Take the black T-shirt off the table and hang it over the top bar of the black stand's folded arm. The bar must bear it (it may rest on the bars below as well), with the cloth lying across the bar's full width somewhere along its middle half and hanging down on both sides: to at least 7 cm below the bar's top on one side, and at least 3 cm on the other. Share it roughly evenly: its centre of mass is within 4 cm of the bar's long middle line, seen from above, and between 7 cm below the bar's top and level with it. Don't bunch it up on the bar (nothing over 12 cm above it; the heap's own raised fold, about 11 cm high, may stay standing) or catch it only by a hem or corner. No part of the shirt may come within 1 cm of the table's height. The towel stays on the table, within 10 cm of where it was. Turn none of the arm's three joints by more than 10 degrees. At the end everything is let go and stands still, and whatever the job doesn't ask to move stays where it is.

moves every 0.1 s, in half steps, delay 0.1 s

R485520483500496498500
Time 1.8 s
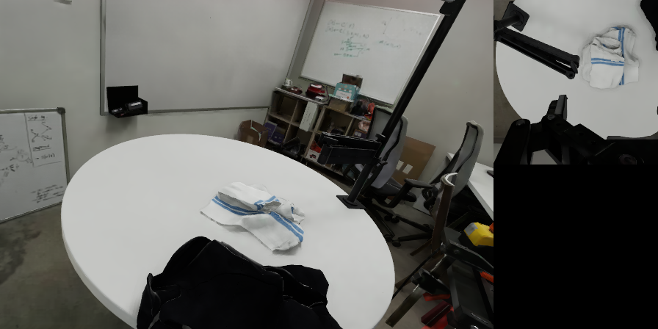C524 R578465373491598515439507421083e662396272

R470538464498490499500
R454554450497486497500
R459546459498488499500
R456548456498488499500
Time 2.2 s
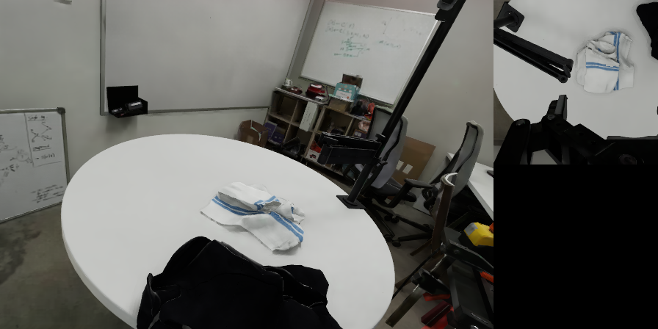C524 R575470369493599514443507418083e662396272

R453550454498488500500
R447556446496488501500
R458544457496490501500
R456546456496490501500
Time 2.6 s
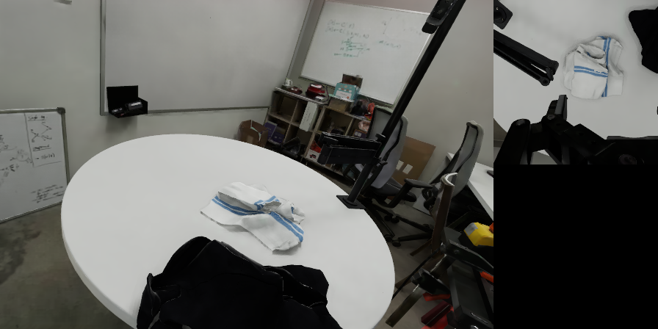C524 R569478362494599512449507414083e661395273

R453548454496490501500
R447556446496488501500
R456546456498492500500
R455548454498492500500
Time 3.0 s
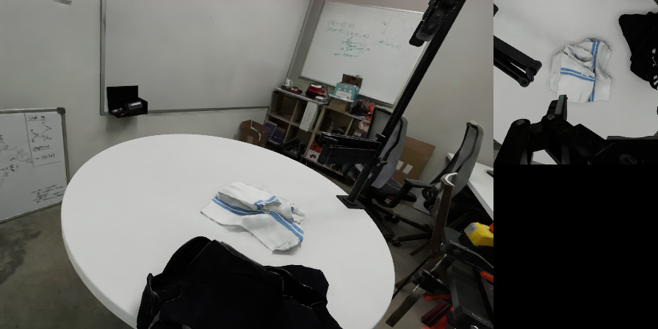C524 R564485356494599510455507411083e659394275

R453550452496490501500
R447556446496488501500
R458544457496492501500
R456546456496492501500
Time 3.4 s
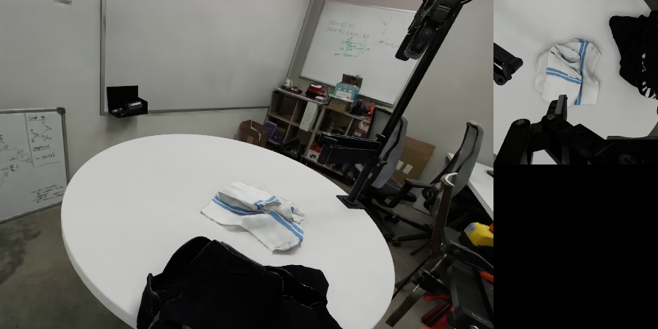C524 R558492349495599509461506408083e655394277

R453550452496490499500
R447556446496488499500
R456546456496492501500
R453548454496492501500
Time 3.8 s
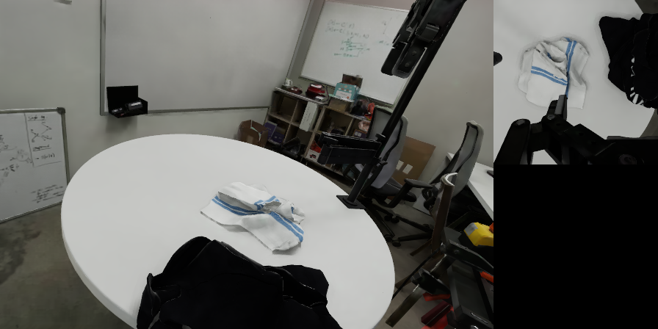C524 R552500342496600507467506406083e651393280

R453550452496492499500
R447558446496490499500
R456546456496492499500
R453548454496492499500
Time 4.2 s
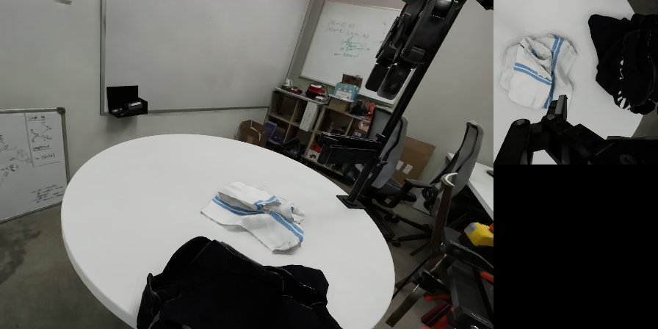C524 R546507336497600506473505404083e645393283

R451550453494490500500
R443554447494490500500
R452542457496492501500
R448546458496492499500
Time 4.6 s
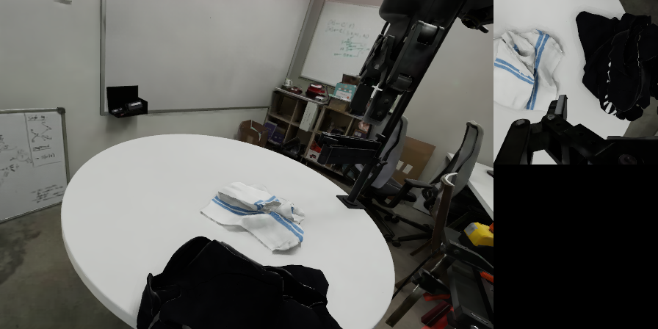C524 R541515329499600504479504402083e639393285

R445550456496490499500
R440558451494488500500
R451546461496492499500
R451556463496496499500
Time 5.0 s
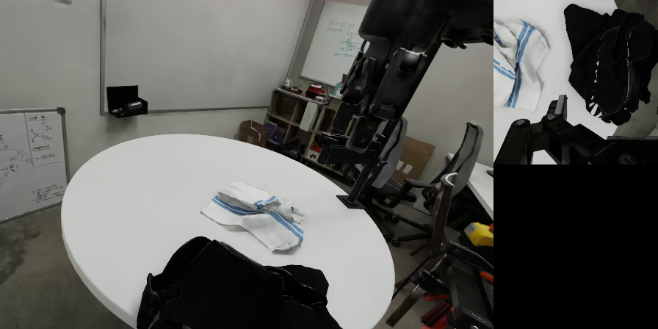C524 R536522322500600503486502401083e631394288

R452562465
R451568463
R459558469
R463554476
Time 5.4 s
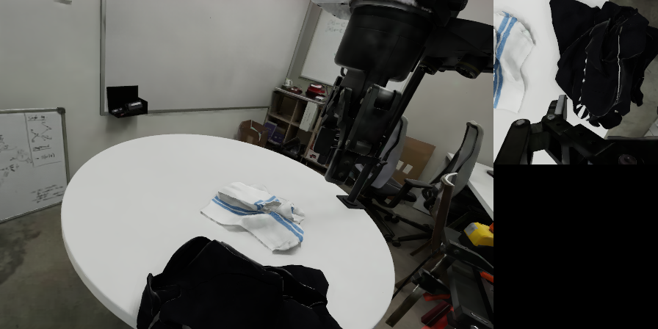C524 R531531316500600501488501401083e623396291

R467546484
R470540487
R472534489
R475528490
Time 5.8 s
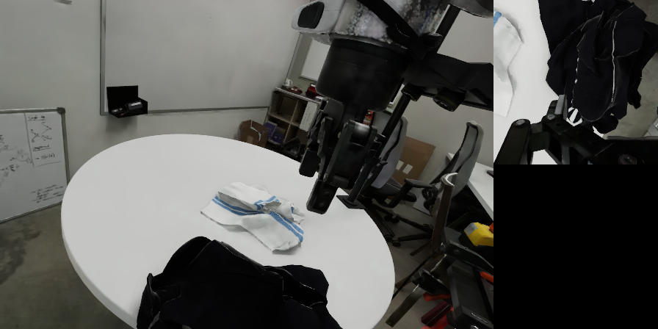C524 R528539313501600500488500401083e616398293

R478522493
R480518495
R480518495
R480516495
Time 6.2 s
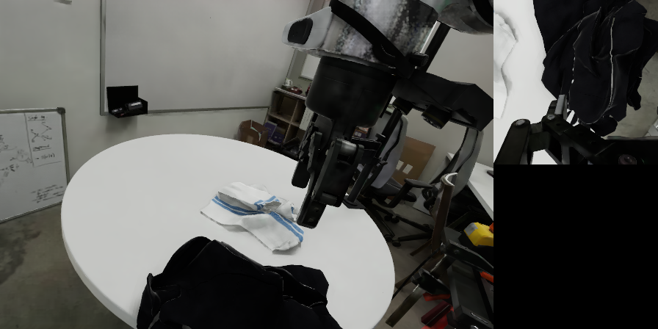C524 R527542312501600500488500401083e612400295

R480516493
R483512496
R485506498
R487502499
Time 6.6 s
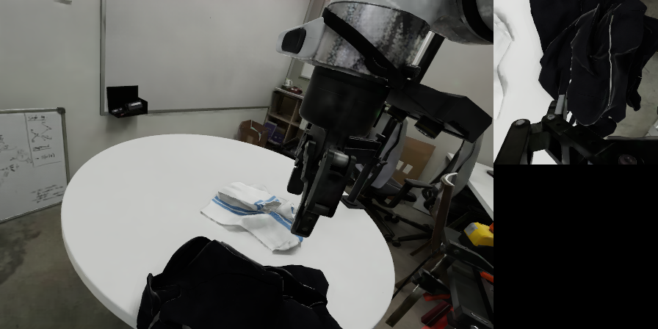C524 R526545311501600500488500401083e610401295

R488500501
R488498501
R488498501
R490498501
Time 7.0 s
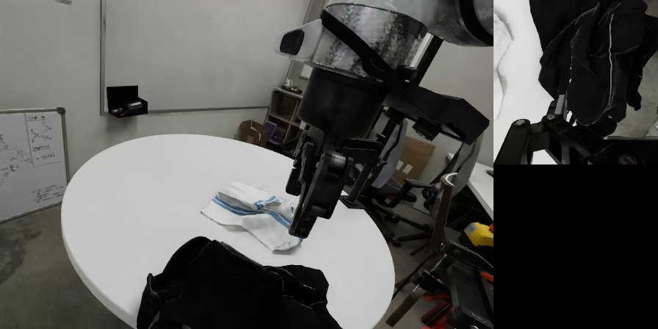C524 R525545311500600500487500401083e610401295

R494500500
hold
hold
hold
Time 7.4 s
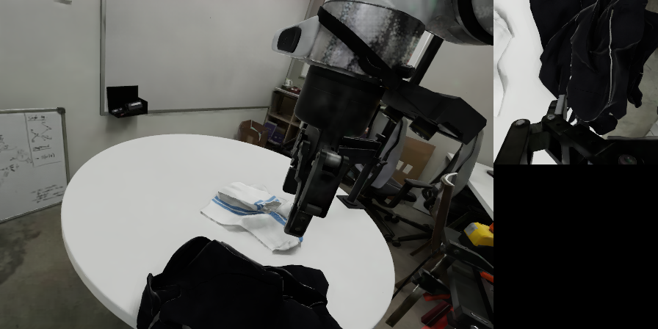C524 R524545311500600501487501401083e609401295

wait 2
R500528502500498500500
R501558504
R503586505500496500500
R505576505
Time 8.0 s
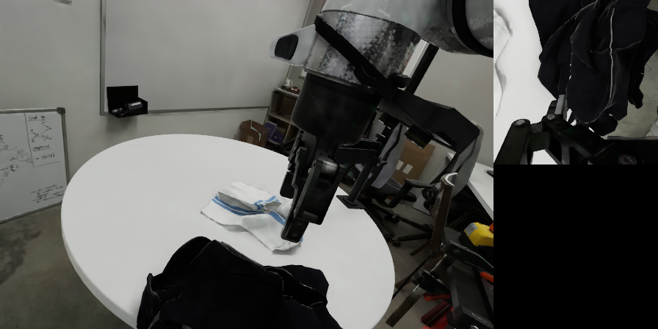C524 R524548311499600501488501401083e607402296

R504582509
R502584510500498500500
R499590513
R499598511
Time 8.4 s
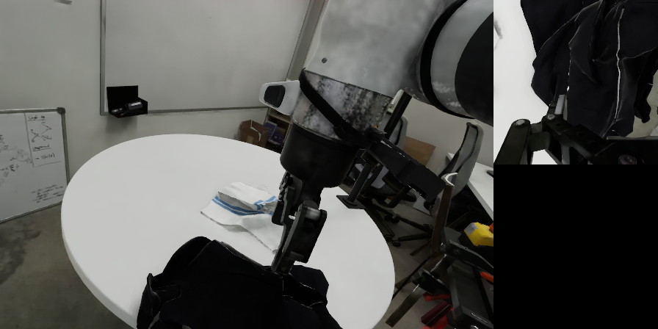C524 R525560311499600500489500401083e599408300

R498598509
R496588507
R496574507
R494558510
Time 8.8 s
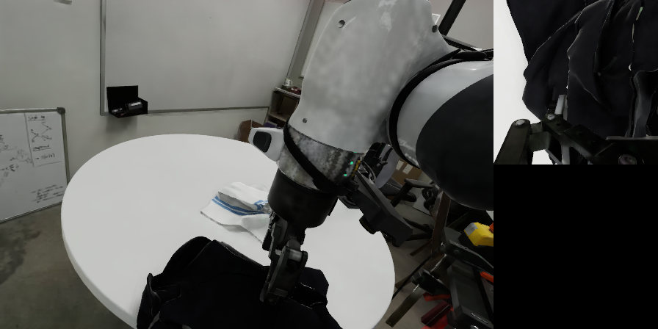C524 R525574311499600500490500401083e590416303

R494546510
R497534511
R497528511
R499518511
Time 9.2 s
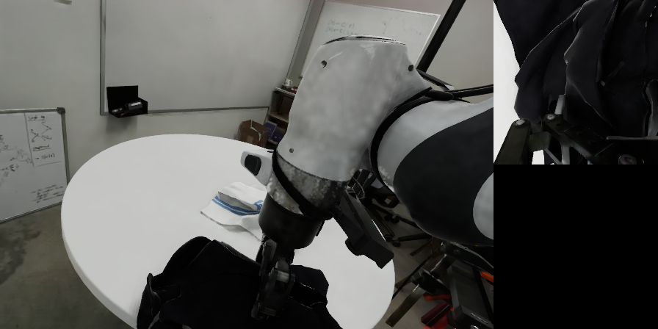C524 R525581311499600500490500401083e585421304

R499516511502498500492
R501516510502498500492
R501516510502500500493
R501514512502500500491
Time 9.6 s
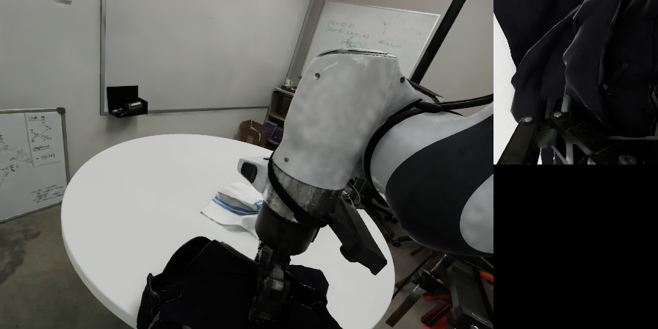C524 R525584311500600500490499401075e583423304

R501514512502500500491
R501510512502500500483
R503508512502500500490
R502504510502500500460
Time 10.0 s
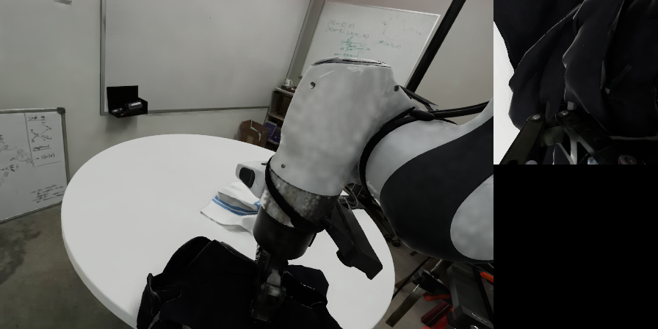C524 R525585311500600499490499401062e582424304

R501502510502500501460
R501500510502500501460
R503500512504500499460
R504500507502498500460
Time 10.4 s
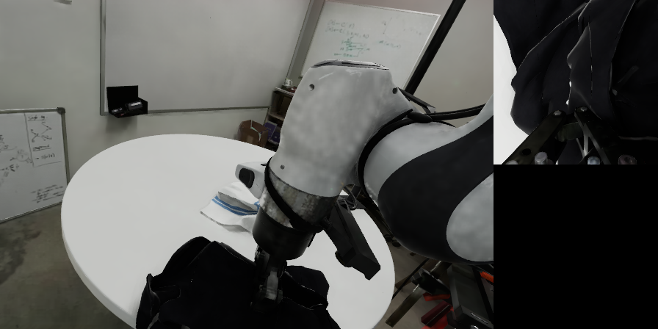C524 R524586311499600500489500401036e582425304

R507500502501498498467
R507500502501498498469
R507500502501498498470
R507502502501498498470
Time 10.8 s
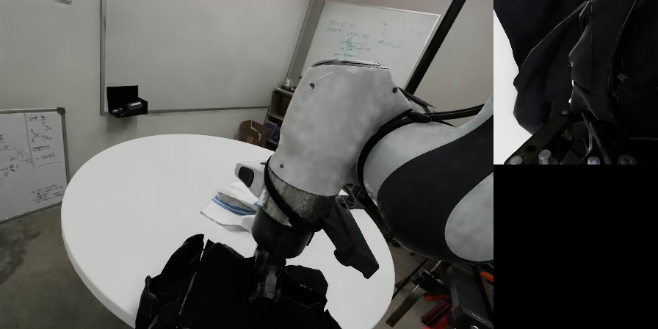C524 R524586312499600500490500401029e582425304

R507502502
R507502502
R507500504
R507500504
R507502504
R507502504
R507502504
R507502504
R507502504
R507502504
R507502504
R507502504
R507472504
R507444504
R509406504
R511372501
R516342500
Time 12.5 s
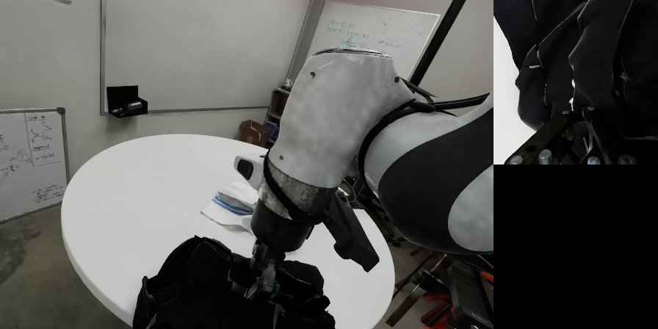C524 R522582312499600501490501401028e584422303

R522326498
R531364498
R537364501
R542364502
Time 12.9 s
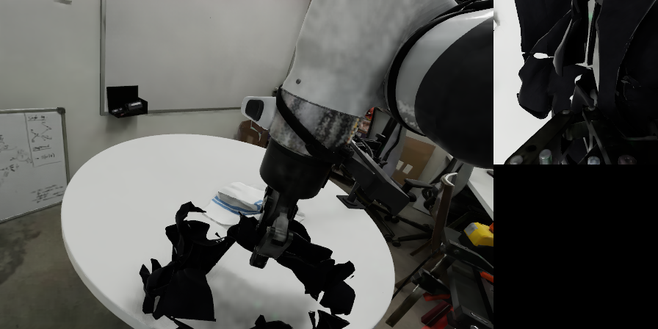C524 R520563313498600502489502401028e595411300

R545354513495498497490
R550342524
R556338535
R562338540
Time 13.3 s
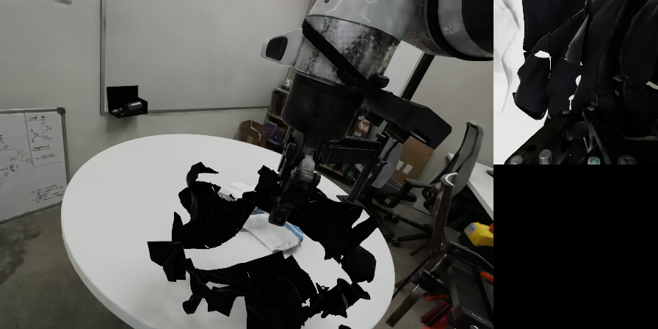C524 R522545316499600502488502401028e608402297

R556382525
R545424507496496499490
R537464491496494499490
R529486484495494497490
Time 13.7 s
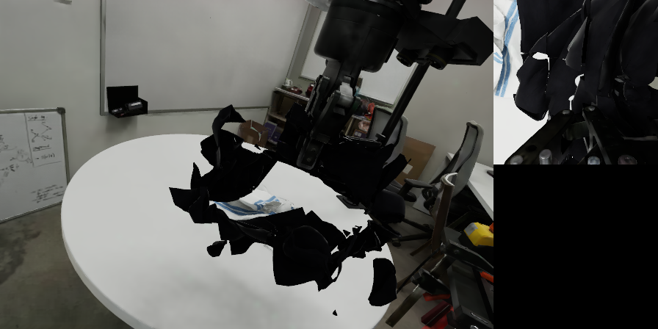C524 R526529322498600503488503401028e620397293

R525492485495496497490
R519490487495496497490
R516486492
R511486495
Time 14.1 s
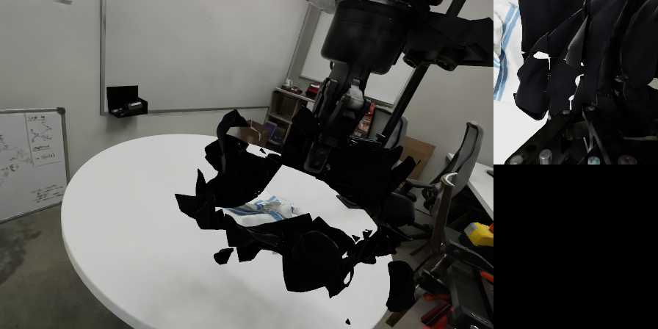C524 R528529320500600501489501401028e621396292

R508488500
R504494501
hold
hold
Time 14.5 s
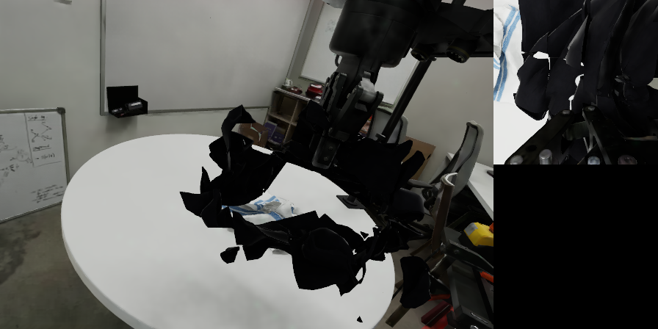C524 R530527320500600501490501400028e624395291

R498504499
R496504501
R496504501
R496502501
R496502501
R496502501
R496502501
R496502501
R496502501
R496502501
R496502501
R496502501
R496502501
R496502501
R496500501
R496500501
hold
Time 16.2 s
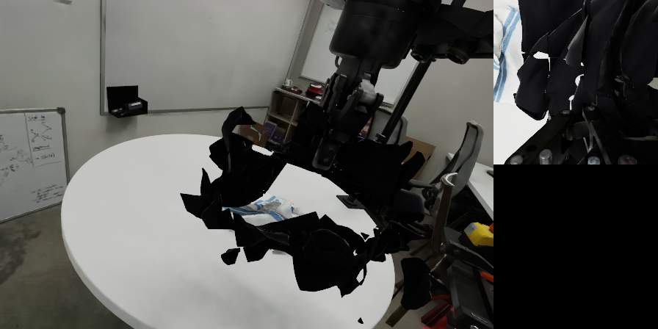C524 R530527320500600501490501400028e623395291

hold
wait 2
R514470531500514500490
R528440561500528500490
R542410590500538500490
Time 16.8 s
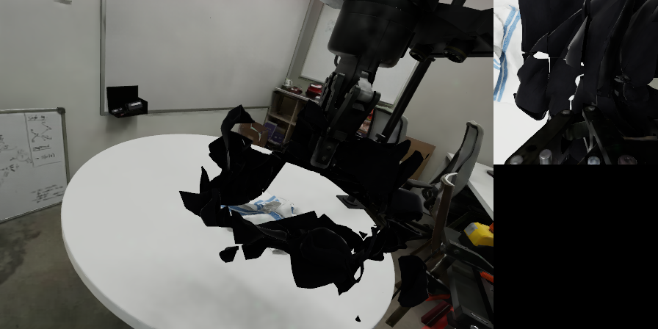C524 R530527322500600501488501401028e624395291

R553388602500544500490
R559378602500546500490
R562378596500548500490
R561384592500548500490
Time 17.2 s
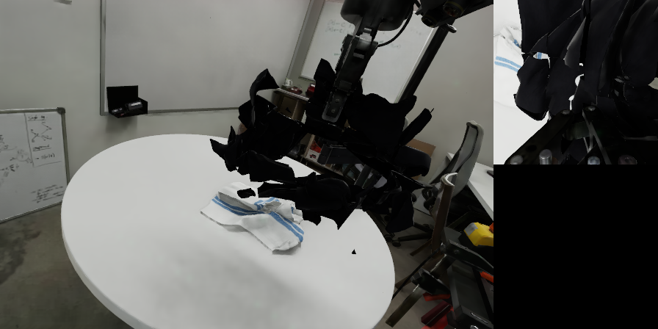C524 R535513338500600501467501406028e630394291

R560390590500548500490
R554408583500544500490
R550424576500538500490
R545436571500536498490
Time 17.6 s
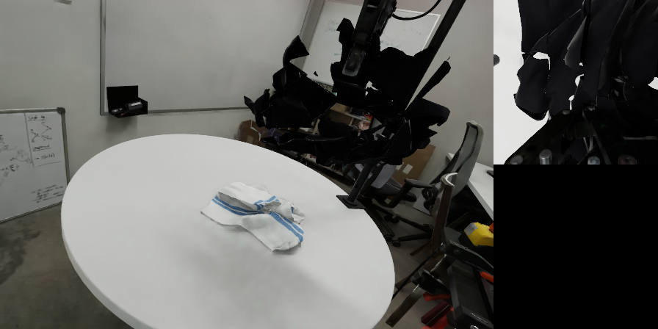C524 R543498353499600501447500415028e637393289

R535458547500526498490
R534464551500522498490
R537468557500522498490
R543466572499524496490
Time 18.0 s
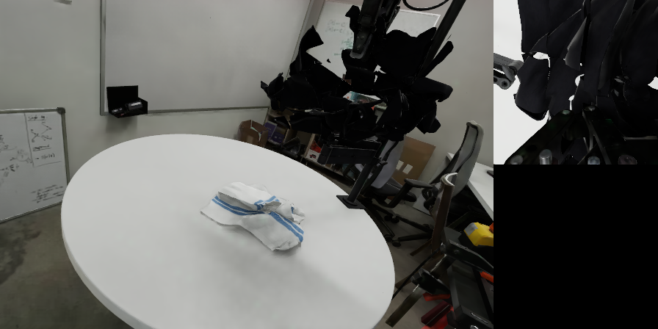C524 R547492362499600501436500423028e638393289

R535472557499518496490
R535480563499518496490
R534486570499518496490
R539490581499520496490
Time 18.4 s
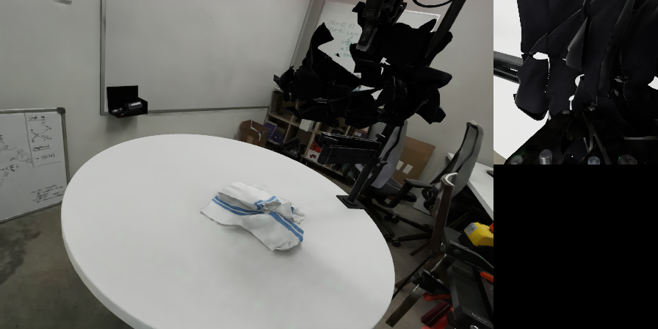C524 R552488371498600501429499429028e638393291

R531494564499516496490
R532496570499516494490
R533498572499516494490
R538498583500518494490
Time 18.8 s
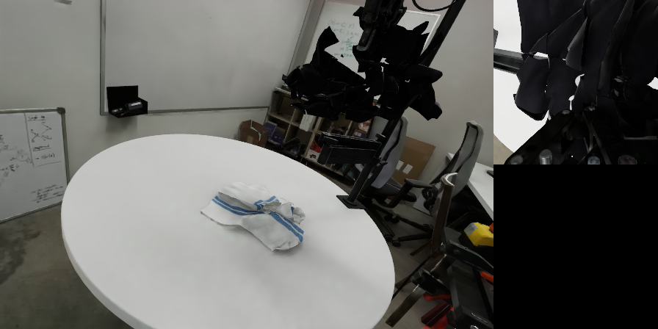C524 R557487381498600501423499436028e637393294

R531500566501514496490
R532500570499516496490
R535500574499516494490
R538500585499518496490
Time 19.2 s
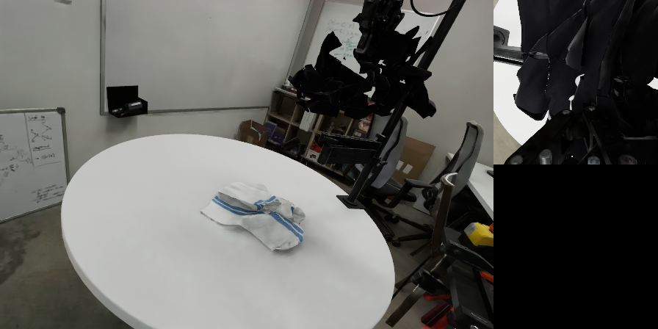C524 R562487392498600501419499442028e634394298

R530500567499514496490
R531500571499516496490
R531500573497516497490
R535498582497518497490
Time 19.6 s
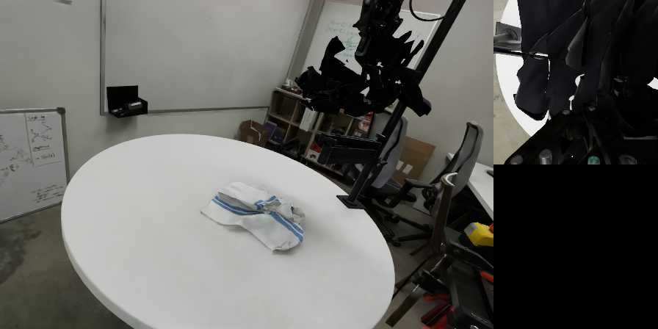C524 R567487402499600502415500448028e632396303

R527498563497516497490
R527516563497514497490
R524532562498514499490
R521538559498514499490
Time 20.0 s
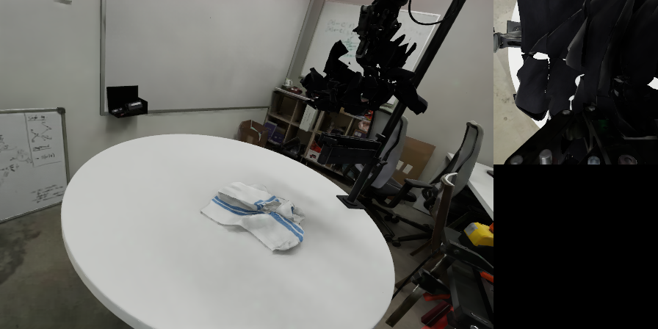C524 R572487412500600502411501454028e629398308

R510558539498512499490
R495574522500506500490
R487570507
R473570484
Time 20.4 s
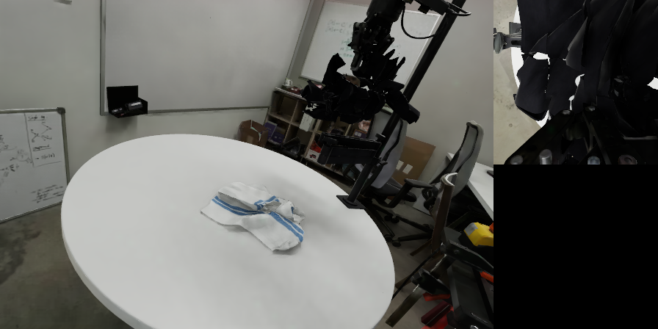C524 R574496418501600500409501458028e626400313

R462568466
R466548465
R462548456
R459552453
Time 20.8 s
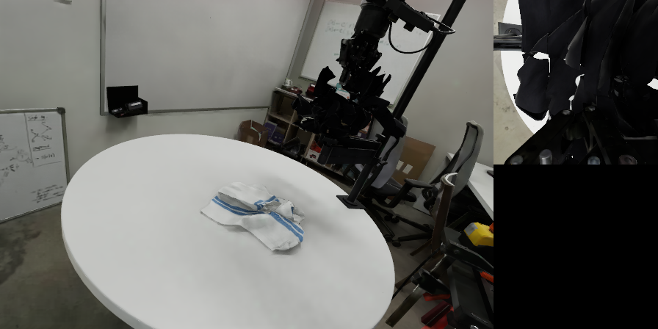C524 R569505415501600500409501458028e624401315

R470540462
R468550457
R467560453
R476550463
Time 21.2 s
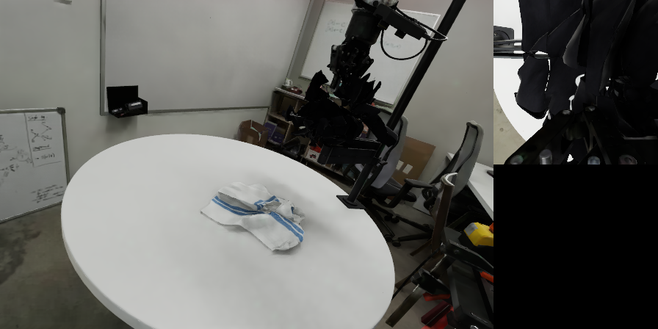C524 R563510410500600500409500458028e622402314

R473558457
R467564453
R473554459
R479542468
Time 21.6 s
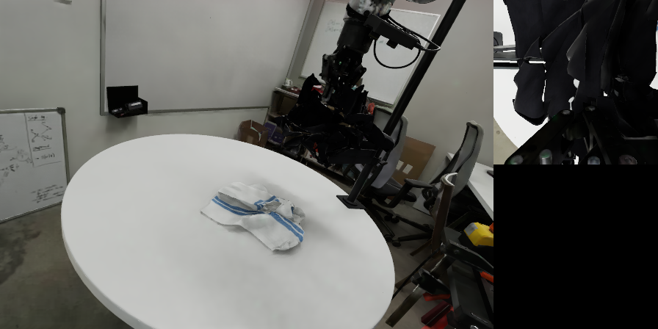C524 R559516405500600501409500458028e620402314

R486538470
R514538484
R542538495
R568538507
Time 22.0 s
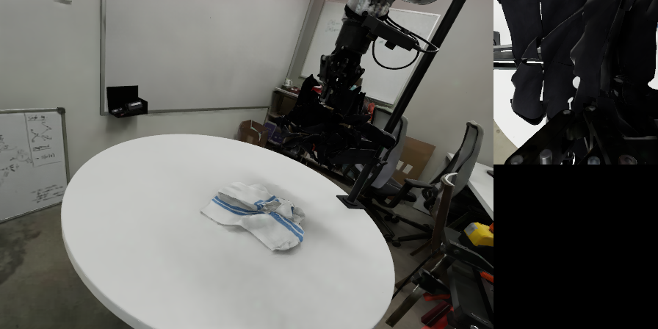C524 R558517405500600501409500458027e620402314

R593540515
R616542524
R631544526497498495490
R625534521497498495490
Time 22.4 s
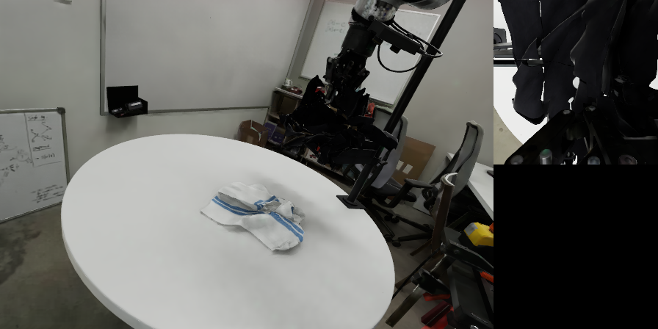C524 R565517410498600503408499460028e622402315

R615526512495498495490
R586524498495496495490
R572518492495496495490
R563512488495496495490
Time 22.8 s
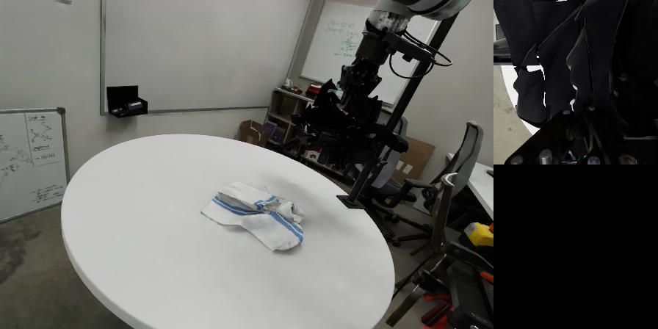C524 R577518416499600503408500461028e624402316

R561510487495496495490
R556510484495496497490
R546516480495496497490
R537522476495496497490
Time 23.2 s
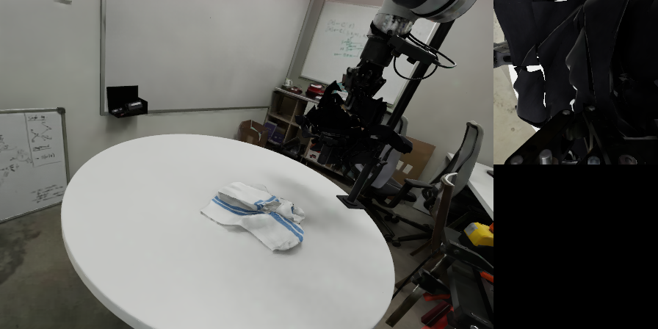C524 R581518418499600503408500461028e625402317

R530528474495496497490
R528534474495496497490
R528540474495496497490
R528544474495496497490
R530544474493496498490
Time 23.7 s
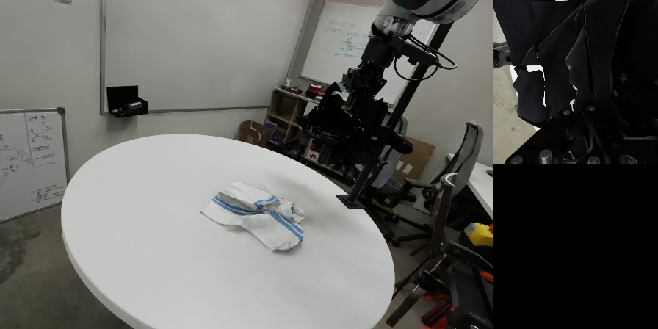C524 R582518418499600503408500460028e625402317

R530544474493496498490
R530542472493496496490
R530542472493496496490
R530542472493496496490
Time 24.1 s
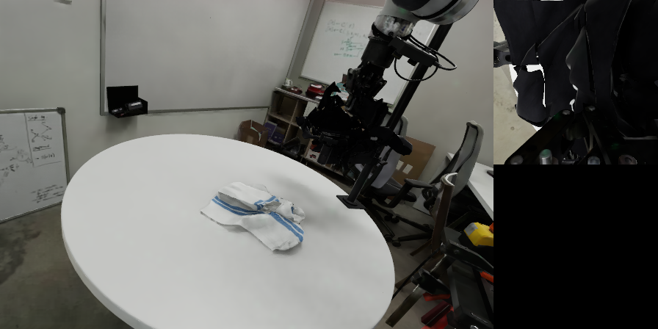C524 R582518418499600504408500460028e625402317

R530542472493496496490
R530542472493496496490
R530542472493496496490
R530542472493496496490
R530494472493496496490
R530448472493496496490
R528400472493496496490
R525358477495496495490
R496364491
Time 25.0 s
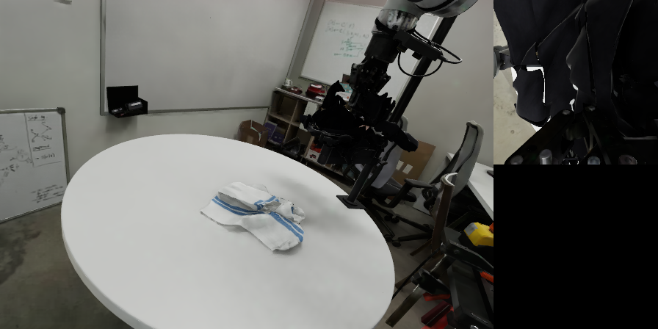C524 R583513417499600501408500460028e627401315

R470390504
R449426511
R431464520
R419488529499500494490
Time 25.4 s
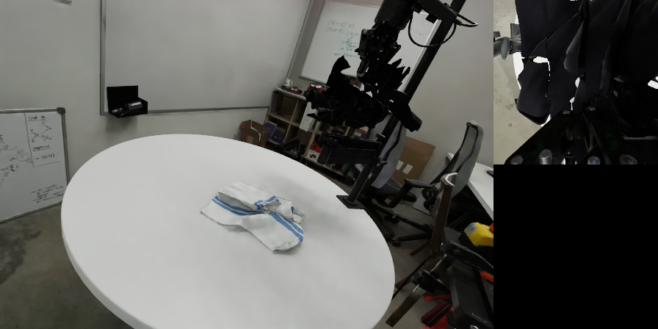C524 R578495417498600501409498459028e628399312

R412504537499502494490
R432510534499502494490
R432522532
R429530529
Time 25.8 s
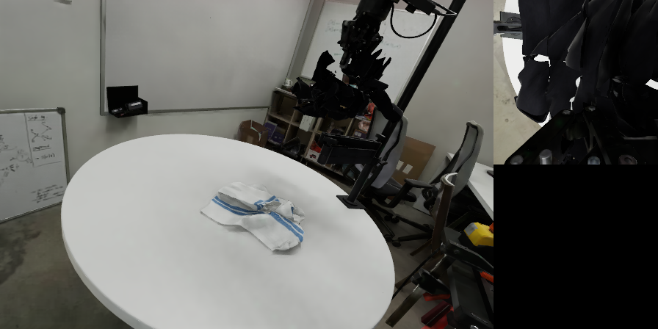C524 R567495421499600502409500458028e623402317

R432530524
R444552514
R456570507
R469586502
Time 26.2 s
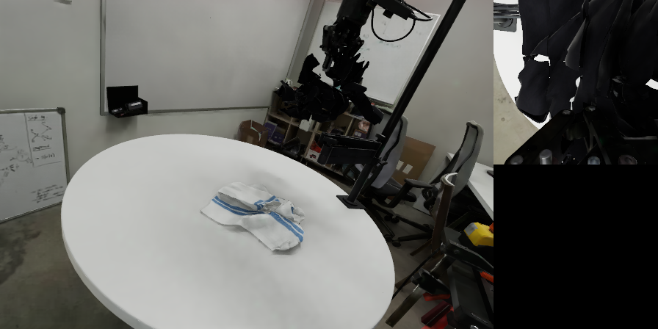C524 R558501424500600501409500458028e617407322

R473594501
R482586488
R491576471
R509554448
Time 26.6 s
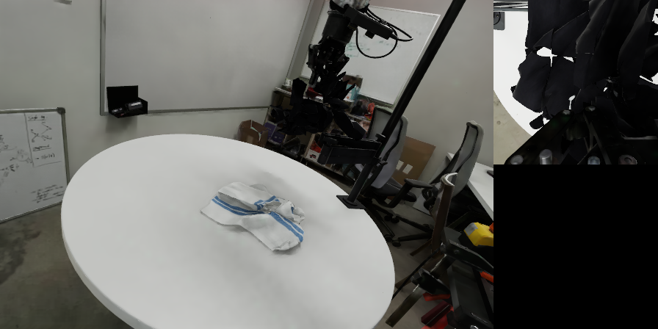C524 R553512425499600501409500458028e613411325

R529542427
R546534412495502495490
R559530398492502494490
R569532389492500492490
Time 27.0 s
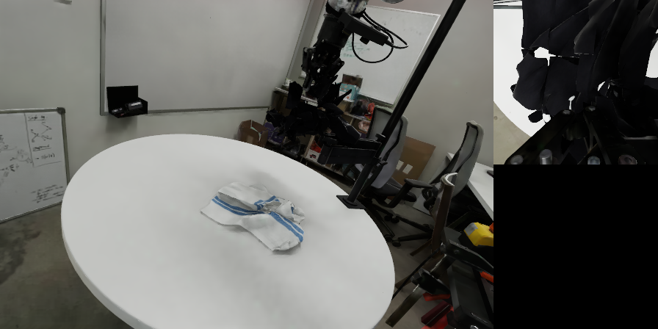C524 R550514422497600504409499459028e613410323

R577536383491500490490
R583540380489500488490
R588546378489500488490
R584552392488502485490
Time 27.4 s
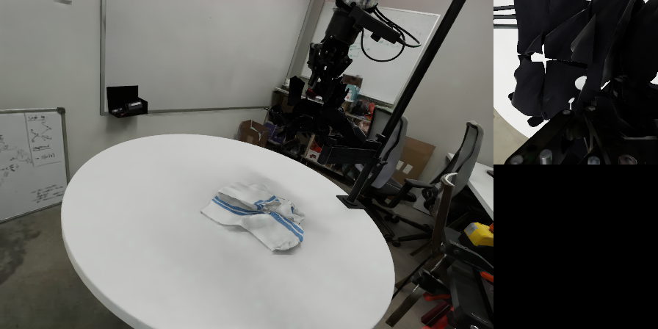C524 R551512415494600506409497458028e617405317

R583558390486502485490
R583564390485502483490
R578574424487500483490
R570584457487500483490
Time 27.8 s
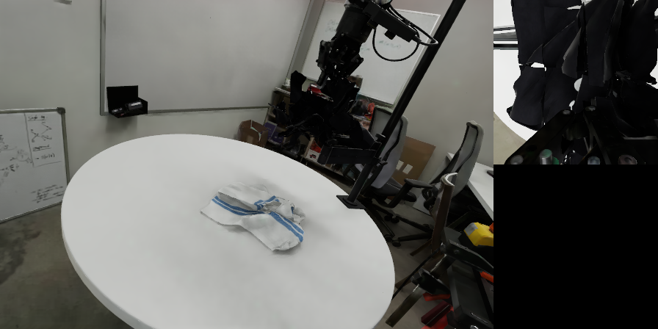C524 R555510408493600506409496459028e621401313

R585588484488500485490
R605590500488500485490
R629592510488500485490
R618592503488498485490
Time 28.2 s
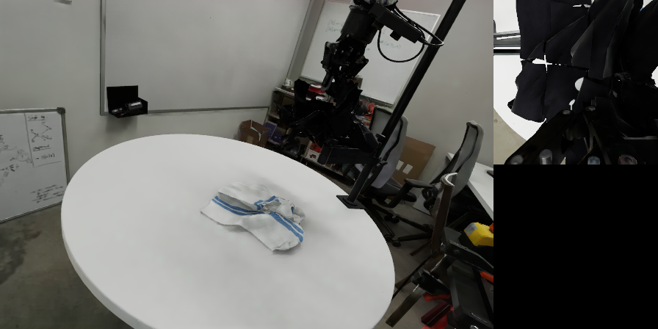C524 R558510409494600506408496460028e623400312

R629592504488496485490
R613590496490494484490
R619584498490494484490
R619576498490494484490
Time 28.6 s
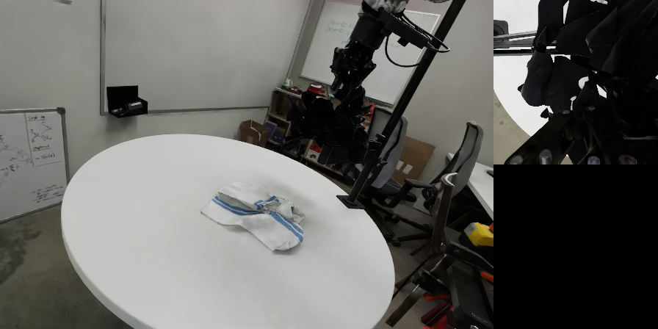C524 R566511413494600505408496461028e625400313

R601572493490494486490
R593564491490492486490
R581556487491492488490
R572548490493494489490
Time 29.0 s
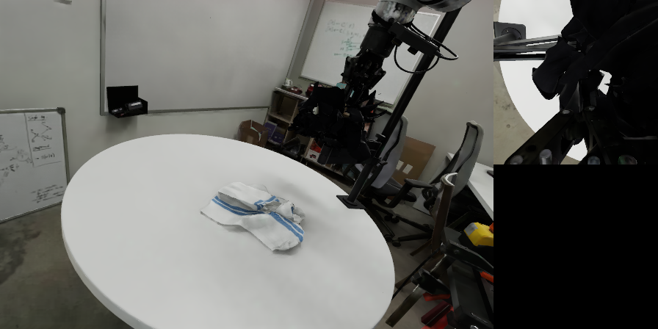C524 R576513416496600504408498461028e626400314

R562544490493494489490
R552550487493496489490
R545556482493496489490
R539562482493496489490
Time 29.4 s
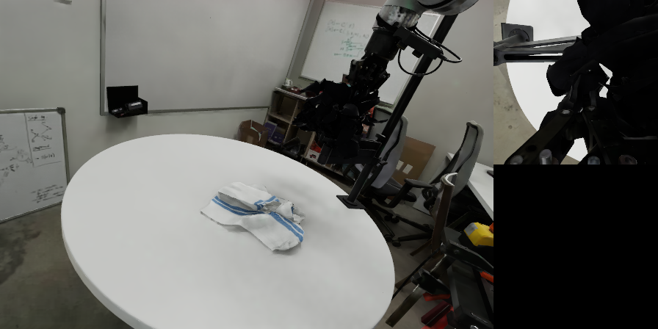C524 R581514417496600503408498461028e627400314

R534566481494494491490
R533568483494494491490
R533574483494494491490
R530574482494496491490
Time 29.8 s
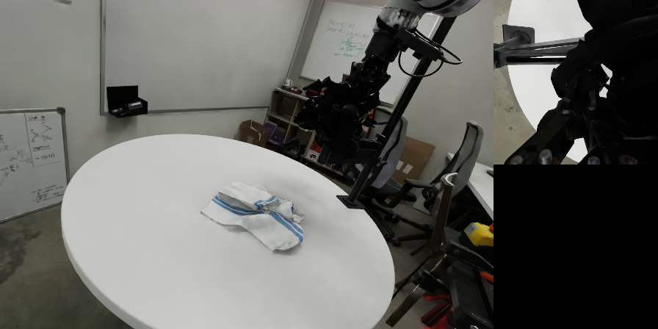C524 R581515417497600503408498461028e627401315

R530572482496496491490
R530572482496496491490
R530572482496496491490
R530570482494496491490
R530570482494496491490
R530570482494496491490
R530570482494496491490
R530570482494496491490
R529570482494496491490
R529530482494496491490
R529490482494496491490
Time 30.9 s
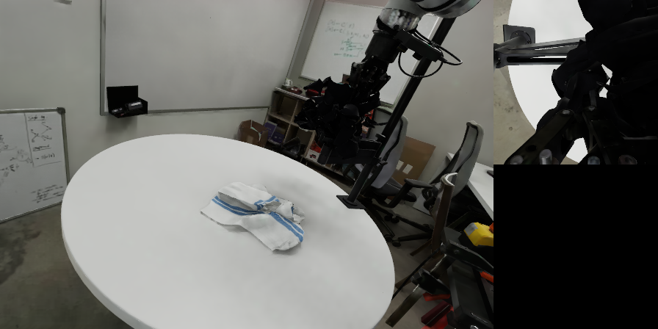C524 R582515417497600503408498461028e627401315

R530450480494496491490
R530416480496496491490
R523390486496496493490
R516374490496496493490
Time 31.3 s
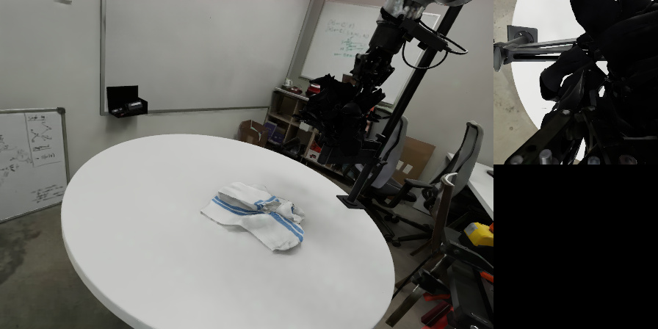C524 R582507417497600502408498460028e628400313

R493382506496498493490
R471390530499498494490
R471426532500500494490
R479460522500500494490
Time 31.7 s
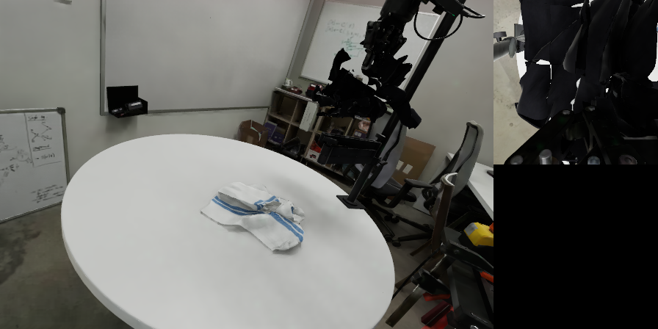C524 R580490419497600501409498459028e630398311

R491492513498502492490
R500506506498502492490
R503506503499502494490
R505502503499502494490
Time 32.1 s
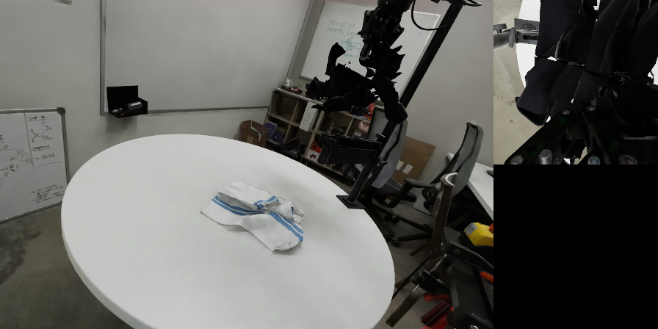C524 R578487420498600501409499458028e628399312

R504498501
R504496501
hold
hold
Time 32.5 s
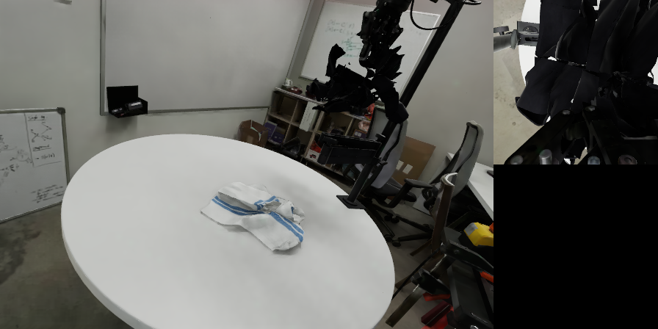C524 R578487421500600500409500459028e628400313

hold
hold
hold
hold
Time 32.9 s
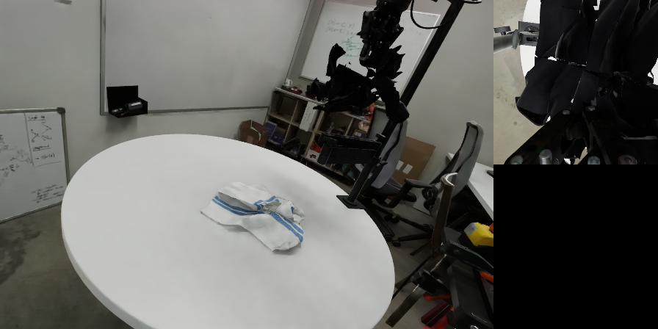C524 R578487421501600500409501459028e628400313

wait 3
R498522500
R496540501
R494552501
R492544502
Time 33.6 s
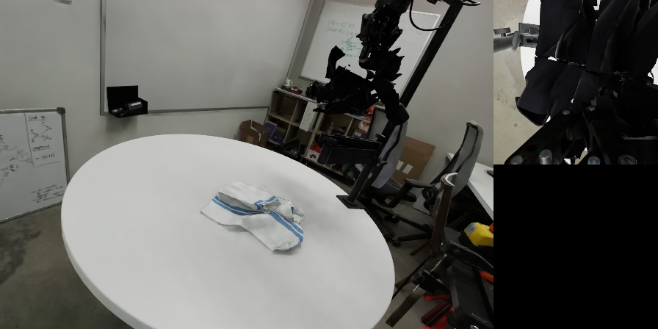C524 R579489421501600499409501459028e627400314

R491540504
R491532504
R493528504505500505490
R492526502505500505490
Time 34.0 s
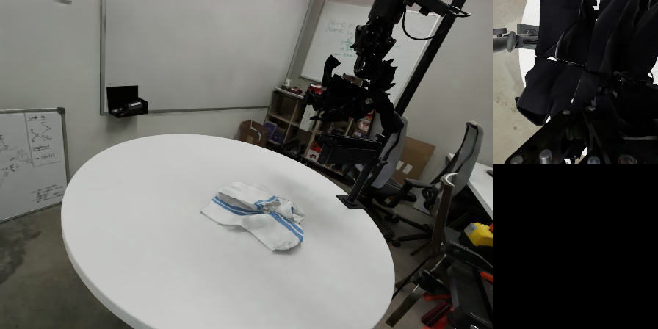C524 R578494421502600499409502459028e626401315

R494526501
R494524500
R494524500
R492522500
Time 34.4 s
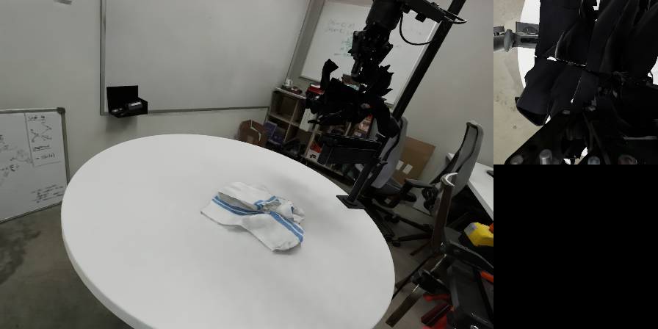C524 R578498421502600499409502459028e625401316

R494516501
R494512501
R494508501
R494504500
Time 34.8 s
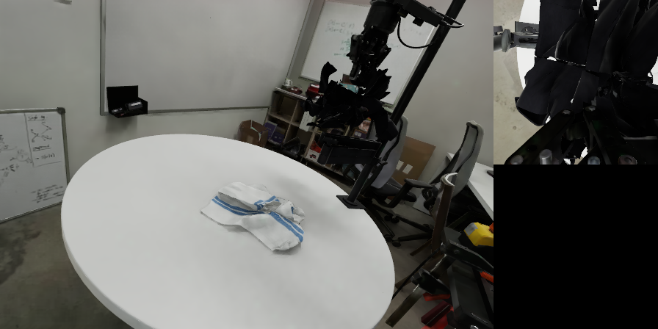C524 R578499421503600500409502459028e625402316

R494504500
R494504500
R495504497
R497502495
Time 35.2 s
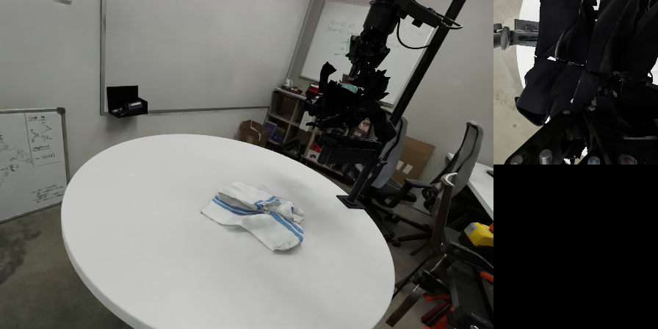C524 R577500422502600501409502459028e625402316

R497498495
R497496495
R499494494
R499494494
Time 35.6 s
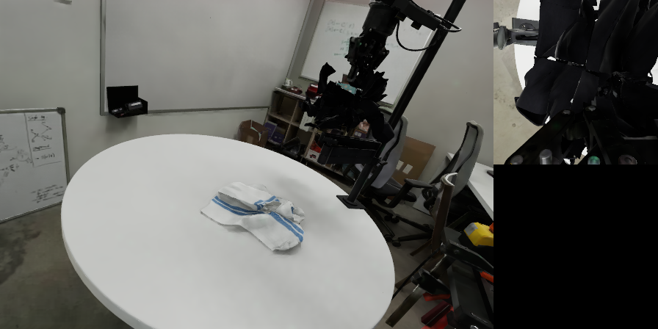C524 R577501422501600501409501459028e625402316

R501494496
R501496498
R500500498
hold
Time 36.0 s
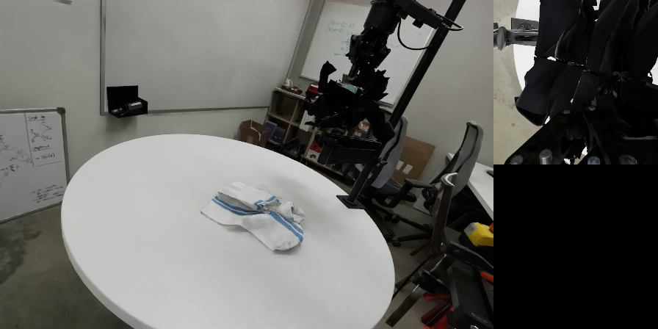C524 R577500421500600501409501459028e625401316

hold
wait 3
R492512502
R485520500
R479528499
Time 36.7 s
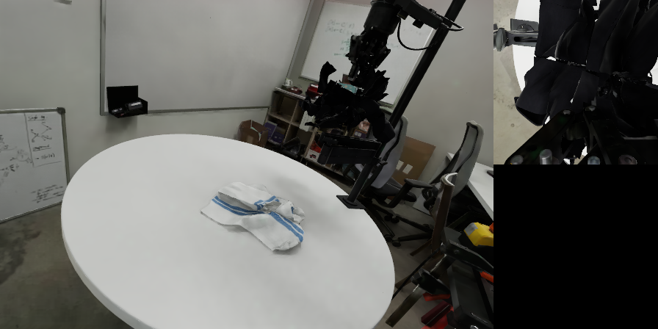C524 R576500421500600501409501459028e625401315

R482526503
R483526504
R483524506
R483524506
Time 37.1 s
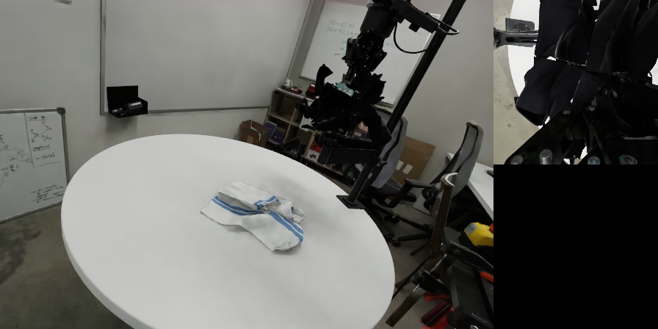C524 R574503420500600501409500458028e625402316

R481524507
R481524507
R481524507
R483520506
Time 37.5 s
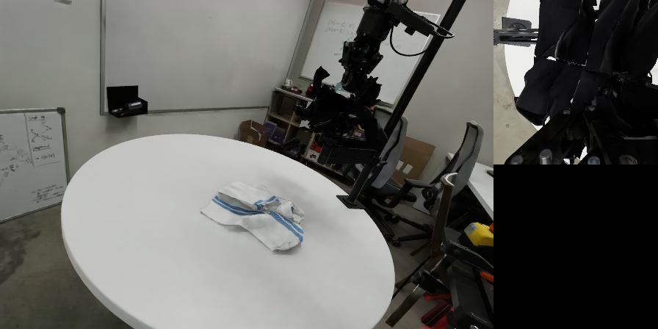C524 R573505420500600501409500458028e624402317

R487514507
R489510507
R492508508
R492508508
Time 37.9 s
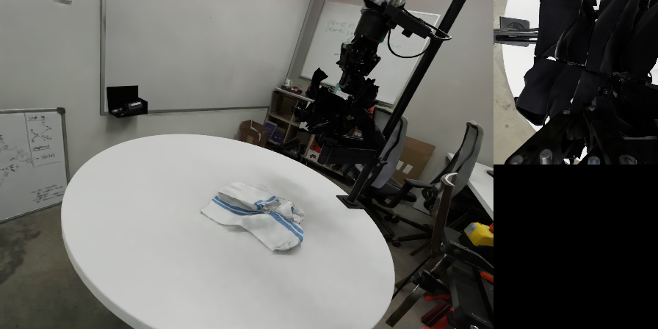C524 R572506419500600501409500458027e623403317

R492508508
R494508508
R494506508
R498502507
R500500506
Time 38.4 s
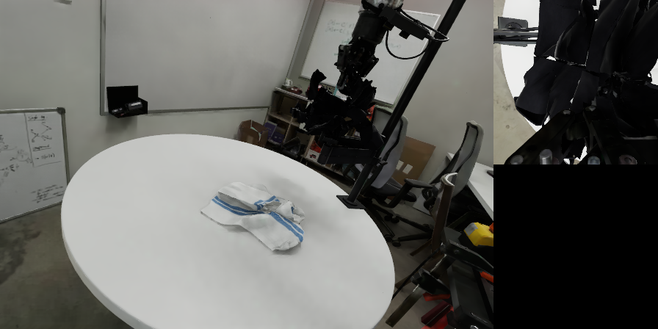C524 R571507420500600501409500459027e622403318

R501498506
R503498503
hold
hold
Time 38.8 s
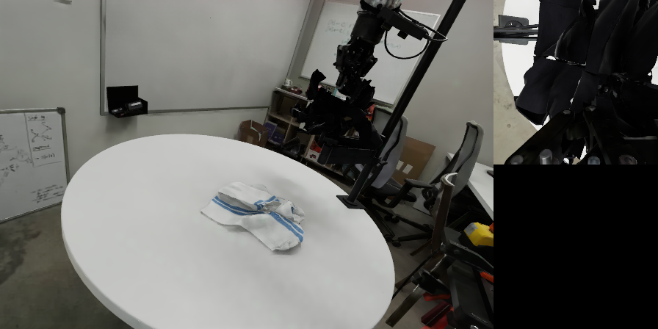C524 R571507421500600501409501459027e622403318

hold
R501498496
R501498496
R501498496
hold
R501498498
R501498498
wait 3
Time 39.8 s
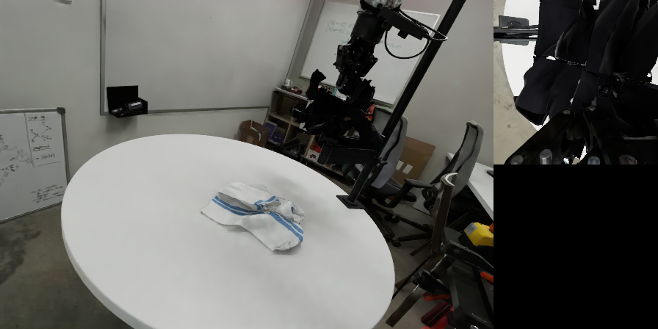C524 R571507421500600501409501459027e622403318

hold
R506508482
R511516464
R511526448
R510532435
R500540434
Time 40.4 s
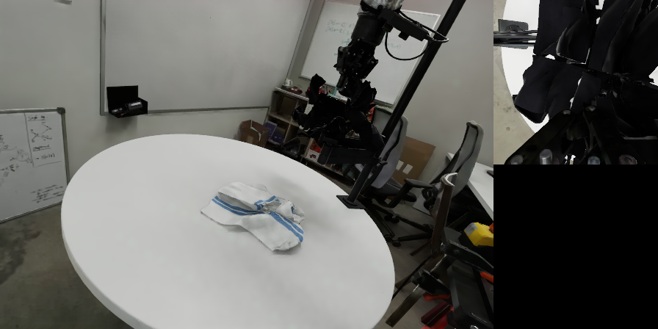C524 R571508418500600500409501459027e622403317

R491554432
R482568430
R478582429495500495490
R478594423492500494490
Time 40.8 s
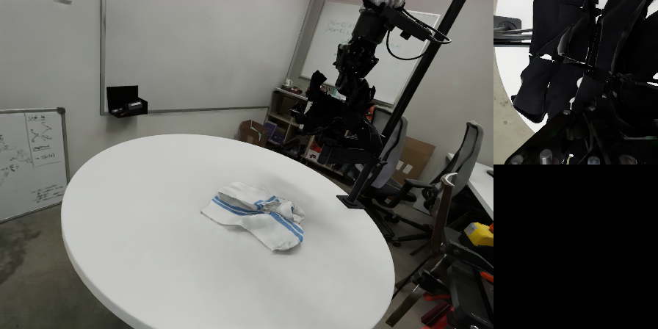C524 R568508416498600504409499459027e623401314

R481606416490502492490
R490602422490502492490
R493568456
R528540487
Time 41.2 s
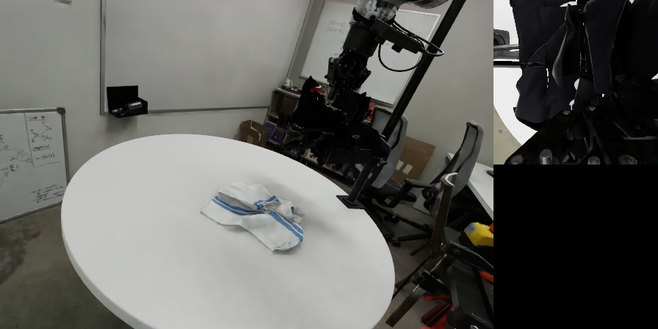C524 R564516408499600501409500458027e621402314

R557538496
R580538506
R602538513
R605528514
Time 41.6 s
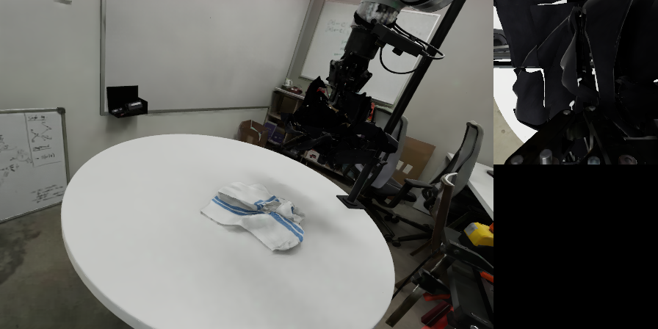C524 R568518410499600502408500460027e622402315

R598518512
R572516498
R562514492
R553510488
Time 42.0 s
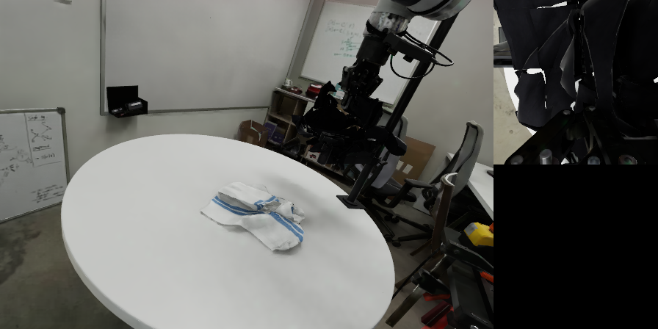C524 R578518416500600502408501461027e624402316

R553508488
R546508486
R537516484
R528522480
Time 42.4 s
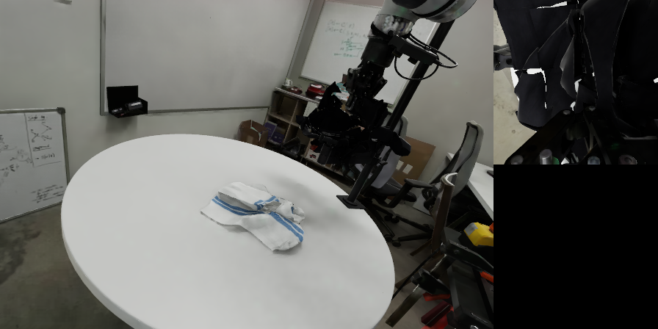C524 R582518417500600502408501461027e625402317

R523528478
R523534478
R523540478
R523544478
R523544478
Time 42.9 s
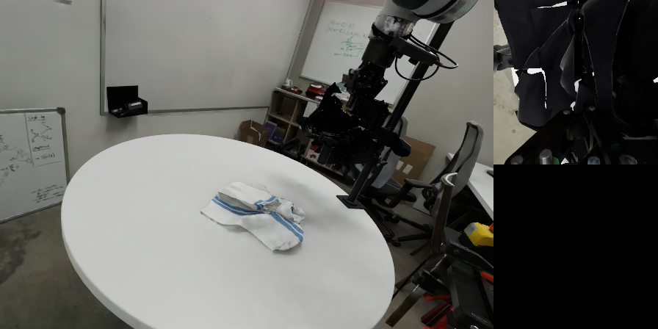C524 R582518418500600502408501460027e625402317

R523542476
R523542476496496499490
R523542476496496499490
R523542476495496497490
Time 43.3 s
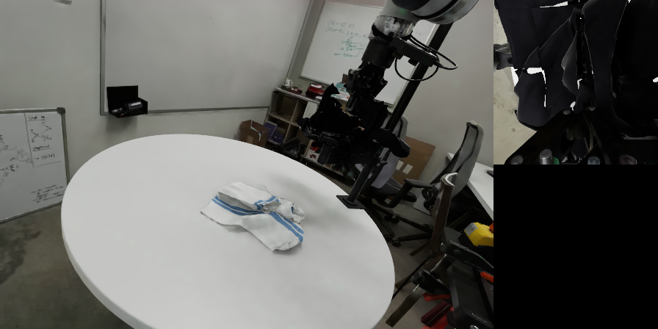C524 R582519418500600503408501460027e625402317

R523542476495496497490
R523542476495496497490
R523542476495496497490
R509520485495496497490
R493500498495496497490
R475494506495496497490
R458490513495498497490
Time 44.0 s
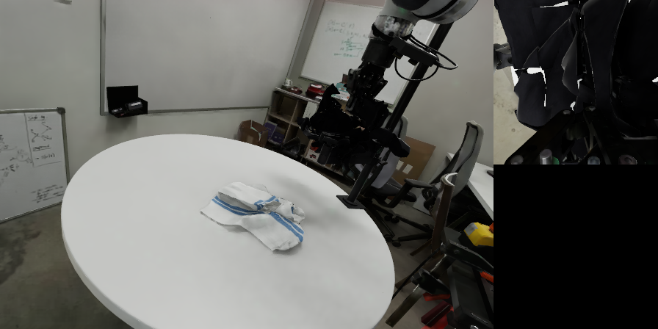C524 R582518418500600502408501460027e625402317

R460494514
R455504516
R456512515
R456516515
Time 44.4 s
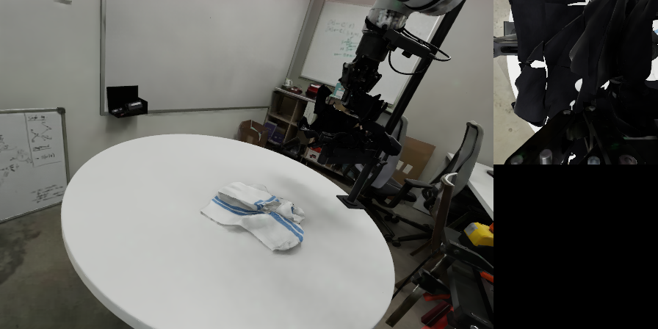C524 R577516419501600501409501459027e623403318

R466514511
R470514510
R473510509
R473510509
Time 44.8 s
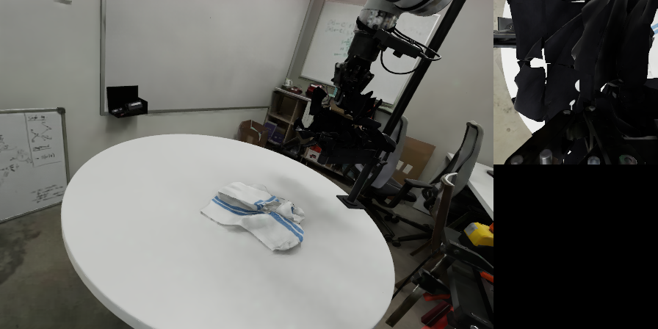C524 R573517421501600501409501458027e620405320

R471508509
R471510509
R470510510
R475510508
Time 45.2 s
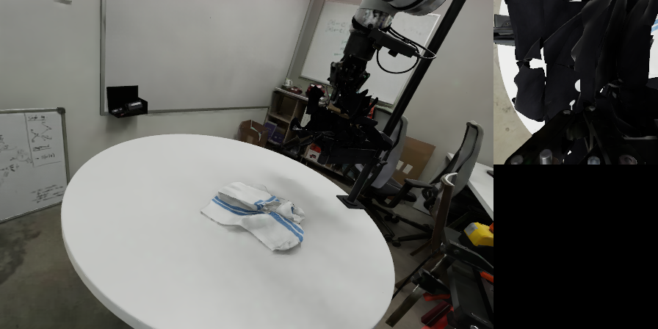C524 R571517421501600501409501458027e619406321

R481510507
R487508505
R489508505
R492506502
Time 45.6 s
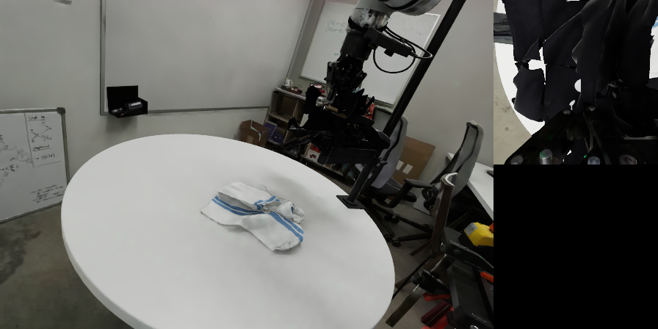C524 R569518422501600501409501459027e618407322

R495506503
R499504502
hold
hold
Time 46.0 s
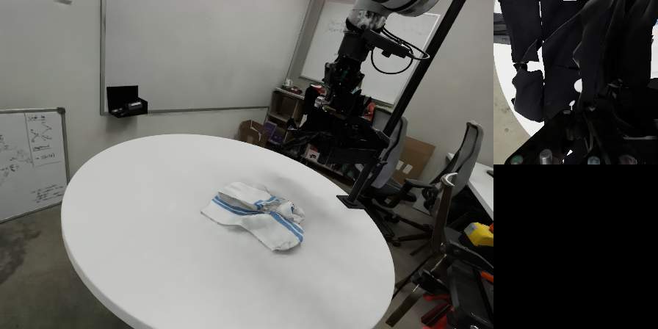C524 R568519422501600500409501459027e617408323

hold
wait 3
R498512507
R493524512
R498526499
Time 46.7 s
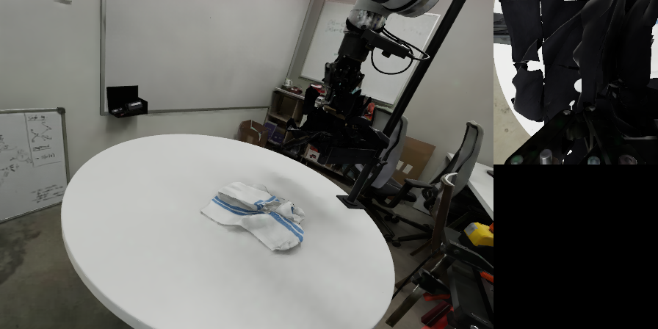C524 R568519422501600500409501460027e617408323

R502522485
R509514469
R516508457
R520496443
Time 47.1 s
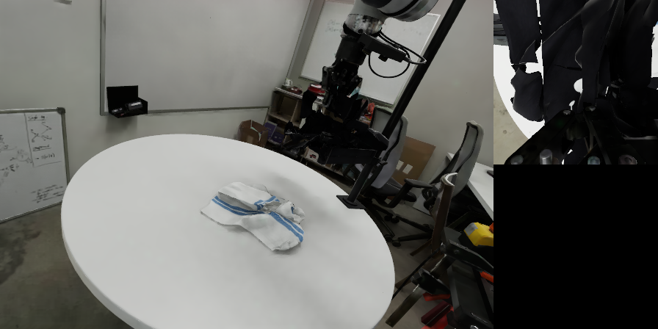C524 R567522422501600500409501459027e617408324

R526486431
R528476423
R531470418
R532474409
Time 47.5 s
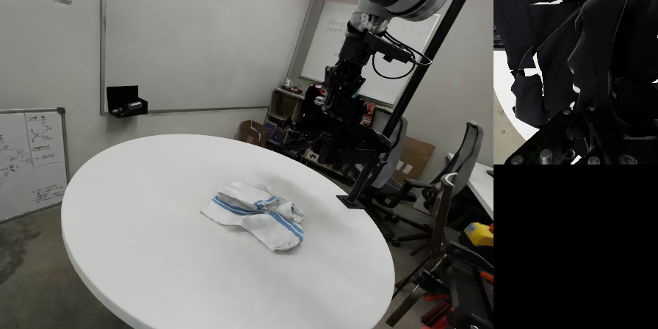C524 R567520417499600501408500460027e619406320

R535480404
R532490415
R529500412
R527510411495498495490
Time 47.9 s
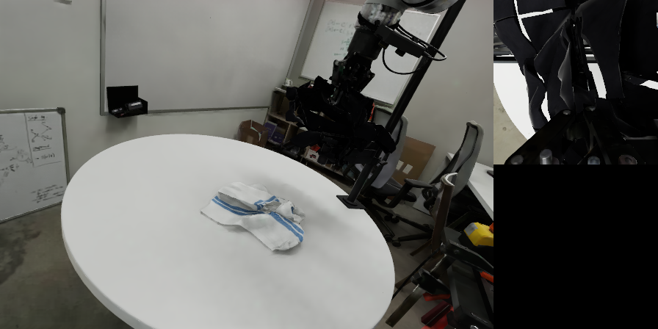C524 R569517411498600503408500460027e623402315

R524512415497498495490
R518514433
R515520447
R509524456
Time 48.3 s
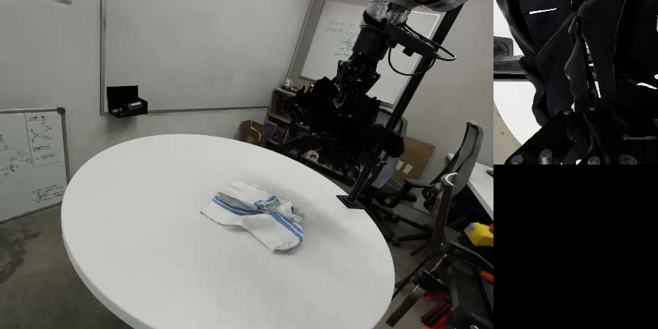C524 R569517405498600501409499460027e625400312

R505526462
R502530460497498495490
R500532461497498495490
R500532461497498495490
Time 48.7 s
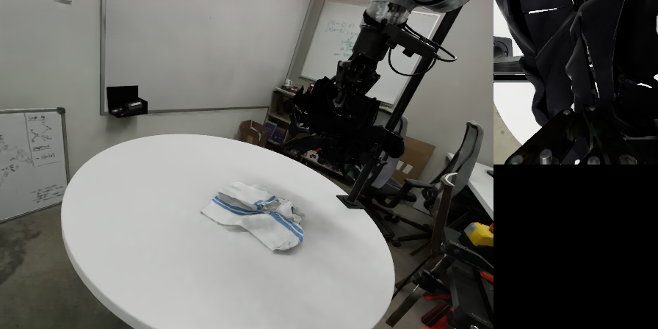C524 R568517405498600502409499460027e625400311

R500532461497498495490
R503532462497498495490
R503532462497498495490
R503532462497498495490
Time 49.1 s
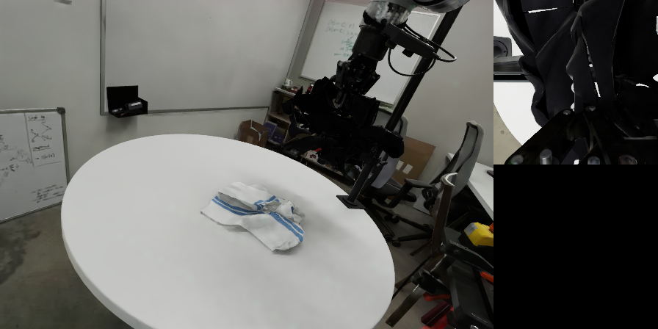C524 R568517405498600502409499460027e625400311

R503532462497498495490
R503532462497498495490
R503532462497498495490
R503532462497498495490
R503532462497498495490
R490514476497498495490
R474498488497498495490
R460498488497498495490
R449502486496498493490
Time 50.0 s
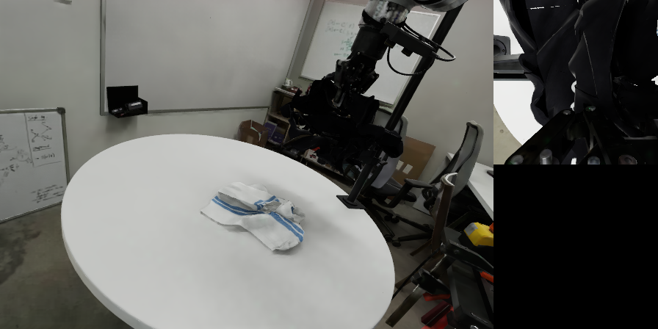C524 R566517404498600502409499459027e624400311

R451510486497500495490
R460514488497500495490
R470514489497500495490
R483514490497500495490
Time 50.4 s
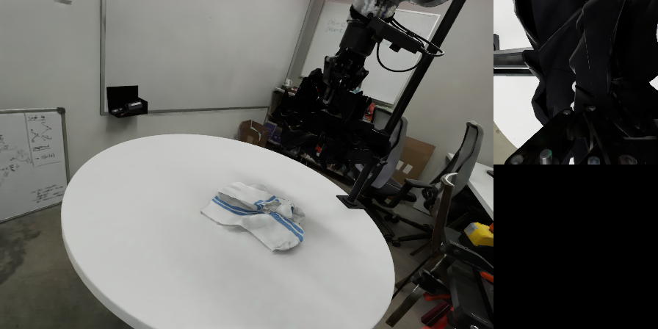C524 R559517403498600502409499459027e622401312

R484516487
R481520484
R479522481
R476524479
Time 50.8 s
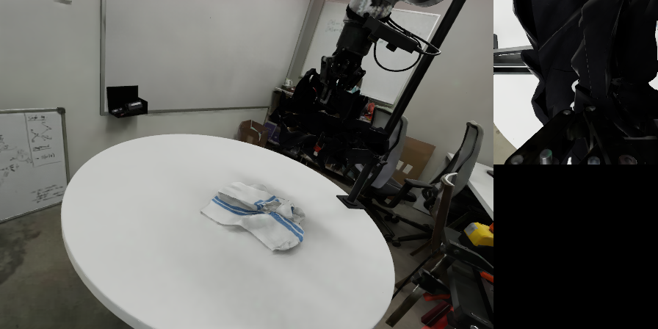C524 R558517404499600502409499460027e621402313

R474528478
R476530479
R483526484
R494518491
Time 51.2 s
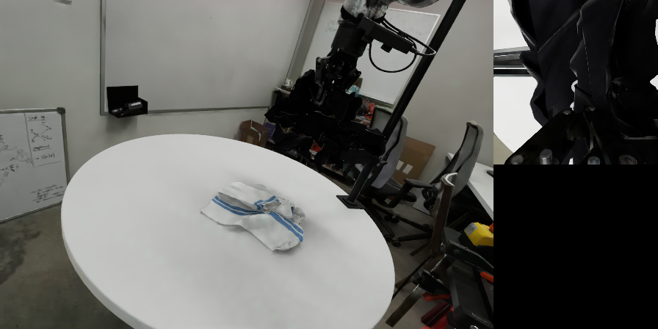C524 R555519402499600501409500459027e619402314

R501510498
R505508497
R505508497
R505508497
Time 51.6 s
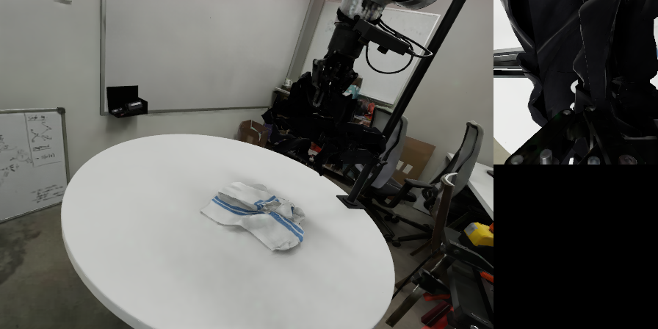C524 R554520401499600501409500459027e618403314

R505506497
R508506498
R508506498
R508504498
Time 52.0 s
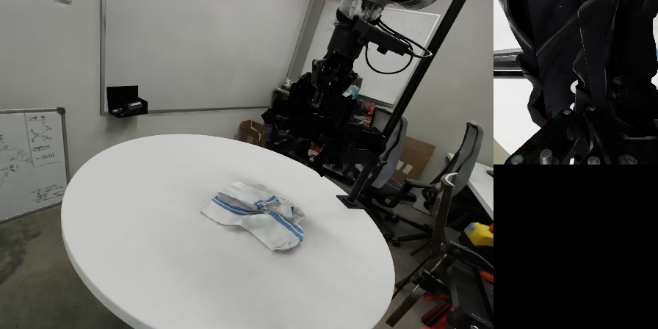C524 R553520401500600501409500459027e618403314

R508504498
R508504498
R508504498
R508504498
R508504498
R506504499
R506504499
R501510496
R498514490
R495518489
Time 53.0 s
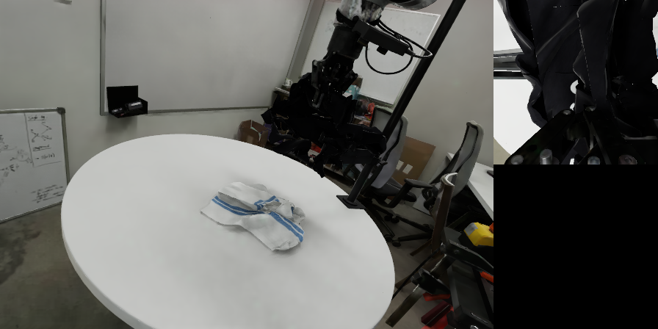C524 R554520401500600501409500459027e618403314

R495518489
R493520489
R493522487
R491524488
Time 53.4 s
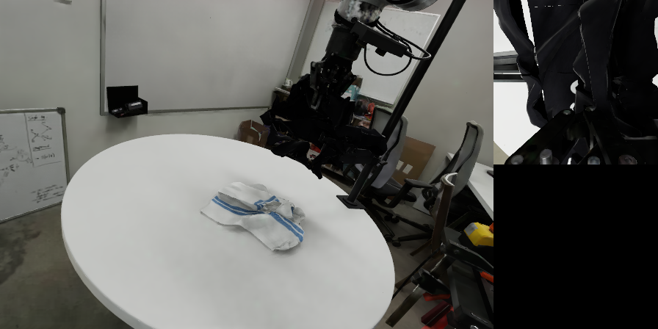C524 R553522400500600500409500459027e617403314

R491524488
R493520489
R496516493
R499512494
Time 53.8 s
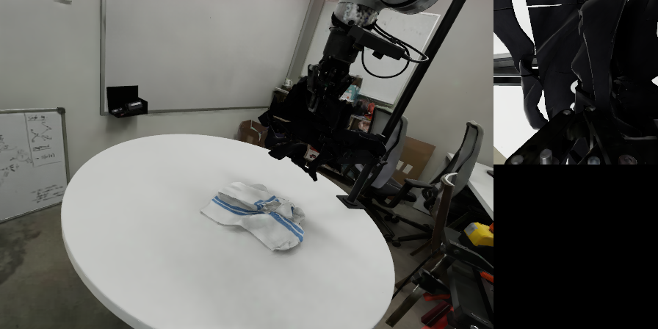C524 R551523399500600501409501459027e616404314

R499510496
R499510496
R499510496
R499508496
R499508496
R509500502495500512490
R518492508490500525490
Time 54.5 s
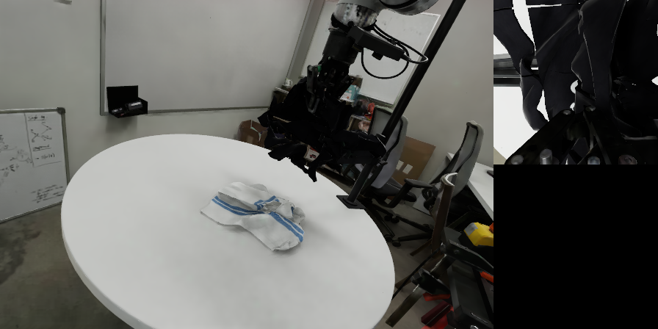C524 R551524399500600500409500459027e617404314

R532488512487498530490
R548484517487496530490
R560488518493494520490
R562492515497494513490
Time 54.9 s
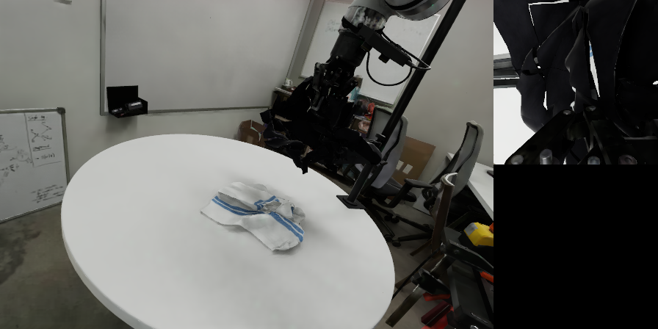C524 R555523401489599495408488462027e619403316

R555488515500494508490
R561488513499494504490
R561486511499494504490
R550480510499494504490
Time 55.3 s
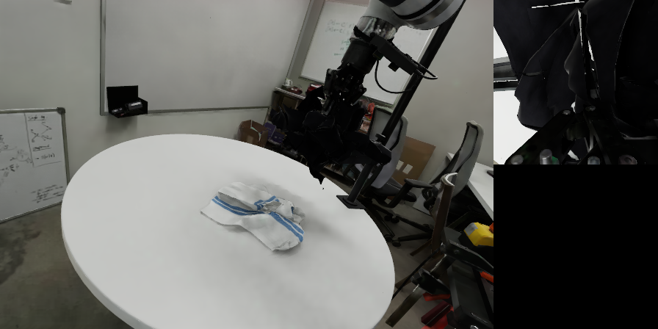C524 R564525405487599494409485462027e621403317

R535472509501492506490
R519472501501492506490
R516472500500492506490
R521472501500494506490
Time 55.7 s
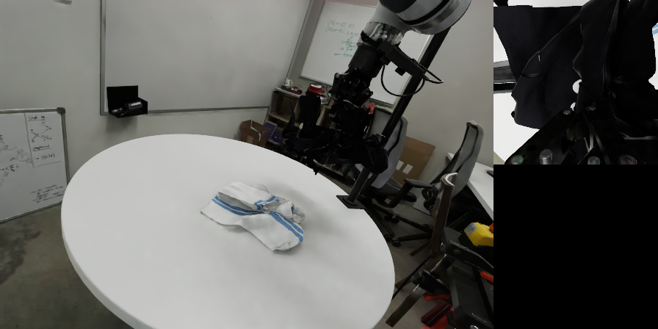C524 R569525407487599494409486462027e623403317

R524474504500494506490
R528474505500494506490
R531476507501494506490
R534476510501494504490
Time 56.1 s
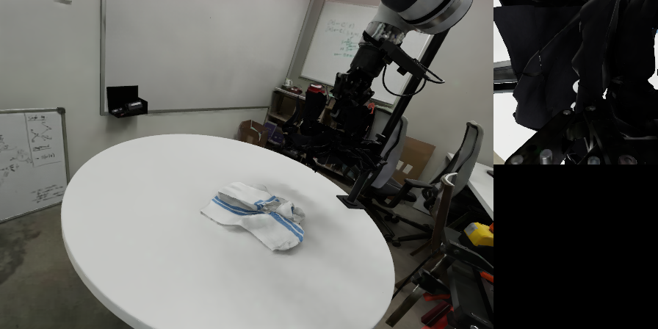C524 R570525408486599493409485462027e623403317

R531478509501494504490
R528480505501494504490
R524482504501494504490
R518484499499494504490
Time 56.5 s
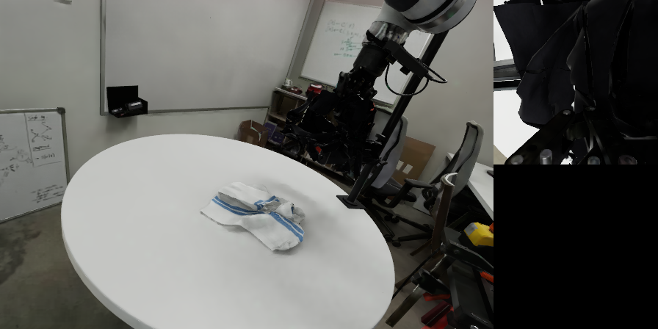C524 R572524409486599494409485462027e624402317

R512484497499494504490
R509484496499494504490
R507484494499494504490
R501484496
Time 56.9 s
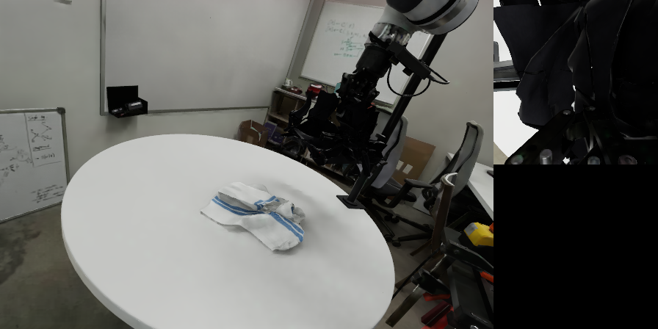C524 R574524409486599494409485461027e625402317

R495484495
R490488494
R488492495
R489496497
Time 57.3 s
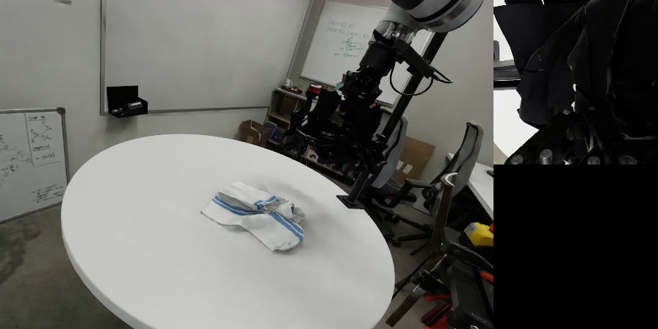C524 R575522409485599493410483459027e626401316

R492498500
R497500503
R499500504
R499500504
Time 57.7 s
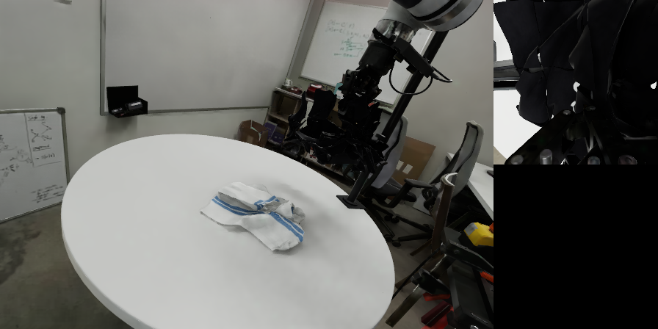C524 R574522408484599493411483459027e626401316

R499500504
R499500504
R499500504
R499500504
R499500502
R499500502
R497500503
R499500502
R499500502
R518500512
R537498524
R553498530
R560498532
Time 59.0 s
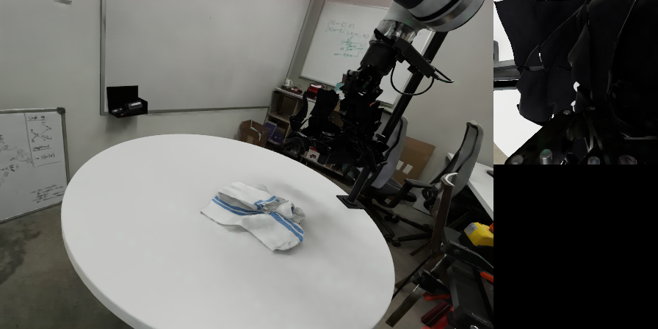C524 R576522410484598493410483460027e626401316

R552500526
R549502522501496496490
R547504521500496494490
R549506521502496491490
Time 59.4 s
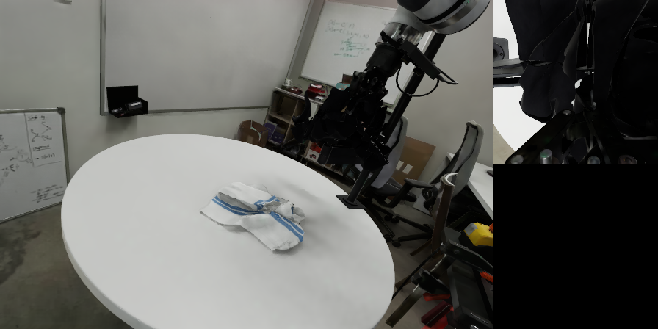C524 R581521413483598494410482461027e628401317

R548508519501496489490
R540512512504494483490
R533518508506494476490
R524522504509496471490
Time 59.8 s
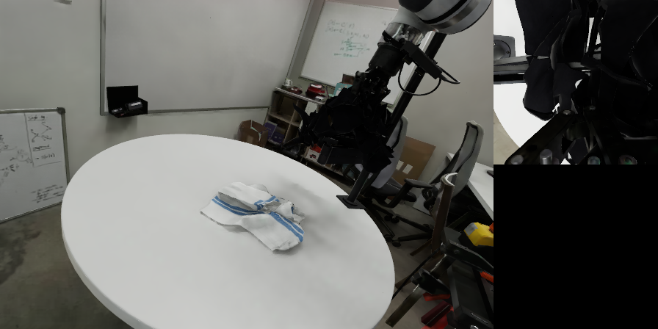C524 R583521414485599495409485460027e628401317

R516524504510498468490
R516524504510500475490
R518522506508500482490
R520522507505500488490
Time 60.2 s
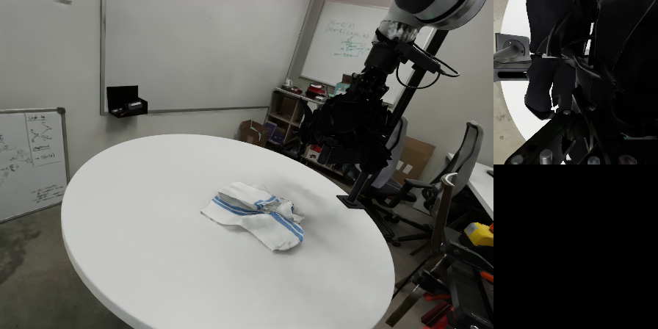C524 R583521414496600499409495459027e627401316

R523522509504500491490
R521522509504500491490
R521522509504500491490
R518520508502500491490
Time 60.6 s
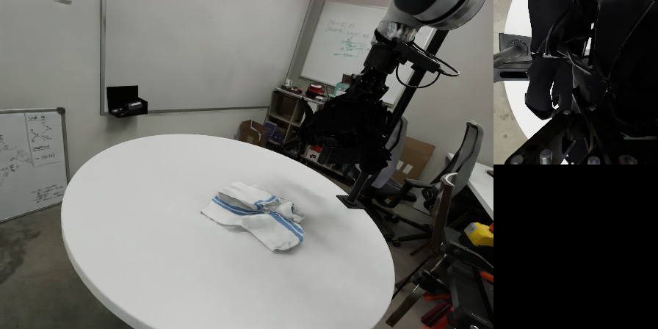C524 R583522414498600500409498459027e626401316

R514514505
R511508503
R507504504
R507502502
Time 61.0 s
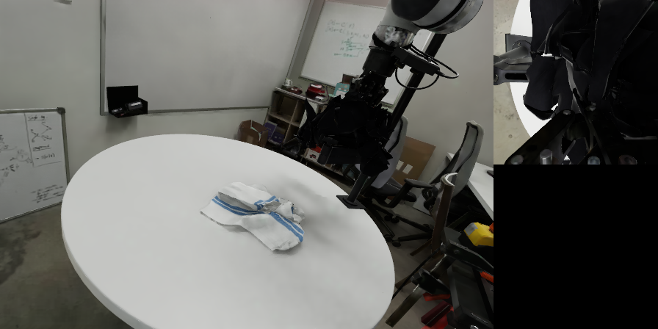C524 R584523414500600500409500459027e625402317

R507504502
R505504503
R505504503
R505504503
R502508501499500502490
R500512502497500505490
R498518500496500507490
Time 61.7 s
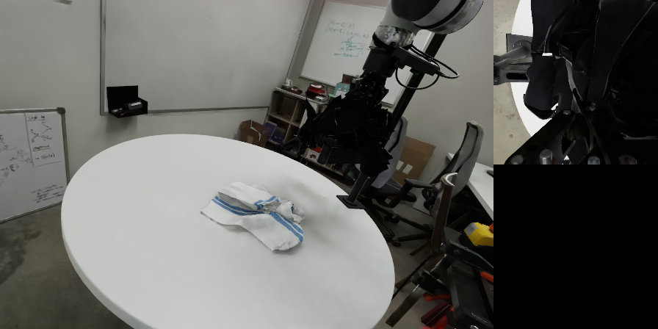C524 R585524414500600501409501459027e625402317

R496522499495500512490
R496518499495500512490
R496516499496498509490
R498516499496496507490
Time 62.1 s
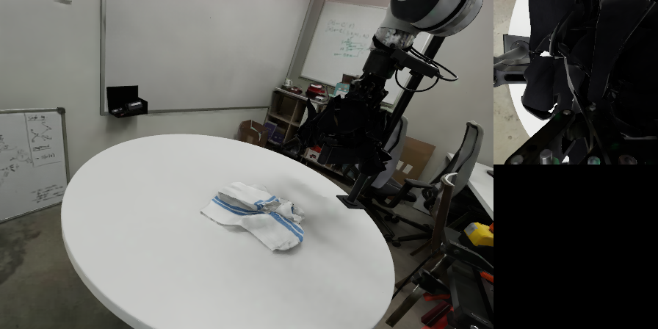C524 R585524415499600500408499460027e625402317

R497516497496496507490
R497516497496496507490
R497516497495496505490
R497516497497496505490
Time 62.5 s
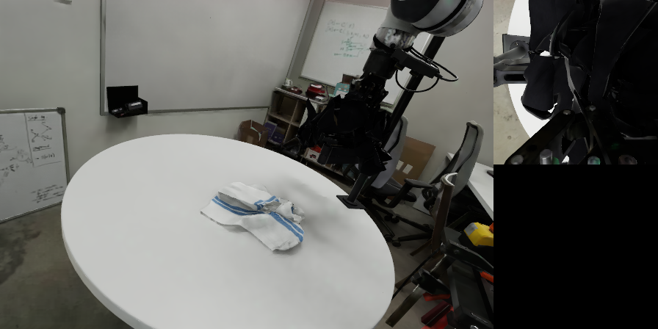C524 R585524415498600500408498460027e625402318

R497516497497496505490
R495510497492496517490
R495502495487496528490
R494496493483496537490
R494490491479496540490
R490496486483494531490
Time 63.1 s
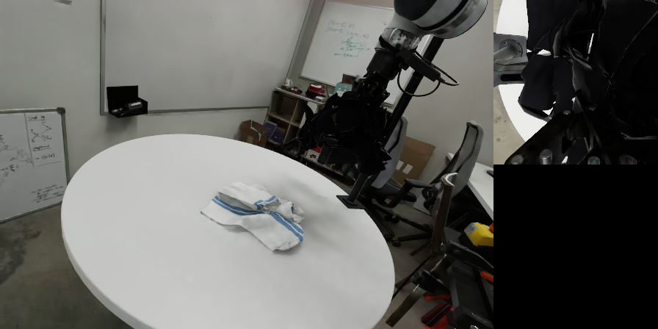C524 R585523416488599497409488462027e627402318

R488500485487492522490
R483504484491492513490
R483506482492492510490
R483506482492492508490
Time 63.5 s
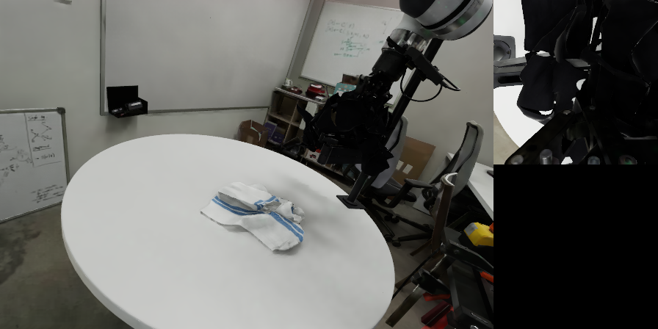C524 R586522416480598494410479463027e628402319

R483506482492492508490
R483506482492492508490
R483506482492492508490
R485492483499492494490
R488480485503492481490
R485478483510494468490
R481476482513496462490
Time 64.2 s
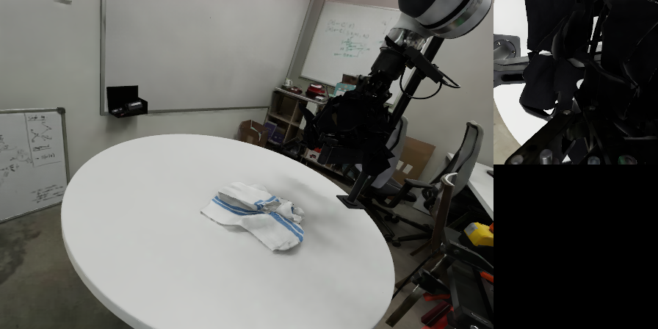C524 R586522416486599495409485461027e628402318

R481476484511498472490
R486478487507498486490
R491480490
R496480493
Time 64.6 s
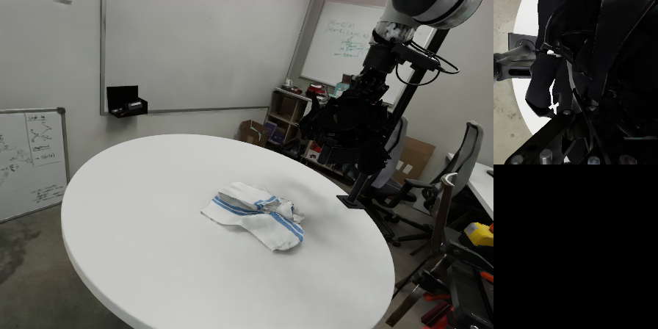C524 R584521415501600501409502459027e626402317

R496482493
R494482491
R493484489
R495488489
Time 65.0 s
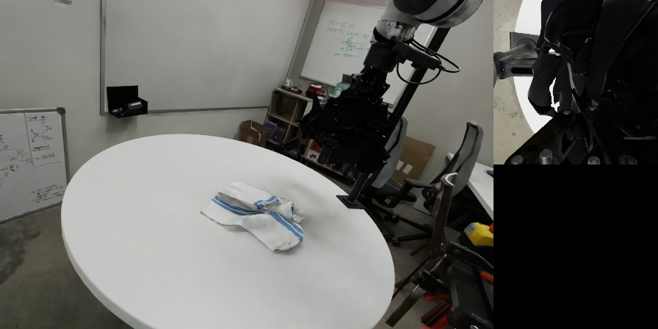C524 R584520415501600501409502459027e626401316

R495492487
R497498486
R495500489
R496500491
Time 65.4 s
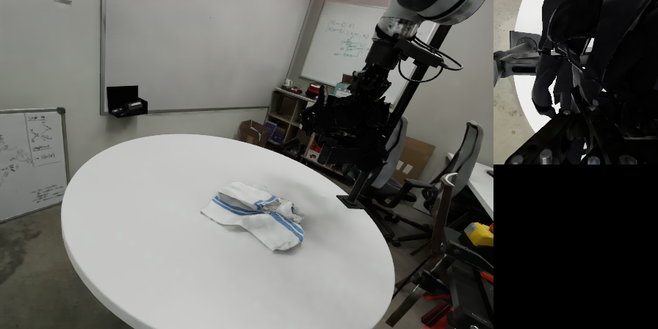C524 R584519415501600502409501459027e626401315

R497500495
R497500495
hold
hold
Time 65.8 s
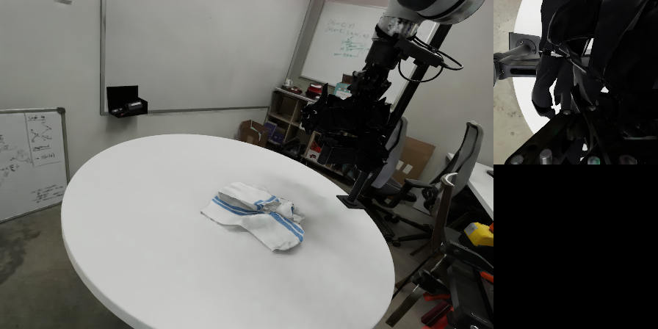C524 R584519414501600501409501459027e627401315

hold
hold
hold
hold
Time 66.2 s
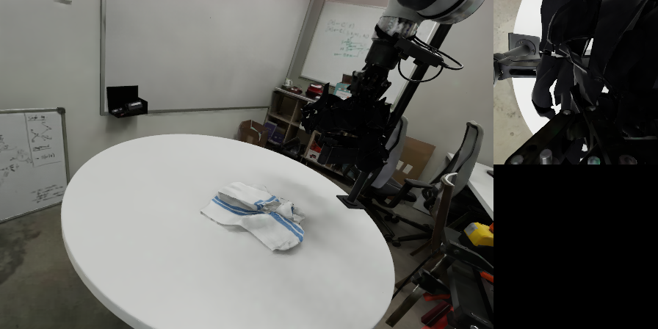C524 R584519414501600501409501458027e627401315

R486510495495502512490
R474516488489502521490
R475518490491500521490
R475518490492498518490
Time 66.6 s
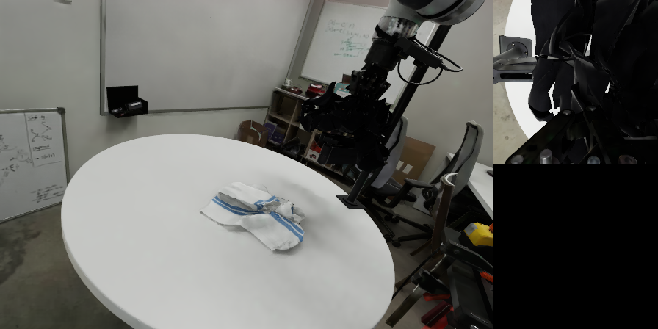C524 R582519412496600498408495460027e627401315

R474516494496496516490
R472514495495496514490
R480512501499496511490
R483510504500498508490
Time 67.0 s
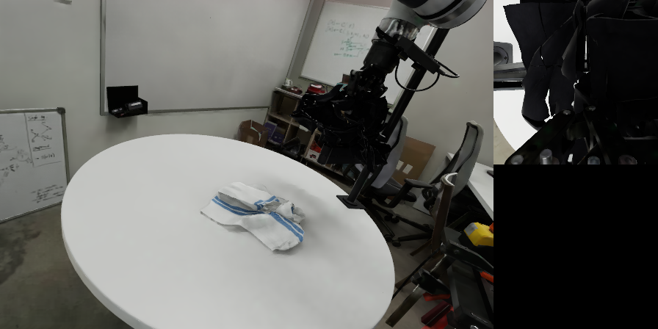C524 R578521409489599494409488460027e627401315

R483510506500498506490
R481508507501498506490
R481508507501498506490
R481508507501498506490
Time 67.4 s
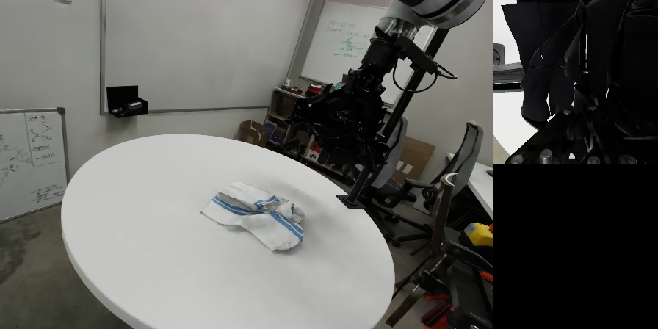C524 R576521408487599493410485460027e627401315

R486508510
R493508512
R497510513
R498510515
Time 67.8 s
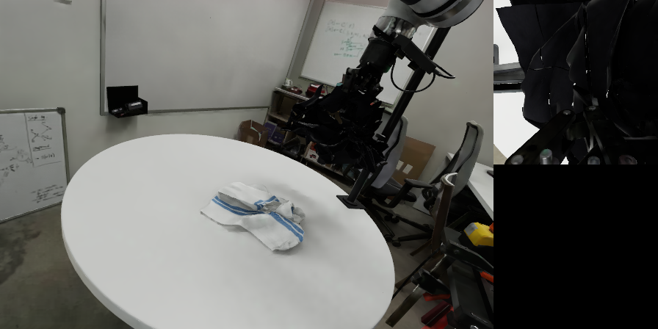C524 R574521407486599493410484460027e626401315

R498508515
R498508517
R500508516
R500508516
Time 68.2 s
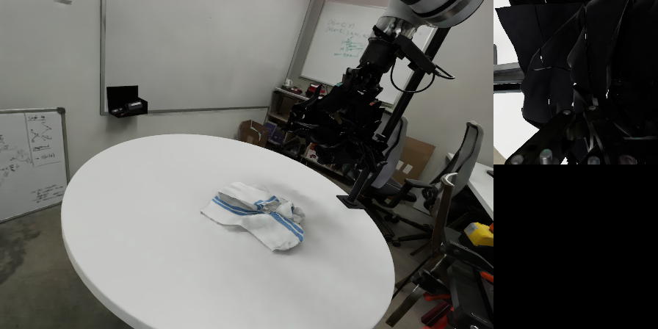C524 R574521407485599492410483459027e626401315

R500508516
R499506513
R501504510
R500502508
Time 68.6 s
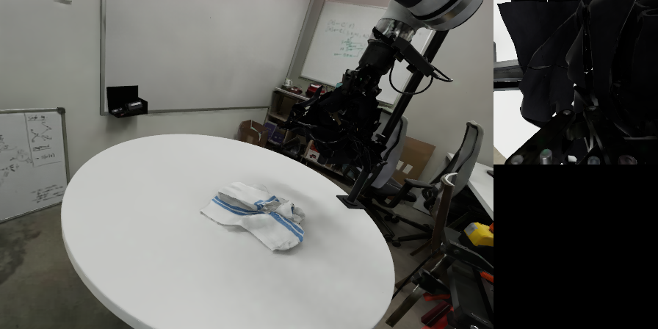C524 R573522408485599493410483459027e626401316

R500500508
R500500506
R501500506
hold
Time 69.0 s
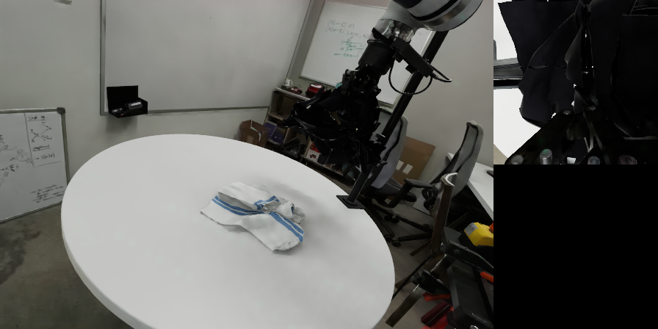C524 R573522409484599494410483459027e626401316

hold
R501500496
R501500496
R501500496
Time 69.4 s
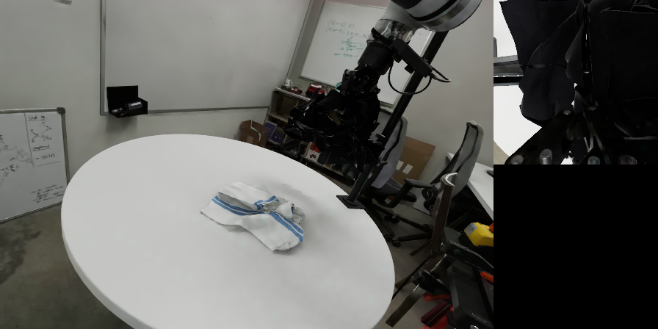C524 R573522409484599494410483459027e626402316

R501500496
R501500496
R501500496
R501500496
R501500496
R501498498505500486490
R503496497511500472490
R516494504512502468490
R527492510511504472490
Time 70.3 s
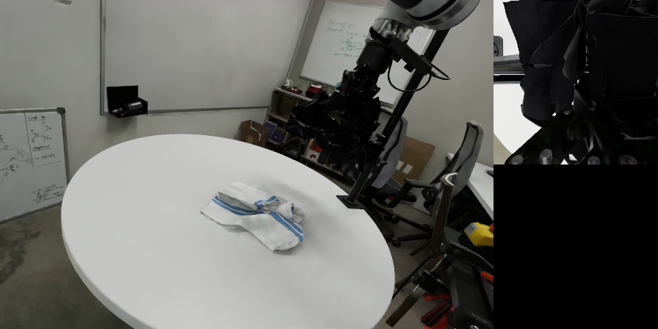C524 R574522409490599496410490457027e625402316

R542488520508504482490
R555482527505506488490
R545482522502506493490
R538482519503504495490
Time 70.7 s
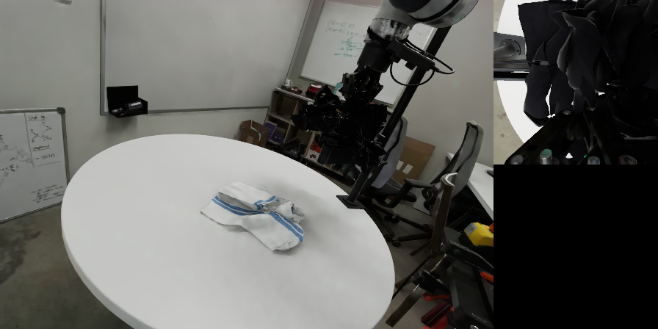C524 R579522412499600500409499458027e625402316

R531484515
R526484514
R517492510
R510498506
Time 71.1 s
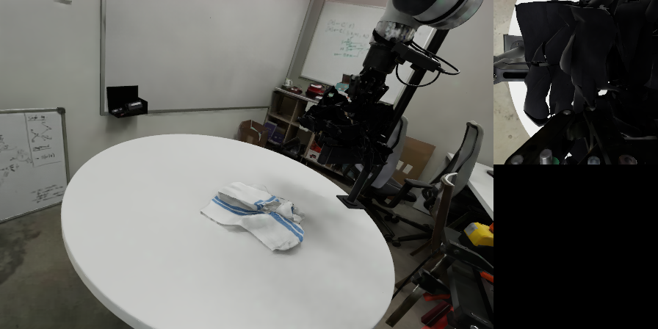C524 R584522414500600500408500460027e625402316

R502504501
R498508500
R498512500
R497512503
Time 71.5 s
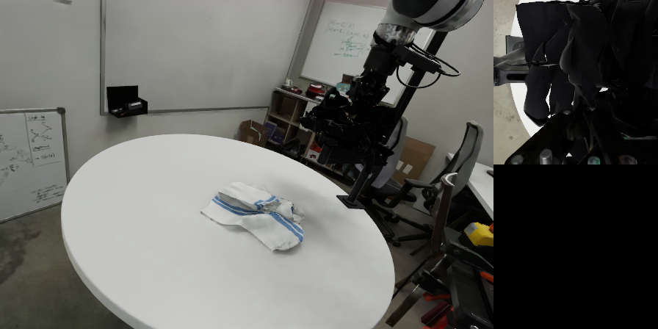C524 R585523414500600500408500460027e625402317

R497506503
R495502505
R495500505
R495498505
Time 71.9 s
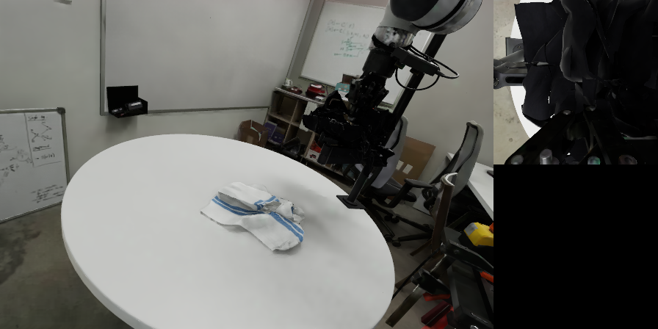C524 R585524414501600499409500460027e625402317

R495498505
R495498505
R495498503
R494500501
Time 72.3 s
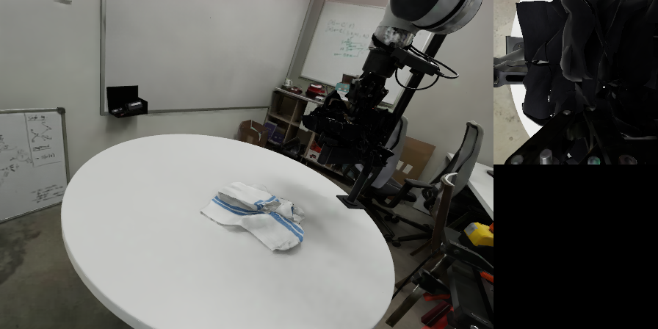C524 R585524414501600500409500459027e625402317

hold
hold
hold
hold
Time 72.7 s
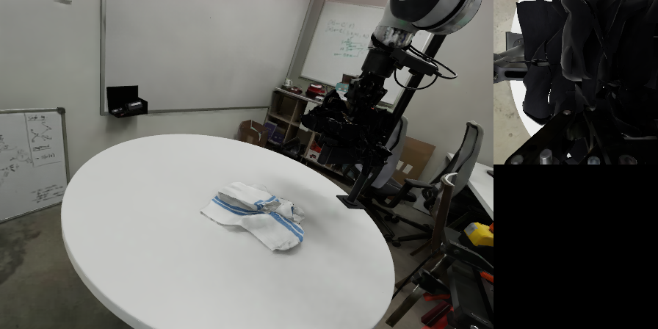C524 R584524415501600501409501458027e625402317

hold
hold
R501498498498502500531
R501498498498502500531
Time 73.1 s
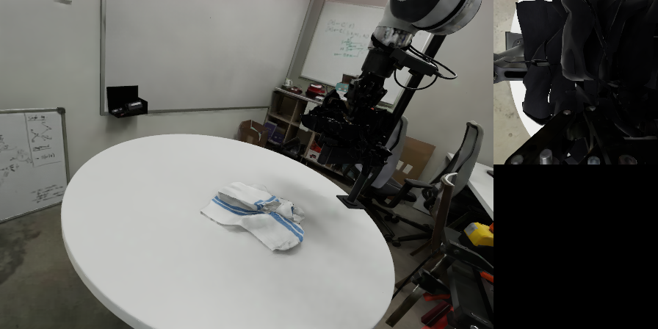C524 R584524415501600501409501458027e625402317

R500498498498502500531
R500498498498502500524
R500498498498502500515
R501498498498502500506
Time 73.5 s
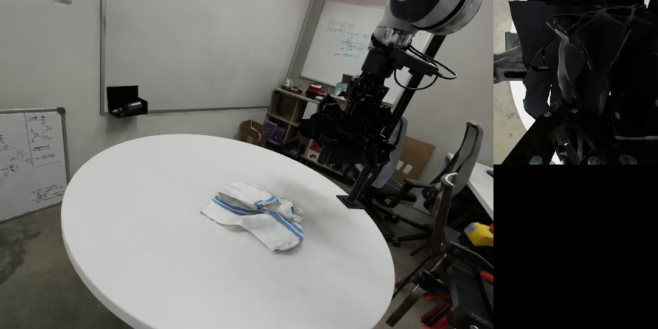C524 R584524415501600501409501459056e625402317

hold
hold
hold
hold
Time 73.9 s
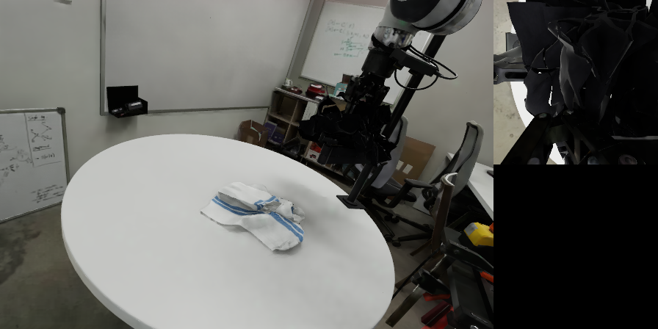C524 R584524415501600501409501459059e625402317

hold
hold
hold
hold
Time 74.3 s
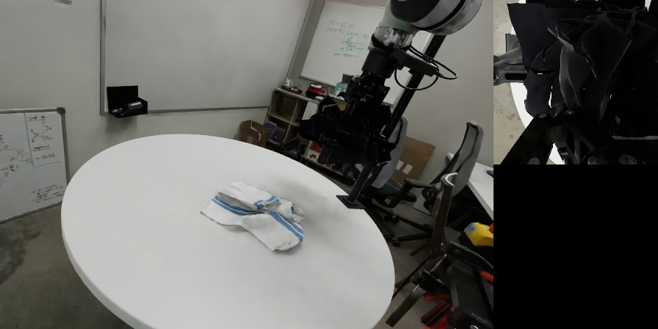C524 R584524414501600501409501459059e625402317

hold
hold
hold
hold
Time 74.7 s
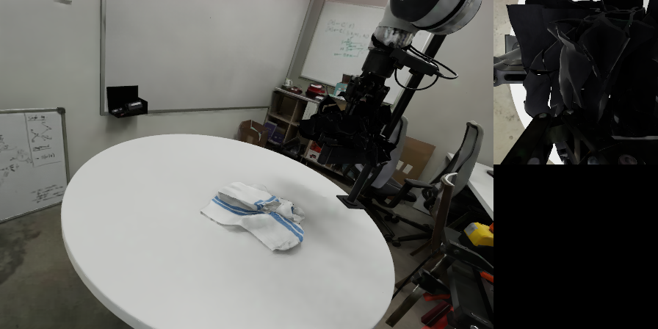C524 R584524414500600500409500460059e625402317

hold
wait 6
R502500493
R507502486
R511502477
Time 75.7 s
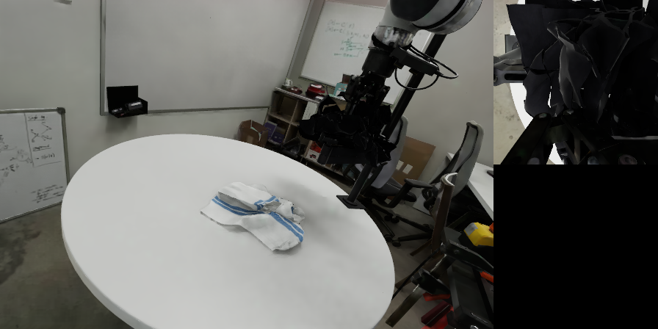C524 R584524414500600500409500460059e625402317

R513502470
R514502467
R514502467
R513502472
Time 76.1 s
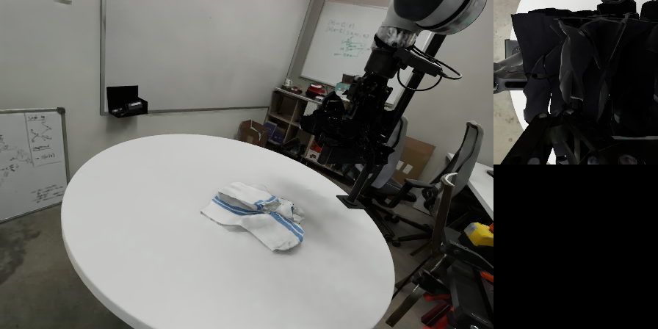C524 R585524412500600499408500460059e626401316

R512502474
R512504474
R512504476
R510504483506498499500
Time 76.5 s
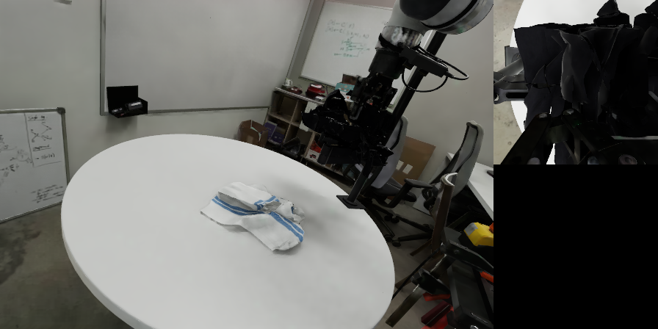C524 R587524408500600498408499460059e628400314

R506504490506498499500
R505504495508498498500
R504506499508498498500
R502506500508498498500
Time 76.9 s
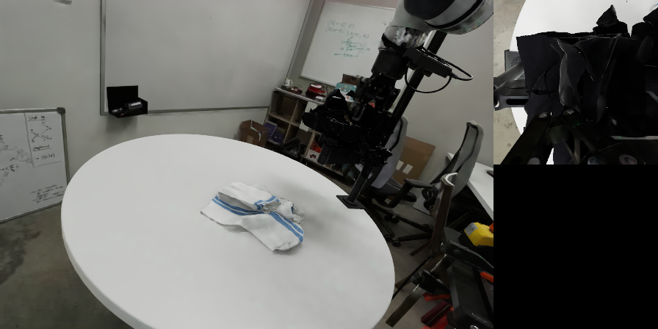C524 R587524407500600498408499460059e629399313

R502506501506498499500
R502504500
R502502500
hold
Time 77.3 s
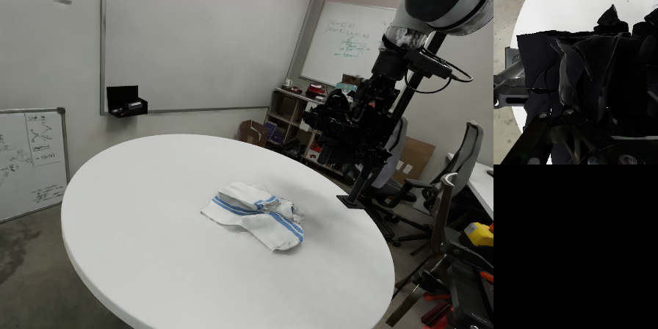C524 R587524407500600500409500459059e629399312

hold
hold
hold
hold
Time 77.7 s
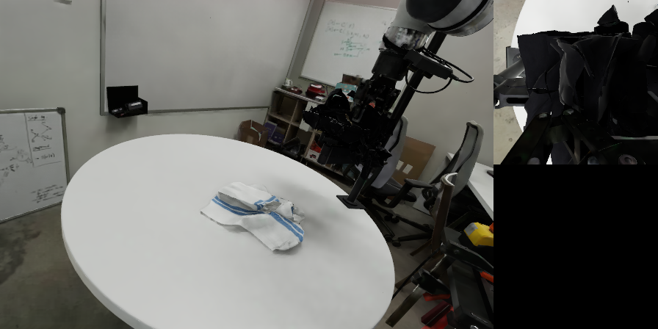C524 R587524406500600500409500459059e629399312

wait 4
R497502511493500498500
R491502523486500493500
R487502530481500490500
R483504539479500491500
R482508542482500492500
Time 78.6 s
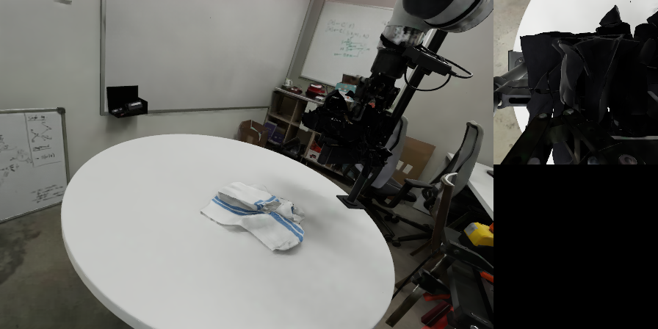C524 R587523407503600496409501459059e628400314

R484512533484500496500
R483512529484500496500
R484512527485500498500
R482510527483500498500
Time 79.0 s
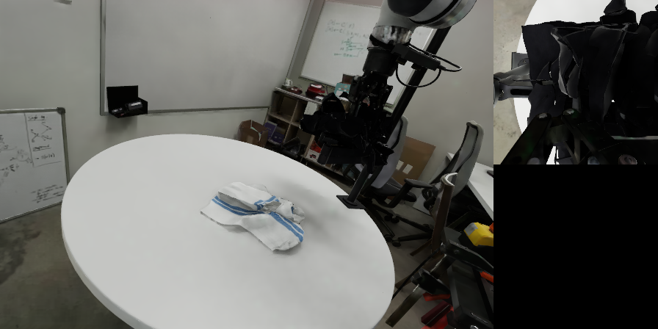C524 R586523411507599491409503459059e624403319

R483510529483500498500
R484510525485500500500
R485510520488500501500
R487512514490500502500
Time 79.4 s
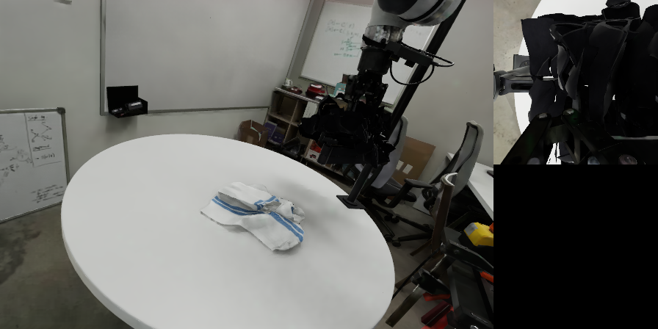C524 R585523413510599487409503459059e622406322

R490512509491500504460
R491512506493500504460
R493512506493500504460
R497514505492498502460
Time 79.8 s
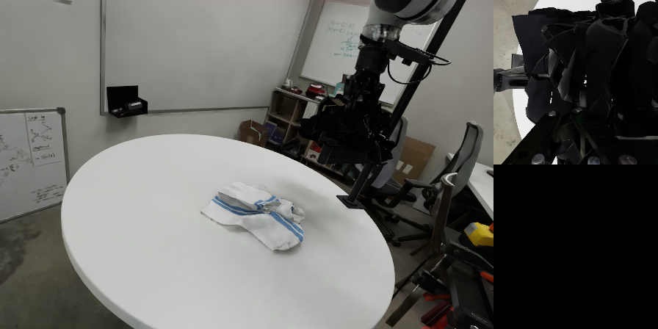C524 R584523414509599486409502460043e621406323

R503516503494498501461
R503514503496498501463
R502514501498498500463
R502514501500498500463
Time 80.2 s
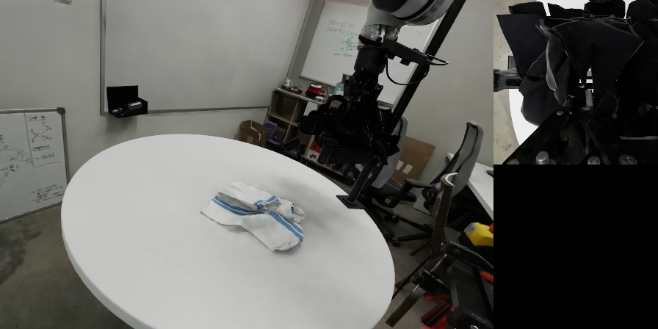C524 R584523414508598483408500460036e620407324

R502514501
R502514501
R502514501
R502514501
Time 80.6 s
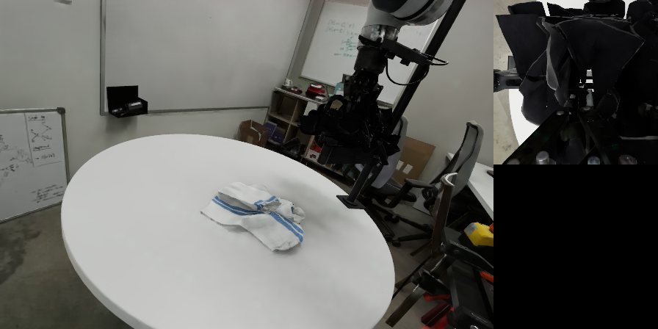C524 R584523414508598483408500460036e620408325

R502514501
R502514501
R502514501
R502514501
R502514501
R502512501
R500512502
R500512502
R502512501
R502512500
R502512500
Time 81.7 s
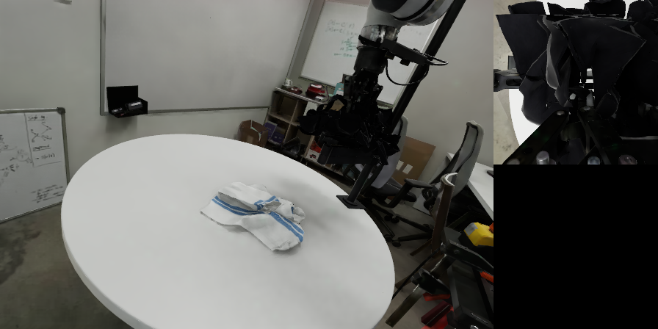C524 R584523415508598483408500460035e620408325

R502512500
R502512500
R502512500
R502512500
R502512500
R500512500
R500512500
R502512500
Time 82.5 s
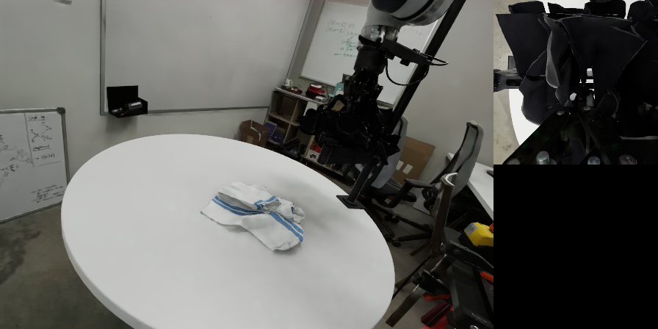C524 R584523415508598483408500460035e620408325

R502512500
R502512500
R502512500
R500512500
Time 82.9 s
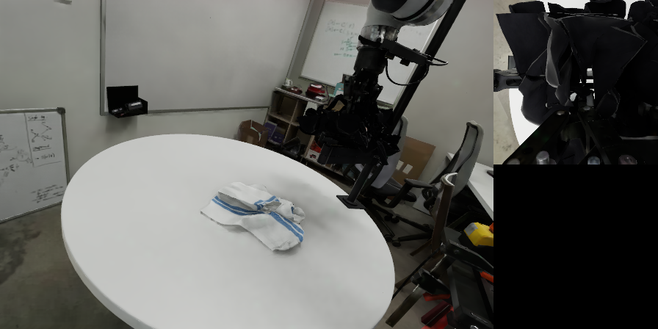C524 R584523415508598483408500460035e620407325

R500512500
R500512500
R502512500
R502512500
R502512500
R500512500
R500512500
R500512500
R500512500
R502512500
R502512500
R500512500
R500512500
R498504492503498505490
R496496485508498508490
R492490477512498514490
R488482470517498518490
R481480459516500523490
R473476451513500526490
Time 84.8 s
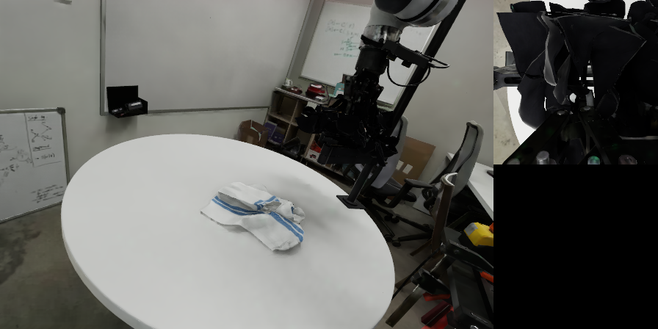C524 R584523415504599487408498460035e621406323

R465476445510498524490
R466476447510498522490
R470474454509498520490
R478474464508498516490
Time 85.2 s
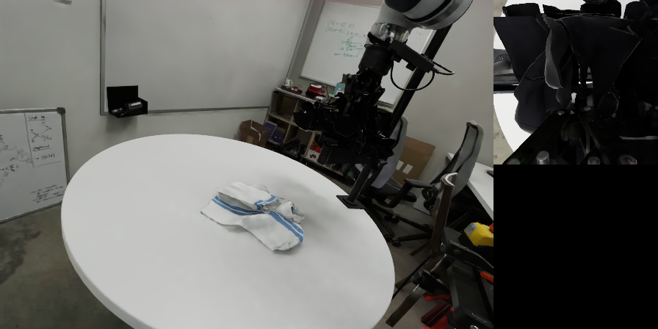C524 R580523410495599490408492461035e624403319

R483476467506498515490
R483478467505498513490
R481478468507498513490
R479480466508498515490
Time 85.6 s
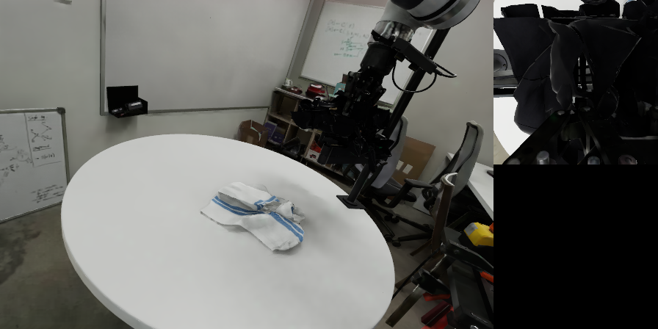C524 R578522408491599491409488461035e625402317

R479480466508498515490
R484480469505498511490
R489482474504498509490
R490482478504498507490
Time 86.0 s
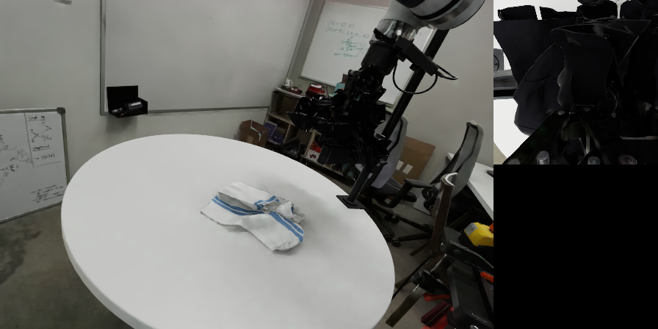C524 R576522406487599492409485461035e626401315

R493484479506498507490
R493484481506498507490
R493484481506498507490
R496484483503498505490
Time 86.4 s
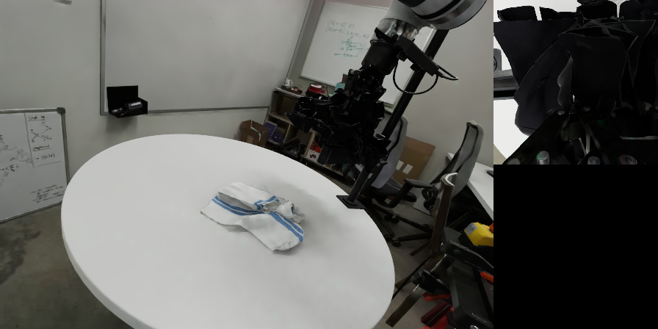C524 R575521406486599492409484461035e627400314

R498488486
R502492493
R506498500
R507502504
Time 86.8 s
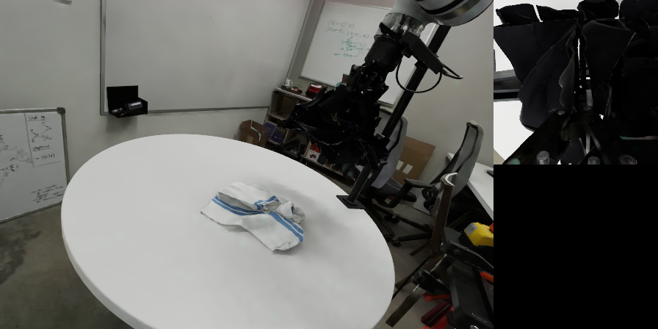C524 R574519403484598493410483460035e628399312

R506504507
R504504507
R500502506
R499502504
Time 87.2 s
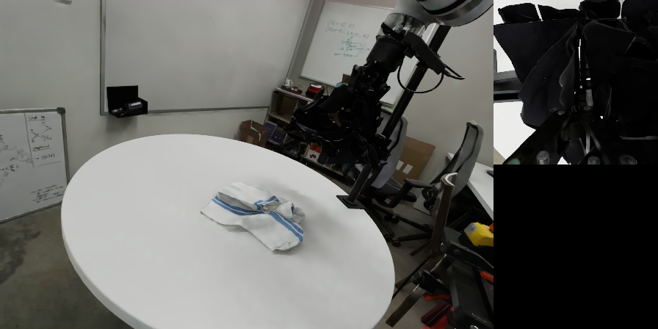C524 R575519403484598493410483460035e629399311

R499502504
R499502504
R499502504
R499502504
R499502504
R499502504
R499502504
R499502504
R499502504
hold
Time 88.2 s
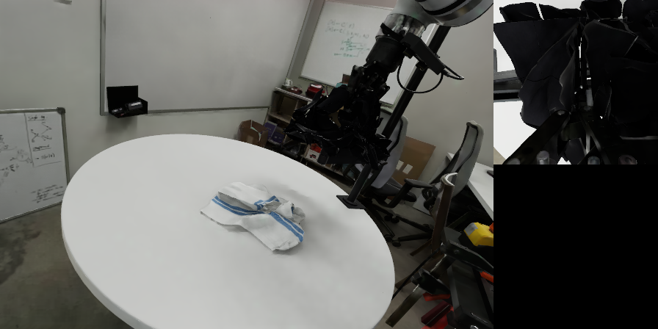C524 R575519403484598493410483460035e629399312

hold
hold
hold
hold
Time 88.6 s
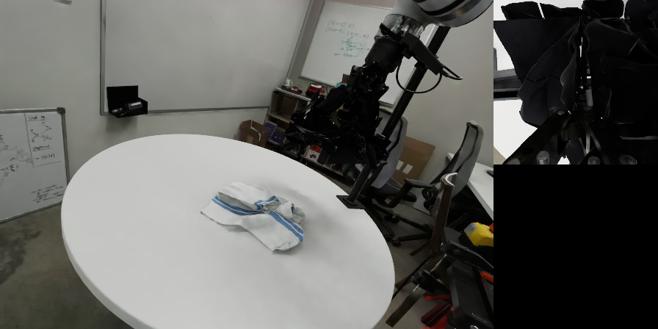C524 R575520404484599493410483460035e628399312

hold
hold
R488500493501500498490
R475500490501500496490
R464502487502500493490
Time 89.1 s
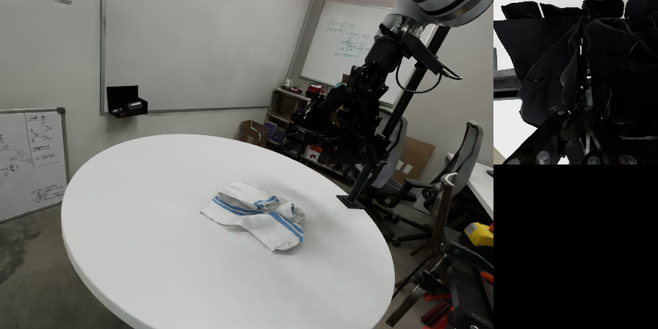C524 R574520404485599494410483459035e628399312

R459502486502502493490
R461502485503502495490
R471502491
R476500494
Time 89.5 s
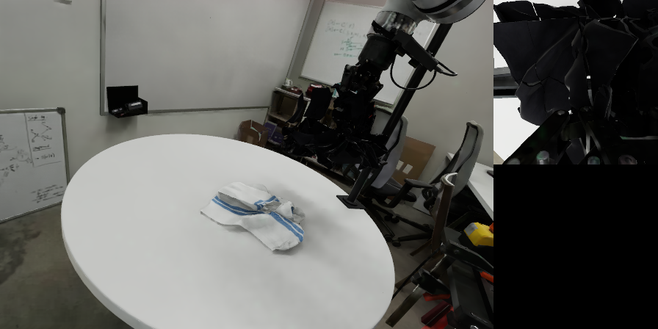C524 R570520402488599494411486458035e627400312

R476498496
R472496495504506499490
R467496492503506497490
R466496490503504497490
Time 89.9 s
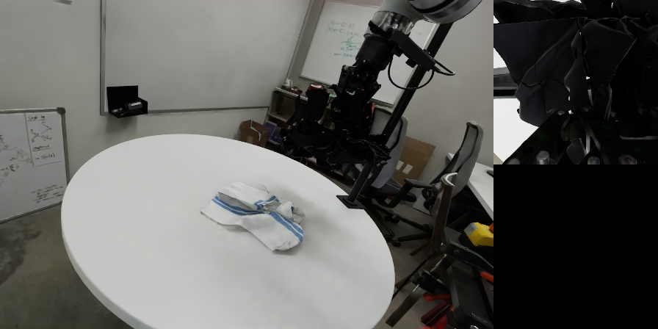C524 R569521401489599494410487458035e626400312

R471496493
R478496495
R485496498
R487494499
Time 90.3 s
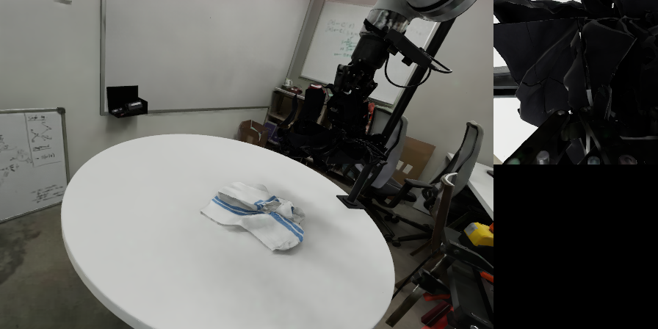C524 R566521400490599494410489457035e625400312

R487494499
R487494499
R491496498
R496498501
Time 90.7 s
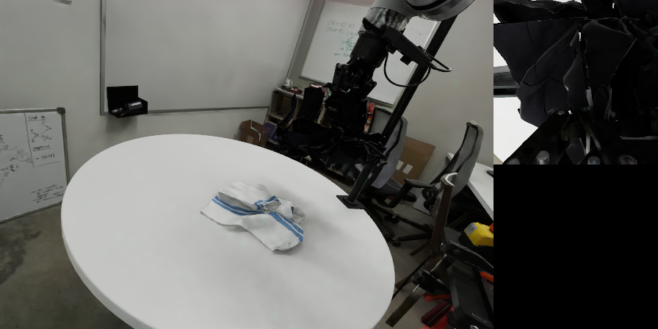C524 R565520400490599495410489459035e625400312

hold
hold
R504500499
R504500499
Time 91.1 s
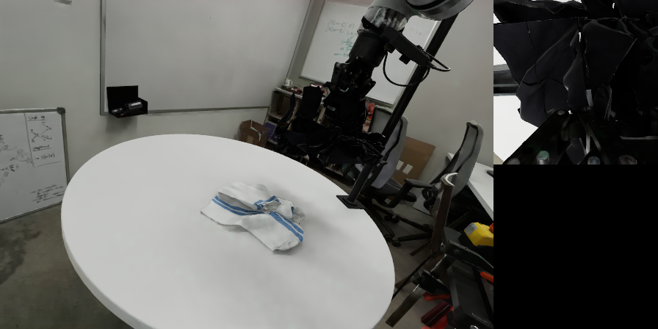C524 R564520401490599496409489459035e625400312

hold
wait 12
R516498504501500498490
R530496511504500493490
R542496518504500493490
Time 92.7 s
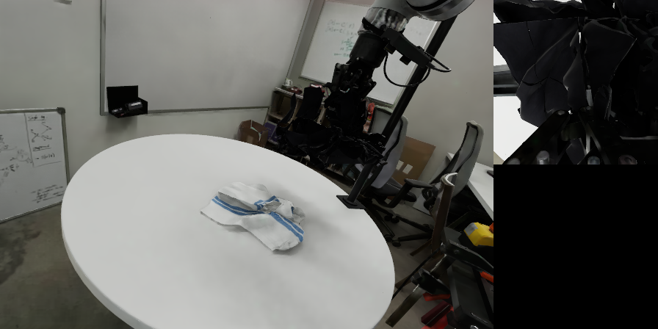C524 R565520401490599496410490459035e625400312

R549496521504502493490
R551498522502504493490
R549498521
R541500516
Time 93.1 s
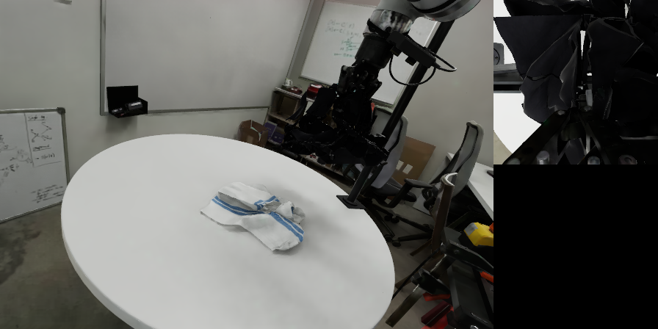C524 R571520404493600498409493458035e626400312

R541502514
R540504512
R540506510
R537508509
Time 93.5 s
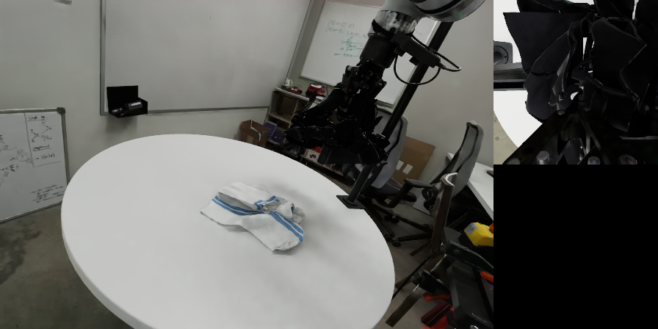C524 R574519406494600499408494460035e627399312

R532510504
R527516501500496492490
R525520500501496489490
R525526500503496487490
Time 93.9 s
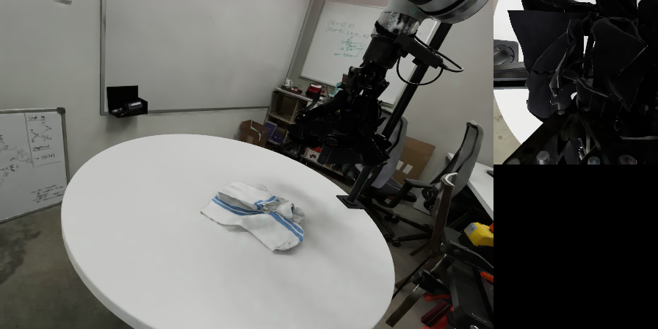C524 R577519408495600500409495460035e628399312

R522526496501500487490
R517524496499502490490
R515522492496502493490
R515522492497502495490
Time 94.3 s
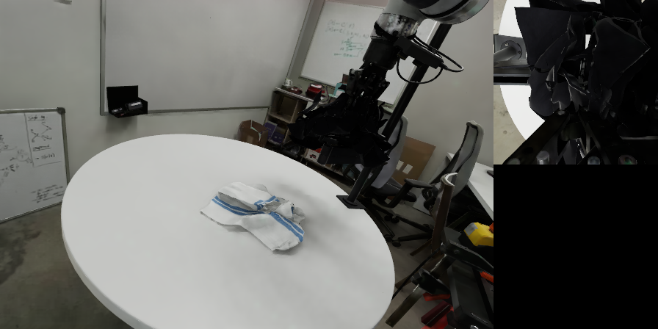C524 R578519408498600502409499458035e627399312

R513522493497502495490
R513522493497502495490
R513520493497502495490
R511520493497502495490
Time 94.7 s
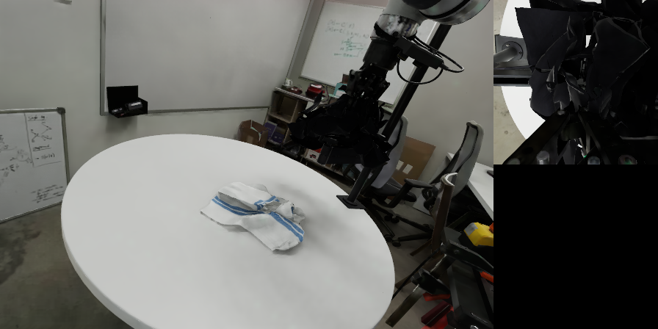C524 R579520408498600502409500458035e627399312

R511518495495502495490
R509518496
R509518496
R509516496
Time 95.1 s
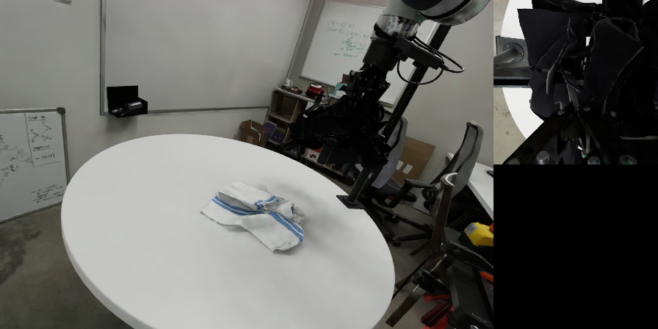C524 R579520408499600502409500459035e627399312

R507514496
R507514496
R507514494
R507514494
R507514494
R505514495
R498514490
R491514488
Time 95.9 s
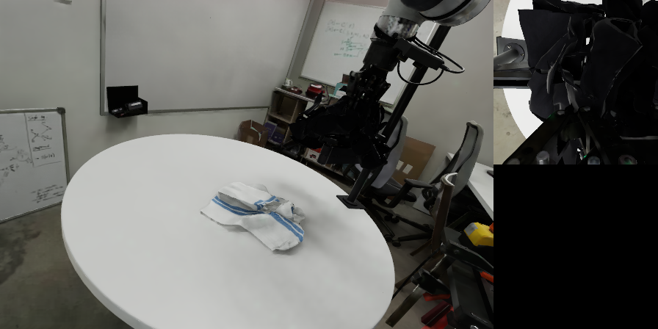C524 R579520408499600502409500459035e627400312

R484514486
R479512483
R479512483
R475512482
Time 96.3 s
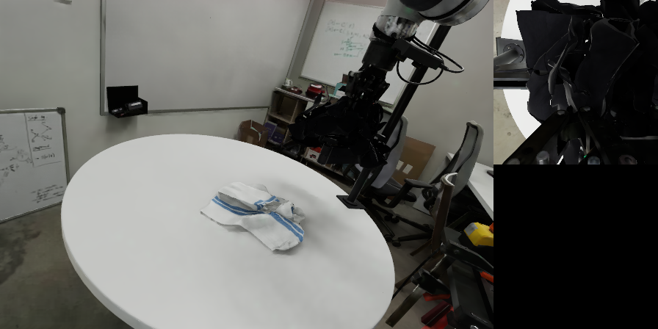C524 R579521408500600502409501460035e627400312

R475512482
R475512482
R480512485
R485510489
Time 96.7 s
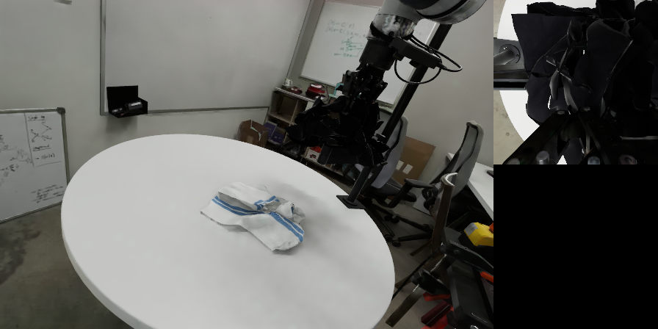C524 R576521406500600502409501459035e626400312

R488506495
R490504501
R492502502
R492502502
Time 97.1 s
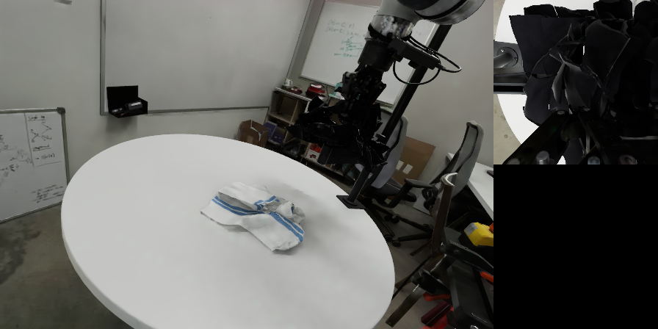C524 R576522405500600501409501459035e626400312

R492502502
R491502504
R492500508
R492496510
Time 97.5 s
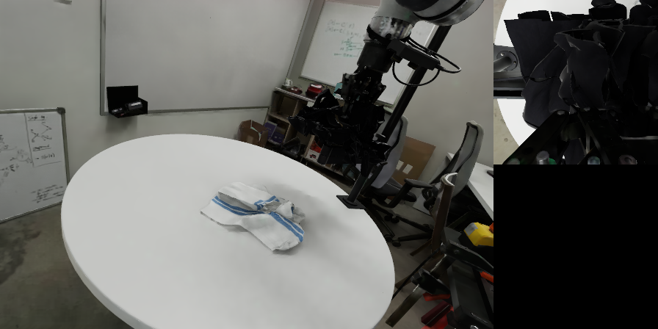C524 R575523404501600500409501459035e625400312

R492494508
R493492506
R497494503
R500496502
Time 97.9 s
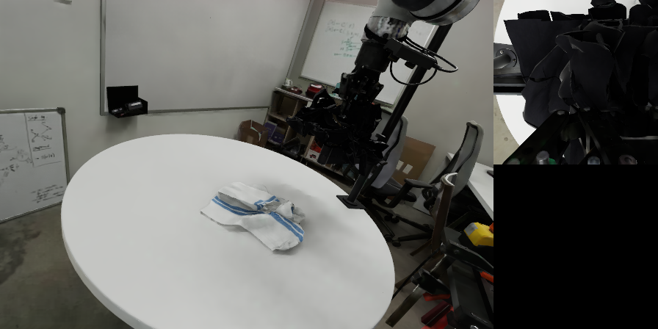C524 R574522405501600500409501459035e625400313

hold
hold
hold
hold
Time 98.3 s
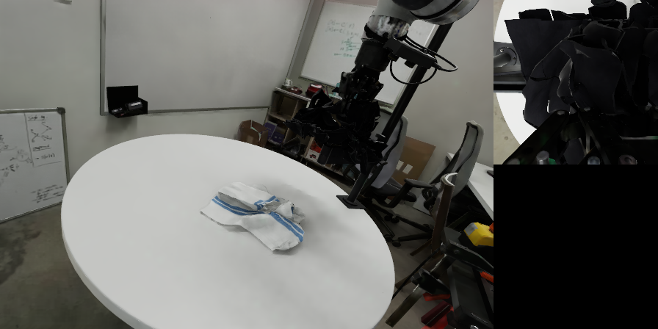C524 R574522405501600500409501459035e625400313

hold
hold
R501500496
R501500496
R501500496
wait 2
R494490491495498514490
R484482487490498525490
R478482485491498523490
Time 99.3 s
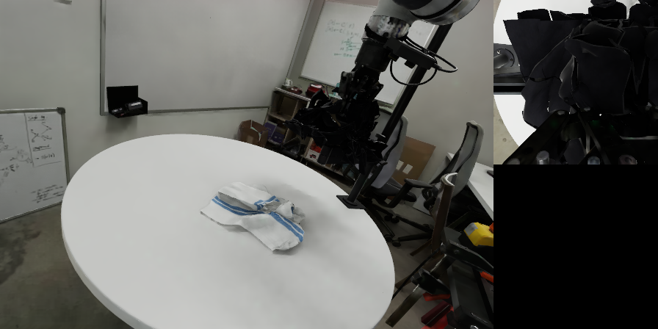C524 R573522405498600499408497460035e625400313

R475484484496496516490
R475488482498496507490
R477490481
R480490485
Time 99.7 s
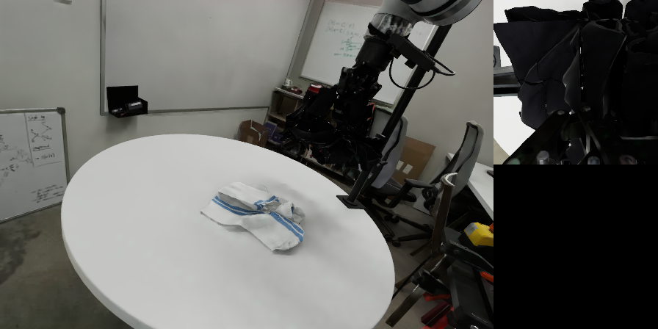C524 R570521404490599496409489460035e626400313

R482490488
R482492488
R478492487
R476492488
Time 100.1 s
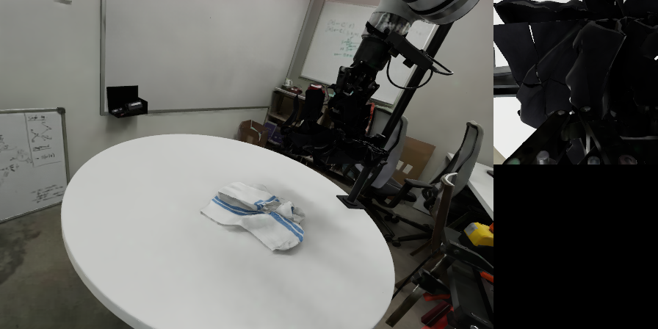C524 R568521402490599495409489459035e625400313

R479492489
R483492492
R488492495
R491492496
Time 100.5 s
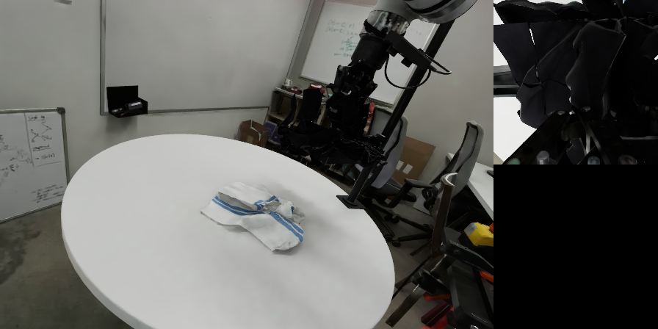C524 R567521401490599495410489458035e625400313

R491492498
R491492498
R494492500
R498492500
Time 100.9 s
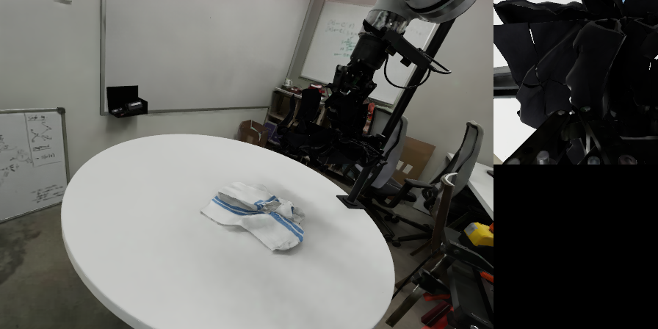C524 R566521401490599495410489459035e625400313

R501492504
R503494503
R503498503
hold
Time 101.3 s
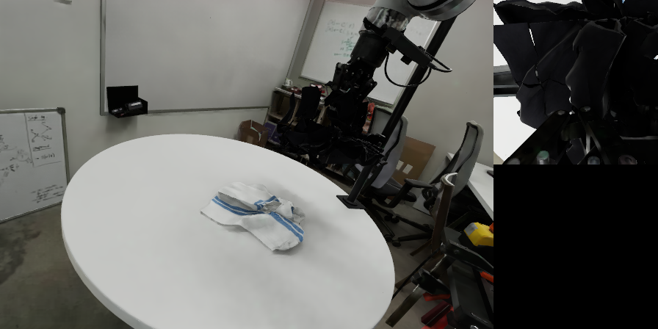C524 R565520401489599495409488459035e625400312

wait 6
R504490501501500498490
R507476502
R523476509503500495490
R537476515
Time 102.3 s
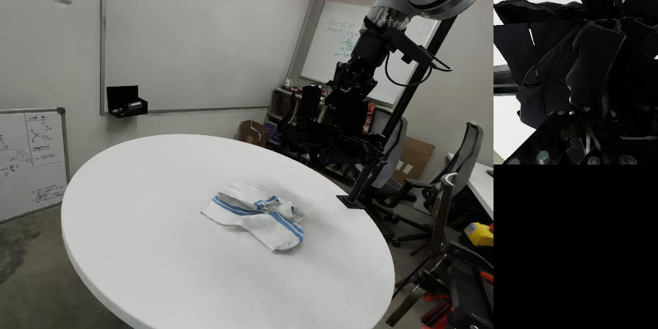C524 R565519401489599496409488460035e625400312

R551482522502498493490
R560488524502498493490
R562492525502496493490
R562494525503494495490
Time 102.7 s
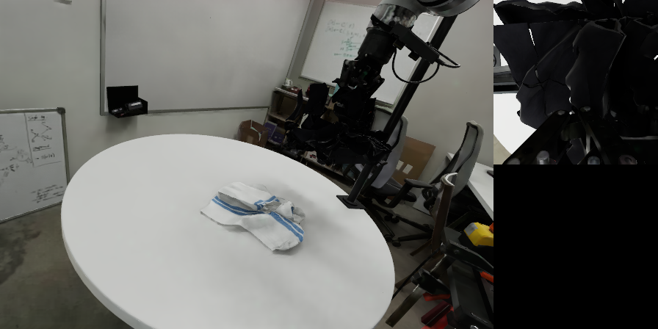C524 R571517404490599496408490461035e627399311

R562496525503494495490
R559496522502494493490
R556496519502494493490
R542498512502494493490
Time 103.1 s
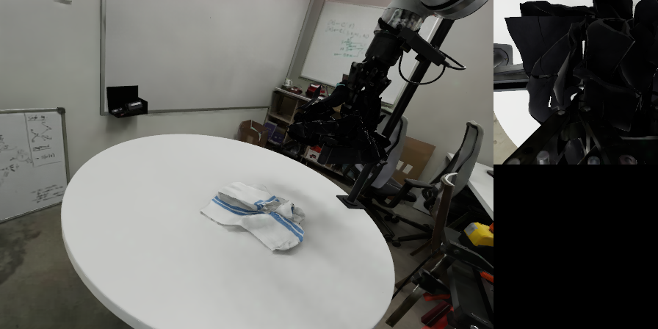C524 R577517407491600497408490462035e628399312

R535498508503492495490
R533498506501492496490
R535498508501492496490
R537498509503494495490
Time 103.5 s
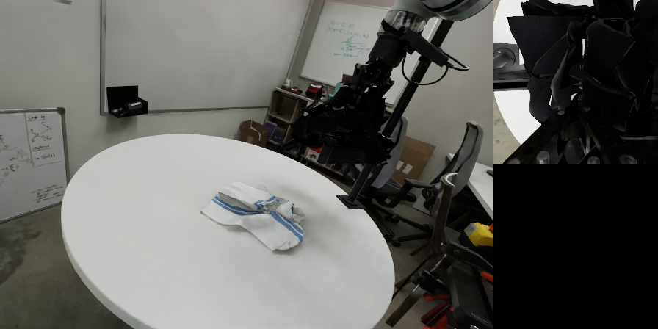C524 R580517408491600497408491462035e629399312

R540496510503494495490
R535496509503494495490
R533496508503494495490
R528496505503494495490
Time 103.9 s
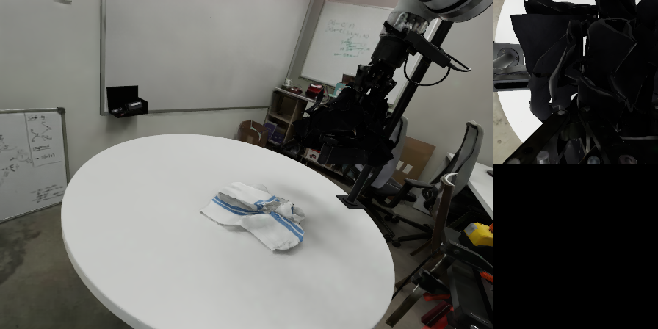C524 R582517409492600497408491462035e629399312

R526496504503494495490
R524496504503494495490
R521496503501494496490
R514498498
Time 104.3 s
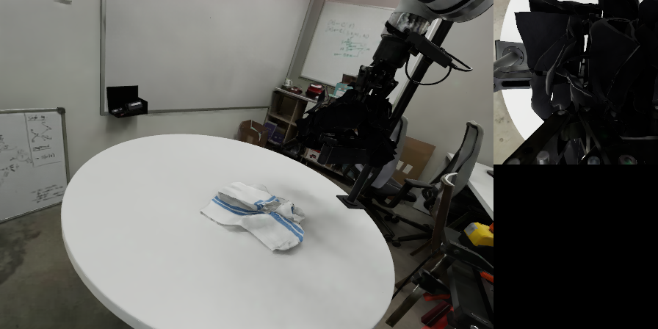C524 R584516410493600498408493460035e629399312

R505500497
R499504494
R494504493
R494504493
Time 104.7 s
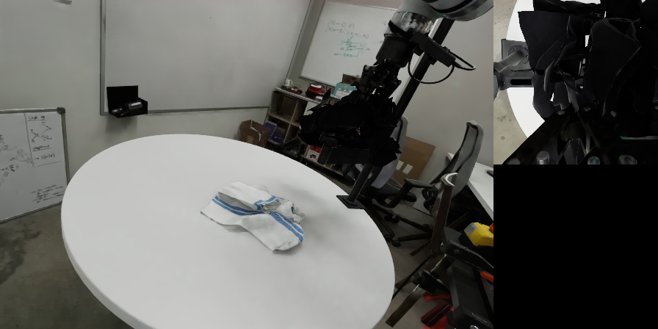C524 R586516411494600498409494459035e630399312

R495504495
R497504497
R500504498
hold
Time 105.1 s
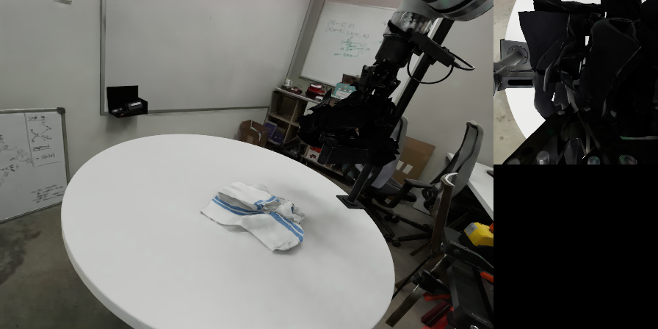C524 R586516410494600498409494459035e630399312

hold
R500510498
R498516499501502498490
R498522499503502495490
R498526500502502493490
R497528503503502495490
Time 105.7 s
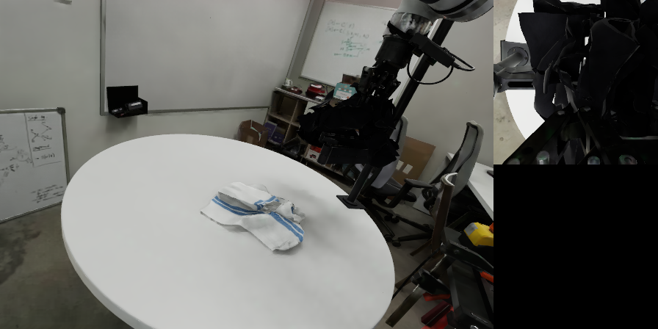C524 R586517409495600498409495458035e630399312

R497532503503502495490
R495538503504504493490
R495538503504504493490
R495536503503504495490
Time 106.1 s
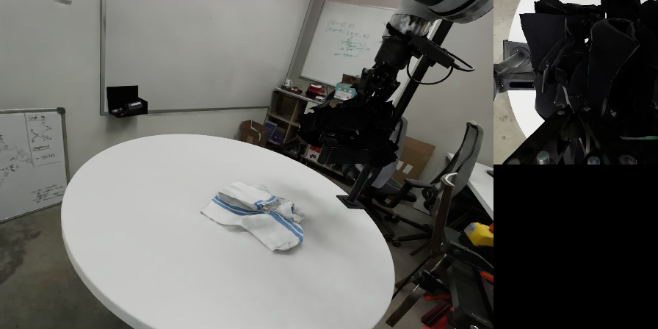C524 R586517409497600499409497458035e630399312

R493534504
R493532504
R493530504
R493530504
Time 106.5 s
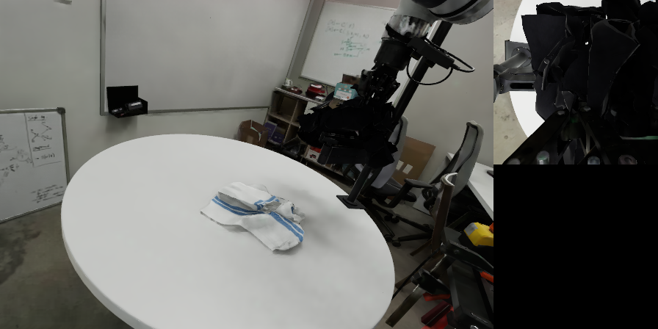C524 R586518409497600499409497458035e630399312

R493530506
R493530506
R493530506
R486528502500502500490
R481526499499502502490
R476524496497502505490
R471522493496502507490
R465520491494502510490
R462518489495502512490
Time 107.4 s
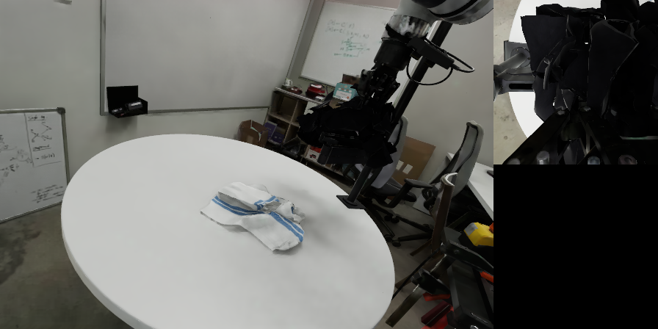C524 R586518409497600499409497458035e630399312

R466518490495500512490
R466516490495500512490
R468514490495500512490
R474512494496502509490
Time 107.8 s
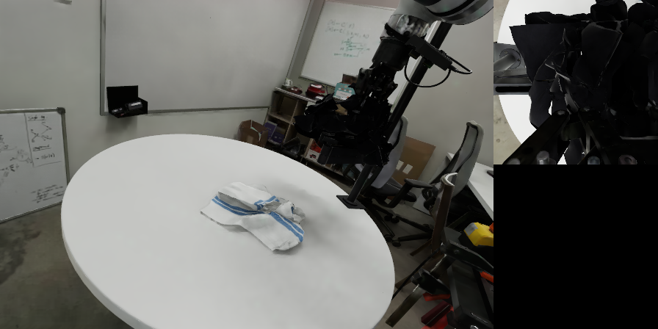C524 R583518407493600497409492459035e630399311

R480508503498502507490
R486506510500502506490
R488504511
R489504513
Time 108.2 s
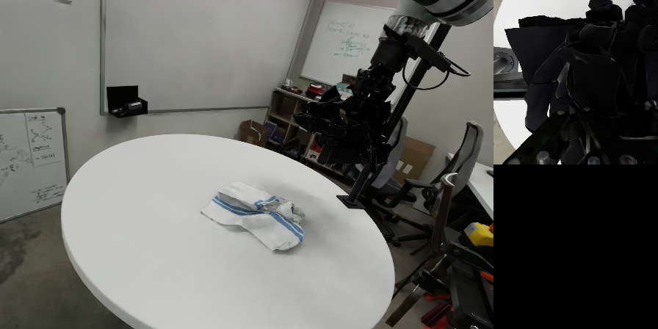C524 R581519405492600495410490458035e629399311

R489504513
R491504515
R493504514
R496502516
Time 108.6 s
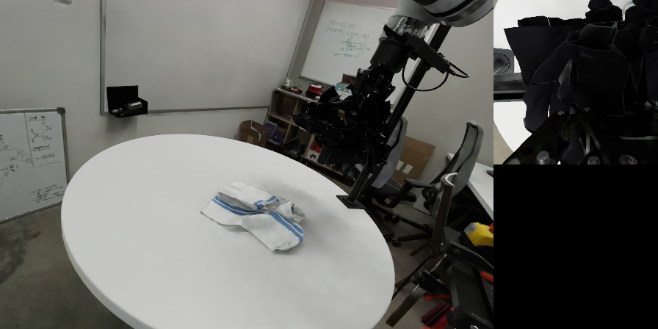C524 R580520405490599495410488459035e629399312

R496502516
R497500511
R500500508
hold
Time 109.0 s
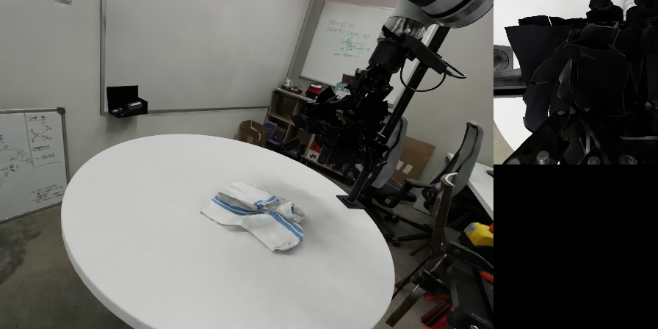C524 R580520407489599495409488459035e629399312

hold
hold
hold
hold
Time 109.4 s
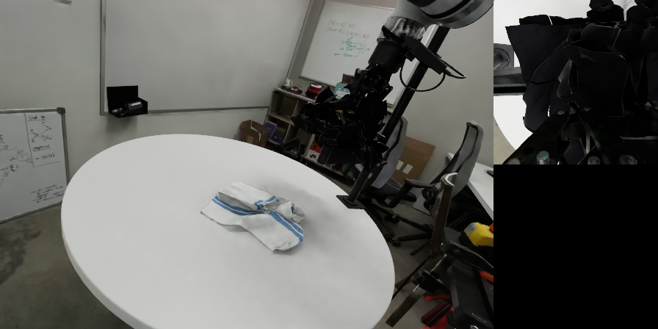C524 R580520407489599496409488459035e629399313

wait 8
R485500489
R471502483
R457502478
R450502474501502498490
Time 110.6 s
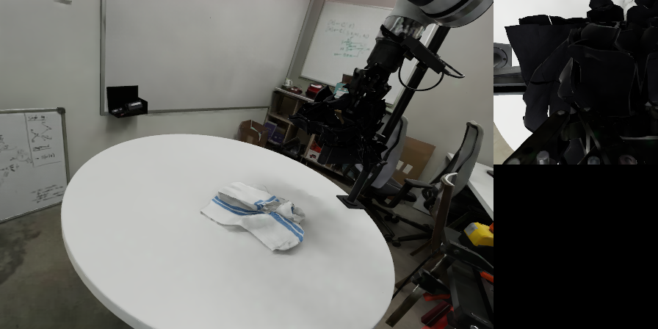C524 R578520406489599496410488458035e628399312

R450502474
R455504477
R464504482501506496490
R479504489501506496490
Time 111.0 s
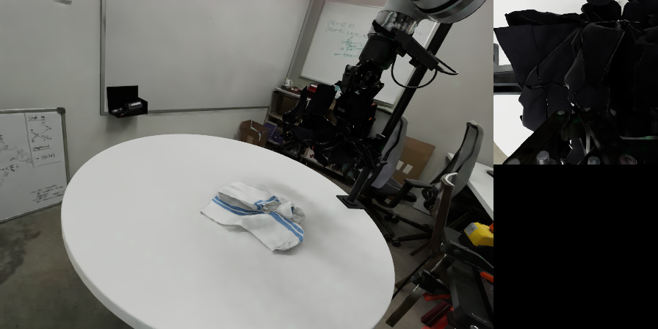C524 R571520403489599496410488457035e627399312

R483502492501504496490
R484500496
R482498494
R480498495503504497490
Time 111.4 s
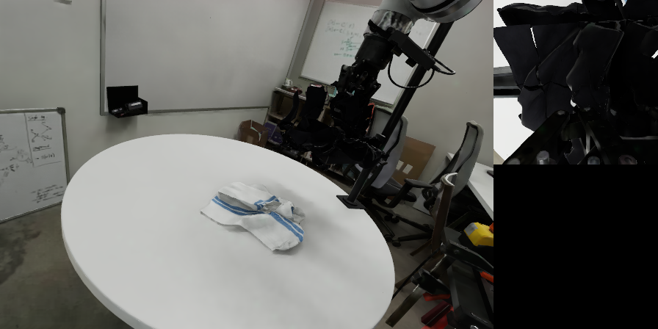C524 R568520401489599495410488457035e626400312

R478498493503504495490
R483498496503504495490
R487500497501504496490
R492498502501506498490
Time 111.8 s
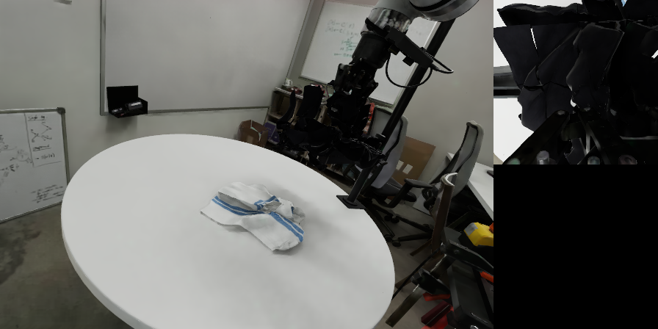C524 R566520400489599495410488457035e625400311

R497498503501506498490
R497498505501506498490
R497498503
R497498503
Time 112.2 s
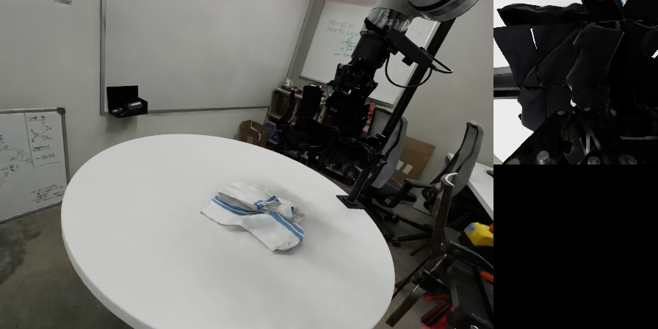C524 R565521400490599495410489458035e625400311

R497498503
R499498504
R501498504
R503500503
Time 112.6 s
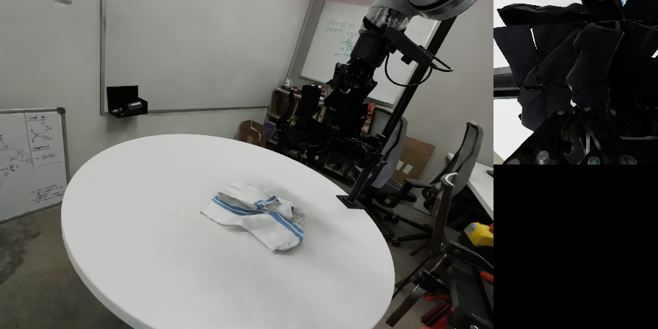C524 R565520400490599496409490460035e625400311

hold
hold
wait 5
R509500502501498498490
R518500506501498496490
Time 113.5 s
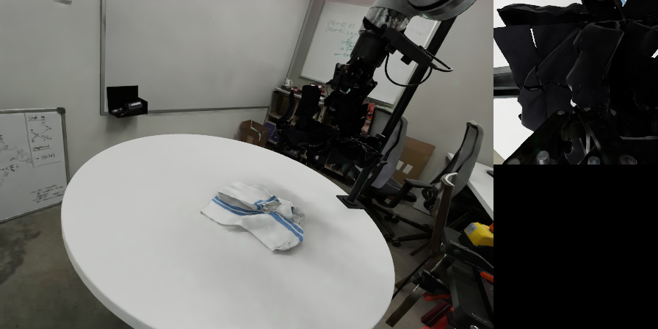C524 R565520400491599496409490460035e625400312

R525500510502498493490
R530500511502500493490
R532500510502502493490
R529500509
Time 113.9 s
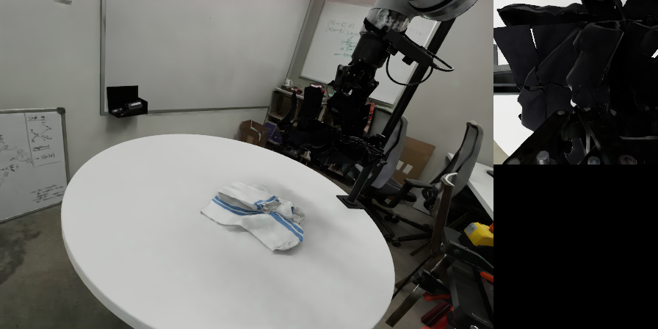C524 R568520402493600498409493458035e625400312

R526500506
R526500504501502496490
R528500503
R530500505500500494490
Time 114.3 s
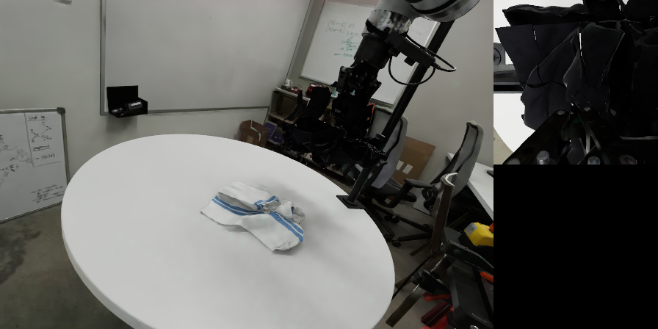C524 R570521403495600499409495458035e626400312

R525500502
R523500500
R518500497
R518500497
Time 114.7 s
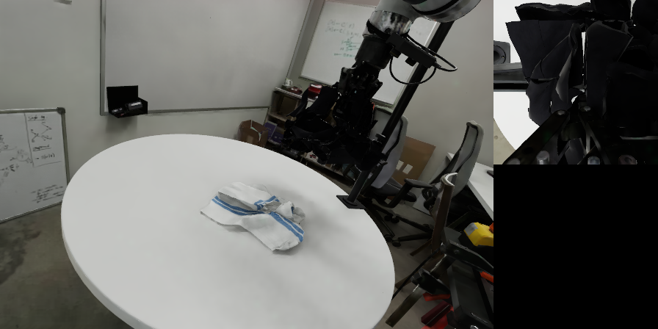C524 R571521404496600499409496458035e626400312

R516498498
R516498498
R515498496
R511498495
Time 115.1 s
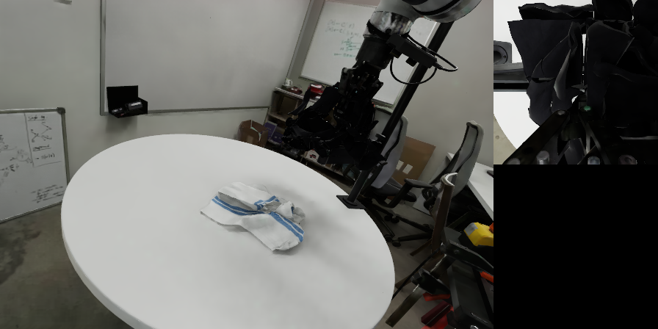C524 R572521404496600500409497458035e626400312

R506498492
R504498491
R501500489
R499500490
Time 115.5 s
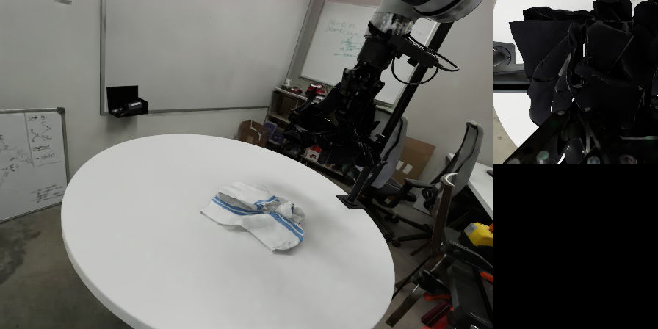C524 R574521405497600499409497459035e626400312

R500500492
R500500494
R501500496
hold
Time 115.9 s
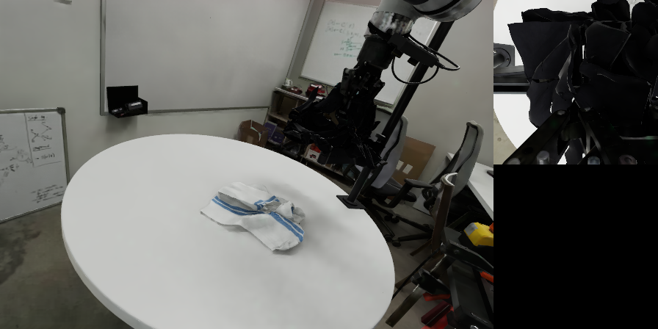C524 R573520404498600499409497459035e626400312

hold
hold
R495500495
R490500492500500502490
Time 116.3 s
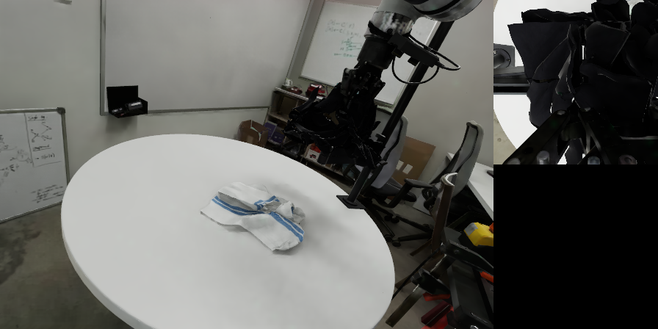C524 R574520404498600499409497459035e626400312

R487500491
R483500492
R480500493501502504490
R480500493
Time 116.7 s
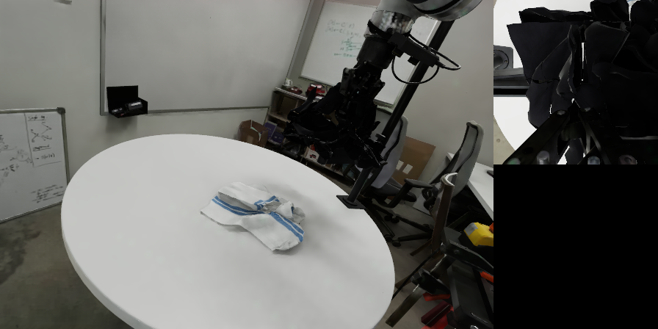C524 R573520402498600498409497458035e626399311

R483500496
R485500498
R486500502
R488500503
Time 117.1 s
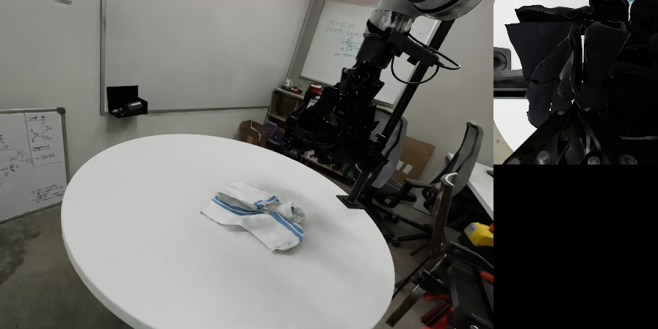C524 R572521401498600498409497459035e626399311

R488498503
R487498505
R487496505
R487496505
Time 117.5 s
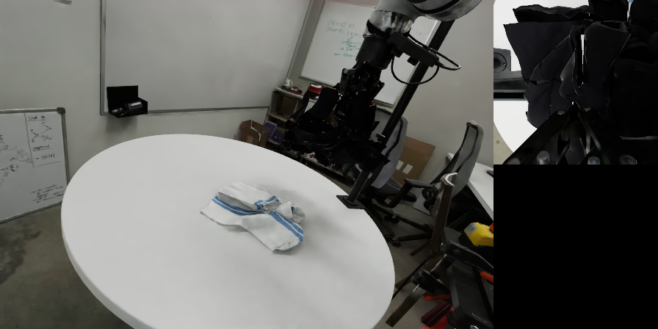C524 R572521401498600498409497459035e626399311

R489498507
R491498506
R495498505
R497500503
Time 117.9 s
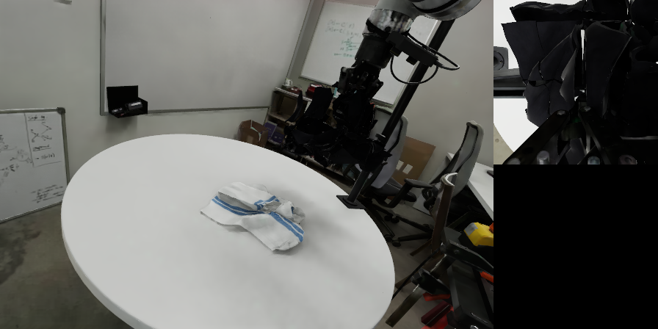C524 R570520401496600499409496459035e626399311

hold
hold
hold
hold
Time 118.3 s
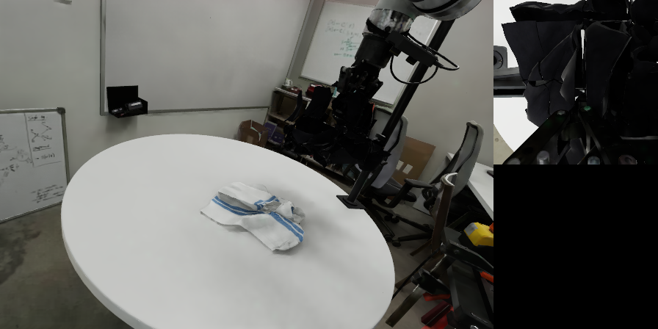C524 R570520401496600499409496460035e626399311

R500504500
R500508502501498498490
R500512502501498496490
R500514502502498493490
R503514503502498493490
R503514503502500493490
R503512505502500493490
R503512505502500493490
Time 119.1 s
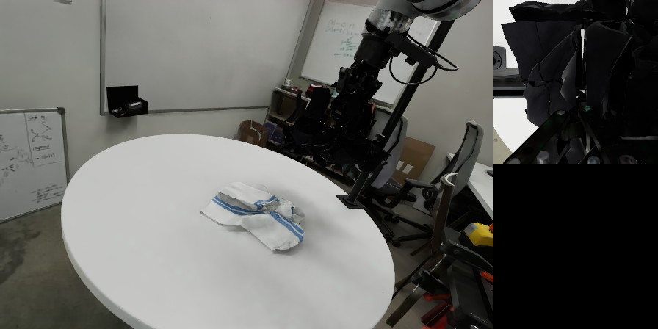C524 R570521401496600499409496459035e626399311

R503510505502500493490
R504510507502500493490
R503510505
R501508504
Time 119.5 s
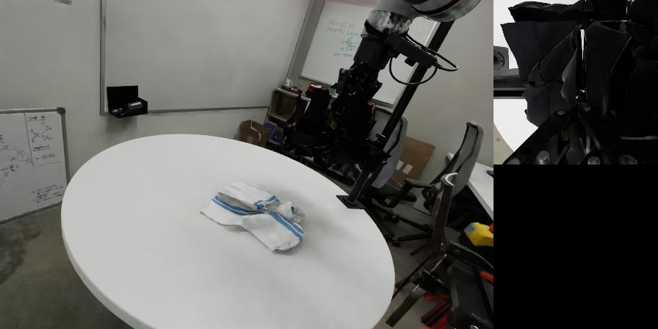C524 R570522401498600499409498459035e625400311

R499504504
R501500506
R501498506
R501498506
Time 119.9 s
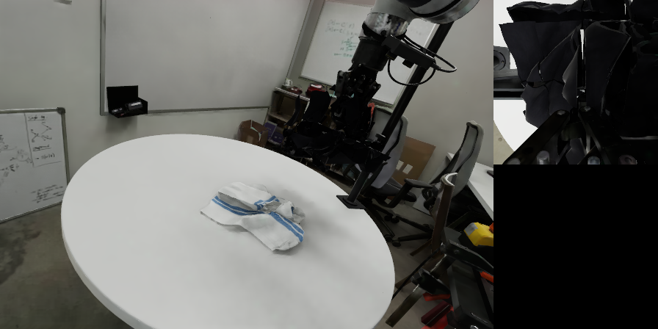C524 R570522401499600500409499459035e625400312

R501498506
R503498503
hold
hold
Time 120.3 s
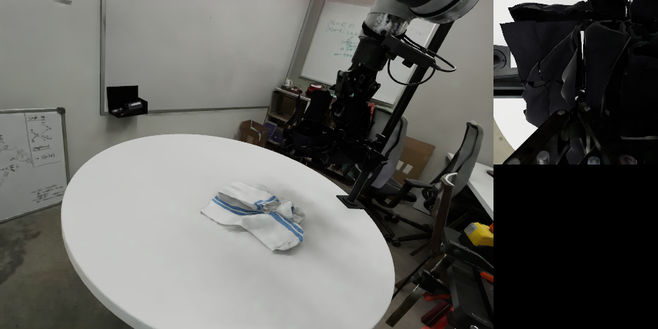C524 R570522402499600500409499459035e625400312

hold
hold
hold
hold
R500500498500498500516
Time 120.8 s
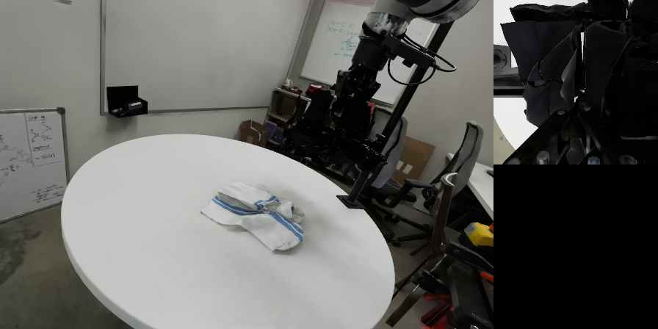C524 R570522402499600500409499459035e625400312

R500500498500498500516
R500500498500498500516
R501500498498498500510
hold
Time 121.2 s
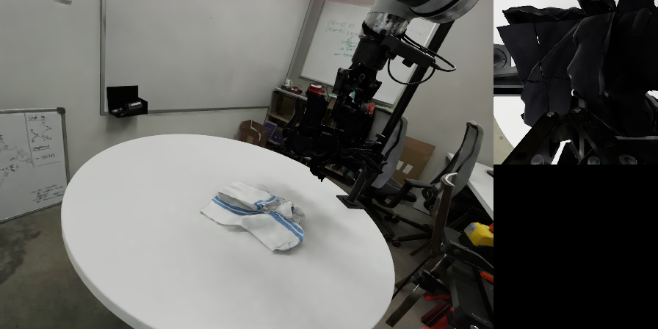C524 R570522402499600501409499459050e625400312

R501502496
R499502496
R499502496
hold
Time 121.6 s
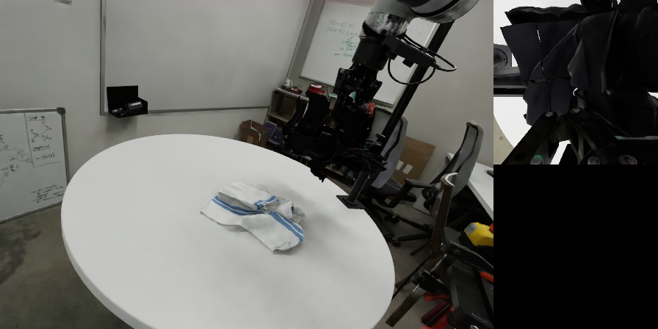C524 R570522402499600500409499459050e625400312

hold
hold
hold
hold
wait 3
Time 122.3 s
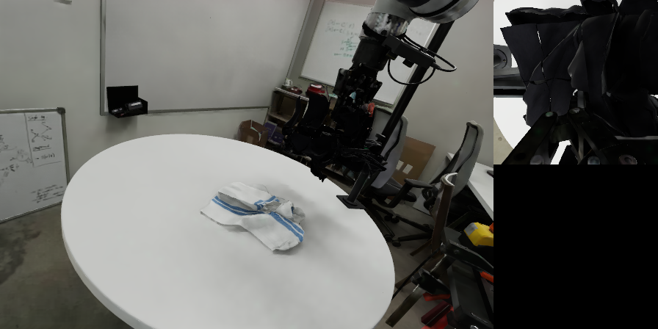C524 R570522402499600500409499458050e625400312

hold
hold
R498500500500500500515
R500500500500500500515
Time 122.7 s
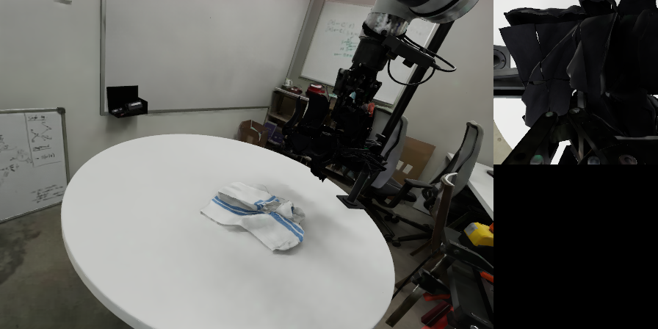C524 R570522402499600499409499459051e625400312

R500500500500500500513
hold
hold
hold
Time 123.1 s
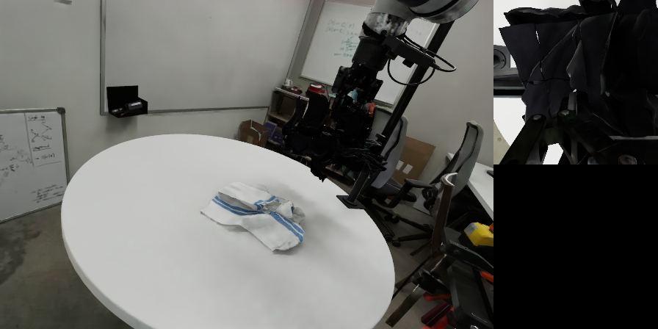C524 R570522402499600499409499459065e625400312

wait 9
R500480500
R500460500
R500442500
R501430498
R505404495
R506384492
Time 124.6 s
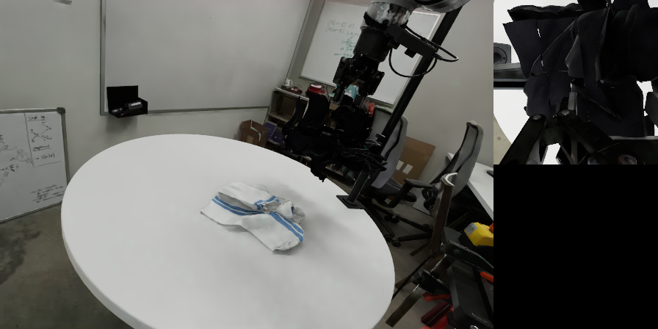C524 R569516403498600499409498458065e626399311

R509360494504502499511
R511344493504502499511
R513336493503502497516
R513334495503502497507
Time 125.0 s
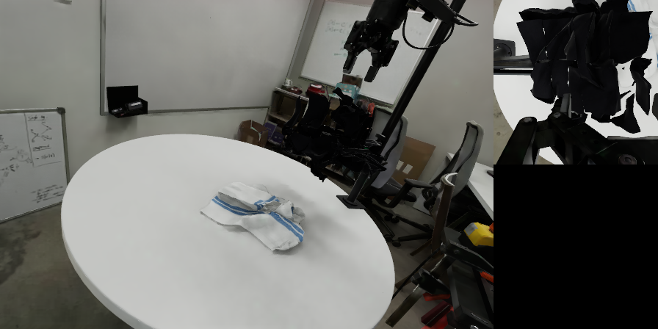C524 R569497402497600498409496458077e630397306

R514384497505504495506
R512434499505504495500
R512480499504504493500
R510502499502506493500
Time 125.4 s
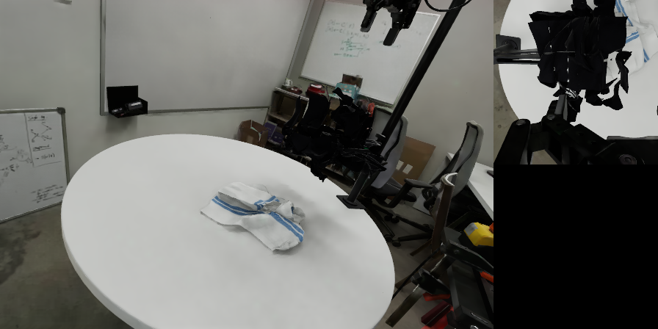C524 R569479402496600499410495457083e634395301

R508506500502506493500
R509506502502506493500
R506504500503504495500
R504504499
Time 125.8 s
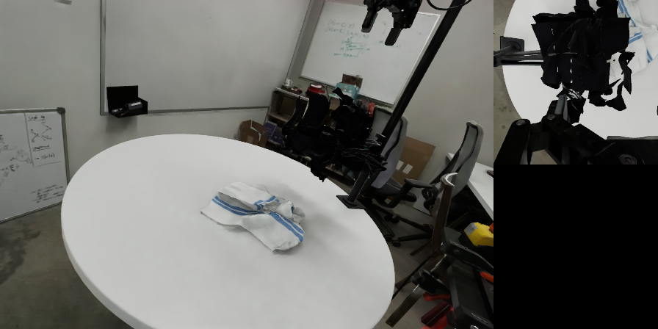C524 R570479402498600499409497458083e634395301

hold
hold
hold
hold
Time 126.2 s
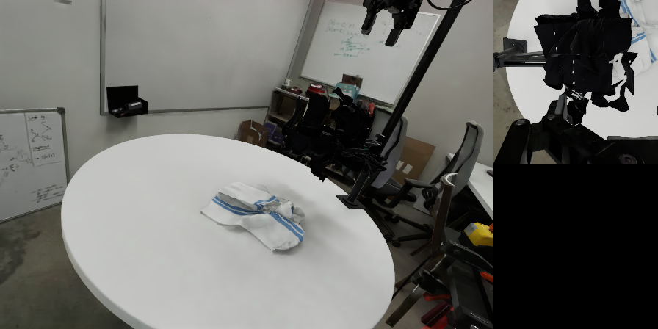C524 R570480402499600499409499459083e634395301

hold
hold
hold
hold
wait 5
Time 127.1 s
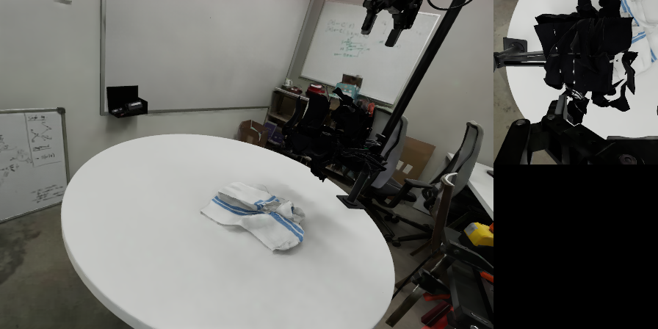C524 R570480402499600500409499459083e634395301

hold
hold
hold
hold
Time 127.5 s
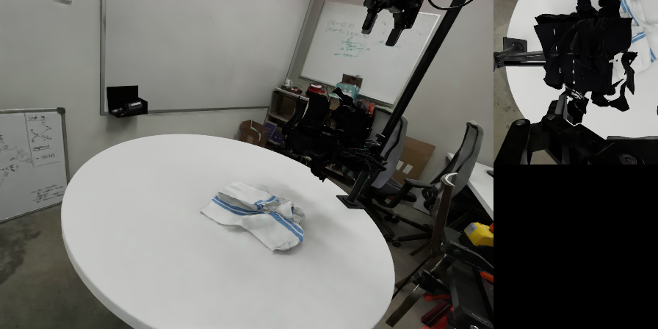C524 R570480402499600500409499459083e634395301

done
